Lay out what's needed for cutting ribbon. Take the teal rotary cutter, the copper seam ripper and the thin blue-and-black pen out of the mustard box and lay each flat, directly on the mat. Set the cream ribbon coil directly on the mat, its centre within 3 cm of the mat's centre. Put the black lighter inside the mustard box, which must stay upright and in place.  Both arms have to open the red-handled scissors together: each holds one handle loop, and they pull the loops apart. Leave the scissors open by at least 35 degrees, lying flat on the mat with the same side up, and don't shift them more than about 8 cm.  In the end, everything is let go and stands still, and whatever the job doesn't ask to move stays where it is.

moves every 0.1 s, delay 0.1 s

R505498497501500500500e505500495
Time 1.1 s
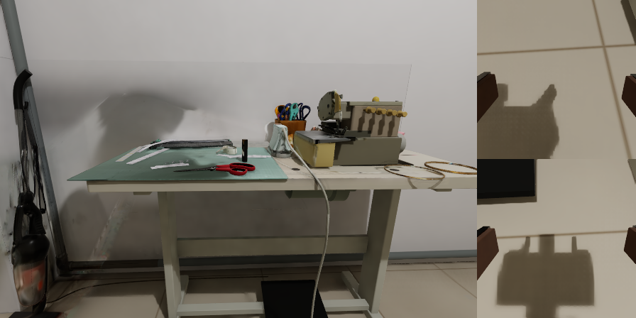C514 R614709401497567574600502502074e625671261 L387721378499568574600502499075e382673238 E500513

R518491488504501501500e518501481
R531481476508501502500e534500463
R537471464511500502500e549495448
R534460453512498503500e559486437
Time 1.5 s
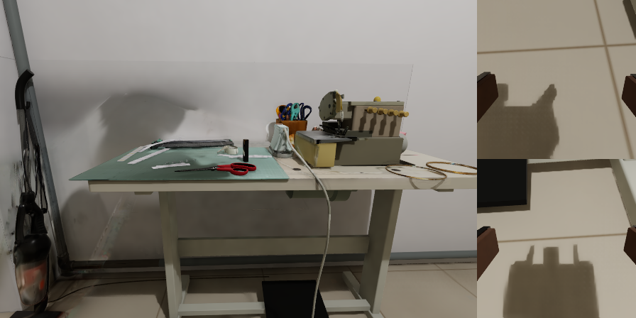C514 R621702391497559580600505501074e632669246 L384721378500567574600502498075e378673238 E500513

R521451444512494504500e565475431
R504445437511491505500e567462431
R485444433508488507500e564452437
R469447432505485508500e559445446
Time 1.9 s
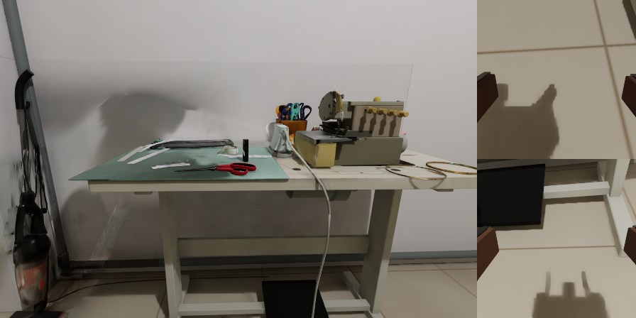C514 R626678366483542589598513513074e659657219 L384721378500568574600502498075e378673238 E500513

R461454435502486509500e550443459
R461462442499487509500e541448471
R467473455498489507500e530458482
R480485473498494504500e517475491
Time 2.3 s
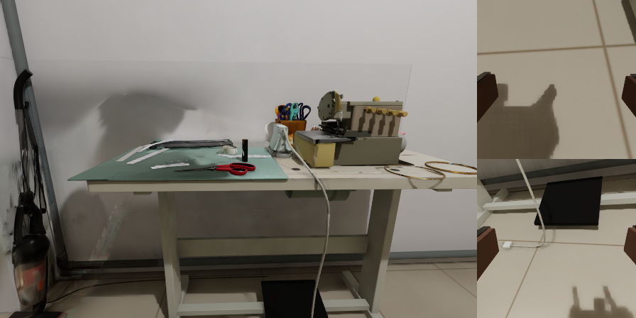C514 R613658343458535584590526534074e683636206 L387721378499568574600502499075e382673238 E500513

R493496490e506491497
hold
hold
hold
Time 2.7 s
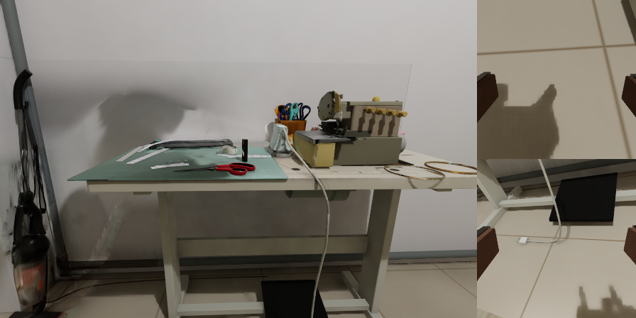C514 R609656338455536582589528537074e687631204 L387721378499568574600502499075e381673238 E500513

hold
L495499499e496499499
L480497498501501501500e485498496
L462493496502502503500e470495492
L447486494503503504500e458491489
L437477495504505505500e448486487
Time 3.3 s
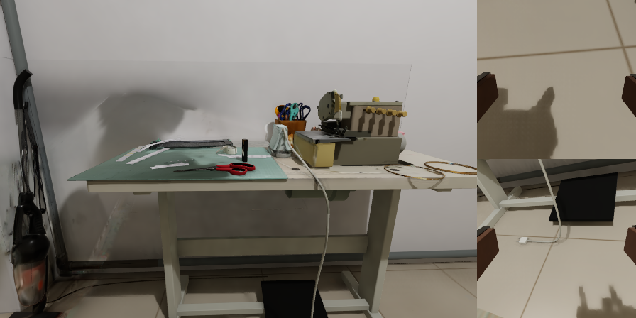C514 R609656338455536582589528537074e687631204 L375719377500566575600504497075e372671235 E500513

L433466496505506506500e441479487
L434453498507507506500e438473487
L439442501509508507500e438467488
L448434504510509508500e440463491
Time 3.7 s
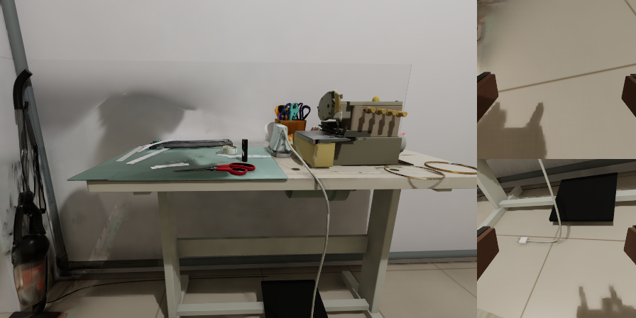C514 R609656338455536582589528537074e687631204 L347701375502558582598514488075e347661230 E500513

L460429506510509508500e445460495
L473429506509509508500e451459498
L485435506508510507500e459461500
L493445506507509506500e468466501
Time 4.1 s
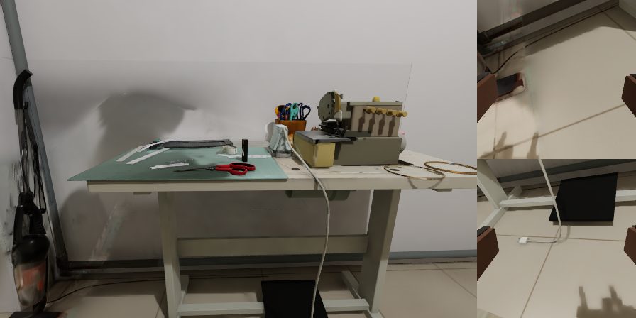C514 R609656338455536582589528537074e687631204 L331670378509546588593528477075e325645227 E500513

L498459504505506505500e477474502
L500477502503504503500e488485501
L500492501e496495500
hold
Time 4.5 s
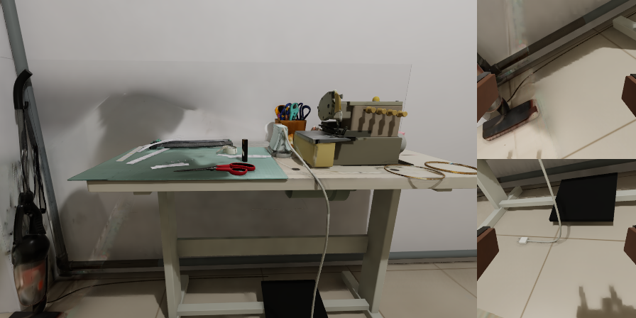C514 R609656338455536582589528537074e687631204 L330655379514540590589535471075e316635227 E500513

hold
hold
hold
R500494499500500500460 L500494500500500500460
R500488499500500500460 L500488500500500500460
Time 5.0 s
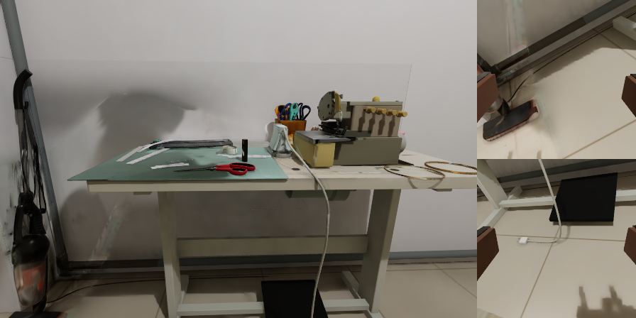C514 R609655338455536582589528537063e687631204 L330654379514540590589535471063e315635227 E500513

R501486500501500500465 L500486500500500500465
R501486501501500500478 L500486500500500500478
R500486500500500500492 L500486500500500500492
R500485500e485498494 L500486500
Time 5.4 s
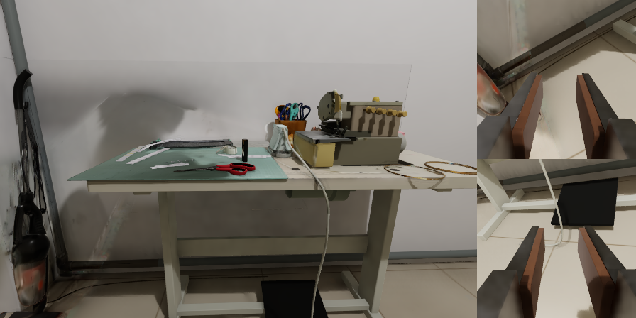C514 R609650338454535582588528537019e686632203 L330649379514541590589535471019e314632228 E500513

R500484500e488495496 L500484500
R500487501 L500487500
R500487500 L500487500
R500486500 L500487500
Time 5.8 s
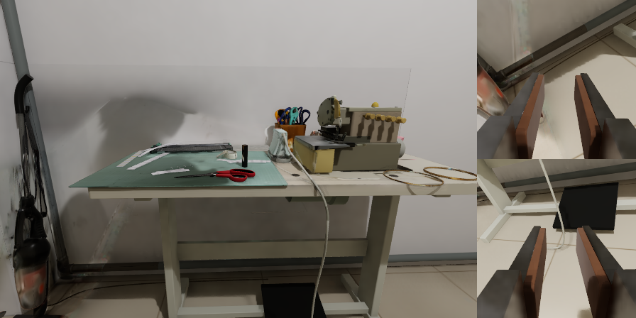C514 R607646335455535582589528536017e676632198 L328644380515541590589535470018e310628229 E500513

R500484500 L500485500
R500485500 L500485500
R500485500 L500485500
R500485500 L500485500
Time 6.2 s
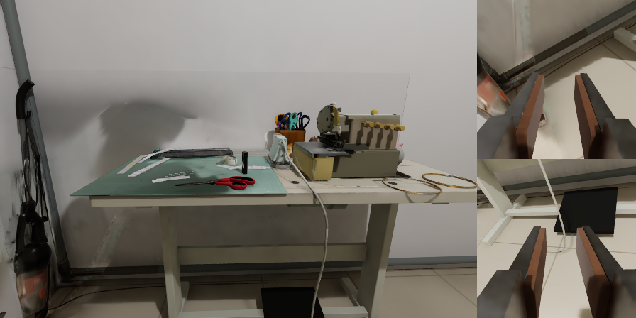C515 R605650335457535583590528534017e671637196 L328649386517541590588535468018e306633236 E500513

R500485500e495489498 L500485500
R500487500e495491498 L500487500
R500487500 L500487500e496482499
R500486500 L500486500e496481499
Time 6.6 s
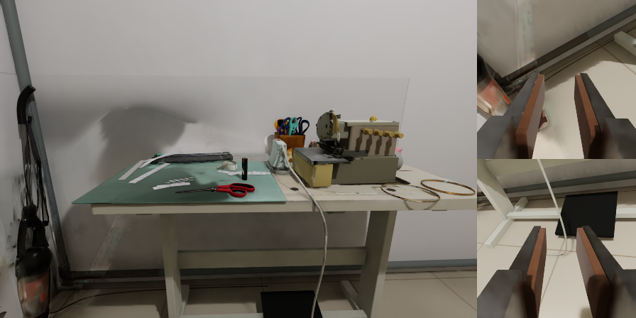C514 R607647335456535583589528535017e673635196 L329646382516540590588535469018e309630231 E500513

R501485500 L500486500
R500485500 L500485500
R500485500 L500485500
R500485500 L500485500
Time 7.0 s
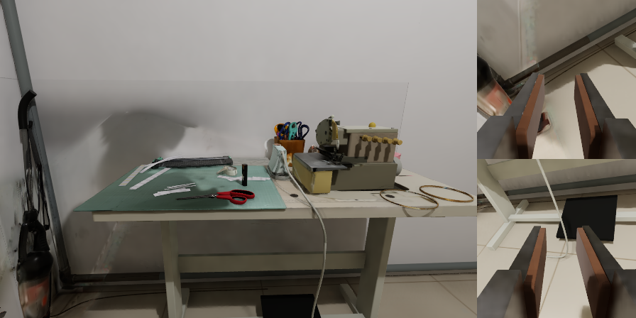C514 R607646336456535583589528536017e674634197 L329645382515541590588535469018e309628231 E500513

R500485500 L500485500
R500487500 L500487500
R500487500 L500487500
R500486500 L500486500
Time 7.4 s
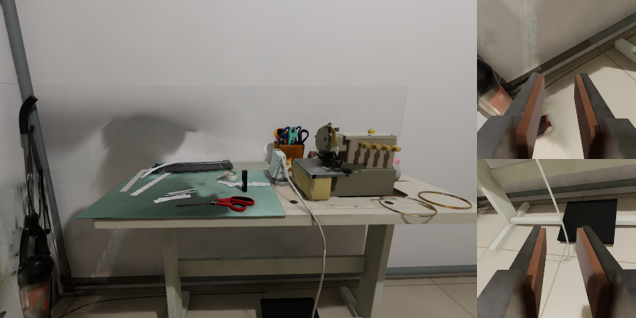C515 R609649338456535583589528536017e675637200 L330648385515541590588535469018e310630234 E500513

R500485500e495488499 L500485500
R500485500e495489498 L500485500
R500485500 L500485500
R500485500 L500485500
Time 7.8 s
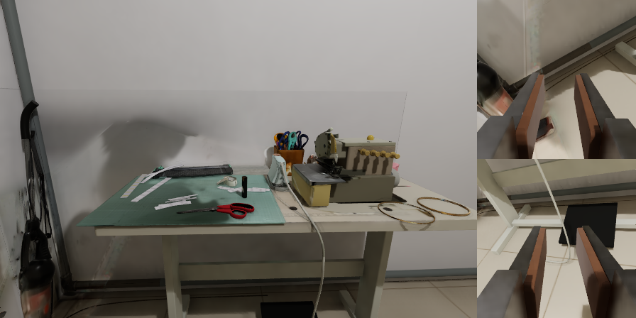C513 R610644340454535581588528538017e679633203 L331643379513541590589535472018e315626227 E500513

R500485500 L500485500
R500487500 L500487500e497482499
R500488500 L500487500e496482499
R500486499 L500487500
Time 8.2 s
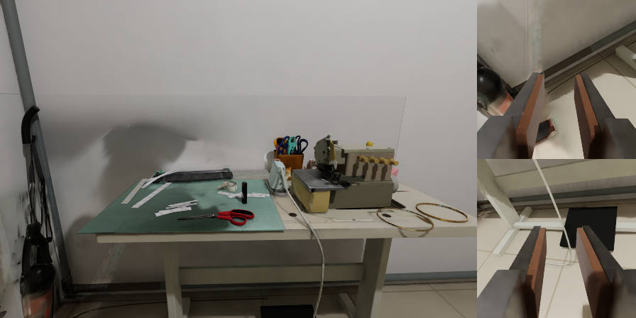C514 R611651339456535583589528535017e676640200 L333649386515540590588535469018e311631235 E500513

R500485500 L500486500
R500485500 L500485500
R500485500 L500485500
R500485500 L500485500
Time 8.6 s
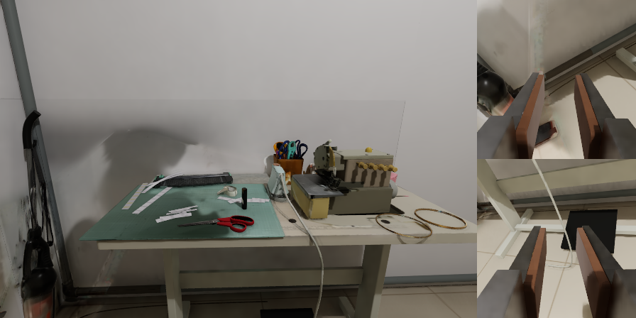C514 R607650338456535582589528536017e673639200 L329649384515541590589535470018e308630233 E500513

R500485500 L500485500
R500487500 L500487500
R500487500 L500487500
R500486500 L500486500
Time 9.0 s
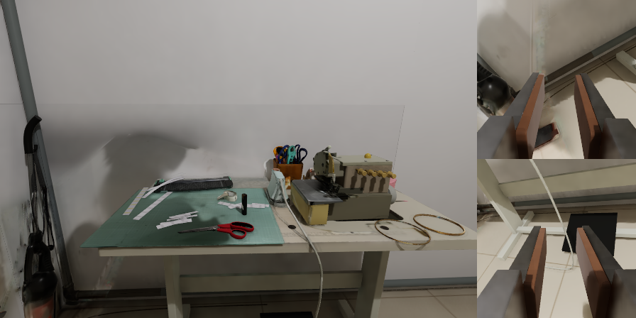C514 R612646335456535583589528536017e677636196 L333645381515541590589535469018e312627230 E500513

R500485500 L500485500
R500485500e495488499 L500485500
R500485500e495488499 L500485500
R500485500 L500485500e497480499
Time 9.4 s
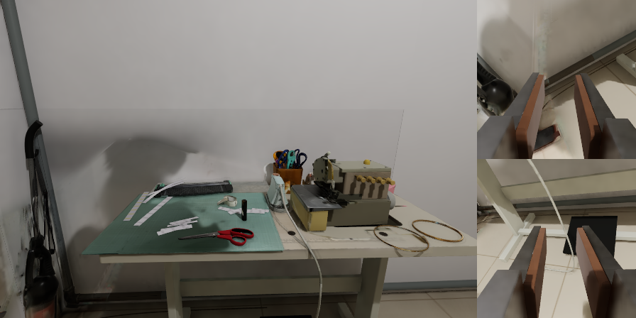C514 R608647335456535583589528535017e671637196 L330646382515541590588535469018e308627231 E500513

R500485500 L499485500e496480499
R500488500 L499488499
R501488500 L500488500
R500486500e501483500 L500487500
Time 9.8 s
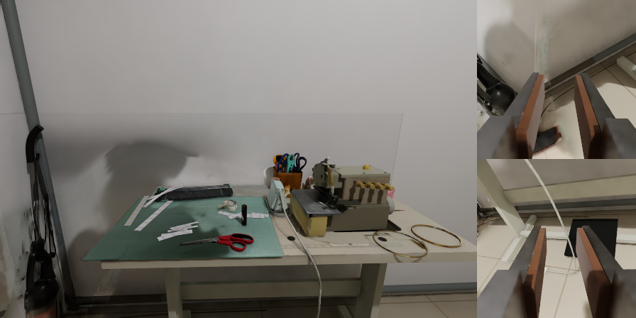C514 R607650333456535582589528536017e671640194 L329648379515541590588535469018e307628228 E500513

R500484500 L500484500
R500485500 L500485500
R500485500 L500485500
R500485500 L500485500
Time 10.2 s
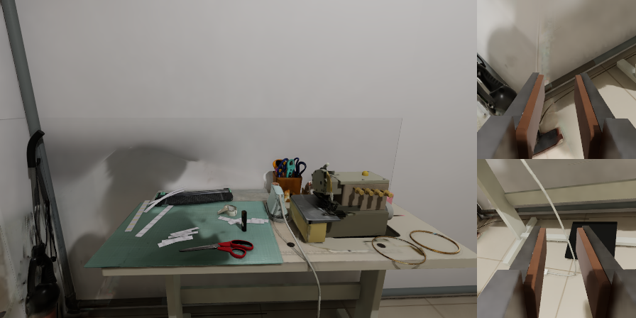C514 R608651335455535582589528536017e673641196 L329650379515541590589535470018e308630228 E500513

R500485500 L500485500
R500487500 L500487500
R500487500 L500487500
R500486499 L500486500
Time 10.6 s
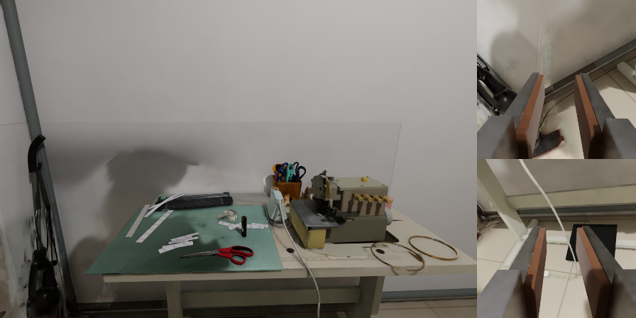C514 R607647335456535583589528536017e670637196 L329646382515541590588535469018e306626231 E500513

R500485499 L500485500e497479500
R500485500 L500485500e496479500
R500485500 L500485500
R500485500 L500485500
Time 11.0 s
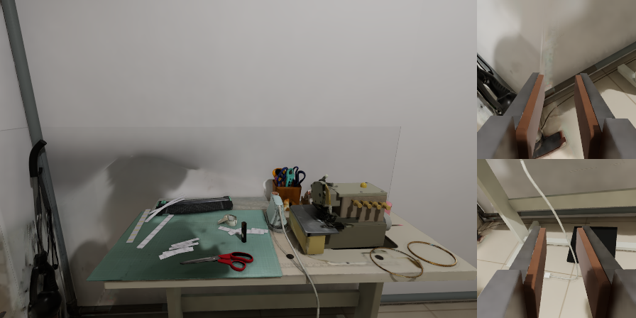C514 R608648336455535582589528536017e673638197 L330647381515541590589535470018e308625230 E500513

R500485500 L500485500
R500488500 L500487500
R500488500 L500487500
R500486500 L500487500
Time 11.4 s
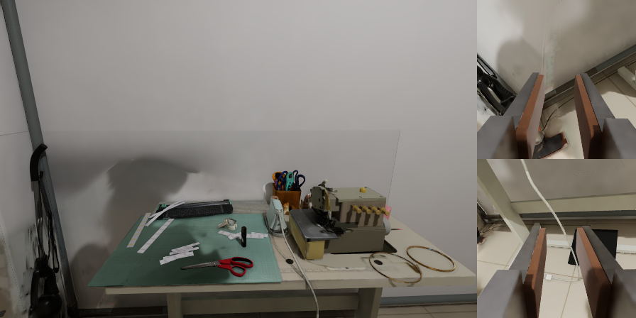C514 R608647334456535583589528535017e670638195 L330646383516541590588535469018e306624232 E500513

R500484500 L500485500
R500485500 L500485500
R500485500 L500485500
R500485500 L500485500
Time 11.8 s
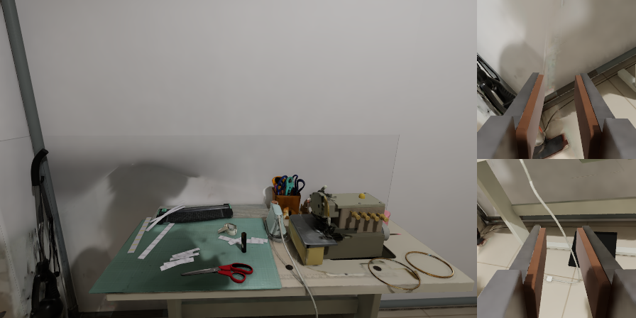C514 R607648335457535583589528535017e668640195 L329647384516541590588535469018e305626233 E500513

R500485500 L500485500
R500487500 L500487500e497482500
R500493500 L500493500e497488500
hold
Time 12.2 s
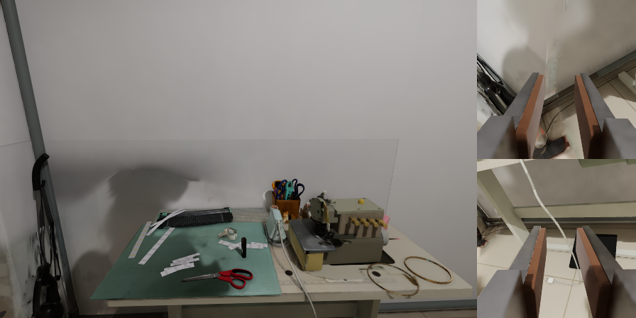C514 R608646337456535583589528536017e670638197 L329645384515540590588535469018e306623232 E500513

hold
hold
E657639
E657639
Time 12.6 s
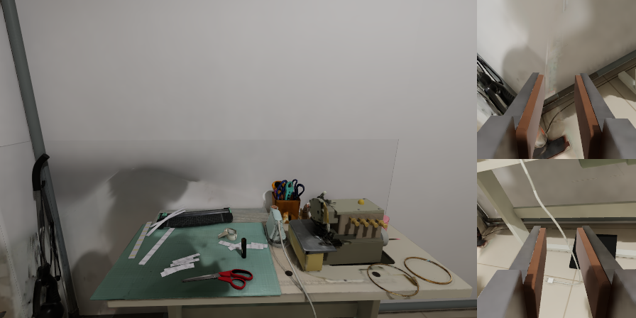C514 R608647337456535583589528536017e670638197 L329646383515541590588535469018e305623232 E504517

E611593
E540525
E506502
hold
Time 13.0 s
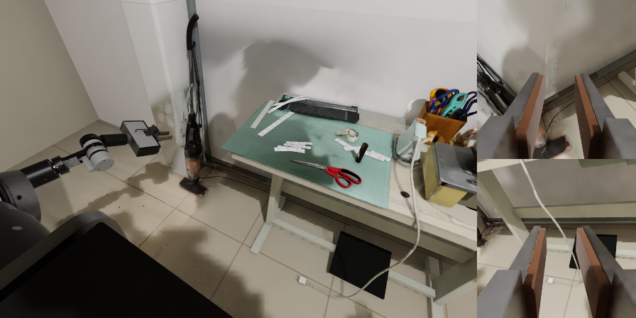C542 R640644262506535593595528483017e619635110 L427643448560541569559535427018e327620332 E531541

hold
R501499499e503498499
R502498497499498500500e510491496
R504495495498496499500e521483494
R506492493497496497500e531473491
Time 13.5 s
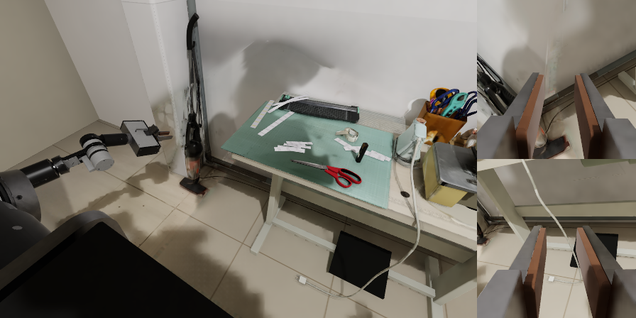C542 R640643261504536593595528485017e623632109 L427643448560541569559535427018e327620332 E531541

R507490492496494497500e539463490
R508487491495492498500e545454491
R509484491494492497500e547446493
R508482492494492496500e548438498
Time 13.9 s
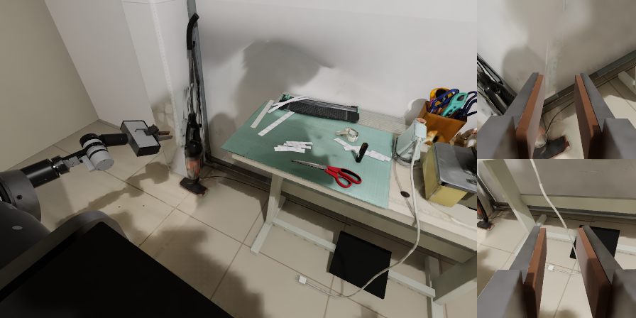C542 R643638257496542591597524493017e640615106 L427643448560541569559535427018e327620332 E531541

R506481494493492497500e548430503
R504480496492491497500e546425510
R503479499492491497500e542422517
R501479501491492497500e536421523
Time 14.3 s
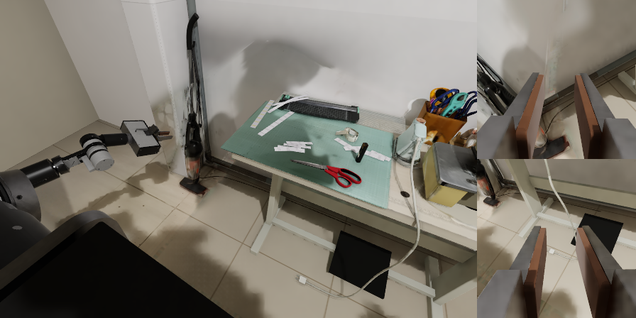C542 R645629255487552585598520504017e659585108 L427643448560541569559535427018e327620332 E531541

R498479504490492497500e530421529
R494483506490493498500e524425534
R494482508492494497500e515430535
R492485508492495498500e509436536
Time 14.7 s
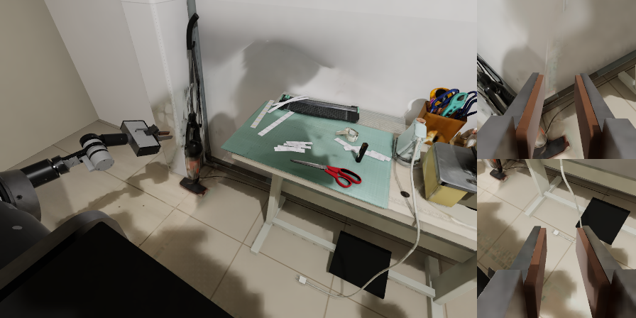C542 R644620257480563575598517512017e672552121 L427643448560541569559535427018e327620332 E531541

R492488508492496497500e505444536
R491490508494496497500e501453533
R492493507495497499500e499463528
R494496505496498499500e498474521
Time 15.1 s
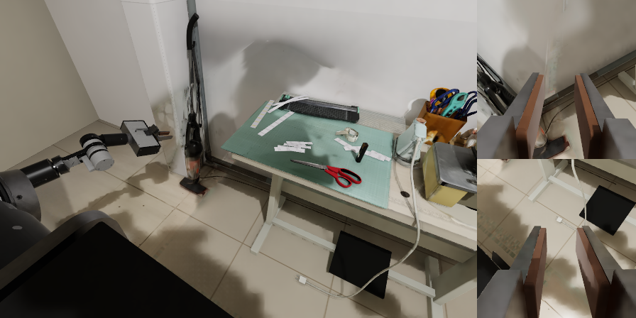C542 R640615261477571566597516516017e674530135 L427643448560541569559535427018e327620332 E531541

R496497503e499485513
R499499502e499494505
hold
hold
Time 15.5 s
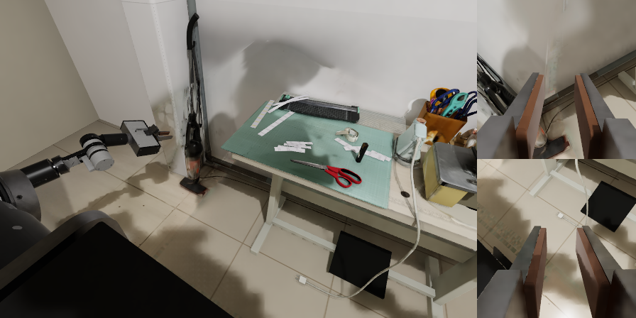C542 R639615262477573564597516517017e673523140 L427643448560541569559535427018e327620332 E531541

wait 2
R501500502499500499500e500495505
R506500508497498495500e501488517
R512501517495496491500e502481533
R513501528494494488500e503477550
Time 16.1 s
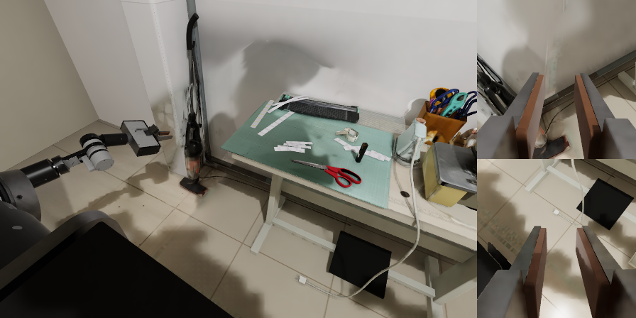C542 R641615265480576561598511519017e674520147 L427643448560541569559535427018e327620332 E531541

R509502540493492486500e502477566
R501503554493490485500e500480582
R488506568494488485500e496488595
R469510579496487486500e491500606
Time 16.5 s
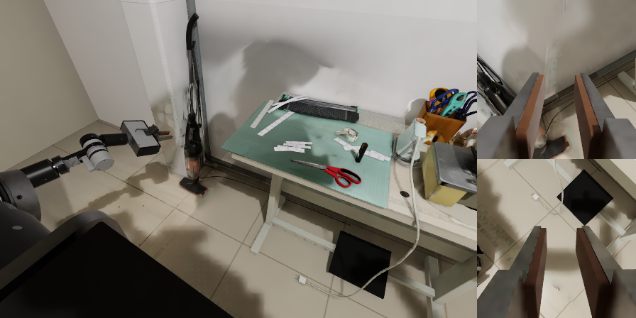C542 R644616285491585551595492531017e674512178 L427643448560541569559535427018e327620332 E531541

R446514585498487489500e484514610
R422518587500487494500e475529611
R401522583501489498500e466542607
R387522573502491502500e458553599
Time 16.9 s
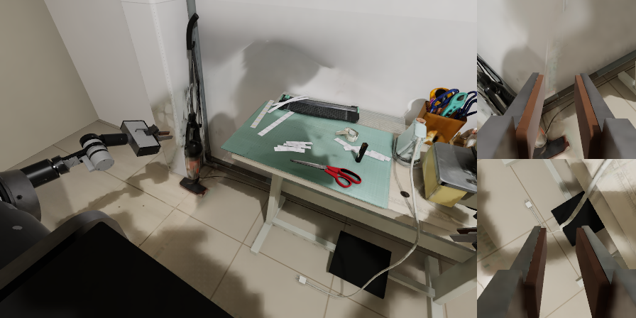C542 R618622323494587548585479548017e665520224 L427643448560541569559535427018e327620332 E531541

R377519560502493507500e452559585
R377516545501496510500e447560570
R384512531500499512500e446557555
R397507520499501512500e449552541
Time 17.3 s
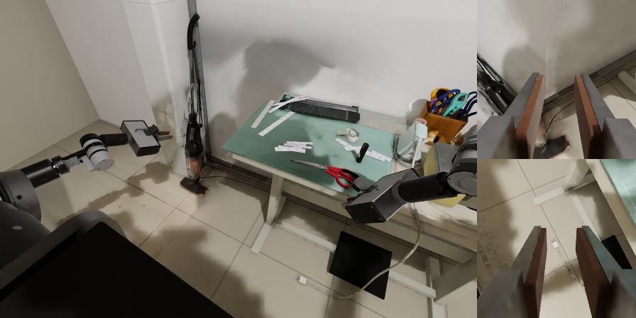C542 R566629348481585550583487554017e645544259 L427643448560541569559535427018e327620332 E531541

R417503511499501510500e457542528
R439501505498501508500e467530518
R466500502498501505500e481517509
R488500500e494506503
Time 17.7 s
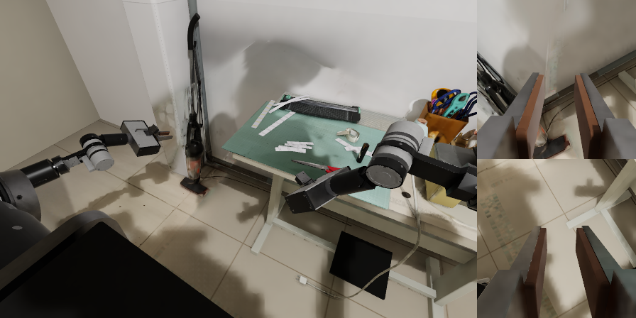C542 R535630354471582549585499553017e628560271 L427643448560541569559535427018e327620332 E531541

R498500499
hold
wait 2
L497500501e499498500
L490501504499499503500e496491503
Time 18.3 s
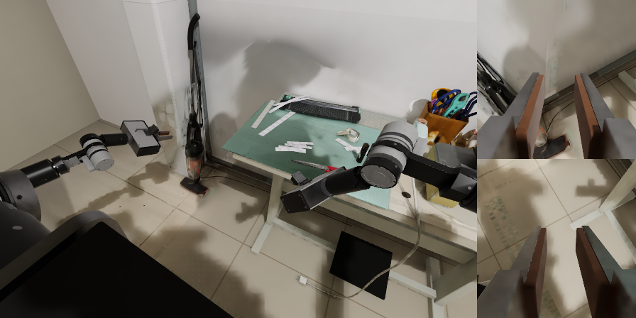C542 R533630353470582549585500552017e627561272 L427643448560541569559535427018e327619332 E531541

L481503509499499507500e492482507
L473502513499500510500e489472510
L467500515498499512500e487464513
L464496518498499514500e488456517
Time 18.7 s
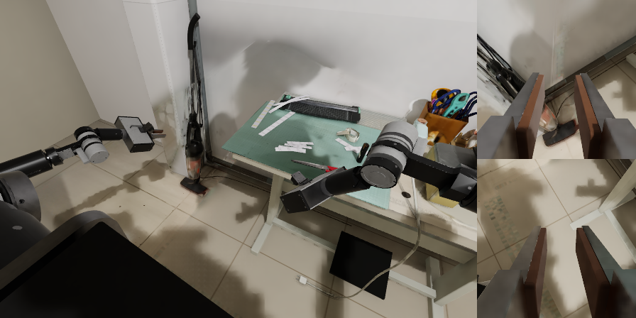C542 R533630353470582549585500552017e627561272 L417644453554549568556540427018e324610336 E531541

L465490521498501516500e491449522
L471483522497502516500e496445527
L481477522497503516500e503441531
L495472523498505516500e511439535
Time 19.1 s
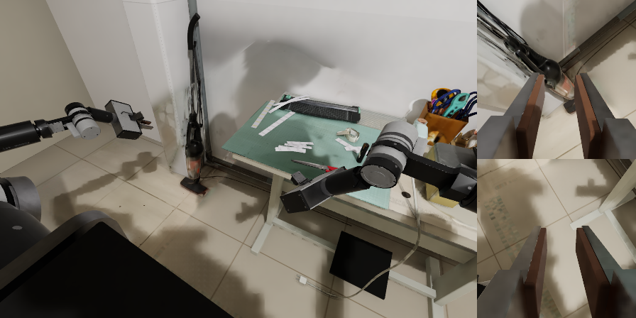C542 R533630353470582549585500552017e627561272 L403638462542563566544549425018e321588346 E531541

L511470521498507516500e520441538
L529469516497509514500e530443541
L550474509495511512500e540449543
L569475503495514511500e550454544
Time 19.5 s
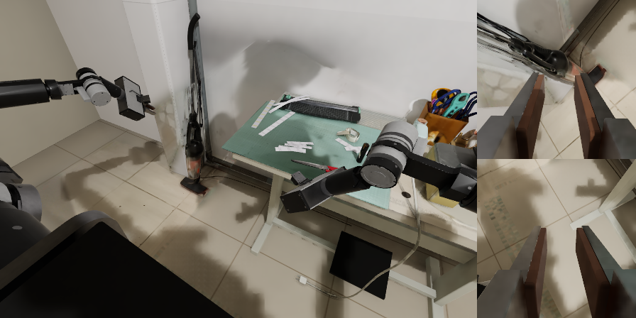C542 R533630353470582549585500552017e627561272 L411625470533574558523553418018e332563363 E531541

L586486491493517509500e559463543
L599493478492518506500e565471540
L608502463490520505500e570480536
L612509448488521504500e574490532
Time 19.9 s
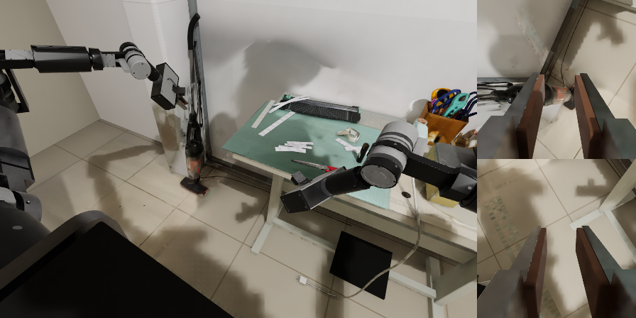C542 R533630353470582549585500552017e627561272 L451619463537584540495544411018e358547380 E531541

L612514434487522502500e575498526
L607516421486522500500e573505520
L598517413485521499500e570511514
L587516408484521499500e567515509
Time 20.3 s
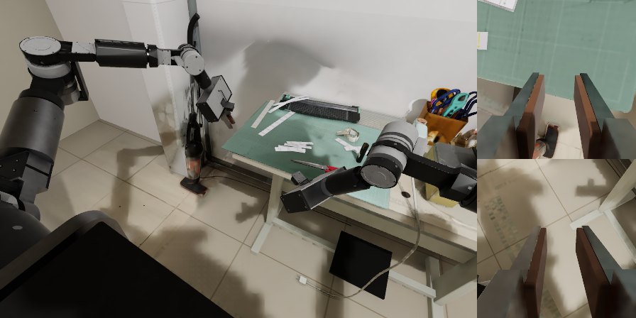C542 R533630353470582549585500552017e627561272 L498625432543590508464525410017e390547391 E531541

L574512408485520499500e560517505
L560509414486517498500e552517501
L547505423487514498500e543516498
L535502437489512498500e534514497
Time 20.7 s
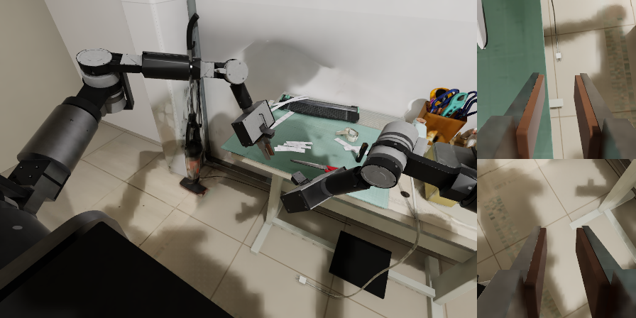C542 R533630353470582549585500552017e627561272 L528629393543587475440506420017e415553393 E531541

L524501454492509498500e524511497
L512500475496504499500e513506498
L504500491e504502499
hold
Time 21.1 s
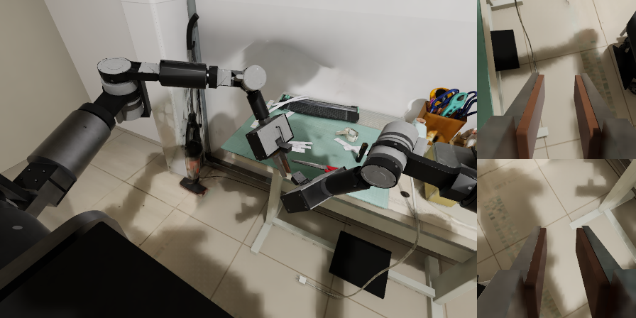C542 R533630353470582549585500552017e627561272 L537629376541583462432500427017e424557392 E531541

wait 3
B503497500
B507493500
B510490501
B513487501
B515486501
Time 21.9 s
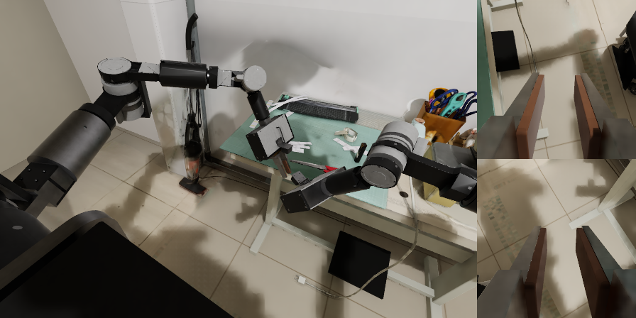C542 R536628351470582549585500552017e629559270 L540627374541583462432500427017e427555390 E531541

B515486502
B515486502
B515486502
B515486502
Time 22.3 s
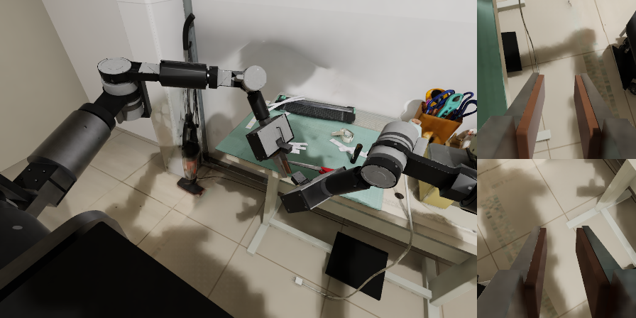C541 R537626356470582548585500553017e631557275 L541625378541583462432500426017e427554393 E531541

B515485502
B515485502
B515485502
B515486502
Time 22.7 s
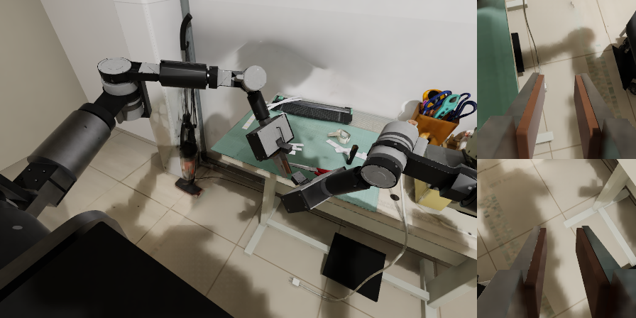C542 R535628352470582549585500553017e629559271 L539627375541583462432500427017e426555391 E531541

B515486502
B515486501
B515486502
B515485502
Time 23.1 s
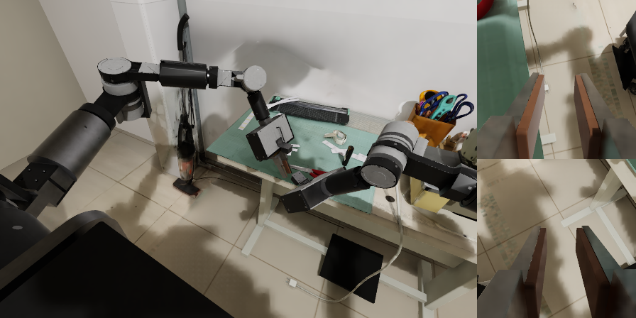C541 R536627354470582548585500553017e630559274 L540627377542583462433500426017e426555391 E531541

B515485502
B515485502
B515486502
B515486502
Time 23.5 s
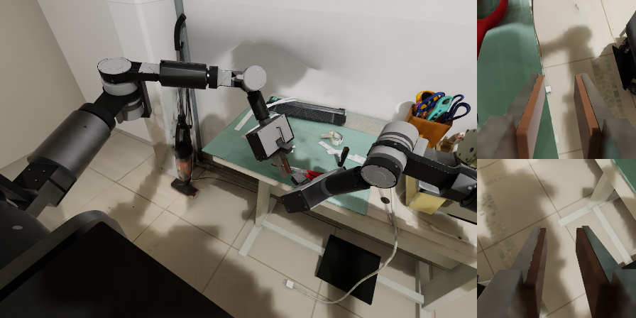C542 R536629352470582548585500553017e630560271 L540628374541583462432500426017e427556390 E531541

B515486502
B515486502
B515485502
B515485501
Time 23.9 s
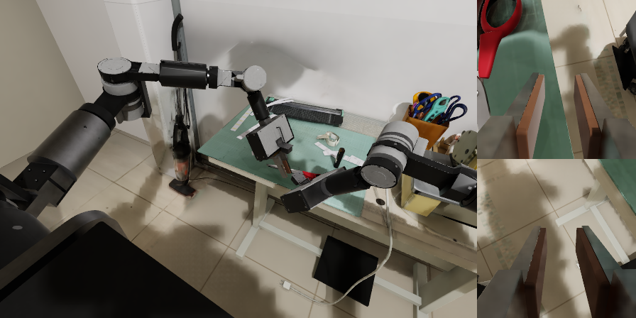C542 R534630353470582548585500553017e628561272 L537629376541583462432500426017e424557390 E531541

B515485501
B515486502
B515486502
B515486502
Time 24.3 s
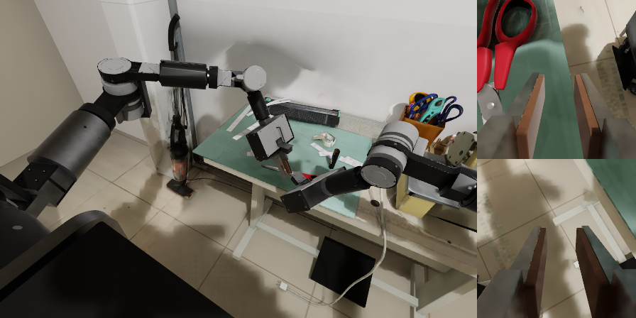C542 R539630354470582548585500553017e633562273 L543630376541583462432500427017e429558392 E531541

B515486502
B515486502
B515485502
B515485502
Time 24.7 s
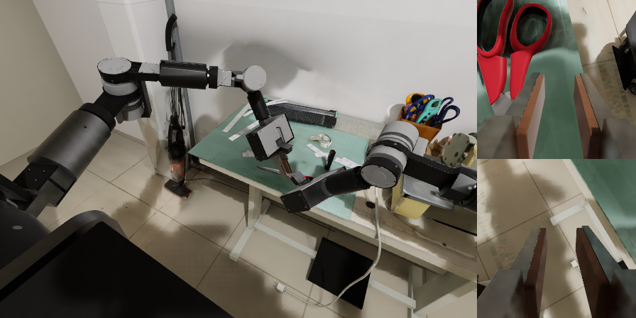C542 R533625348470582548585500553017e627556268 L537624371541583462432500426017e424552386 E531541

B515485502
B515486502
B515486502
B515486502
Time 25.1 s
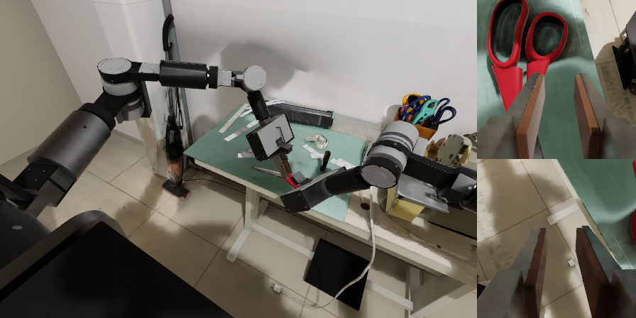C542 R537629352470582548585500553017e631560272 L540628375542583462433500426017e427556389 E531541

B515486502
B515486501
B515485501
B514485502
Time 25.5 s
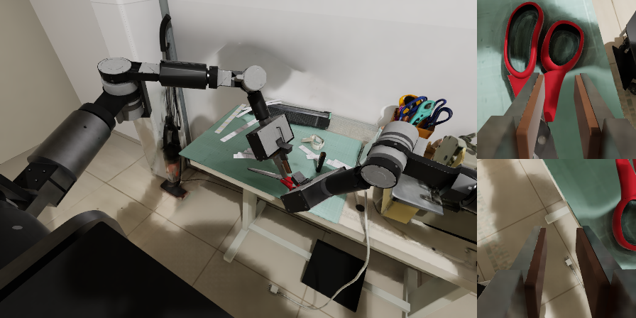C541 R536627356470582549585500553017e630559275 L540627379541583462432500427017e427555394 E531541

B514485502
B515486502
B515486502
B515486502
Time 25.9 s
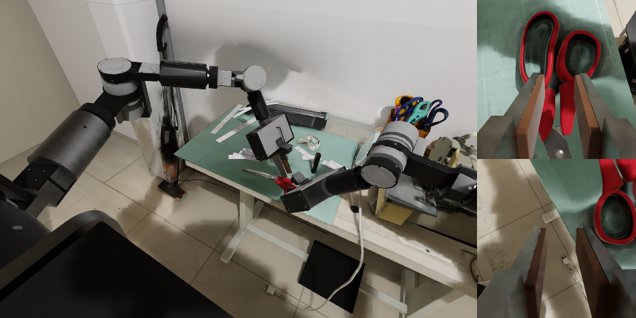C542 R534628355469582548584500554017e629560275 L538628378542583463433500426017e424556392 E531541

B515486502
B515485502
B515485502
B511489501
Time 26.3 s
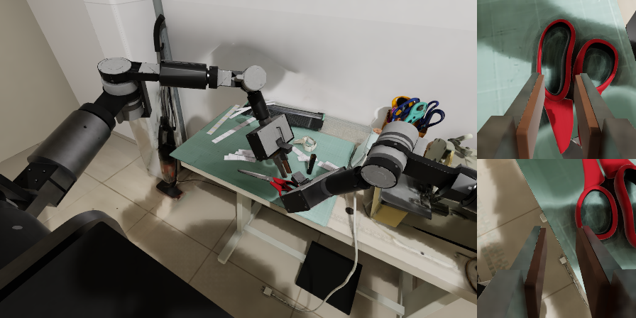C541 R533626355470582548585500553017e627558273 L537626377541583462432500427017e424554393 E531541

B508493501
B504496500
hold
hold
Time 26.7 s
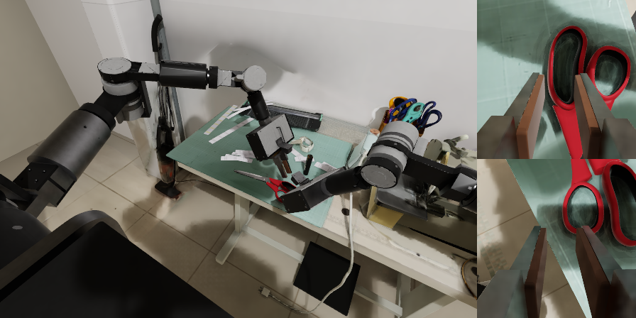C542 R539631352470582549585500553017e632563271 L542631374541583462432500427017e429559390 E531541

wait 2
R498504505 L503504500
R497508509501499500500 L506509500
R496509509 L506510499
R497510509 L506510498
R496510509 L507510498
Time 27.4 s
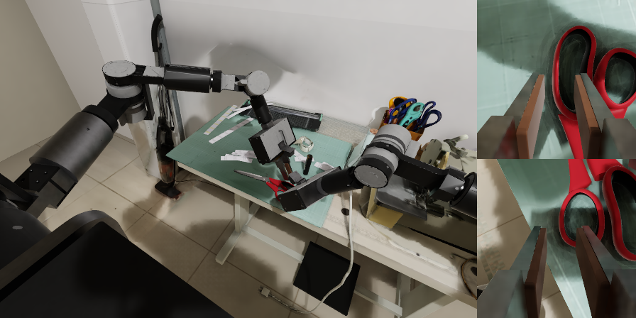C542 R537634356470582549585499553017e630565272 L545634374541583462432500427017e432561390 E531541

R497506506 L504507499
R497507504 L503507497
R496510506e495514501 L505509496
R496510506e495515501 L505509496
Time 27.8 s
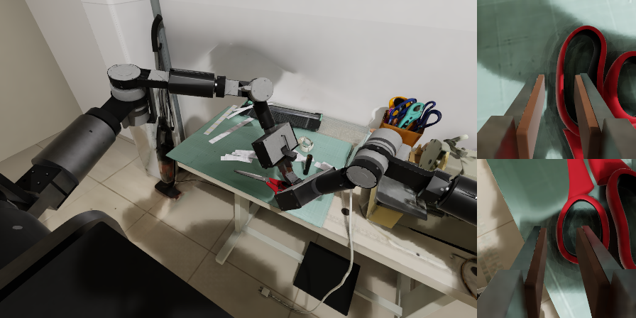C542 R536638359470582549585499553017e627568272 L547638373541583462432500427017e434563389 E531541

R496509505 L504509496
R496508505 L504509496
R498505503500500501483 L502505498500500501483
R500501500500500501483 L500501500500500501483
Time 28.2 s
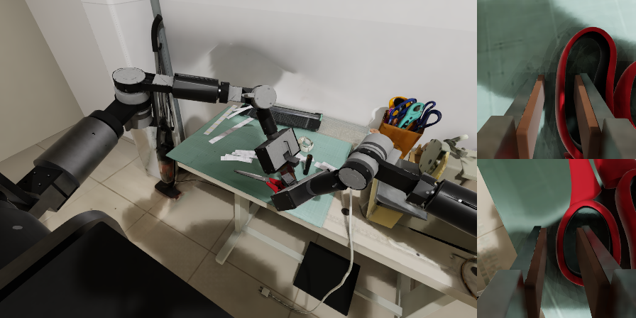C542 R535641361469582549585500553010e625573273 L549641371541583462432500427011e436564389 E531541

hold
hold
hold
R500500500 L501499504500496500496
R499499501500501500496 L503498507500493500496
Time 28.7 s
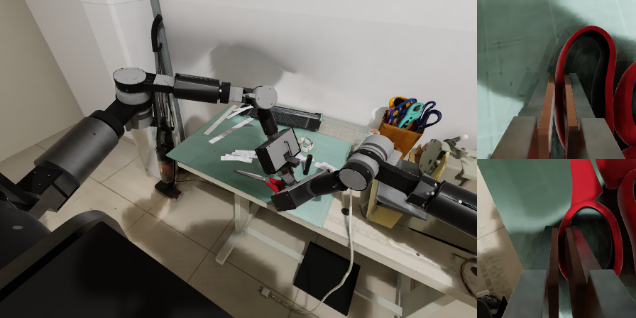C542 R535642361469581549585500553004e625573273 L549642372541583462433500426005e436564389 E531541

R499499501500503500496 L503499510500490500496
R498500500500504500496 L503499513500486500496
L502499510500490500496
R499500500500502499496 L501499510500490500496
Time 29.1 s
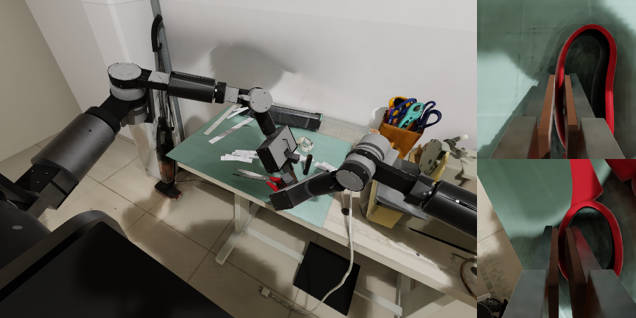C542 R534641361471581550587500550004e624573273 L550641376547583470446500416005e434561389 E531541

R499500501500503499496e496506501 L502500513500487500496
Re498508500 L501500509501491500496
R498500500500503501496 L500500509501490500496
R498500500500504501496 L500499513500487500496
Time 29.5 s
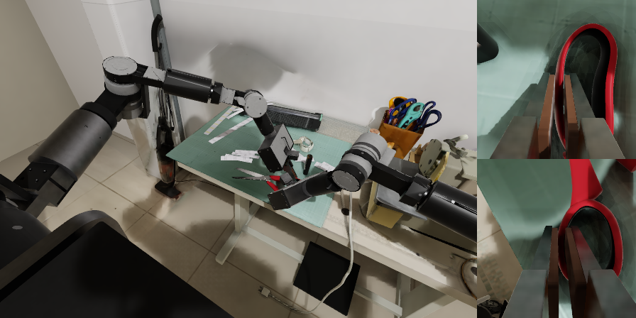C542 R534642361473582551589500546004e622574274 L551641381551583479461500408005e432557389 E531541

R498500500 L500499510500490500496
R498500501500502500496 L500499510500490500496
R498499501500503500496 L499499513500487500496
R498499500500502500496 L499499510500490500496
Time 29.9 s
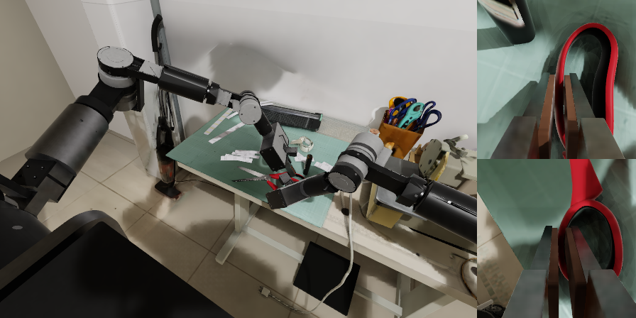C542 R533642362475581552591500542004e621574274 L551641386554583488479500402005e431552389 E531541

R499500500500502500496e497506500 L499499507500494500496
R499500500e497508500 L499500506500494500496
R498500500500501500514 L499500503501497500514
R499500500500500500511 L500499501501500500511
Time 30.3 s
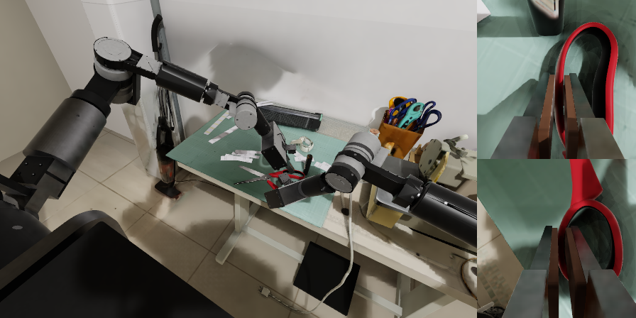C542 R533641362477582553592500540008e620575274 L551641389556583494490500401009e431548388 E531541

hold
hold
hold
hold
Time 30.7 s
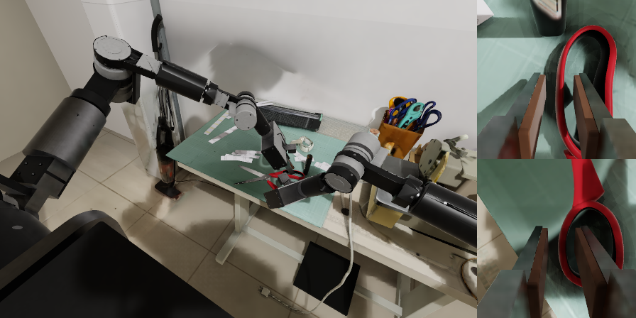C542 R533641362477582553592500540015e620575274 L551641389556583495490500401016e431547388 E531541

R501494499 L498494500
R501488497 L497489500
R501488497 L497488501
R501488498 L498487500500500500520
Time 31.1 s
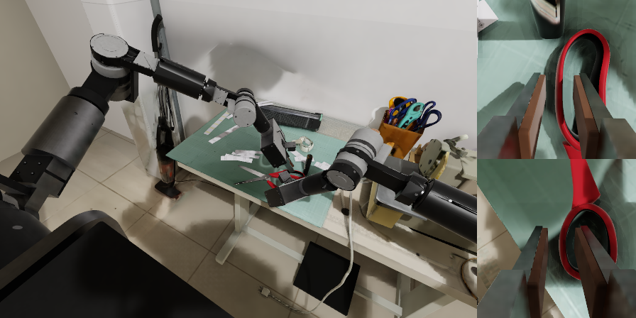C542 R533638361477582553592500540015e621573274 L550638389555583494490500401016e430546388 E531541

R501486499 L499486500500500500520
R501486499 L498486501500500500505
R501486499 L498486501
R501488499 L499488500
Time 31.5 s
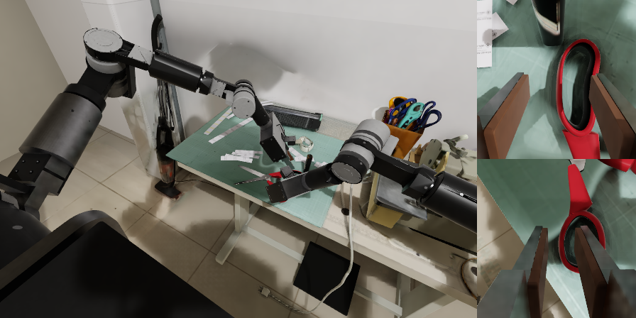C542 R533633360477582553592500540015e621570274 L549633389555583494490500401036e428543388 E531541

R501488499e501500500 L499488500500500500512
R501486499e500499500 L499486500500500500512
R500490499 L500490501
R500496500 L500496501
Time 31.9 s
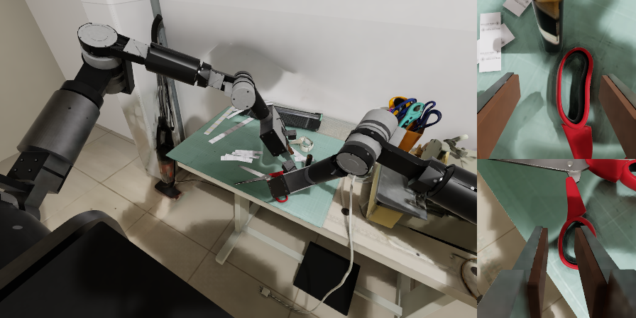C542 R534627360477582553592500540015e622568274 L549627389555583494490500401047e427541387 E531541

hold
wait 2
R487478487e496486501
R463433453499501501500e488455501
R453411425e482436498
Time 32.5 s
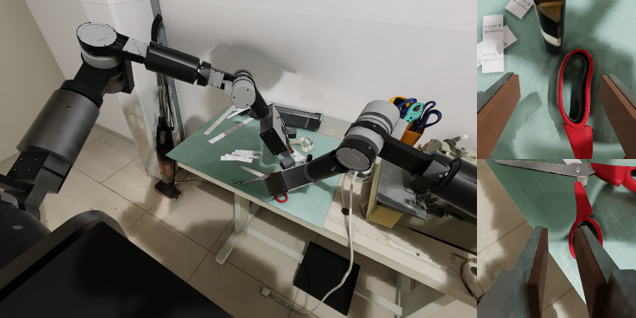C542 R529618353477582552592501539015e621563274 L549627390555583494490500401047e427540387 E531541

R467434437502499498500e485449496
R488474475e492479498
R497495496
hold
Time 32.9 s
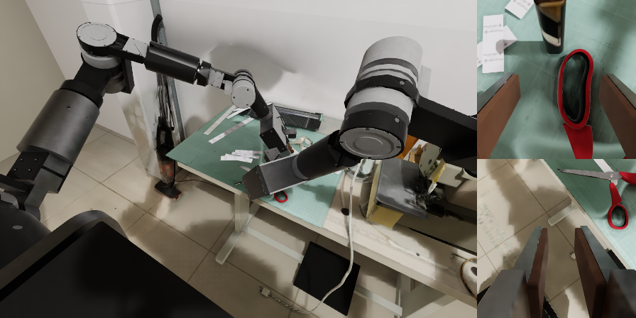C542 R518597334478582553592500539015e616547273 L549627390555583494490500401047e427540387 E531541

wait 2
L499500499e499500500
L496501499500499501500e498501501
L492501499499497503500e496502501
L487501499499495504500e493503502
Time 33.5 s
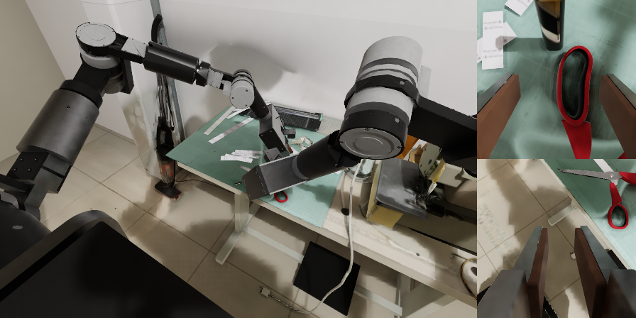C542 R518597334478582553592500539015e615546273 L547627389554584495491500400047e426541387 E531541

L484501500500494505500e491504503
L481501501500493505500e490506503
L479499503500491505500e487506503
L477497507502489505500e487507503
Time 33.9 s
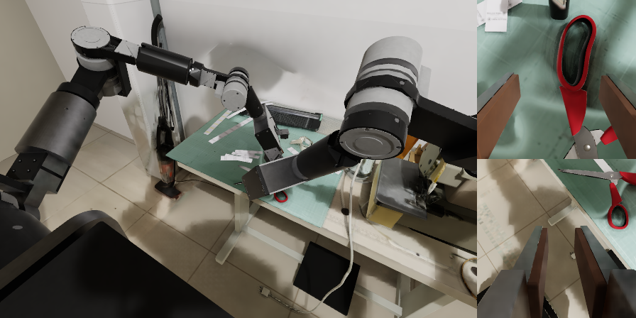C542 R518597334478582553592500539015e615546273 L539627390547588500502499400047e421543389 E531541

L476494510503487504500e485507503
L476491513504486504500e485508503
L476488517505484502500e484508503
L475484519506482500500e482508502
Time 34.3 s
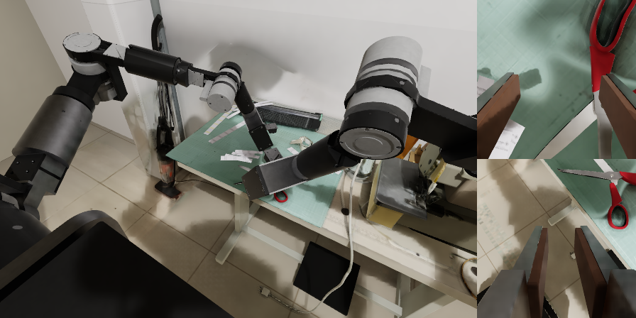C542 R518597334478582553592500539015e615546273 L528624395540591515523505403047e415546390 E531541

L475480522508481498500e482509502
L476476523509480496500e482509502
L476473524508480494500e482508501
L477470524509480491500e482508501
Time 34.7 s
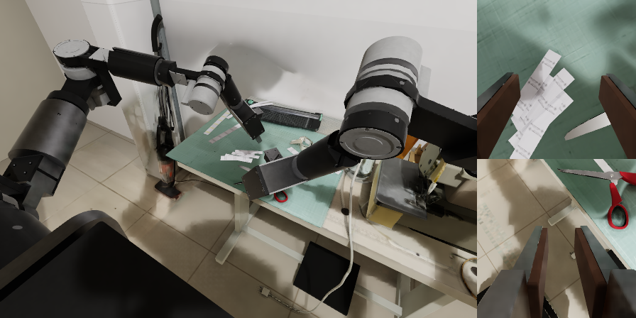C542 R518597334478582553592500539015e615546273 L517614406535586537552515416047e408550391 E531541

L476467523509480490500e483508500
L477466521508481489500e484508500
L478466519508482487500e486507500
L479468516508483487500e487506499
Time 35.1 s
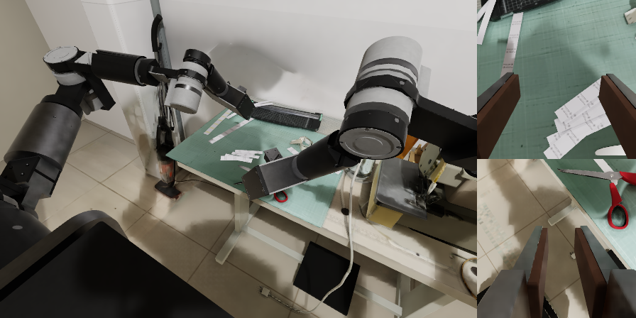C542 R518597334478582553592500539015e615546273 L506599416533573559578514439047e400553391 E531541

L480470513507485488500e490505499
L483474510506488489500e490505499
L486479508505491491500e492504499
L489485505503493493500e494503499
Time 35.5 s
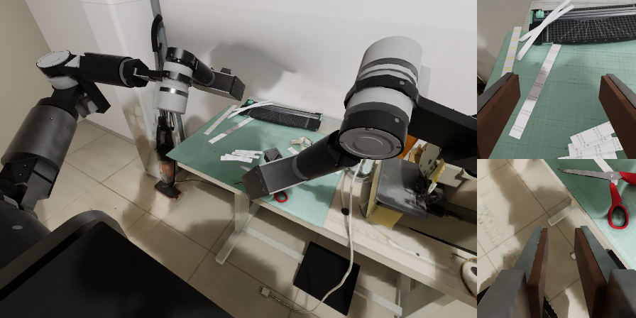C542 R518597334478582553592500539015e615546273 L498586422531561573591504458047e396555391 E531541

L494492503502496496500e497502500
L498497501e498501500
hold
hold
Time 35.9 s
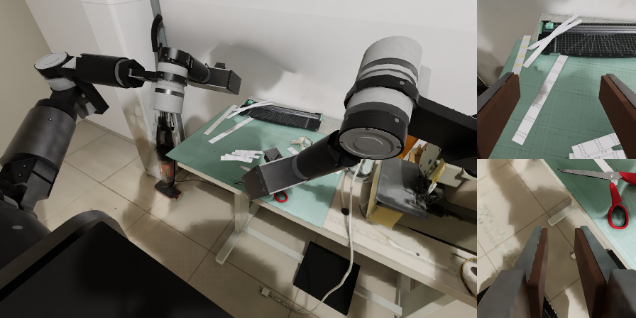C542 R518597334478582553592500539015e616546273 L496583423530557576593501463047e395556391 E531541

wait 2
B505496495
B508492490
B512489485
B514486483
B514486481
B514485480
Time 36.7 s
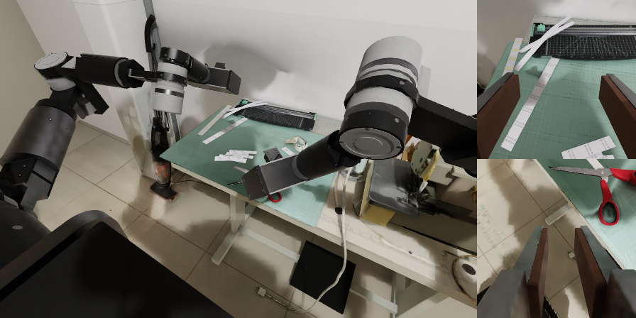C542 R512596336477582553592500540015e610546277 L489582426529557577593500464047e388555392 E531541

B514485479
B514485479
B515485479
B515486479
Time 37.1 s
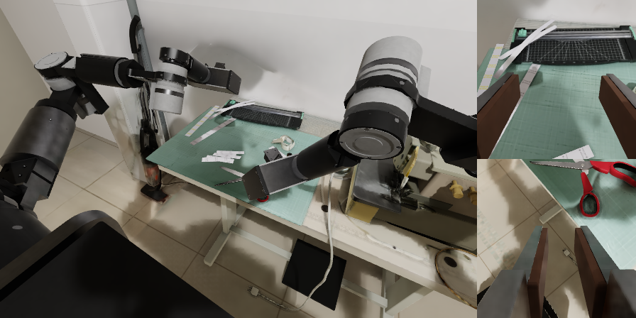C542 R518594334478582553593500538015e615544272 L497580424531557576592500462047e395553392 E531541

B514486479
B514486480
B514486480
B514485480
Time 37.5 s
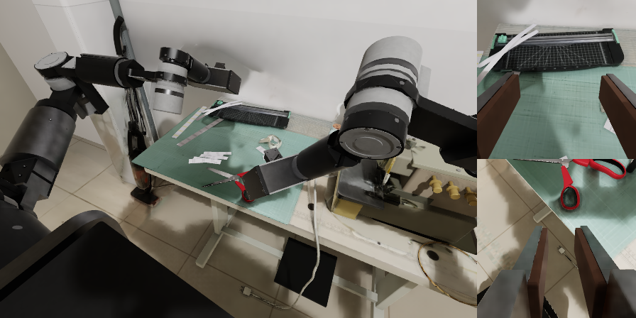C541 R515591336478582553592500539015e612541275 L493577425530557576593500463047e391550393 E531541

B514485480
B514485479
B515486479
B515486479
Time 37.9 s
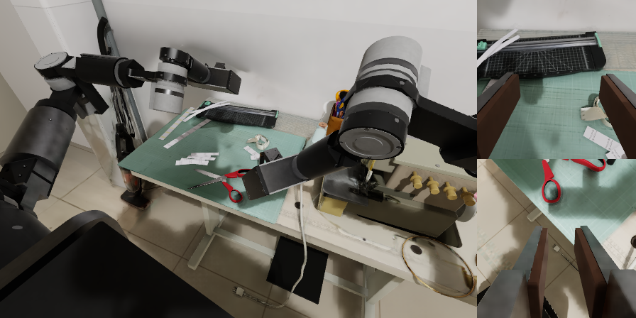C542 R513591335478582553592500539015e610540274 L491577424531557576593500462047e389550393 E531541

B515486479
B514486479
B514485480
B514485480
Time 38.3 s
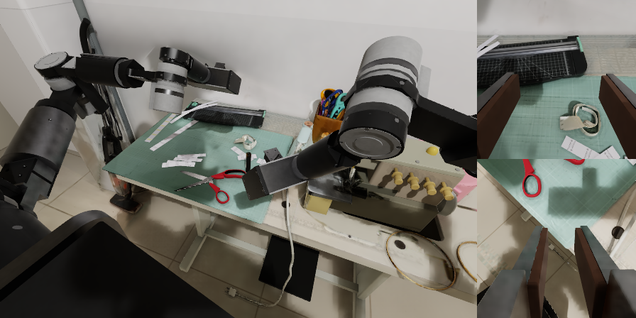C542 R515597336478582553592500539015e612547275 L493583425530557576593500463047e391556393 E531541

B514485479
B514486479
B515486479
B515486479
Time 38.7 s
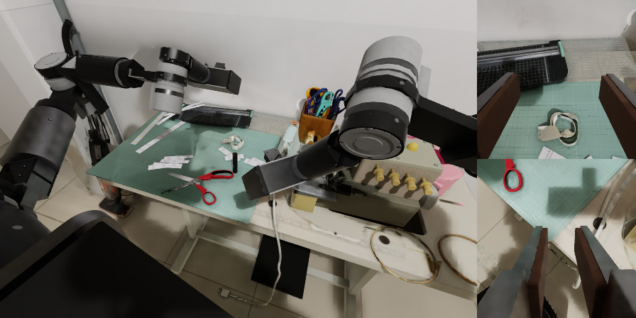C542 R517593330478582553592500539015e614543270 L495579420530557576593500463047e393552387 E531541

B515486480
B514486480
B514486480
B514486480
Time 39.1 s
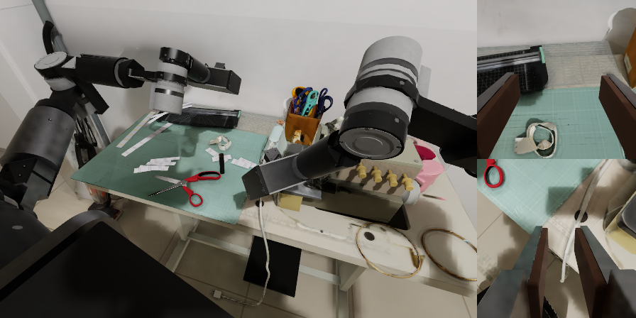C542 R516595332478582553592500539015e613545271 L494581422531557576593500462047e392554390 E531541

B514486479
B515485479
B515485479
B515485479
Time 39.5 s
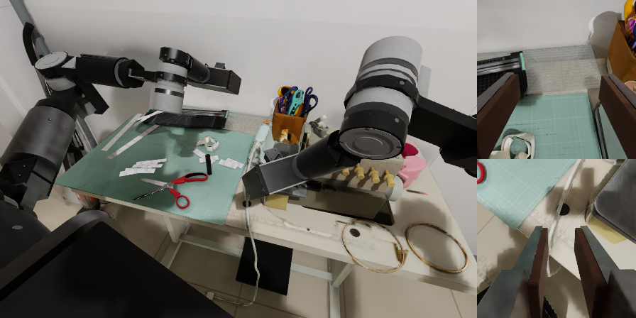C542 R515594331478582553592500539015e613544270 L493580421530557576593500463047e392553388 E531541

B515486479
B514486480
B514486480
B514486480
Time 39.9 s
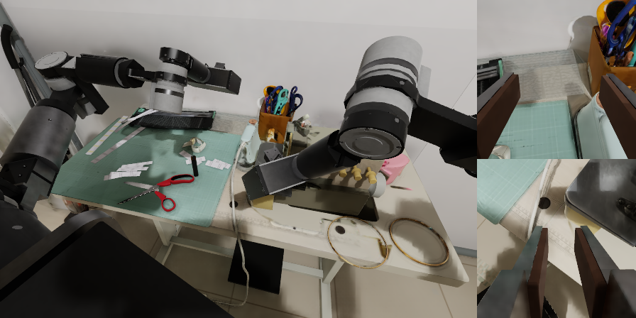C542 R514595333478582553592500539015e612545273 L491581422530557576593500463047e390554390 E531541

B514486479
B515486479
B515486479
B515486479
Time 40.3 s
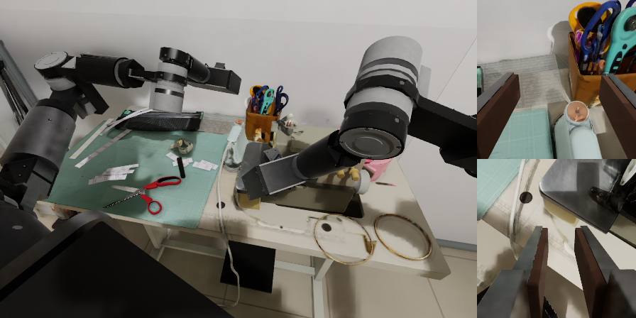C542 R516597337478582553592500539015e614547276 L494584426530557576593500463047e392556393 E531541

B515486479
B514486479
B514486480
B511490485
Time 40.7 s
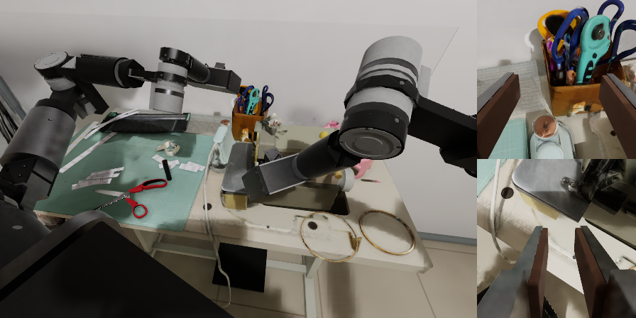C542 R515595339478582553592500539015e612545278 L493581428531557576593500463047e391554396 E531541

B508493490
B505496495
hold
hold
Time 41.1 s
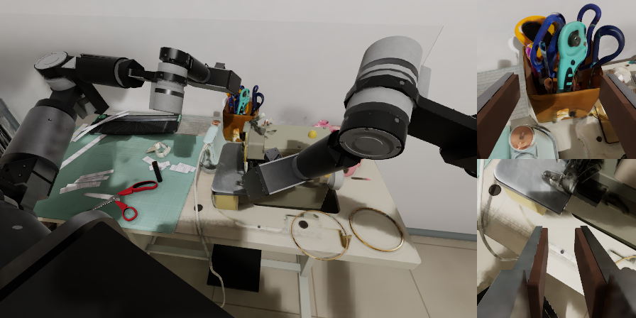C542 R515593336478582553592500539015e612542275 L492579425530557576593500463047e391551392 E531541

hold
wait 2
L501512506496499502500e501496500
L501538519487496505500e502488499
L497551527482494505500e502482498
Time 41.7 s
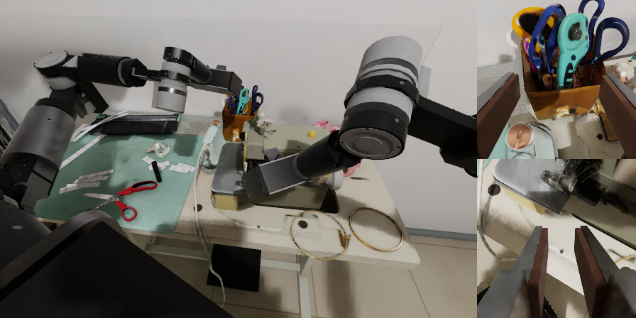C542 R514593336478582553592500539015e612542275 L493584427527563573594500465047e391550392 E531541

L494536522486494502500e500486498
L495512510495497501500e500494499
L499501502
hold
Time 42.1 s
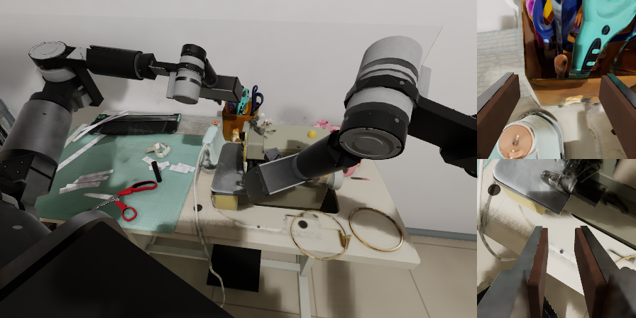C542 R514593336478582553592500539015e612542275 L491597434521574564596498471047e392546391 E531541

hold
hold
L501504504501500499490
L502509507503500497490
L501507505
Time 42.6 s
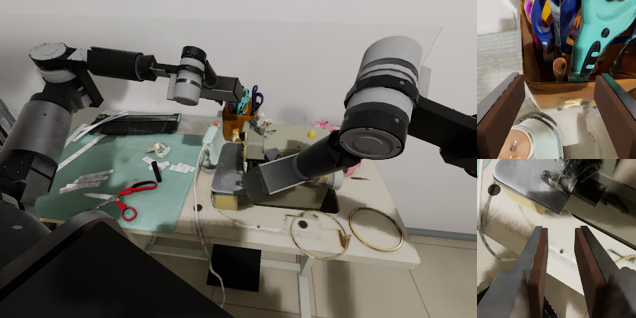C542 R514593336478582553592500539015e612542275 L492598435522573565595497470040e392547392 E531541

L501507505501499499487
L502510507502499498487
L503511508503500498495e499518502
L502507505e500515502
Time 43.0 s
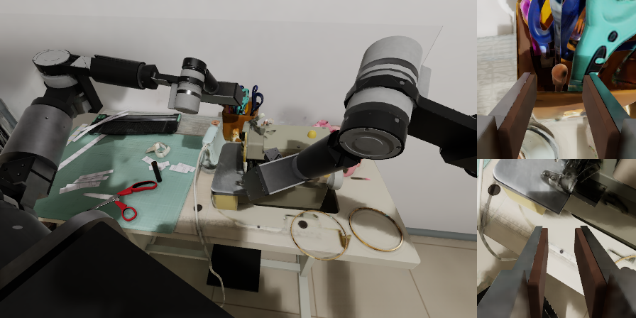C542 R514593336478582553592500539015e612542275 L493601438524570568596496471027e391551392 E531541

L501508505
L503509508
L503509507
L502508507
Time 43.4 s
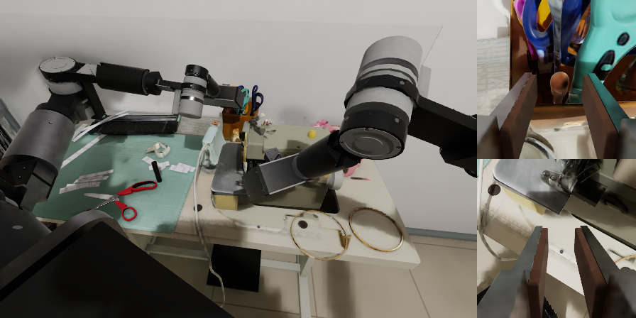C542 R514593336478582553592500539015e612542275 L494605441524569568596495471027e391555393 E531541

L502508508
L501505504500500500474
L500501501500500500474
L500500500500500500494
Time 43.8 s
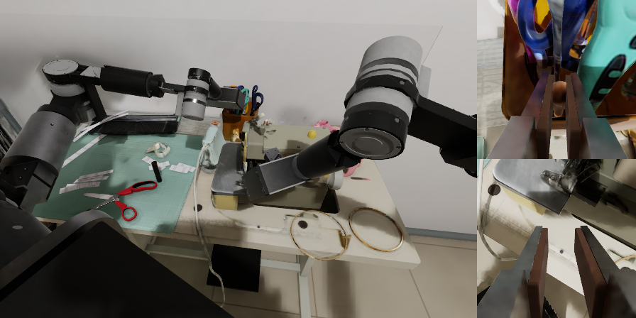C542 R514593336478582553592500539015e612542275 L494607444524569568596495471006e392556393 E531541

L500500500500500500495
L500500500500500500495
L499494500
L499488501
L499488502e499501500
L499488501501500500495e499502500
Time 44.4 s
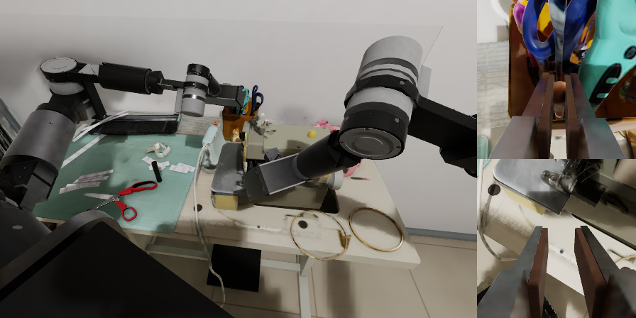C542 R514593336478582553592500539015e612542275 L494604444524569568596495471006e392555393 E531541

L499488500
L500486501
L500486501
L499490500
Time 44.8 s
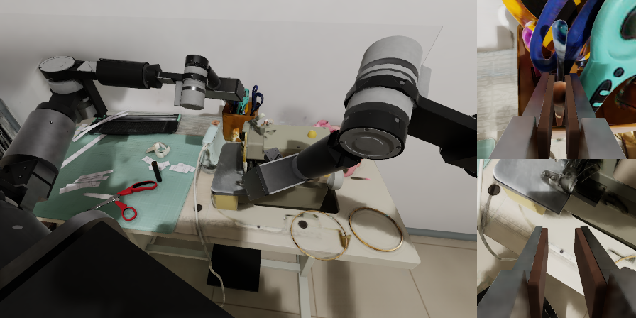C542 R514593336478582553592500539015e612542275 L494599444524569569596496471006e392554393 E531541

L500490500
L500487500
L500486500
L500486501
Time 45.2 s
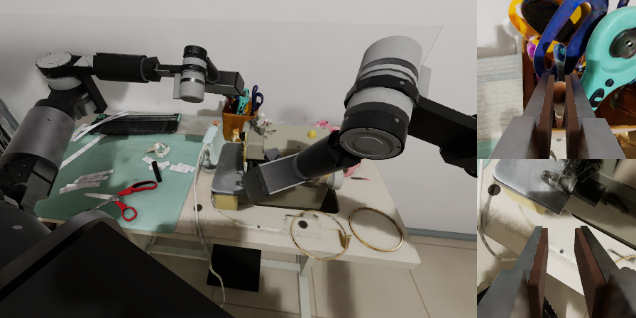C542 R514593336478582553592500539015e612542275 L493594444524569569596496471006e392551392 E531541

L499486501
L499485500e500499500
L500486500e501500500
L500488501
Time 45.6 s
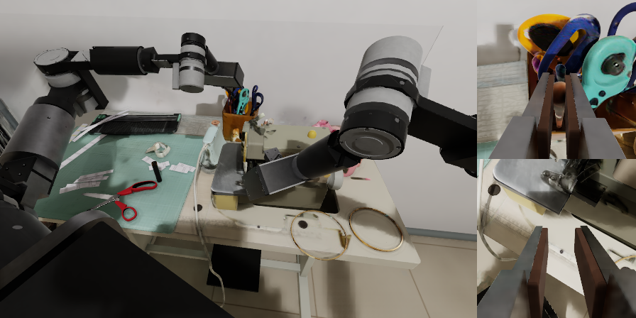C542 R514593336478582553592500539015e612542275 L493587444524569569596496471006e392549392 E531541

L499487502501500500495
L499486501
L499486501
L499486501
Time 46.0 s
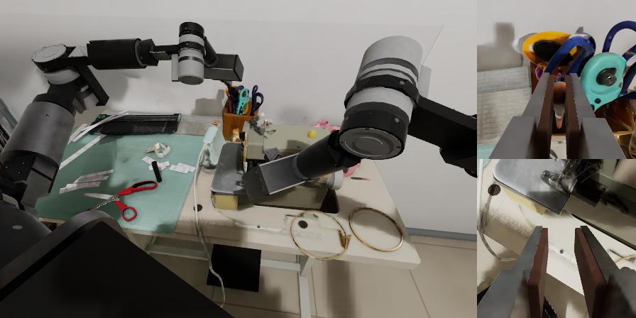C542 R514593336478582553592500539015e612542275 L493582445524568569596496471006e392547392 E531541

L498486501
L498486502
L499490501
L498490499
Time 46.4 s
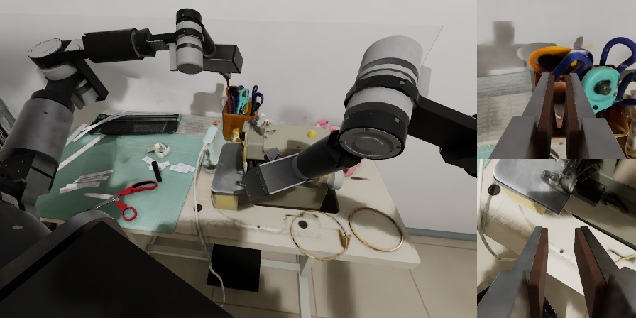C542 R514593336478582553592500539015e612542275 L492576446524568569596496471006e392544391 E531541

L496488499
L495487499501500500495
L495487498
L496487498
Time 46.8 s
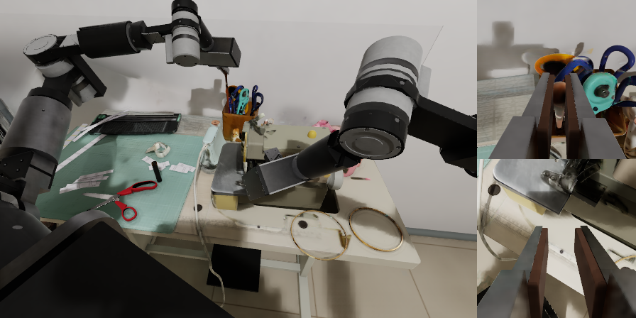C542 R514593336478582553592500539015e612542275 L490571445524568570596496471006e391542391 E531541

L495488497
L493489496
L495492497
L499497499
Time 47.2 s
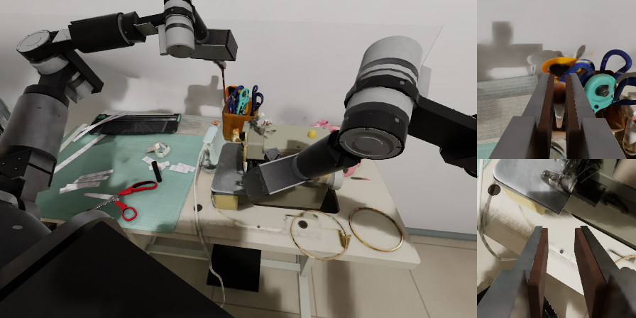C542 R514593336478582553592500539015e612542275 L488567444524568570596496471006e389540390 E531541

hold
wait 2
L498502501500500501495e500500500
L494509503499501504495e500500500
L487517506498501509495e500501500
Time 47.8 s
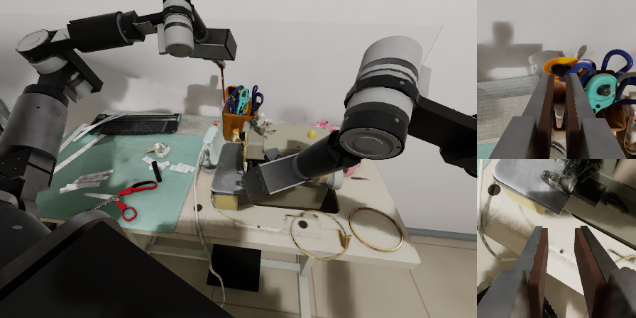C542 R514593336478582553592500539015e612542275 L487567444523568569596498471006e389540390 E531541

L480525508496501513495e500501500
L475532509494502515495e499502500
L468537509492503518495e498503500
L462541507490503520495e499503501
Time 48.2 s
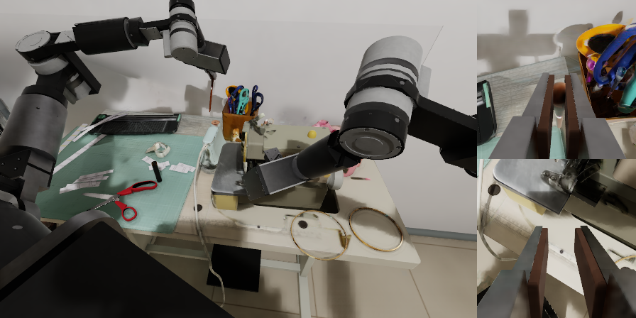C542 R514593336478582553592500539015e612542275 L477580447509577563593516467006e389541390 E531541

L458543505489504521495e498503501
L453544503487506522495e498504501
L450543500484506522495e498504501
L448541496482506522495e499504501
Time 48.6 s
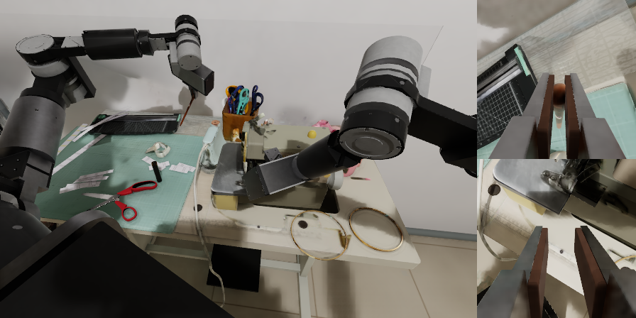C542 R514593336478582553592500539015e612542275 L457599449486587548580538454006e388542390 E531541

L446539493481507521495e498504501
L446536489480508519495e496505500
L447531486478507517495e496505501
L449527484477507514495e497505501
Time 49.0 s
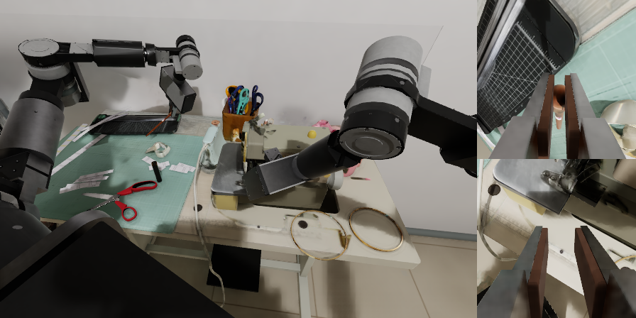C542 R515593335478582553592500539015e612542275 L433616445461589523559543432006e387544390 E531541

L452523482478507512495e496504500
L455519481478505510495e498504501
L459515481479505508495e498505501
L464512482481504507495e498504501
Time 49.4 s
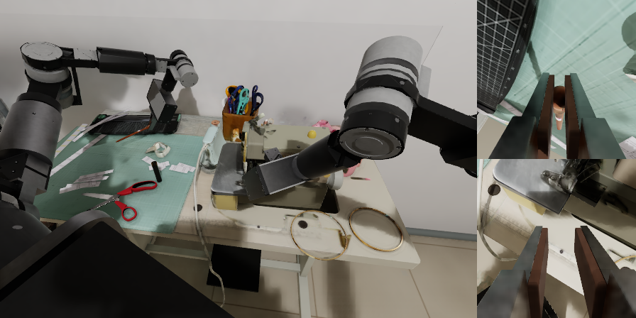C542 R515593335478582553592500539015e612542275 L412625437446584497545525414006e386546391 E531541

L470509484483503505495e499504501
L476507486485503503495e498503500
L481505488488502502495e498502500
L486503491492501501495e498501500
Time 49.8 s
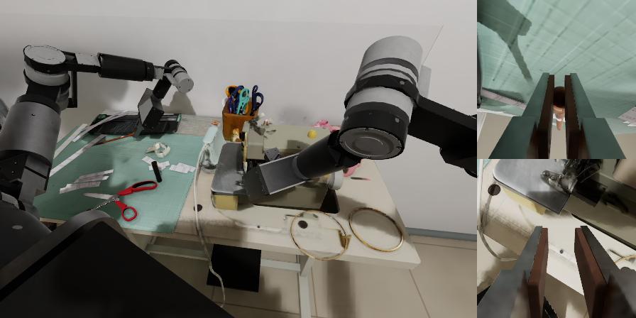C542 R515593335478582553592500539015e612542275 L399629430440577479539505408006e386548391 E531541

L492501495496500500495e499501500
L497500499e500500500
hold
hold
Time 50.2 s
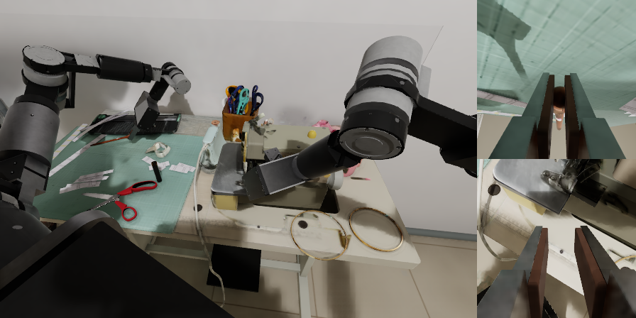C542 R515593335478582553592500539015e612542275 L396630428440576475539500408006e385548391 E531541

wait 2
L501505500
L501510500
L500512500499500501495
L500513500
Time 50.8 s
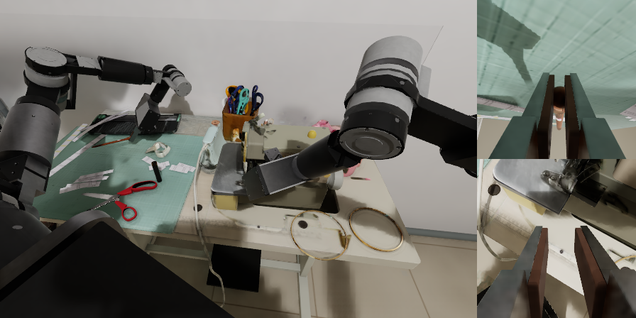C542 R515593335478582553592500539015e612542275 L397633428440576475539500408006e386549391 E531541

L501509500
L500507500
L500509500
L500505500500501500516
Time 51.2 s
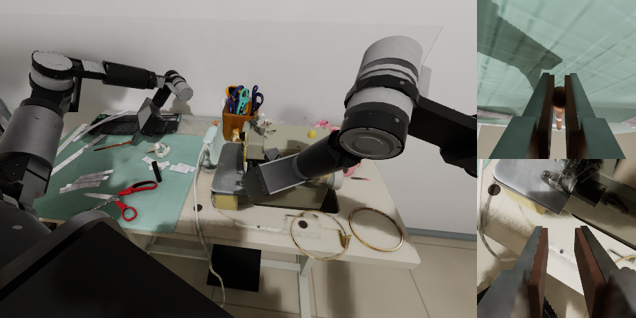C542 R515593335478582553592500539015e612542275 L397637428439575474538500408006e387551392 E531541

L500501500500501500516
L500500500500500500506
hold
hold
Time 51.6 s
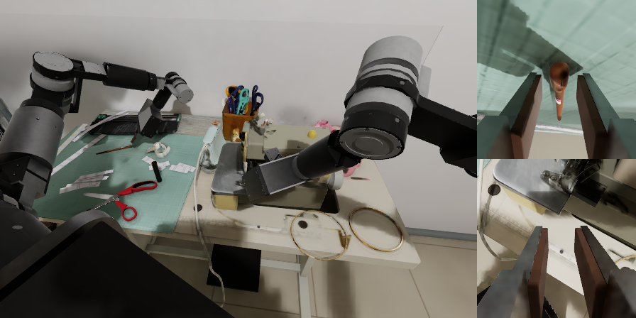C542 R515593335478582553592500539015e612542275 L397638428439575475538500407020e387552392 E531541

hold
L501494500500500500516
L501488501500500500516
L501490501
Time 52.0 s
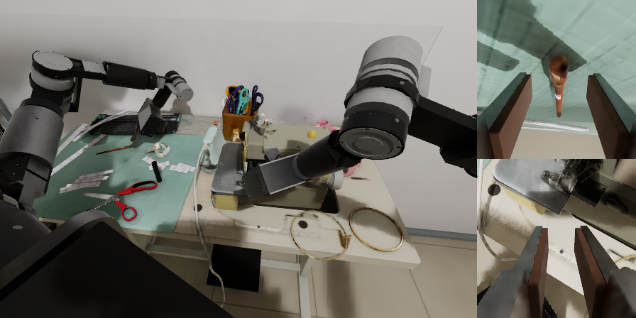C542 R515593335478582553592500539015e612542275 L397636428439575475538500407034e387551392 E531541

L502491501500500500525
L502488501500500500525
L502486501500500500506
L502487501
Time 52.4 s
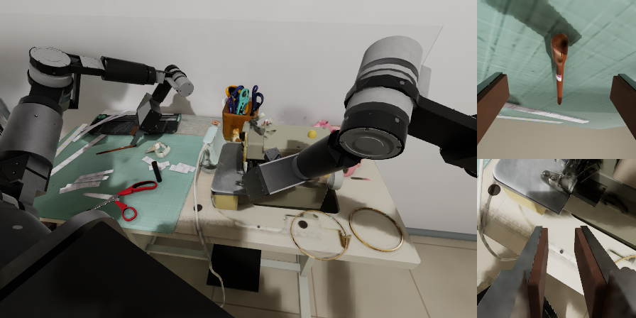C542 R515593335478582553592500539015e612542275 L398631429439575475538500407061e387549392 E531541

L502488501500500500512
L502488501500500500512
L501493501
hold
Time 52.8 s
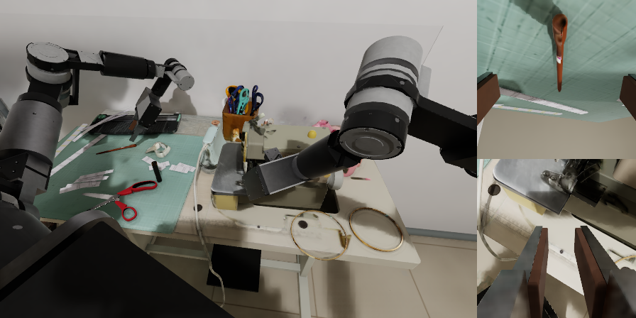C542 R515593335478582553592500539015e612542275 L398626429439575475538500407072e388547391 E531541

hold
hold
L501500499501499499500e497500499
L503502499503498498500e493500498
L506504498506496496500e488501497
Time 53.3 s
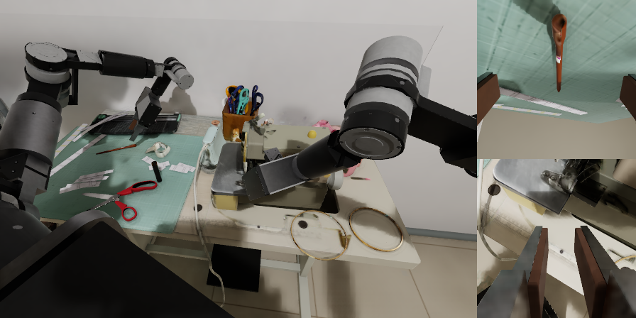C542 R515592335478582553592500539015e612542275 L399626429440576475539500408072e386546391 E531541

L509505496508494494500e481501496
L512505496510493492500e478502494
L515504495512491491500e474503493
L517501494513488489500e471504491
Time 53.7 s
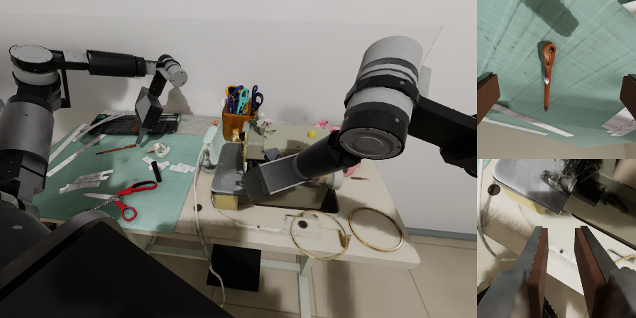C542 R515592335478582553592500539015e612542275 L403628427450585481548509413072e378547389 E531541

L519498494514487488500e469505489
L520495493514486487500e469506488
L520492493513485486500e468506487
L520488493512485485500e469507486
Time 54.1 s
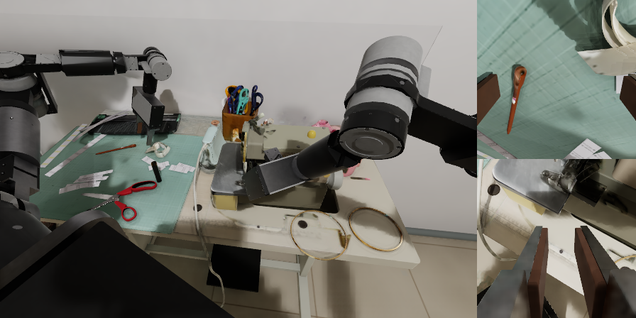C542 R515592335478582553592500539015e612542275 L412627425471595492568515428072e365550384 E531541

L520485492512485485500e471507485
L517483492511486486500e474507485
L515482493509487487500e477508486
L513483493507488488500e481507488
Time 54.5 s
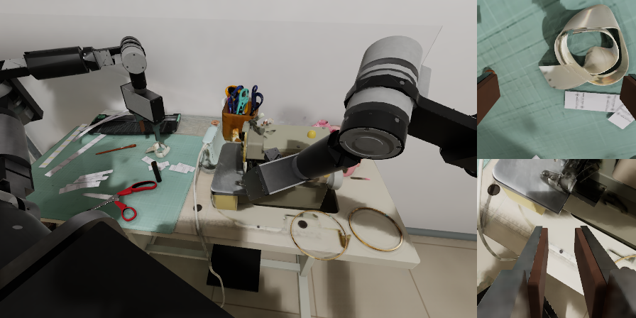C542 R514592335478582553592500539015e612542275 L421620421493600505585509447072e353553378 E531541

L510486494506491490500e484506489
L506489496504493493500e489504492
L503493497502496496500e494502496
L502497499e498501498
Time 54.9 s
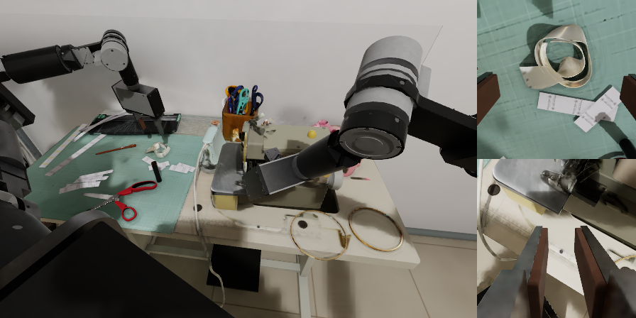C542 R514593335478582553592500539015e612542275 L425615419505599512591501459072e347555374 E531541

hold
hold
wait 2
L500505501499499500500
L501511501498499501500
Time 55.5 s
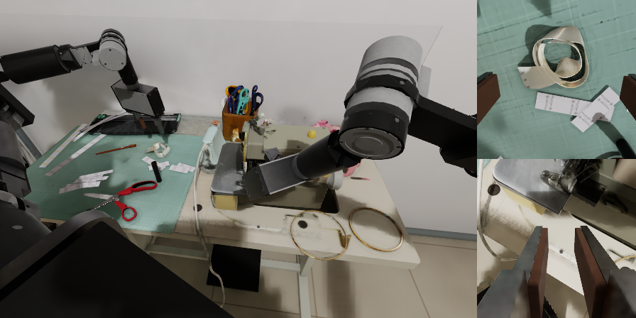C542 R514592335478582553592500539015e612542275 L425615419505599512591500460072e347555374 E531541

L501509501
L500510502498500501500
L501513502497500501500
L501513501497500501500
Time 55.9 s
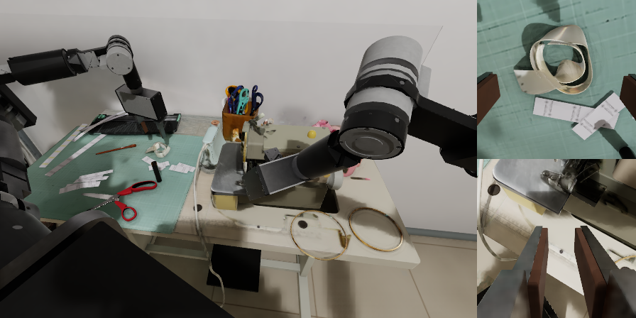C542 R515592335478582553592500539015e612542275 L425620420504599509592500460072e348556375 E531541

L501513501
L501511502498500501500
L500511502
L501513501498501500500
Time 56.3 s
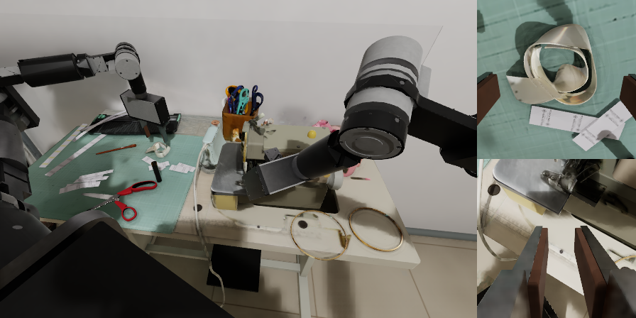C542 R515592335478582553592500539015e612542275 L426625421503600506592500460072e350556377 E531541

L501513501498501501500
L500512501498500501500
L500512501e502508502
L500512500
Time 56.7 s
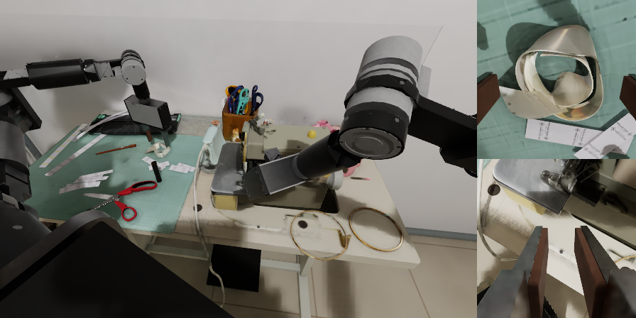C542 R515592335478582553592500539015e612542275 L426631422502600504592500460072e352558378 E531541

L500512499
L500509500
L500508500
L500508500
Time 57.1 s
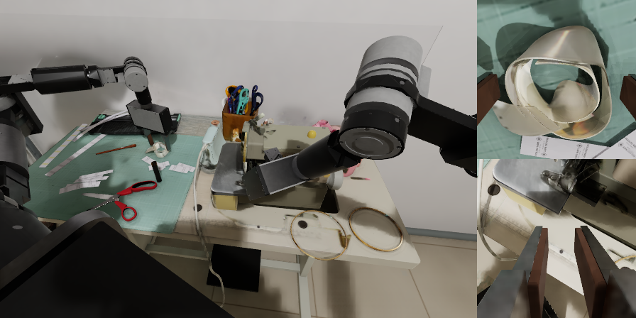C542 R515592335478582553592500539015e612542275 L426635422502600503591500460072e352560378 E531541

L500508500
L500505500
L500501500500500500460
L500500500500500500460
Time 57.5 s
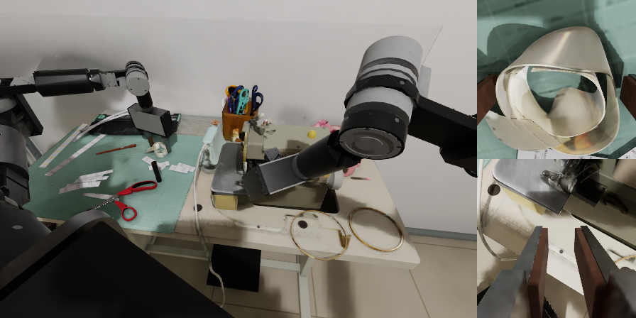C542 R515592335478582553592500539015e612542275 L426638422502600503591500460061e352561378 E531541

L500500500500500500460
L500500500500500500460
L500500500500500500460
L500500500500500500460
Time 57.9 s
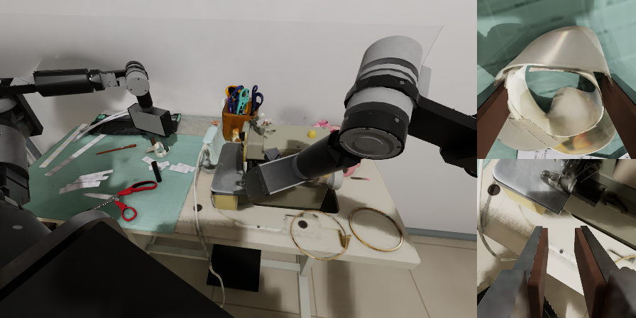C542 R515592335478582553592500539015e612542275 L426638422502600503591500460049e352561378 E531541

L500494500
L500488500
L501487500
L501487500
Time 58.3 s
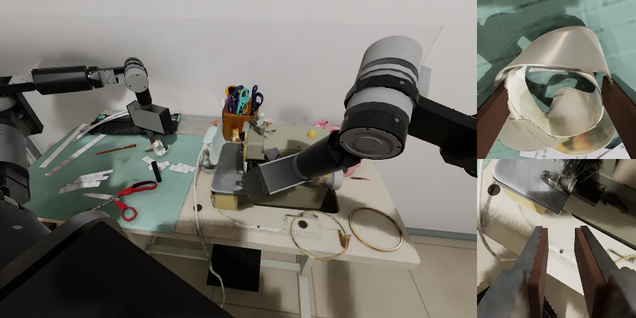C542 R515592335478582553592500539015e612542275 L426635421502600503592500460049e352560378 E531541

L500487501
L500491501
L501496500
hold
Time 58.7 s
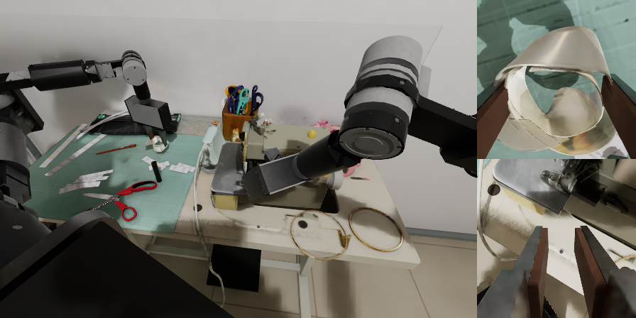C542 R515592335478582553592500539015e612542275 L426631422502600503592500460049e352559378 E531541

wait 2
L494500498500498500490
L489500495500496500490
L491500496500496500490
L491500496500497500490
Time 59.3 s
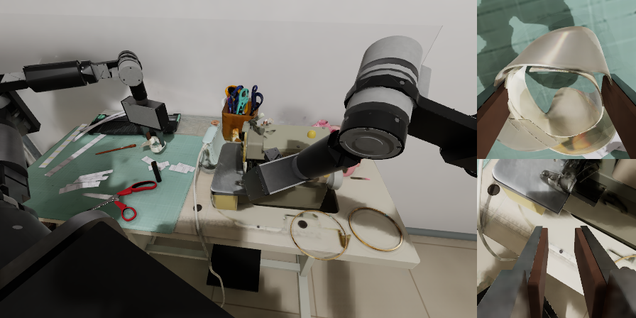C542 R515592335478582553592500539015e612542275 L424631420502600503593500463049e350559376 E531541

L489500494500496500490
L488500494500495500490
L488500495500496500490
L489500495500496500490
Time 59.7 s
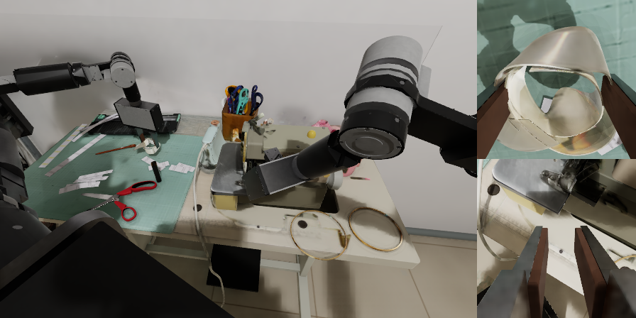C542 R515592335478582553592500539015e612542275 L419631418501600503595500469049e346560373 E531541

L489500494500496500490
L488500494500496500490
L488500495500495500490
L488500494500495500490
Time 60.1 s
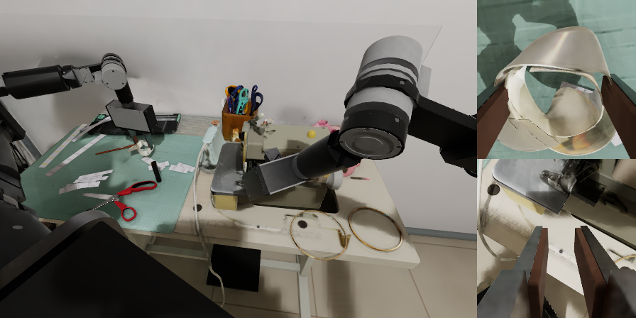C542 R515592335478582553592500539015e612542275 L414631415501600503597500475049e341562370 E531541

L488499494500496500490
L488499495500496500490
L489500495500496500490
L489500495500496500490
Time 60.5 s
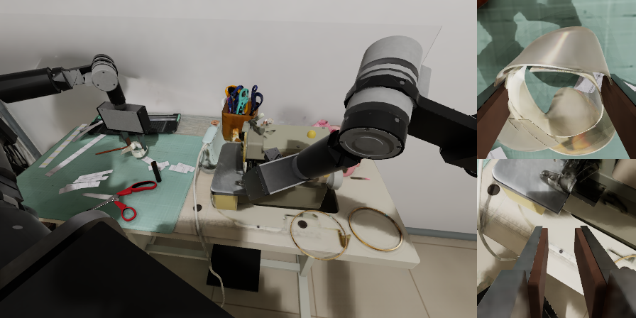C542 R515592335478582553592500539015e612542275 L408631413501600503598500482049e337563366 E531541

L488500494500495500490e491509490
L488500494500495500490e490509490
L488502493500496500490
L487501494500496500490
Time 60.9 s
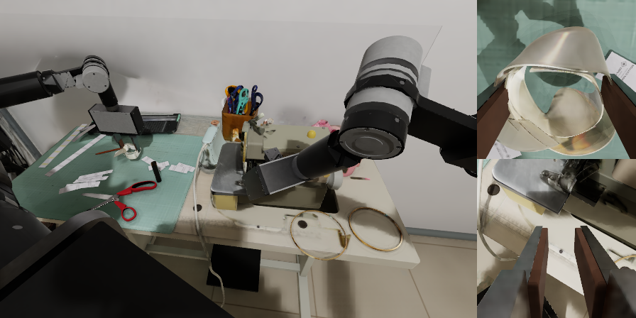C542 R515592335478582553592500539015e612542275 L403631410501600503599500489049e333566362 E531541

L487500494500495500490
L490500495500496500490
L490501496500497500490
L489502495500496500490
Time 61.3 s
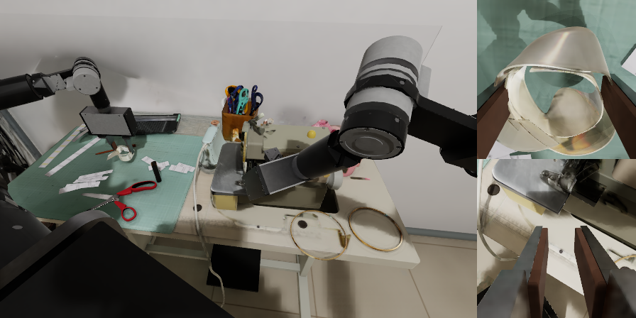C542 R515592335478582553592500539015e612542275 L398631408500600503600500495049e330567358 E531541

L488502494500495500490
L489502494500496500490
L492507496500497500490
L494511497
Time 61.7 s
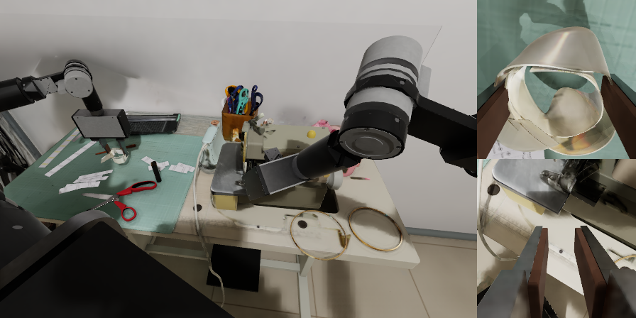C542 R515592335478582553592500539015e612542275 L393632406500600504600500501049e327568354 E531541

L496508498
L499509499
L500512500
L499507500500499500520
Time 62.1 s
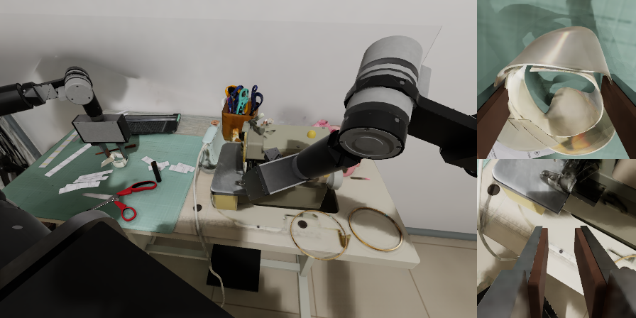C542 R515592335478582553592500539015e612542275 L392637405500600504600500502049e325569352 E531541

L499501499500499500520
L500500500500500500511
hold
hold
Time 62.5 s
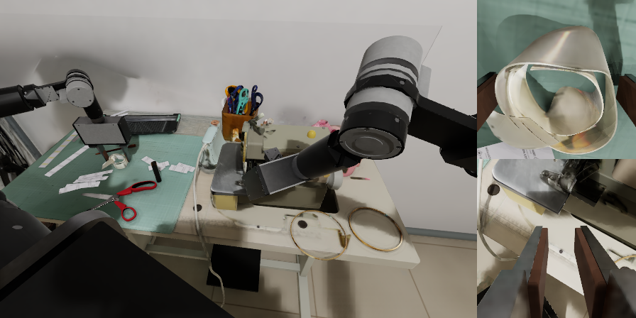C542 R515592335478582553592500539015e612542275 L392638405500600504600500503068e325569352 E531541

hold
L500494500
L500488500
L501491500
L501491500500500500491
L500487500500500500491
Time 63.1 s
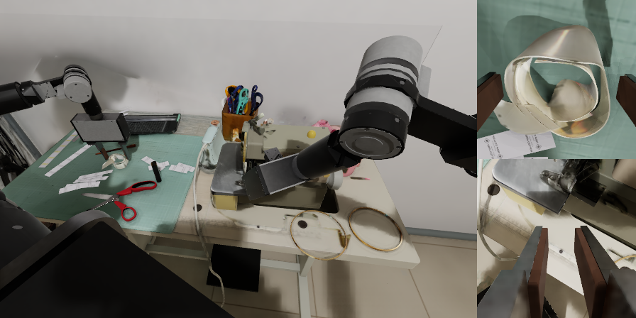C542 R515592335478582553592500539015e612542275 L392634405500600503600500502065e326569352 E531541

L500486501
L500486501
L501489501
L501489501500500500473
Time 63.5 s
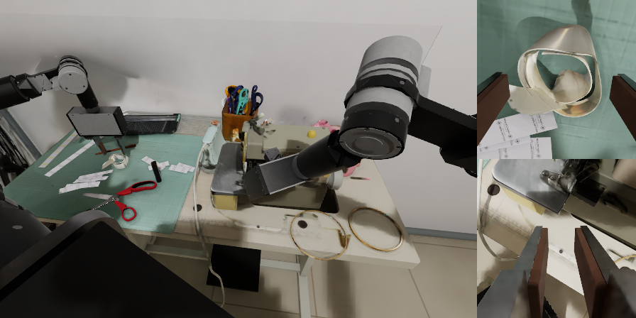C542 R515592335478582553592500539015e612542275 L392629405500600503600500502060e326568353 E531541

L500487500500500500473
L501486500500500500491e502505503
L501486500e503505503
L500496499
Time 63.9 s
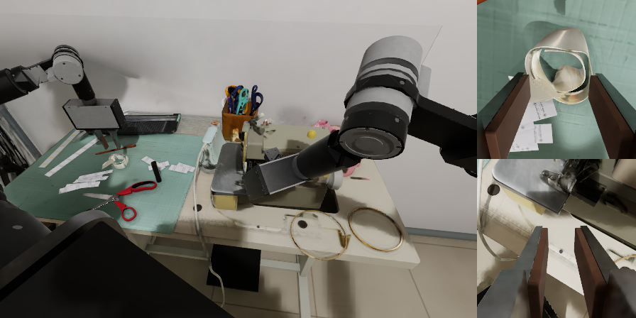C542 R515592335478582553592500539015e612542275 L392622405500600504600500502035e327569355 E531541

L500493501500500499487
L500489500500500500488
L501493500
L501498500
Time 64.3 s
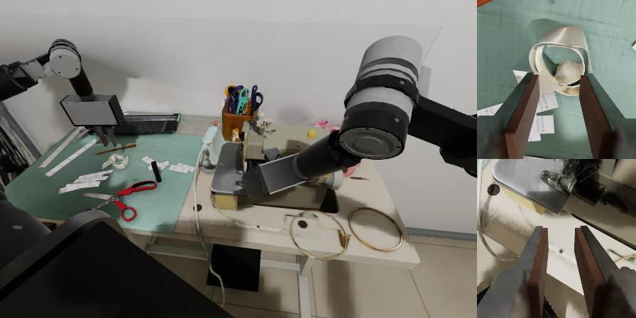C542 R515592335478582553592500539015e612542275 L392619405500600503600500502024e328569355 E531541

hold
hold
L506499505501502498500e501500502
L523498516504507495500e507498509
L545496529507513492500e515496518
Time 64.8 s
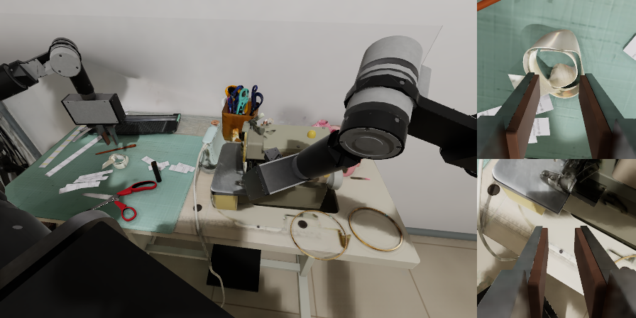C542 R514592336478582553592500539015e612542275 L395619407503600505600497499023e329568357 E531541

L564491540511518489500e522494525
L579485546514522487500e528492529
L590478547516525486500e533490532
L595472544519527486500e536489531
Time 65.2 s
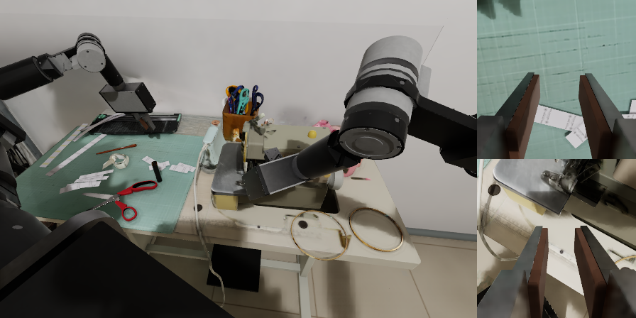C542 R515592335478582553592500539015e612542275 L427613426525595520593482467023e340566368 E531541

L596466539521526487500e538488529
L592463532521524489500e539487526
L583463524520521490500e536487522
L569466517518517492500e531489517
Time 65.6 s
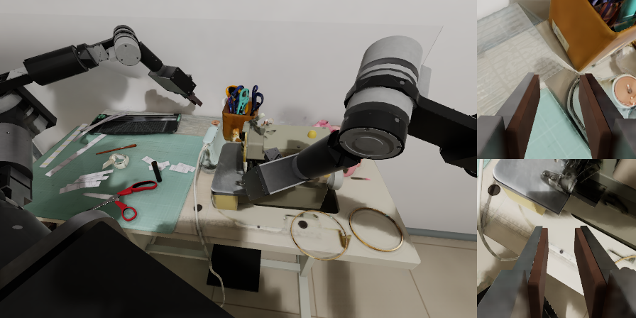C542 R515592335478582553592500539015e612542275 L469598442553578533568483429023e356561380 E531541

L551474510514513495500e524492512
L529485504508508497500e514495507
L510495501503502499500e505498502
hold
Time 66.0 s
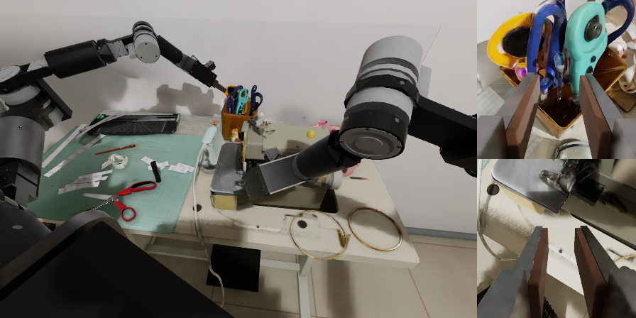C542 R515592335478582553592500539015e612542275 L487588446564568536554493416023e364557385 E531541

hold
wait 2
L504503503
L508507505501501500500
L505506502
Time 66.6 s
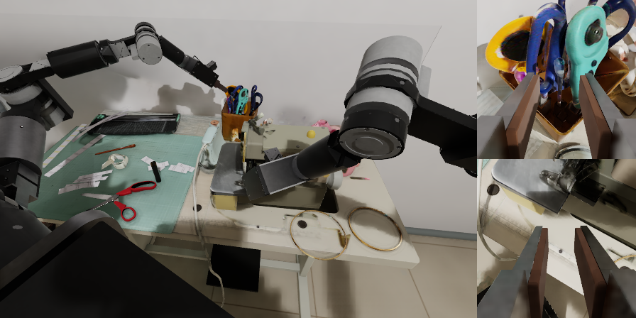C542 R515592335478582553592500539015e612542275 L489589447565567536554493416023e366557385 E531541

L505506502
L508508505501500501500
L508510505
L505506502
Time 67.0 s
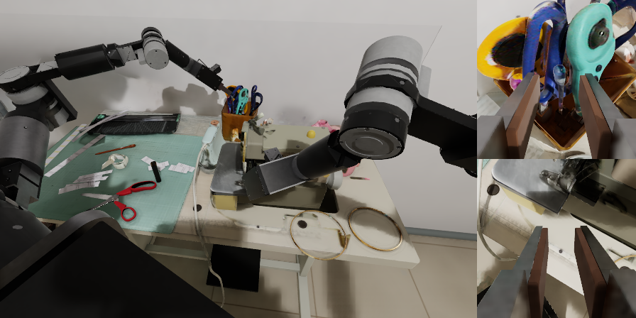C542 R515592335478582553592500539015e612542275 L492592449564567537554495416023e368558386 E531541

L505506503
L508508505
L507508504
L506507503
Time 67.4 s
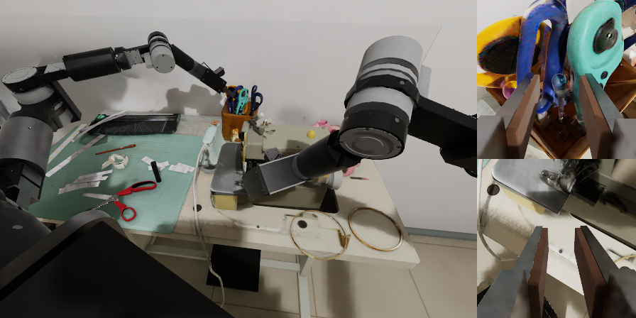C542 R515592335478582553592500539015e612542275 L494595450564567537554495416023e371559387 E531541

L507508503
L504505502501500500477
L500501501500500500477
hold
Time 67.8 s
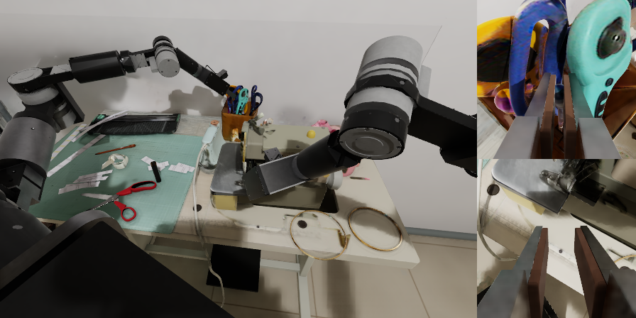C542 R515592335478582553592500539015e612542275 L496597451564567537554495416004e373560388 E531541

hold
hold
L500494498
L499489497501500499497
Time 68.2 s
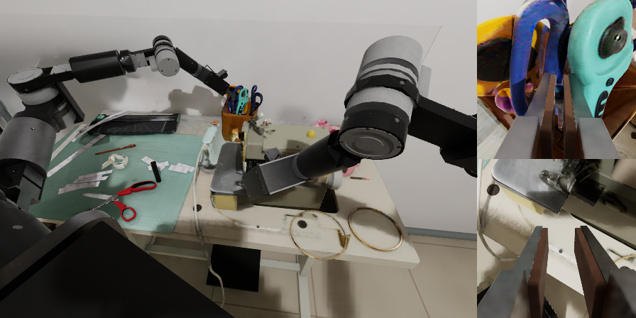C542 R515592335478582553592500539015e612542275 L496597451564567537554495416004e373559388 E531541

L499488498
L498488498
L499486499501500500497
L499485499
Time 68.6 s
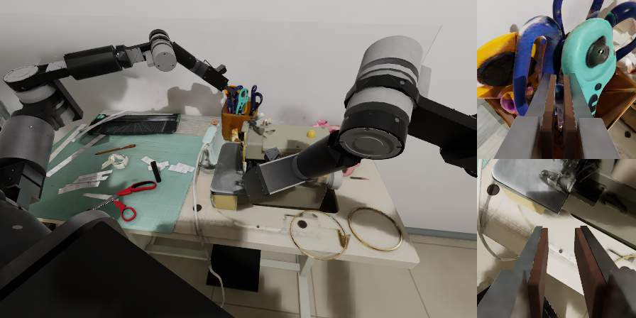C542 R515592335478582553592500539015e612542275 L496592450565566538554495416004e372558388 E531541

L499486499
L500490499
L500490500500500499497
L499487500
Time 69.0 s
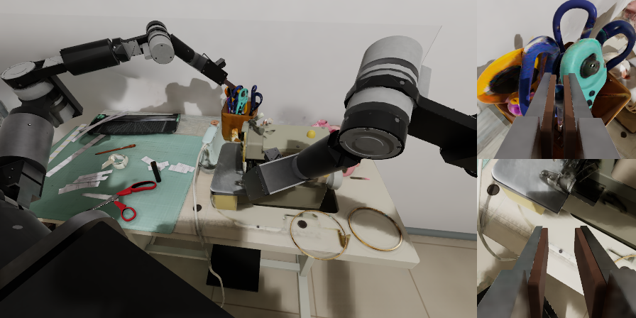C542 R515592335478582553592500539015e612542275 L495587450565566538554496416004e372556388 E531541

L499486500
L500486500
L500486499
L500485499
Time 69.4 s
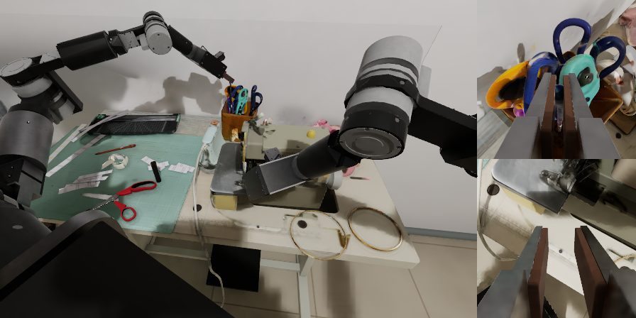C542 R515592335478582553592500539015e612542275 L495581450565566538554495416004e372554387 E531541

L500486500
L499487500
L499486499
L500485498
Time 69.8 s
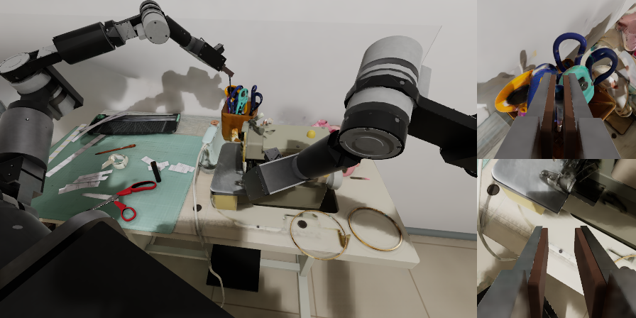C542 R515592335478582553592500539015e612542275 L495575449565566538554495416004e373551387 E531541

L500486498
L500486499
L500486499
L500486499
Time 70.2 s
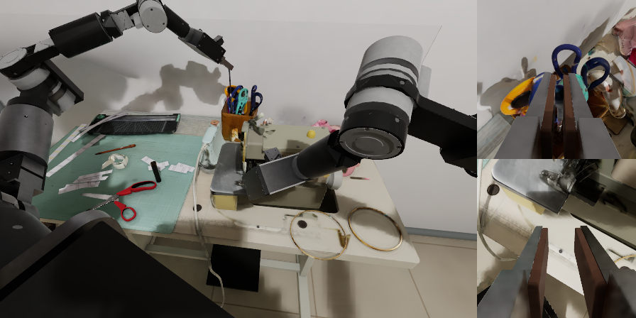C542 R515592335478582553592500539015e612542275 L494569449565566538554495416004e374548387 E531541

L500488499
L499488498
L498486498
L498486498
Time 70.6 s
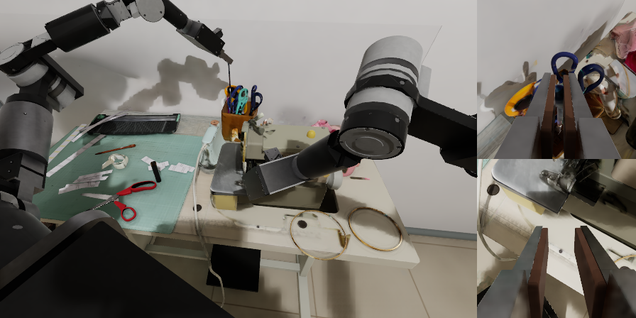C542 R515592335478582553592500539015e612542275 L494564448565566538554495416004e374546387 E531541

L498486497
L497486498
L497486498
L498486498
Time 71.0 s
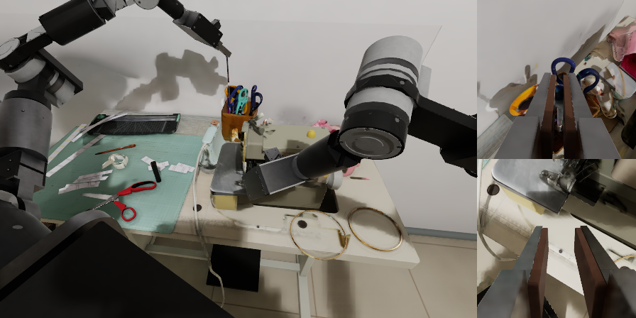C542 R515592335478582553592500539015e612542275 L493558447565566538554495416004e374543387 E531541

L499489498
L498490498
L496488498
L496486497
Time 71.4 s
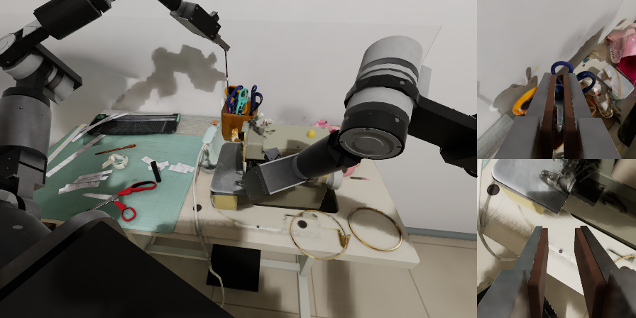C542 R515592335478582553592500539015e612542275 L491553446565566538554495416004e374541386 E531541

L496486497
L496487497
L498491498
L498490498
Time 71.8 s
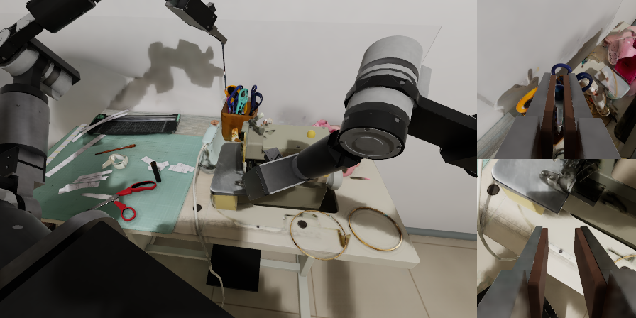C542 R515592335478582553592500539015e612542275 L490548445565566538554495416004e374539386 E531541

L497488498
L498491498
L499496499
hold
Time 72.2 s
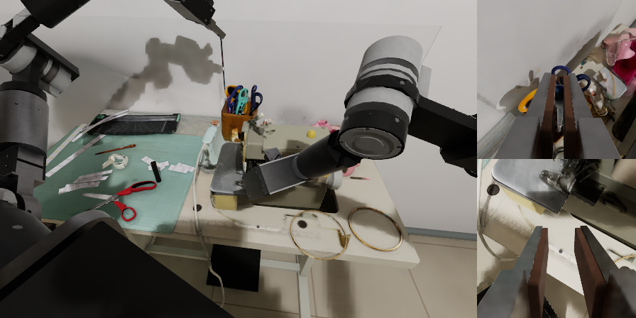C542 R515592335478582553592500539015e612542275 L489544445565566538554496416004e374537385 E531541

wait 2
L492508503498498502497e497501499
L468529512494494509497e492501497
L439552518489490516497e486501495
L416565516485488521497e482503493
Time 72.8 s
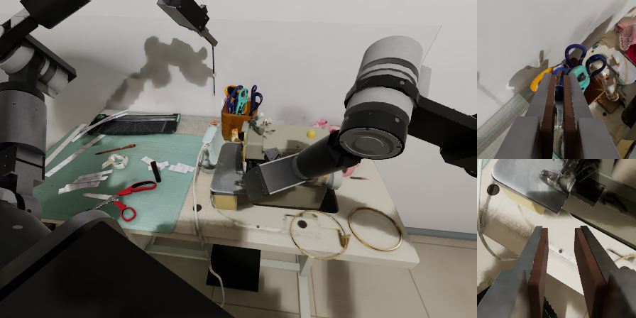C542 R515592335478582553592500539015e612542275 L478554448555575537560496420004e372538384 E531541

L402568507481487523497e481503493
L399562495479487522497e480504492
L408550486480489519497e482504493
L428535484484491514497e486504494
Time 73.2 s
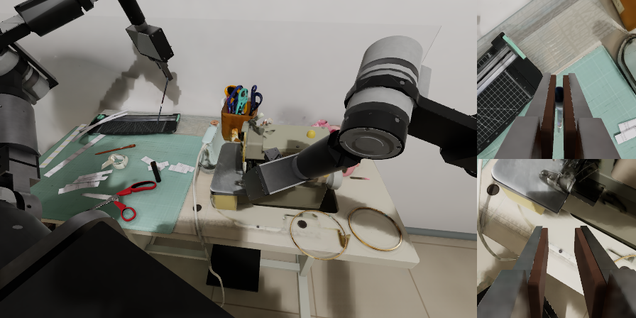C542 R515592335478582553592500539015e612542275 L435583448519597518575498434004e364539381 E531541

L458519489490495508497e491502496
L486506496496498502497e497501499
hold
hold
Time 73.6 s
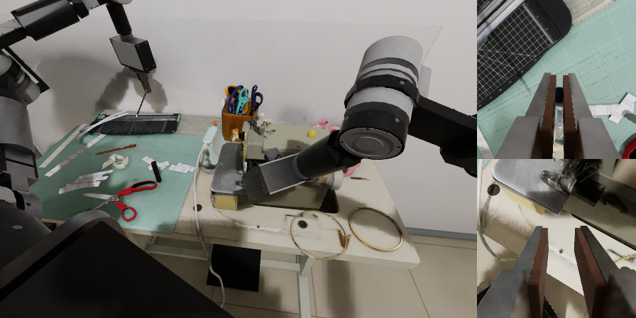C542 R515592335478582553592500539015e612542275 L420590445508599506579497439004e361540380 E531541

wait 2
L485513494497498503497e495504498
L446544478486494511497e484514495
L407571454474489518497e474524491
L388579431468487521497e466530485
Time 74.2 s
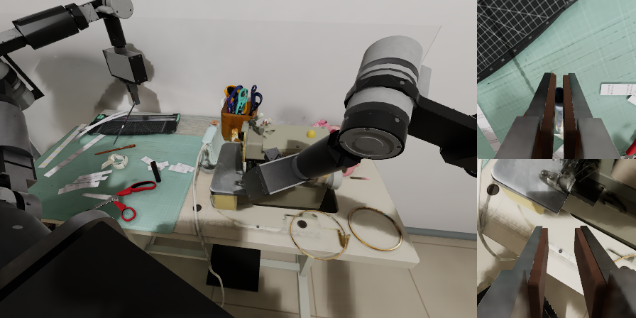C542 R515592335478582553592500539015e612542275 L402604437496599490584498446004e356544378 E531541

L391568417466488520497e466531482
L414546421469490515497e472526483
L450524448480493509497e483516489
L483508481493497503497e494506496
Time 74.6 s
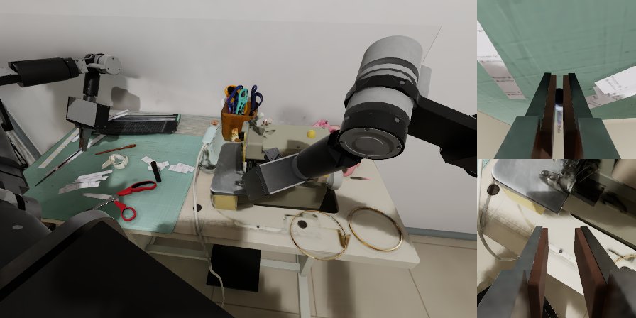C542 R514592336478582553592500540015e612542275 L361628404477580445592500461004e344555372 E531541

L498501497
L500500500
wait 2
L500505501
L500510501
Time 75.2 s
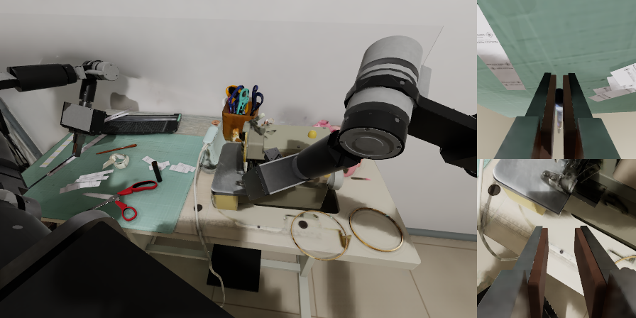C542 R515592335478582553592500539015e612542275 L359630402476578442593500462004e343557371 E531541

L500512500
L500512501
L500509501
L501508500500501500497
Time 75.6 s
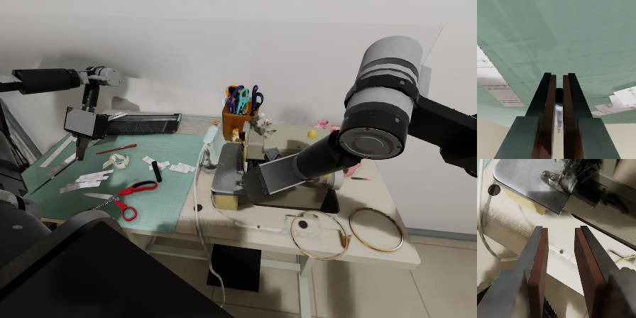C542 R515592335478582553592500539015e612542275 L359635402476578442593500462004e344558372 E531541

L501508500
L500504500
L500501500500500501518
L500500500500500500518
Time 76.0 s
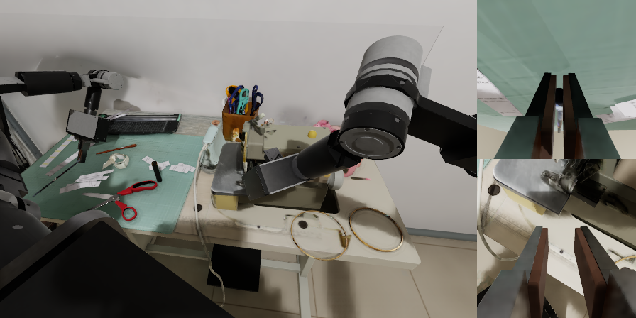C542 R515592335478582553592500539015e612542275 L359638403476578442592500462009e344558372 E531541

L499500500500500500507
hold
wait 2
L501495501
L501490502
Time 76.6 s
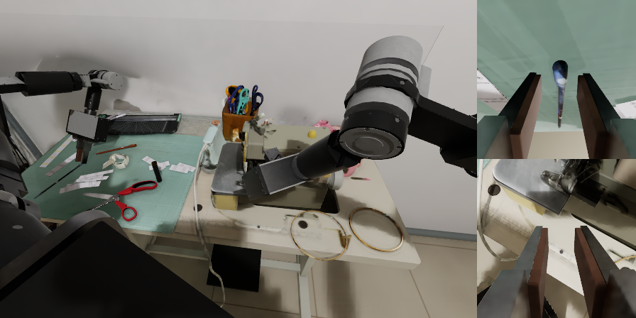C542 R515592335478582553592500539015e612542275 L359637403476578442592500462021e344558373 E531541

L501488503500500500514
L501487503500500500514
L501488502
L501491502
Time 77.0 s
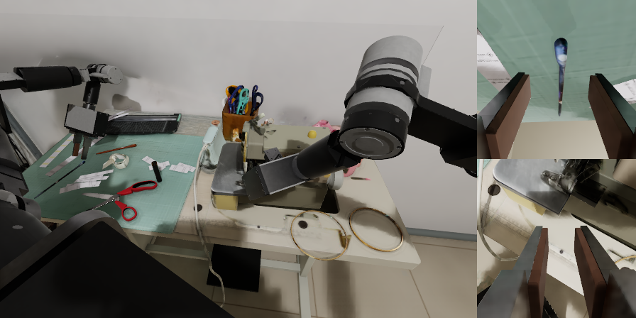C542 R515592335478582553592500539015e612542275 L359632403475577442592500462035e345557373 E531541

L501491502
L500495501
hold
hold
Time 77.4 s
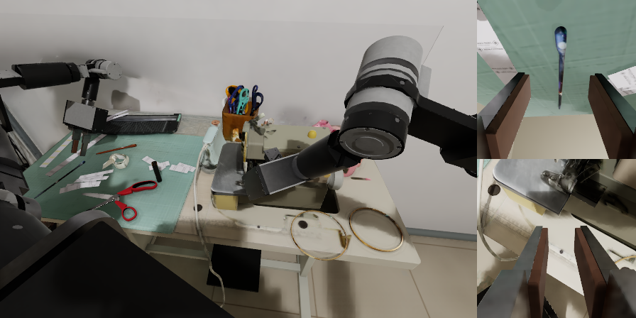C542 R515592335478582553592500539015e612542275 L360629404475578442592500462035e345556373 E531541

hold
L506500507503501500500e502499501
L524501526512503501500e509496506
L549501548523506501500e518493512
L578497565531508498500e527491517
L607488571536510492500e534492520
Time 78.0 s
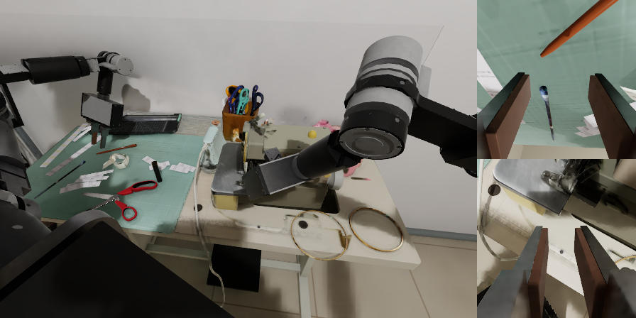C542 R515592335478582553592500539015e612542275 L376630420473590466590511458035e351554377 E531541

L635477564537511485500e539494521
L655465546534512479500e543496521
L664454522530513473500e543499519
L657447497523513470500e540503516
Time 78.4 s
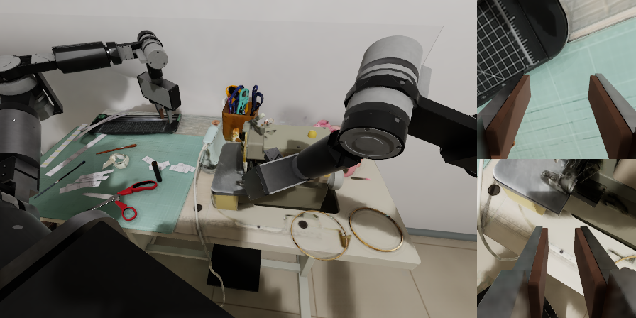C542 R515592335478582553592500539015e612542275 L439617445500597523586512451035e368552385 E531541

L634447478516513473500e536504513
L600456471510511478500e528504509
L556473479504506487500e515503505
L518491492501502496500e506501502
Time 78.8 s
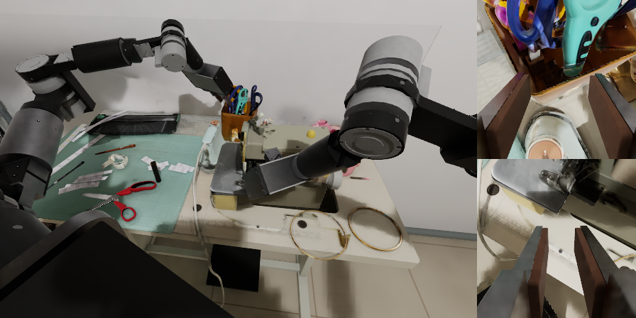C542 R515592335478582553592500539015e612542275 L491596437540582540578493438035e381553390 E531541

L502499498
hold
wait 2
L503504503
L505509506500500499500
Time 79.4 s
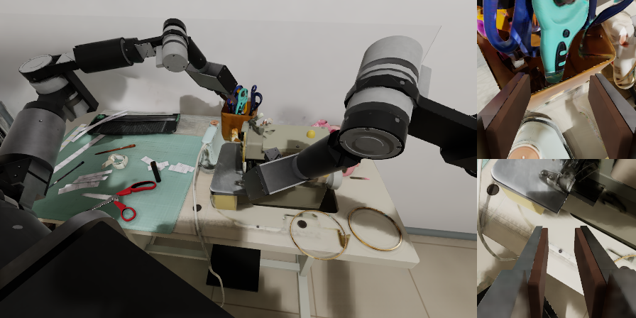C542 R515592335478582553592500539015e612542275 L494595436542581540577492437035e382553391 E531541

L503507504
L503507504501501500500
L505509506
L505511507500500499500
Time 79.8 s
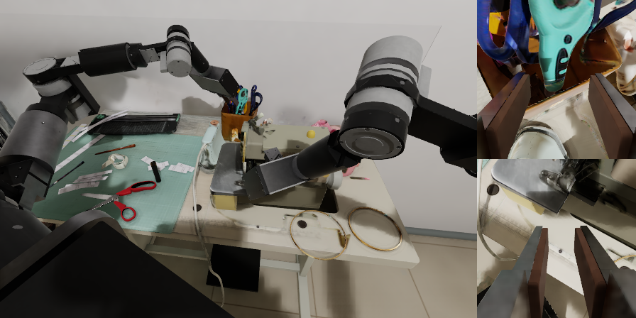C542 R515592335478582553592500539015e612542275 L496598439543580541576492436035e383555391 E531541

L506511507
L503507504
L503507503501501499500
L505510505
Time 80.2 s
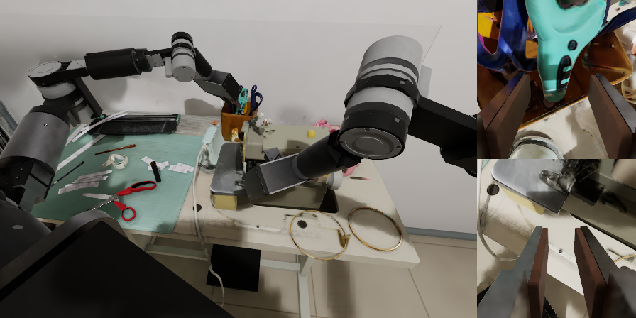C542 R515592335478582553592500539015e612542275 L498602441544580541576491436035e384557391 E531541

L505512506
L504507504
L503508503
L504511504
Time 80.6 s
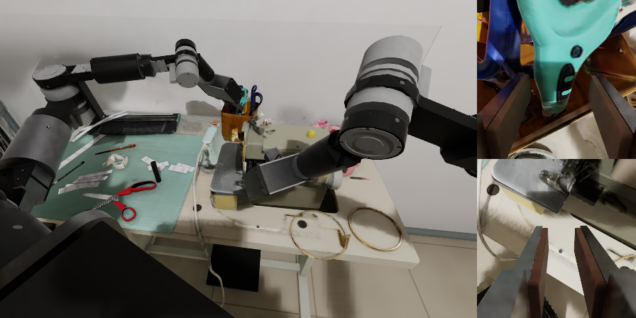C542 R515592335478582553592500539015e612542275 L500606443545579541576491435035e386559392 E531541

L504510504
L504510503
L504511503
L503506502500500500465
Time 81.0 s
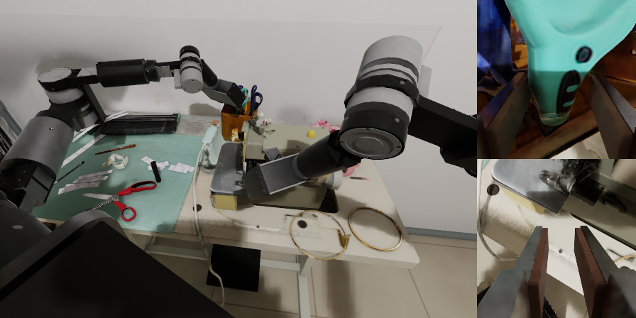C542 R515592335478582553592500539015e612542275 L502610445545579541576491435035e387561392 E531541

L501501500500500500465
L500500500500500500471
L500500500500500500471
L500500500500500500471
L501494502
L501489503
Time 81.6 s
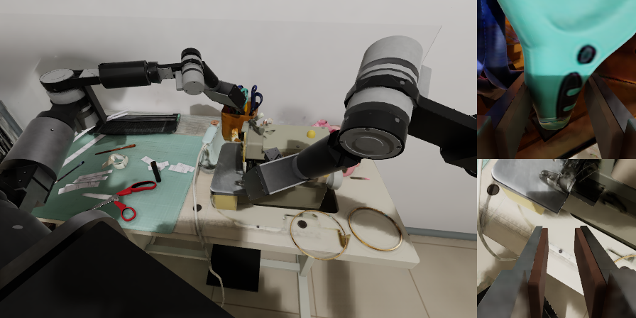C542 R515592335478582553592500539015e612542275 L502611445545579541576491435030e388561392 E531541

L501488504
L501487503
L501485502
L501485502
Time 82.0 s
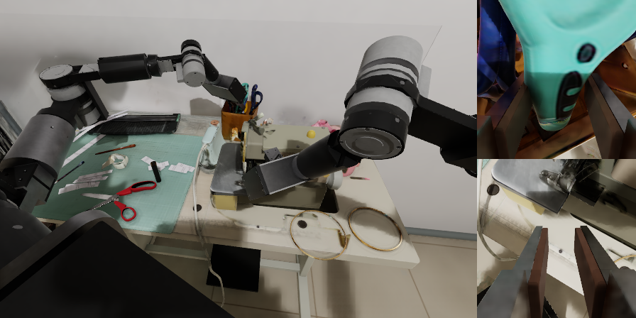C542 R515592335478582553592500539015e612542275 L503606447545579541576491436030e389559392 E531541

L501486502
L500490501
L500490500
L500487500499500499490
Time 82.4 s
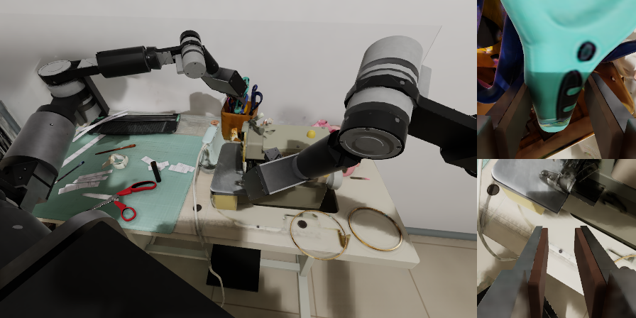C542 R515592335478582553592500539015e612542275 L503601447545579541576491435030e390556392 E531541

L500485500
L500486500
L501486500
L501485501
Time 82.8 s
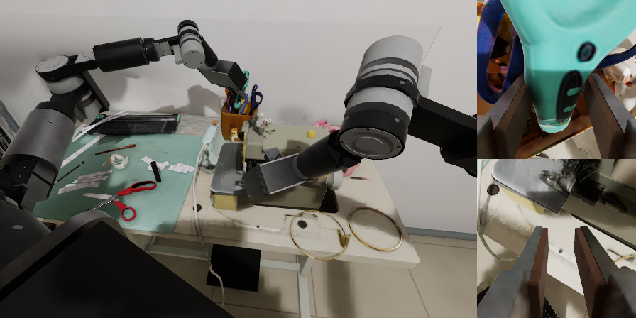C542 R515592335478582553592500539015e612542275 L503595447546579541576489436030e390554392 E531541

L500486501
L500486500
L501486500
L501486501
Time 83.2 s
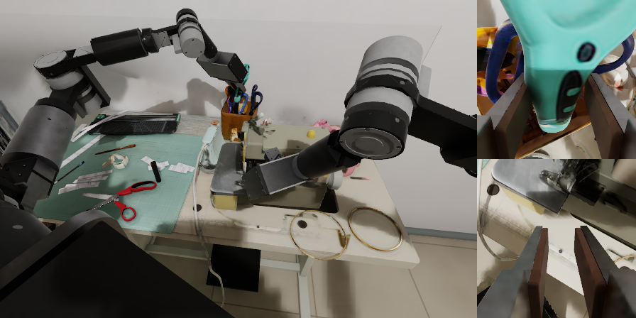C542 R515592335478582553592500539015e612542275 L503589447546579541576489436030e391551392 E531541

L501486501
L501485501
L500485501501500501490
L500486501
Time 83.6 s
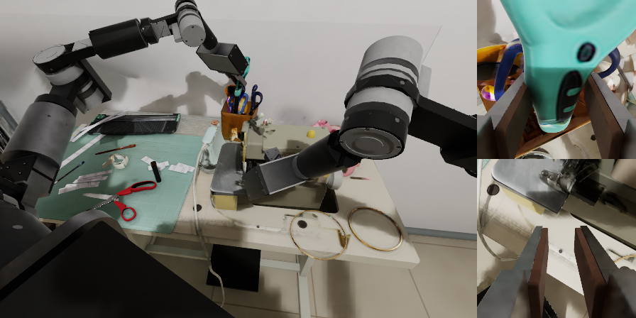C542 R515592335478582553592500539015e612542275 L503583448545579541576490436030e392548392 E531541

L501488501
L500488500
L498486498
L498486498
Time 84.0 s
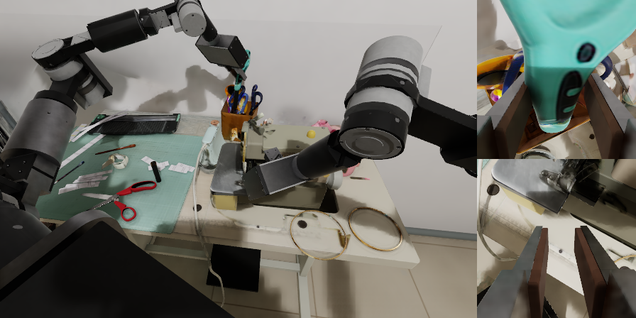C542 R515592335478582553592500539015e612542275 L503578448545579541576490436030e394545392 E531541

L498486499
L498486499
L498486499
L498486499
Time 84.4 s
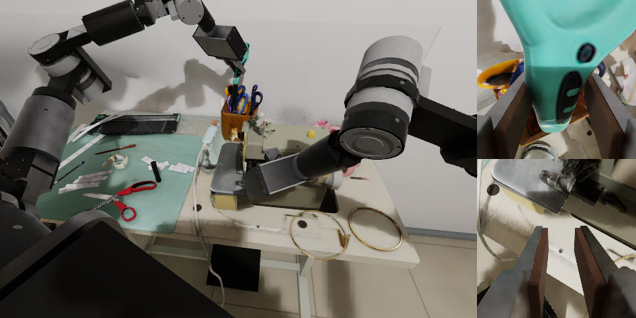C542 R515592335478582553592500539015e612542275 L502572447545579541576490436030e394542391 E531541

L498489499
L497489498
L497487497
L497487498
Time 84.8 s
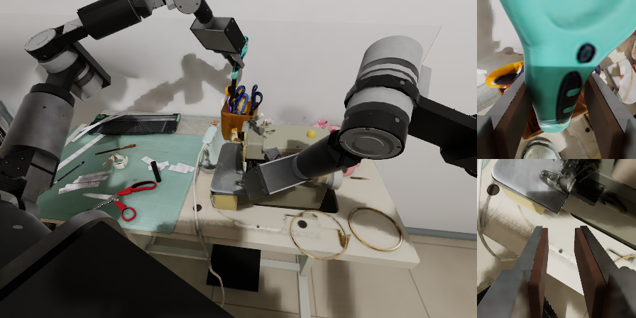C542 R515592335478582553592500539015e612542275 L501567446545579541576490436030e394539390 E531541

L496487498
L496486497
L497490498
L497490498
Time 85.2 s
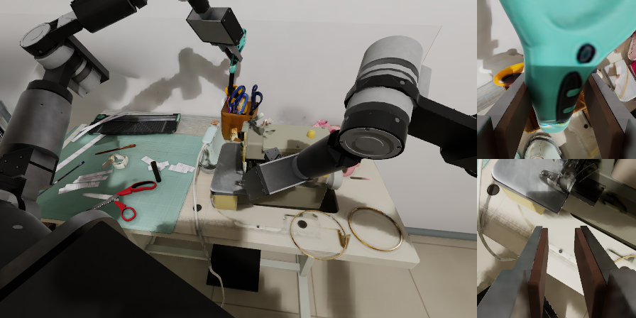C542 R515592335478582553592500539015e612542275 L499562445545579541576490436030e393537390 E531541

L497488498
L498491498
L499496499
hold
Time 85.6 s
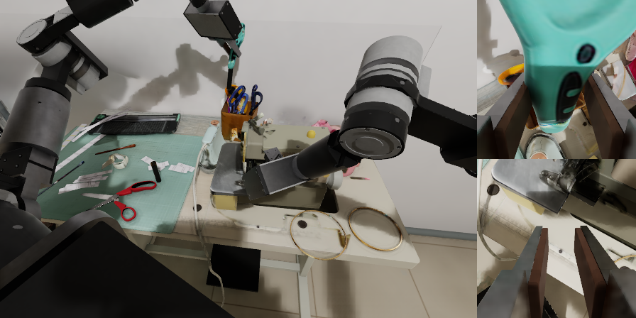C542 R515592335478582553592500539015e612542275 L498558445545579541576490436030e393535389 E531541

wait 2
L495504501498498499490e496501500
L480515504490490497490e488505500
L464529506479480494490e479509499
L453537505473474492490e472512497
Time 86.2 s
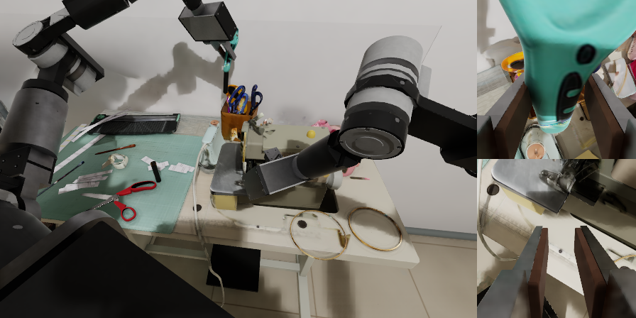C542 R515592335478582553592500539015e612542275 L492563446543582536582480447030e389537389 E531541

L447540503470470491490e468515496
L448538499469469492490e468515494
L454532496472472493490e472513494
L465524495478478495490e477511494
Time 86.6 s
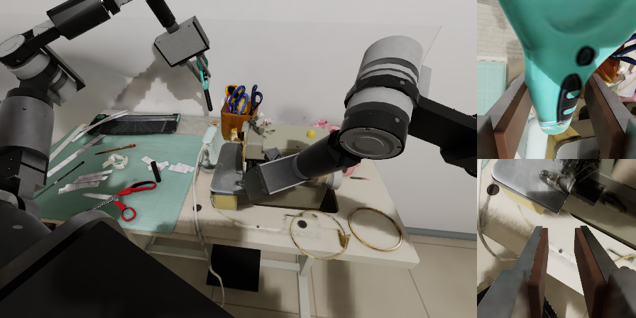C542 R515592335478582553592500539015e612542275 L472578446542589518591458496030e377542387 E531541

L479514497487487497490e486506496
L492504499496495499490e494502498
L498501500
hold
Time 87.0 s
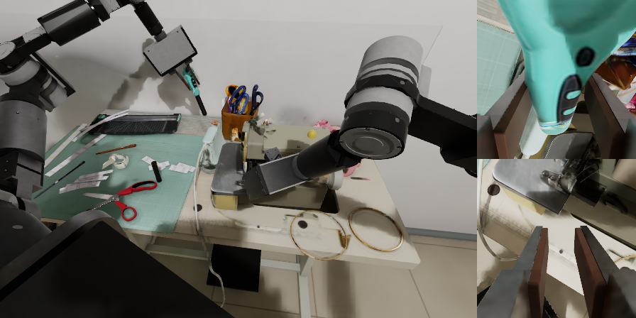C542 R515592335478582553592500539015e612542275 L462585444544590508586456526030e370545385 E531541

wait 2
L496507499497497499490e496503499
L484525496489489497490e486512496
L470545492480480496490e475521492
L459559487473473496490e467527487
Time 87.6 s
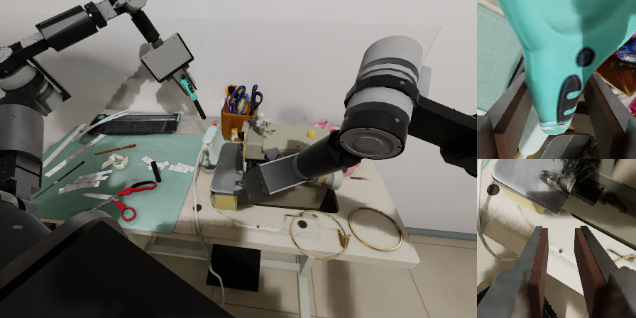C542 R515592335478582553592500539015e612542275 L457593443546589502580457542030e365549384 E531541

L453564482470468496490e462529482
L452562478469467497490e461527478
L455554477471470498490e465522478
L464541480478476499490e472516480
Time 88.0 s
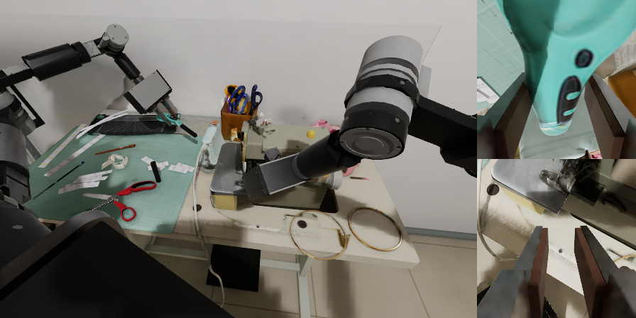C542 R515592335478582553592500539015e612542275 L437619435554583487546485588030e350560377 E531541

L478524487487486500490e483510487
L492508496495495500490e494503495
hold
hold
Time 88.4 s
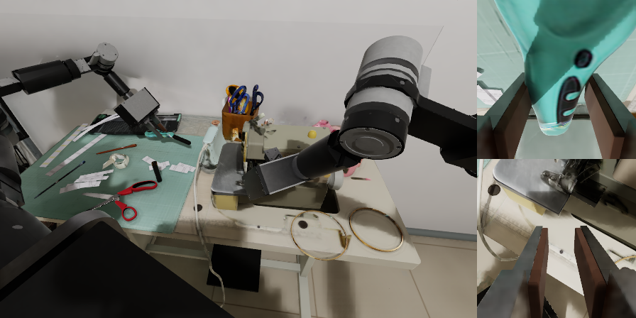C542 R515592335478582553592500539015e612542275 L430628430557580483529500596030e344564372 E531541

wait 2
L500505500
L501510500
L501512500
L500512500
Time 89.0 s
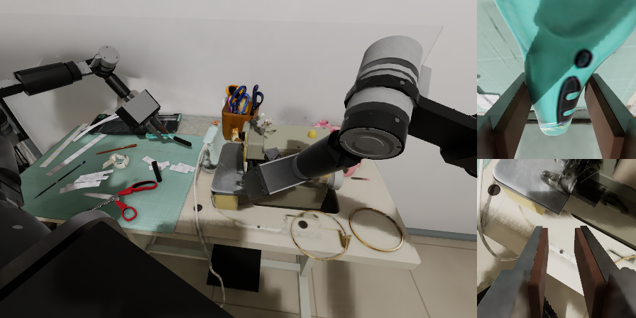C542 R515592335478582553592500539015e612542275 L430631430557580483529500596030e344565372 E531541

L500510500
L500509500
L500509500
L500505500
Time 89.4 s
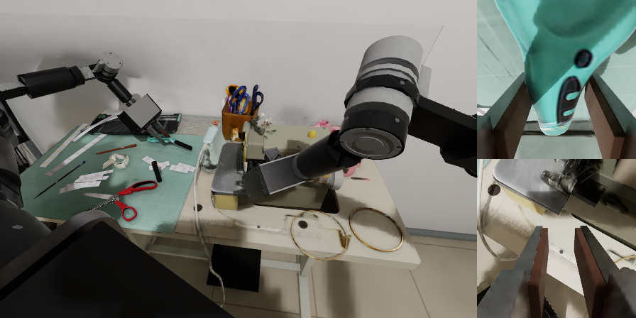C542 R515592335478582553592500539015e612542275 L430635431557580483529500596030e344566372 E531541

L500501499500500500514
L500500500501500500508
L500500500
hold
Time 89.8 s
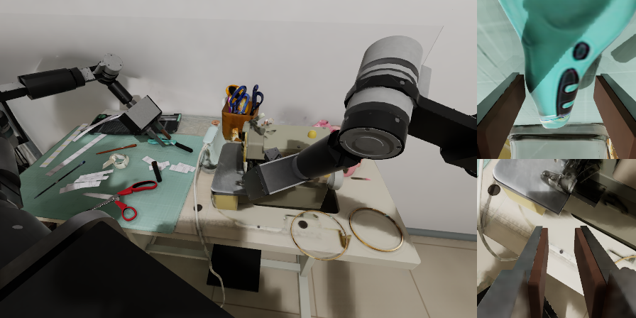C542 R515592335478582553592500539015e612542275 L430636431557580483529499596040e344566372 E531541

hold
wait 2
L499495500
L499490501
L499488501
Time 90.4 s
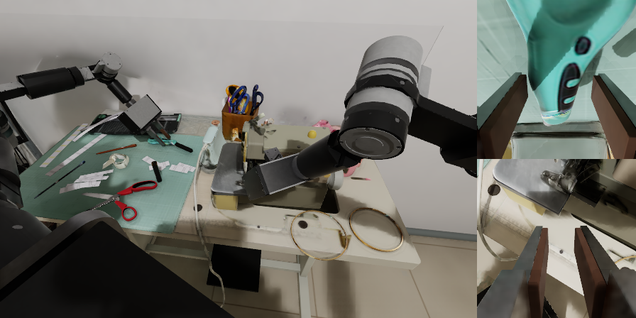C542 R515592335478582553592500539015e612542275 L430634431557580483529499596038e344566372 E531541

L498487501
L498488501
L498490501
L498490501
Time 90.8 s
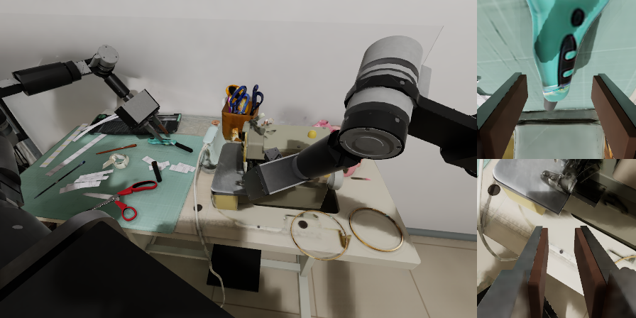C542 R515592335478582553592500539015e612542275 L429629431557580483529499596038e343564372 E531541

L499494500
L500499500
hold
hold
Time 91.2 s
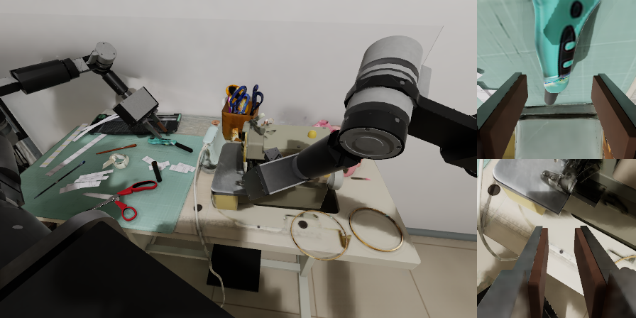C542 R515592335478582553592500539015e612542275 L429627431557580483529499596038e343564372 E531541

L500500500500501500500e501500501
L501499499501503500500e501500501
L502499498502504499500e501499501
L502499496503506499500e500499500
L502498495504508499500e501499500
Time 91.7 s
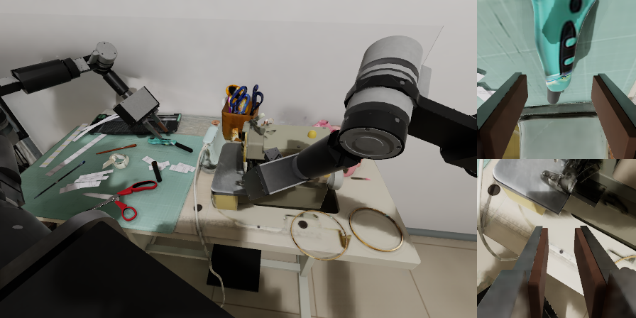C542 R515592335478582553592500539015e612542275 L429627430557580482533497594038e344564372 E531541

L503497495505510499500e501499501
L504496494507512499500e501499501
L504496492508514498500e500499500
L504496491508515498500e501499501
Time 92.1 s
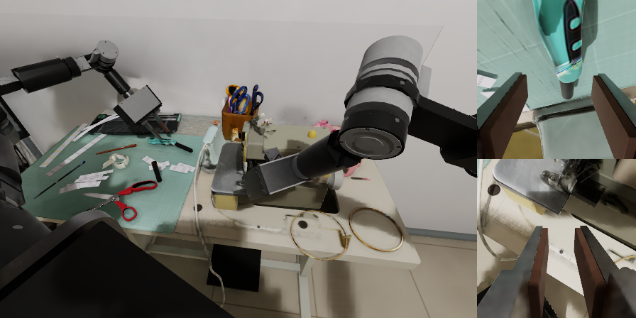C542 R515592335478582553592500539015e612542275 L431626427555581480549488586038e344564372 E531541

L505496491508516498500e502499501
L505496491509518497500e502499501
L505495490510519497500e501499501
L505495489510520497500e501499501
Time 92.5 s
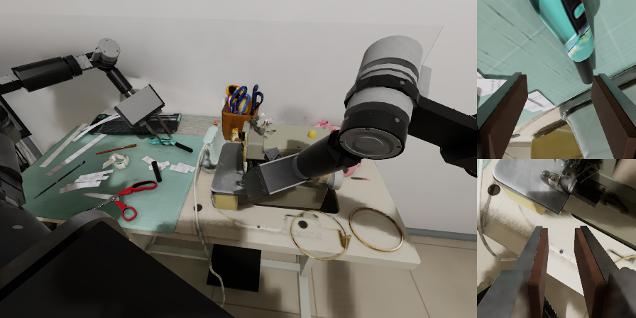C542 R515592335478582553592500539015e612542275 L433624423553582477569474568038e344563372 E531541

L505495488511521496500e501498501
L504495488511522496500e501498501
L504494488511524496500e502498502
L504494487512525496500e502498502
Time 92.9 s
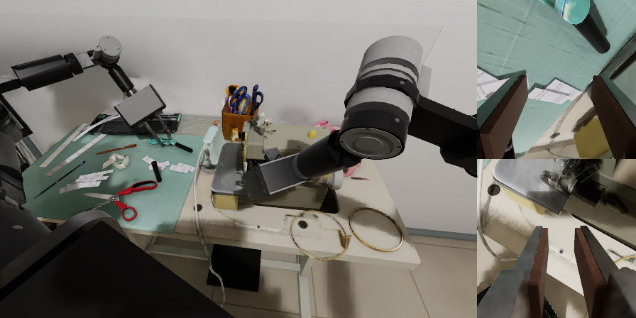C542 R515592335478582553592500539015e612542275 L434622418549583474585461535038e345563373 E531541

L504494487512525495500e501499501
L504494487512525495500e501499501
L503495487512526495500e502498501
L502495487512527495500e502498501
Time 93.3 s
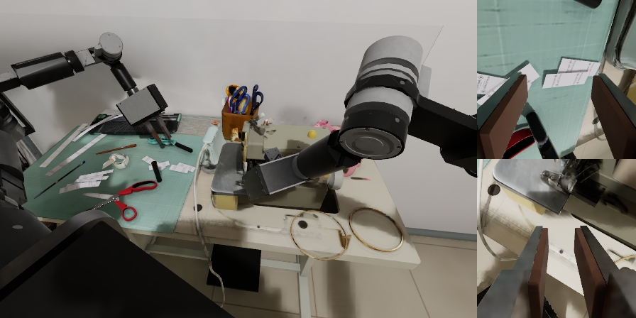C542 R515592335478582553592500539015e612542275 L436620412544585471587451491038e345562373 E531541

L502494487512527495500e502498501
L502494487512528495500e502498501
L501495487511528494500e502498501
L501495487511528494500e501498501
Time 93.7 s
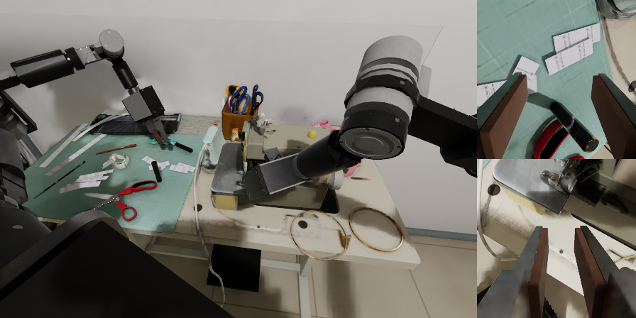C542 R515592335478582553592500539015e612542275 L437618406538587469569451447038e346561374 E531541

L501495488511528495500e502498501
L500495488511528495500e502498502
L500495489510528494500e501498501
L499495489509527494500e502498501
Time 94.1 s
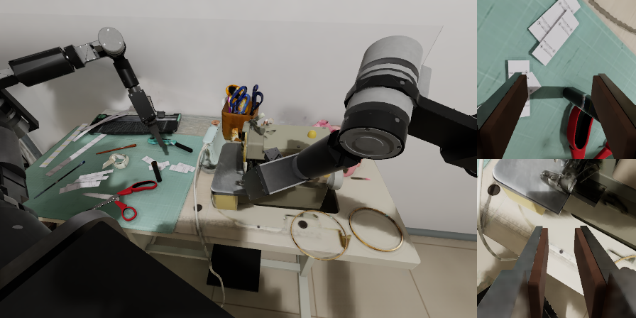C542 R515592335478582553592500539015e612542275 L437616401533589469538457418038e347560374 E531541

L499495489509527495500e501498501
L499496490509527495500e502497501
L498496491509526495500e501498501
L498496491508526496500e501498501
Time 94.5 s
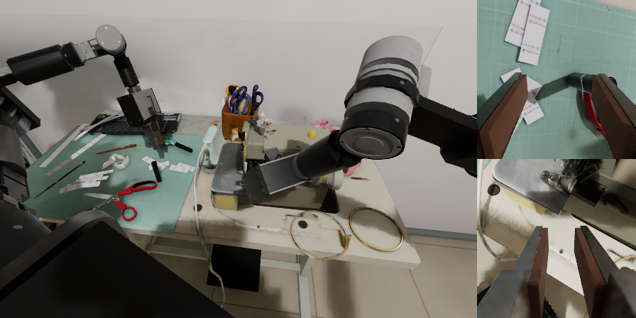C542 R515592335478582553592500539015e612542275 L436614395526591469491470405038e347559375 E531541

L498496491507525496500e502498501
L498496492507524496500e501499500
L498497493507523496500e501499501
L498497494506522496500e501498500
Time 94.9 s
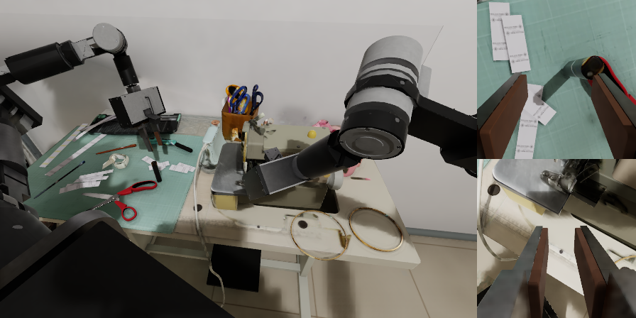C542 R515592335478582553592500539015e612542275 L435612392520593470453483413038e348559375 E531541

L497497494505521497500e501498501
L497497494505519497500e501499501
L498498495505518497500e501499501
L498498496504517498500e502498501
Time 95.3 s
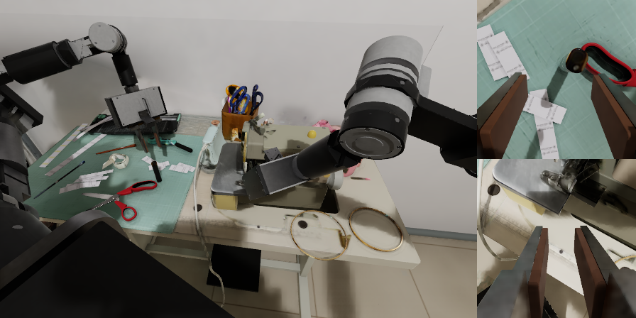C542 R515592335478582553592500539015e612542275 L434611389516595473427493432038e348558375 E531541

L498498496503515498500e502498501
L498498496503513498500e501499501
L498498497503511499500e501499501
L499498498502509499500e502499501
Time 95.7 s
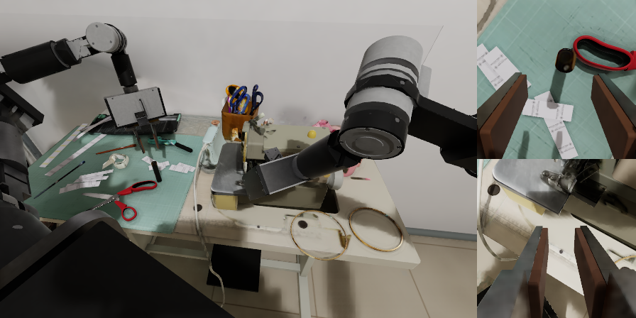C542 R515592335478582553592500539015e612542275 L433611387513596474414498449038e348558375 E531541

L499499499501507499500e501499501
L499499499501505500500e501499501
L500499499501503500500e501499501
Le500500500
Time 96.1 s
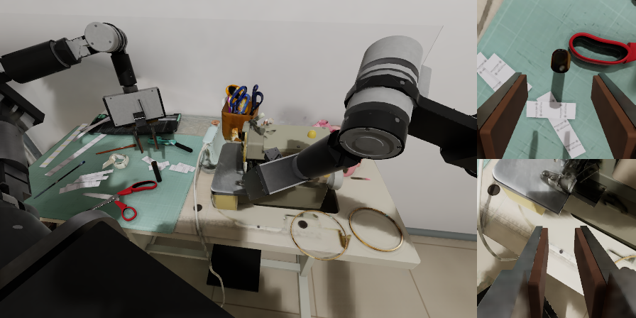C542 R515592335478582553592500539015e612542275 L433610386512596475409500457038e349558376 E531541

hold
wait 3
L501506499500502500493
L501511497499504500493
L501509497
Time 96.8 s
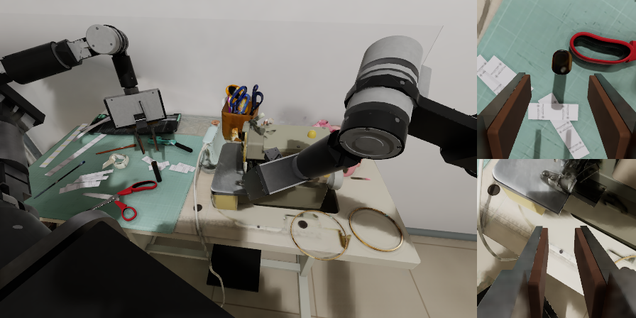C542 R515592335478582553592500539015e612542275 L433612386511596475408500460033e349558376 E531541

L501509498500502500500
L501512497500503500500
L501513496
L501510497500502500500
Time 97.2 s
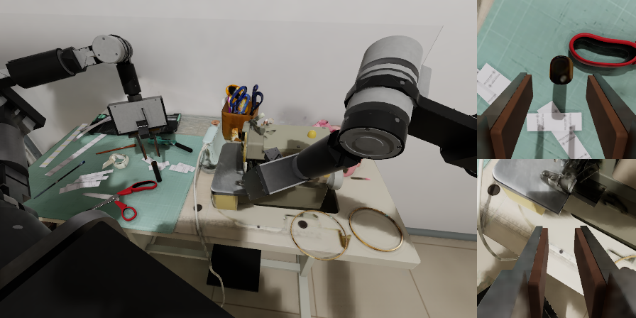C542 R515592335478582553592500539015e612542275 L434617385510596474407500464032e349560376 E531541

L501510497
L501512497e500510500
L501511497e500511500
L501509497
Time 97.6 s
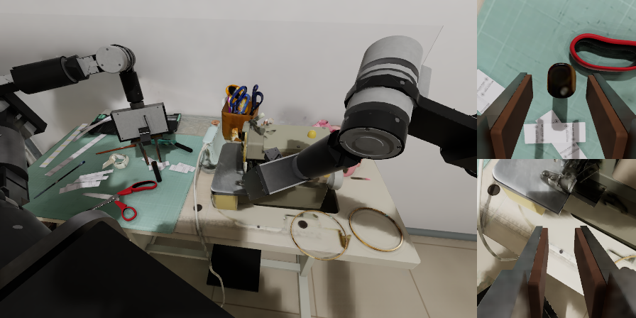C542 R515592335478582553592500539015e612542275 L434621384510596474406500465032e349562376 E531541

L500507498
L500508498
L501508497
L500504498
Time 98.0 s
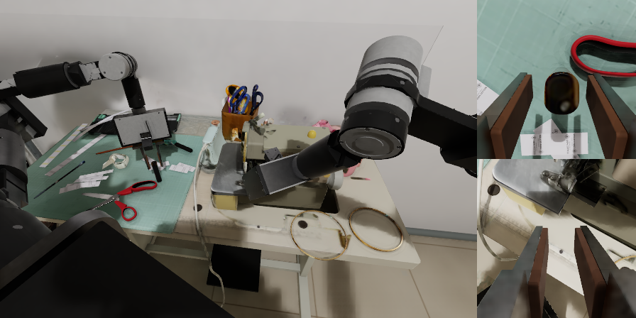C542 R515592335478582553592500539015e612542275 L435625383510596474406500465032e349564376 E531541

L499501500500500500468
L500500500500500500468
L500500500500500500486
L500500500500500500486
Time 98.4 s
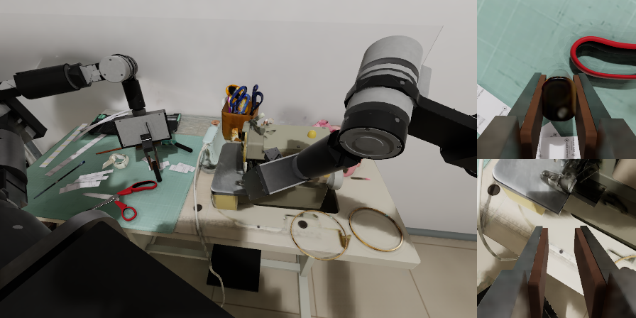C542 R515592335478582553592500539015e612542275 L435626382510596474406500465015e349564376 E531541

L500500500500500500486
L500494502
L499488503
L499488503e502503502
L499488504e503504502
L500488503
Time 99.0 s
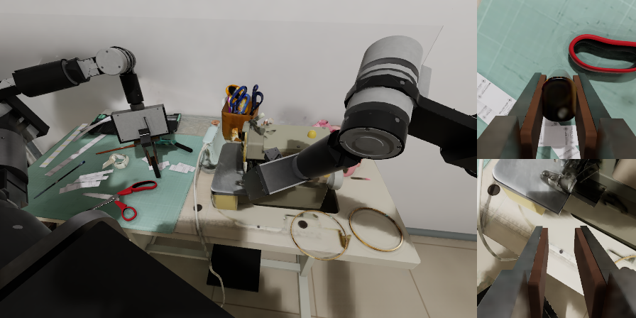C542 R515592335478582553592500539015e612542275 L434621383510596474406500465015e349564376 E531541

L500491502
L500497501
hold
hold
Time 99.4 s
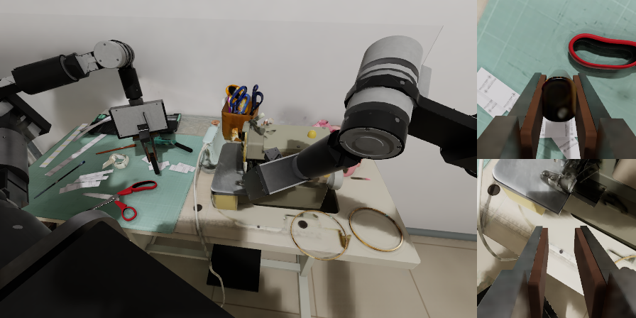C542 R515592335478582553592500539015e612542275 L434618384510596474406500465015e350564377 E531541

hold
L501498502500499501490e502499501
L505495507500495501490e507497505
L511491514500490502490e512494508
L516486520500487503490e519490512
L520482524501483504490e523487513
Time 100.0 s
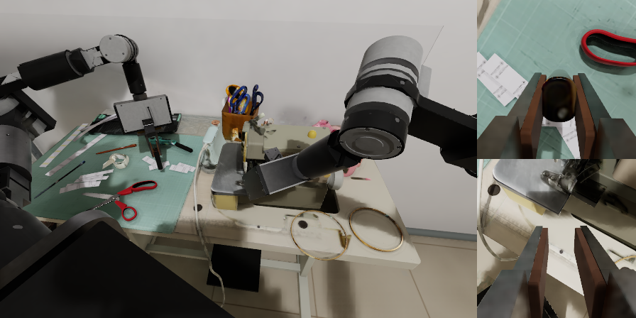C542 R515592335478582553592500539015e612542275 L437615389510596475411497455015e354562379 E531541

L523478527501480505490e527484514
L527474529501478505490e531481515
L529471529501476505490e533479514
L529468529502475505490e535477512
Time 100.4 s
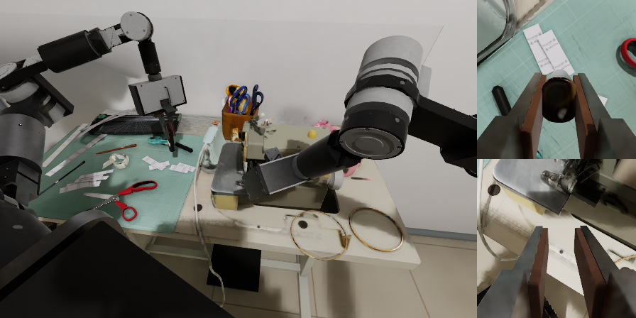C542 R515592335478582553592500539015e612542275 L448605401510597479431492428015e367555385 E531541

L529466527502474505490e535475509
L529464524501474504490e535474507
L528464521502475503490e534474504
L526466517502477503490e532475502
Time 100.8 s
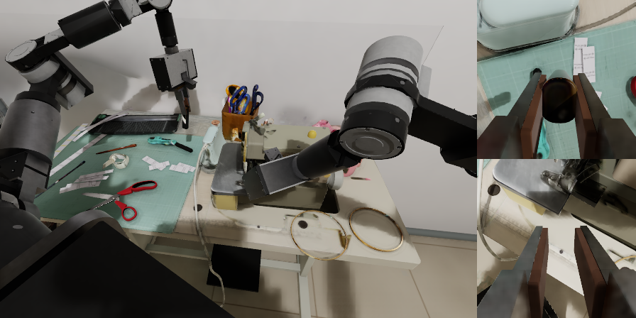C542 R515592335478582553592500539015e612542275 L461590413510598486467490406015e382544389 E531541

L523468514502479503490e530477500
L520471511502481502490e526479499
L516477508501485501490e520483498
L511483505501489501490e515487498
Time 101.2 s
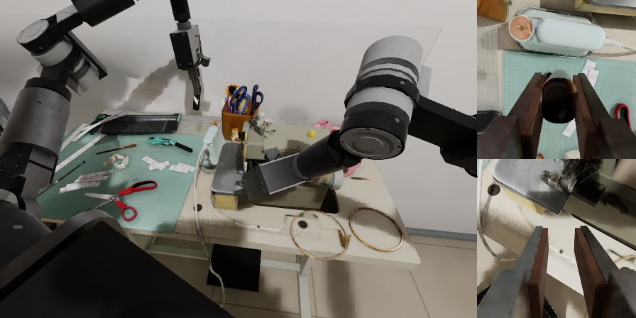C542 R515592335478582553592500539015e612542275 L470577419510599491498492400015e394535389 E531541

L506490502501493501490e509493499
L503496501e504498500
hold
hold
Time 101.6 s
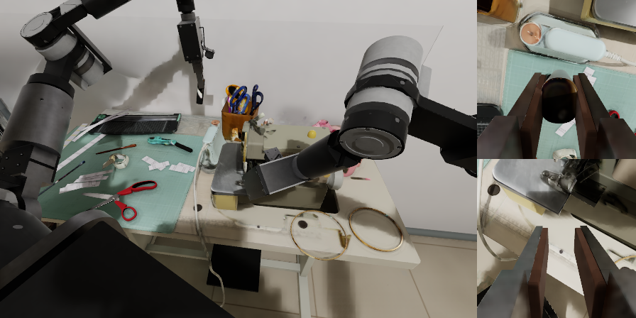C542 R515592335478582553592500539015e612542275 L473574420510599493507493401015e398532389 E531541

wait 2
L501500501e501500500
L504502503500496500490e504500500
L509505506501490501490e508500501
L514507510501486501490e513500501
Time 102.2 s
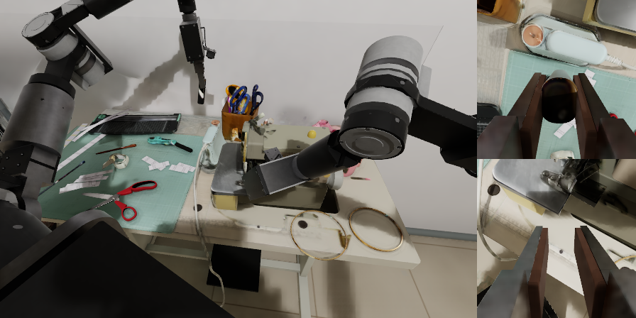C542 R515592335478582553592500539015e612542275 L474574421510599494513493401015e399532389 E531541

L518509512502483501490e516500501
L520511514502480501490e519501501
L522513515502478501490e521501501
L524513516503476501490e523501500
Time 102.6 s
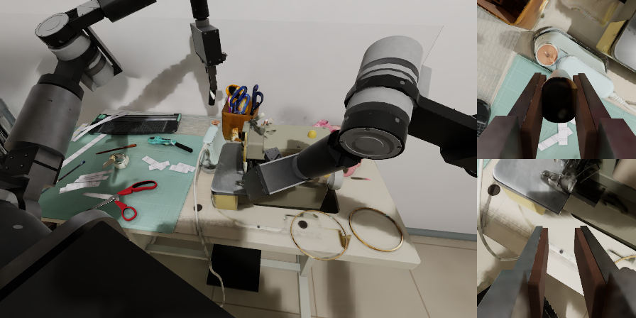C542 R515592335478582553592500539015e612542275 L482579426510600500541496409015e406532389 E531541

L525513517504475501490e524502500
L525514517505475500490e524503499
L525514516505476499490e523503499
L524513516504476498490e524503498
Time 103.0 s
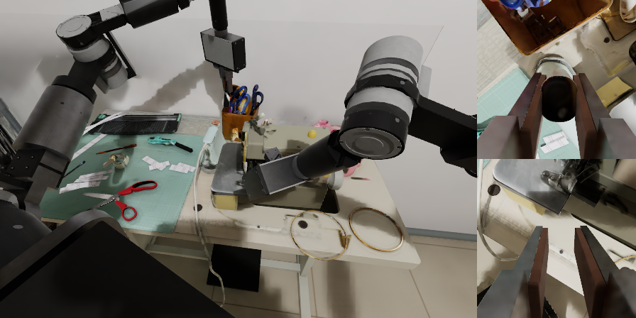C542 R515592335478582553592500539015e612542275 L493584434508599510573501432015e417533389 E531541

L523512515504477498490e523503498
L521511514505480498490e522504497
L519510512505482497490e518504497
L517508510504484497490e517503497
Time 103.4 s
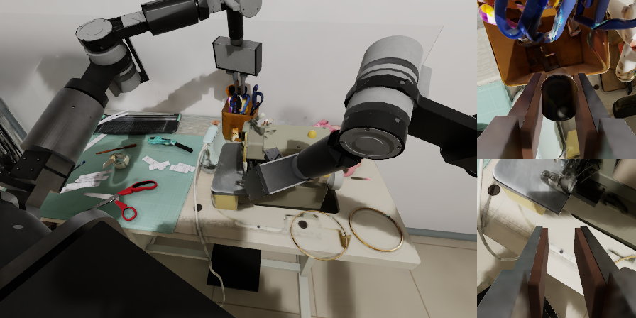C542 R515592335478582553592500539015e612542275 L503589441507598520592502461015e426534388 E531541

L514506508503488498490e515502497
L510505505502491499490e511502498
L505503503501495499490e506502499
L502501501e501501500
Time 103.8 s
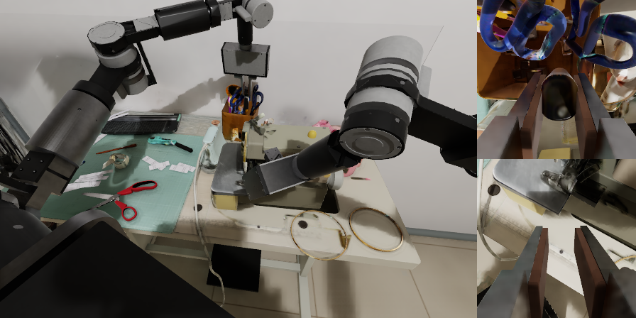C542 R515592335478582553592500539015e612542275 L508592444506597525597500477015e431536387 E531541

hold
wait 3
L500506501
L499512501501500500490
L498510501
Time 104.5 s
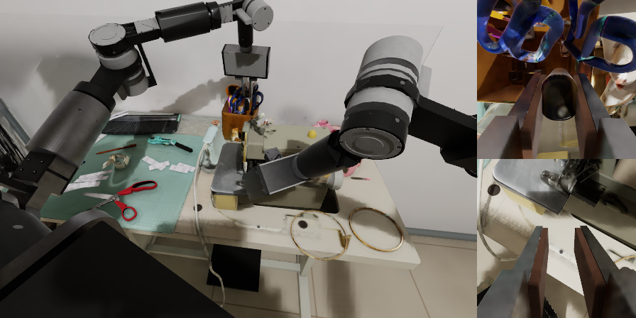C542 R515592335478582553592500539015e612542275 L509594444506597525597500478015e431537387 E531541

L499510501
L500513501501500500490
L499514500
L499514500
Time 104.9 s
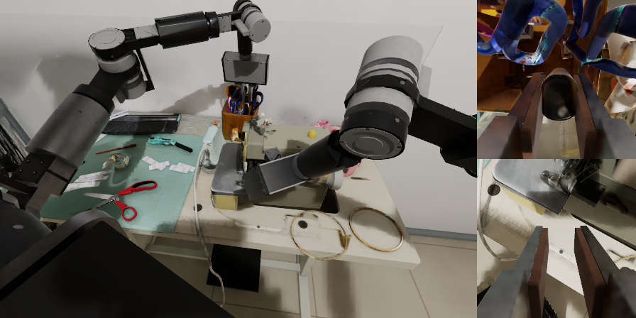C542 R515592335478582553592500539015e612542275 L508599445506596527597500478015e430539388 E531541

L500514501
L500508500
L499508500
L500512500
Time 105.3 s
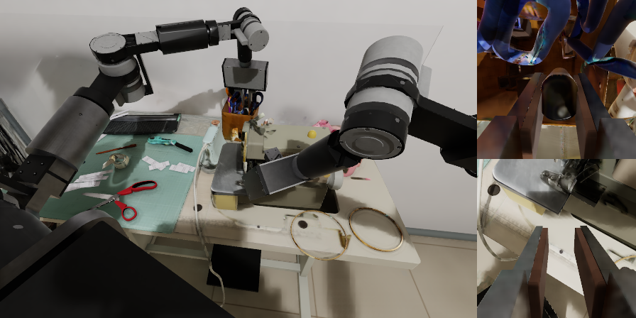C542 R515592335478582553592500539015e612542275 L508604445506596527597500478015e429542389 E531541

L500514500
L499514500
L499514500
L500512500
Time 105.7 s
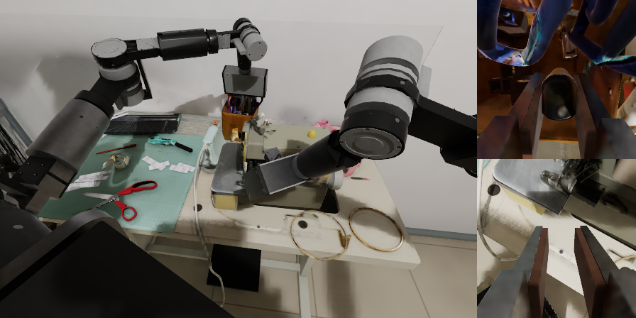C542 R515592335478582553592500539015e612542275 L508610445506596527597500478015e428544390 E531541

L500512500
L500513500
L500513500
L499510500
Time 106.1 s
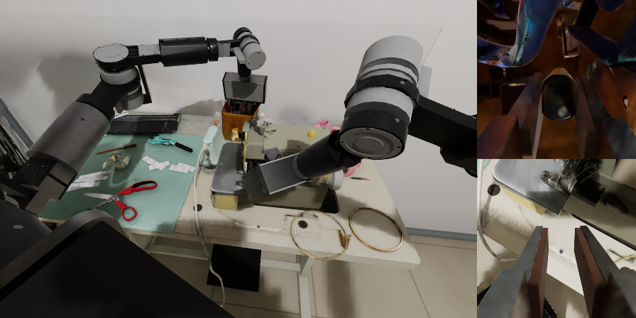C542 R515592335478582553592500539015e612542275 L508615445506596527597500478015e427547391 E531541

L499510500
L500513500
L500508500
L500502500500501500514
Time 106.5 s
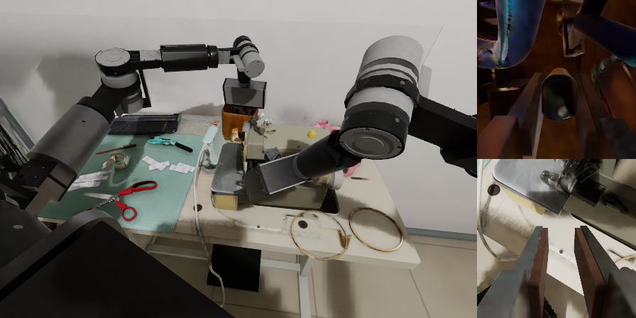C542 R515592335478582553592500539015e612542275 L508620445506596527597500478015e427550391 E531541

L500500500501501500513
hold
hold
hold
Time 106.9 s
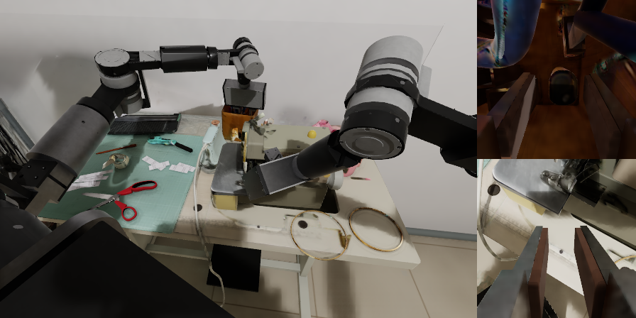C542 R515592335478582553592500539015e612542275 L508620445506596527597500477028e427550391 E531541

hold
L500494500
L500488500
L500487500
L500487500
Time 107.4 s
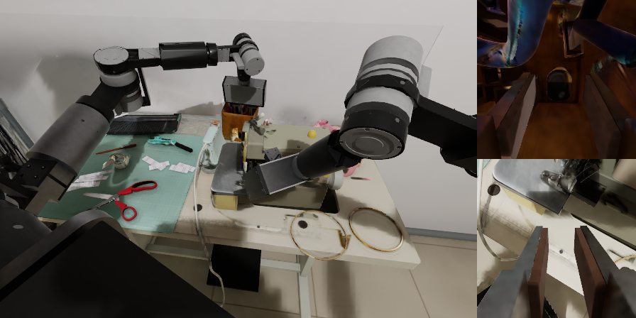C542 R515592335478582553592500539015e612542275 L508617445506596527597500477028e427548391 E531541

L500487500
L501486500
L501486500
L500486500
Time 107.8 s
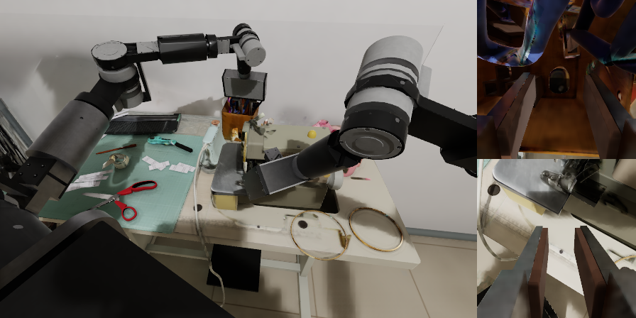C542 R515592335478582553592500539015e612542275 L508611445506596527597500477028e427545390 E531541

L500488500
L500488499
L499487498
L499487497
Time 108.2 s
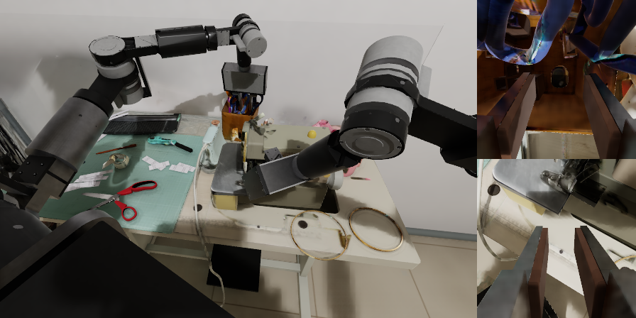C542 R515592335478582553592500539015e612542275 L508606444506596527597500477028e427542390 E531541

L500487497
L499486498
L499486498
L500486498
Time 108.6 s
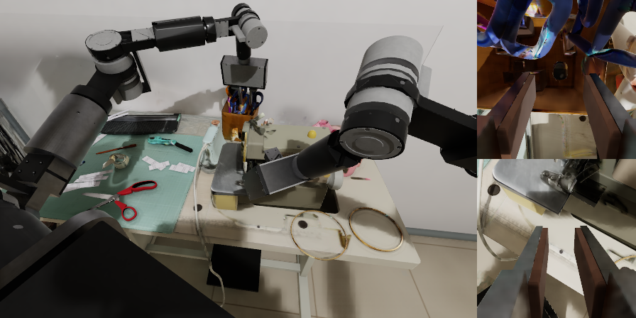C542 R515592335478582553592500539015e612542275 L507600443506596527597500477028e427539389 E531541

L500490499
L499491498
L498489496
L498487495
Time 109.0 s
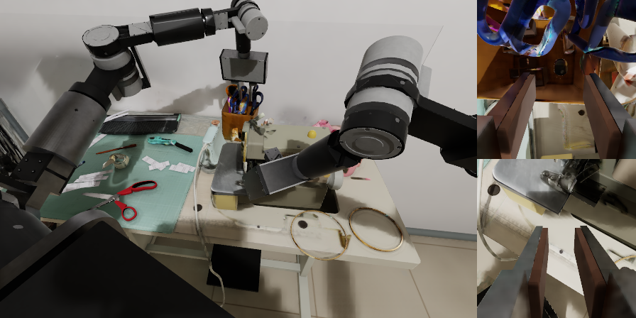C542 R515592335478582553592500539015e612542275 L507595442506596527597500477028e427537388 E531541

L498487495
L498487496
L499491498
L499492497
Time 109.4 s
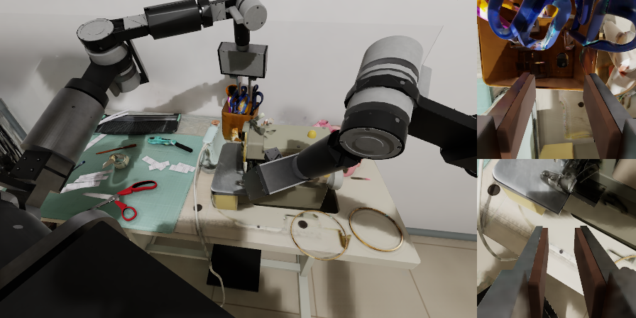C542 R515592335478582553592500539015e612542275 L506590440506596527597500477028e426534388 E531541

L498489495
L499491497
L500496499
hold
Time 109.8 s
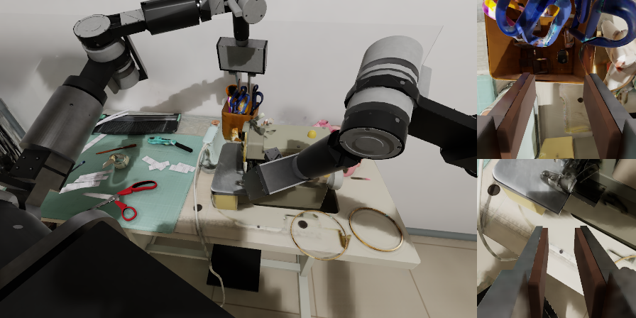C542 R515592335478582553592500539015e612542275 L506587439506596527597500477028e425532387 E531541

hold
hold
hold
hold
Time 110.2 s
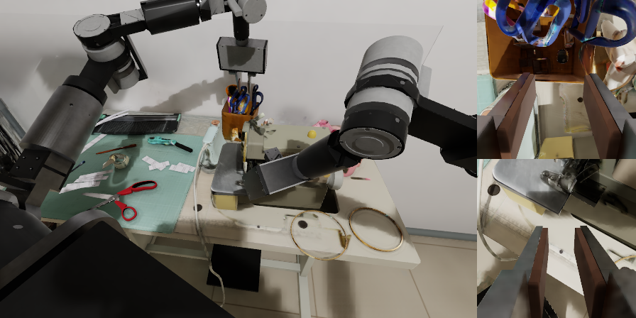C542 R515592335478582553592500539015e612542275 L506586439506596527597500477028e425532387 E531541

hold
hold
hold
hold
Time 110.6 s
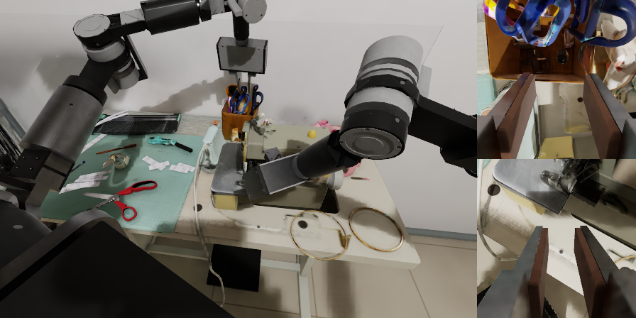C542 R515592335478582553592500539015e612542275 L506586439506596527597500477028e425532387 E531541

hold
hold
hold
hold
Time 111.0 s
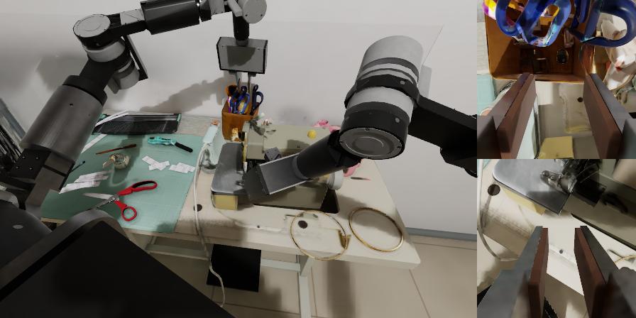C542 R515592335478582553592500539015e612542275 L506586439506596527597500477028e425532387 E531541

done
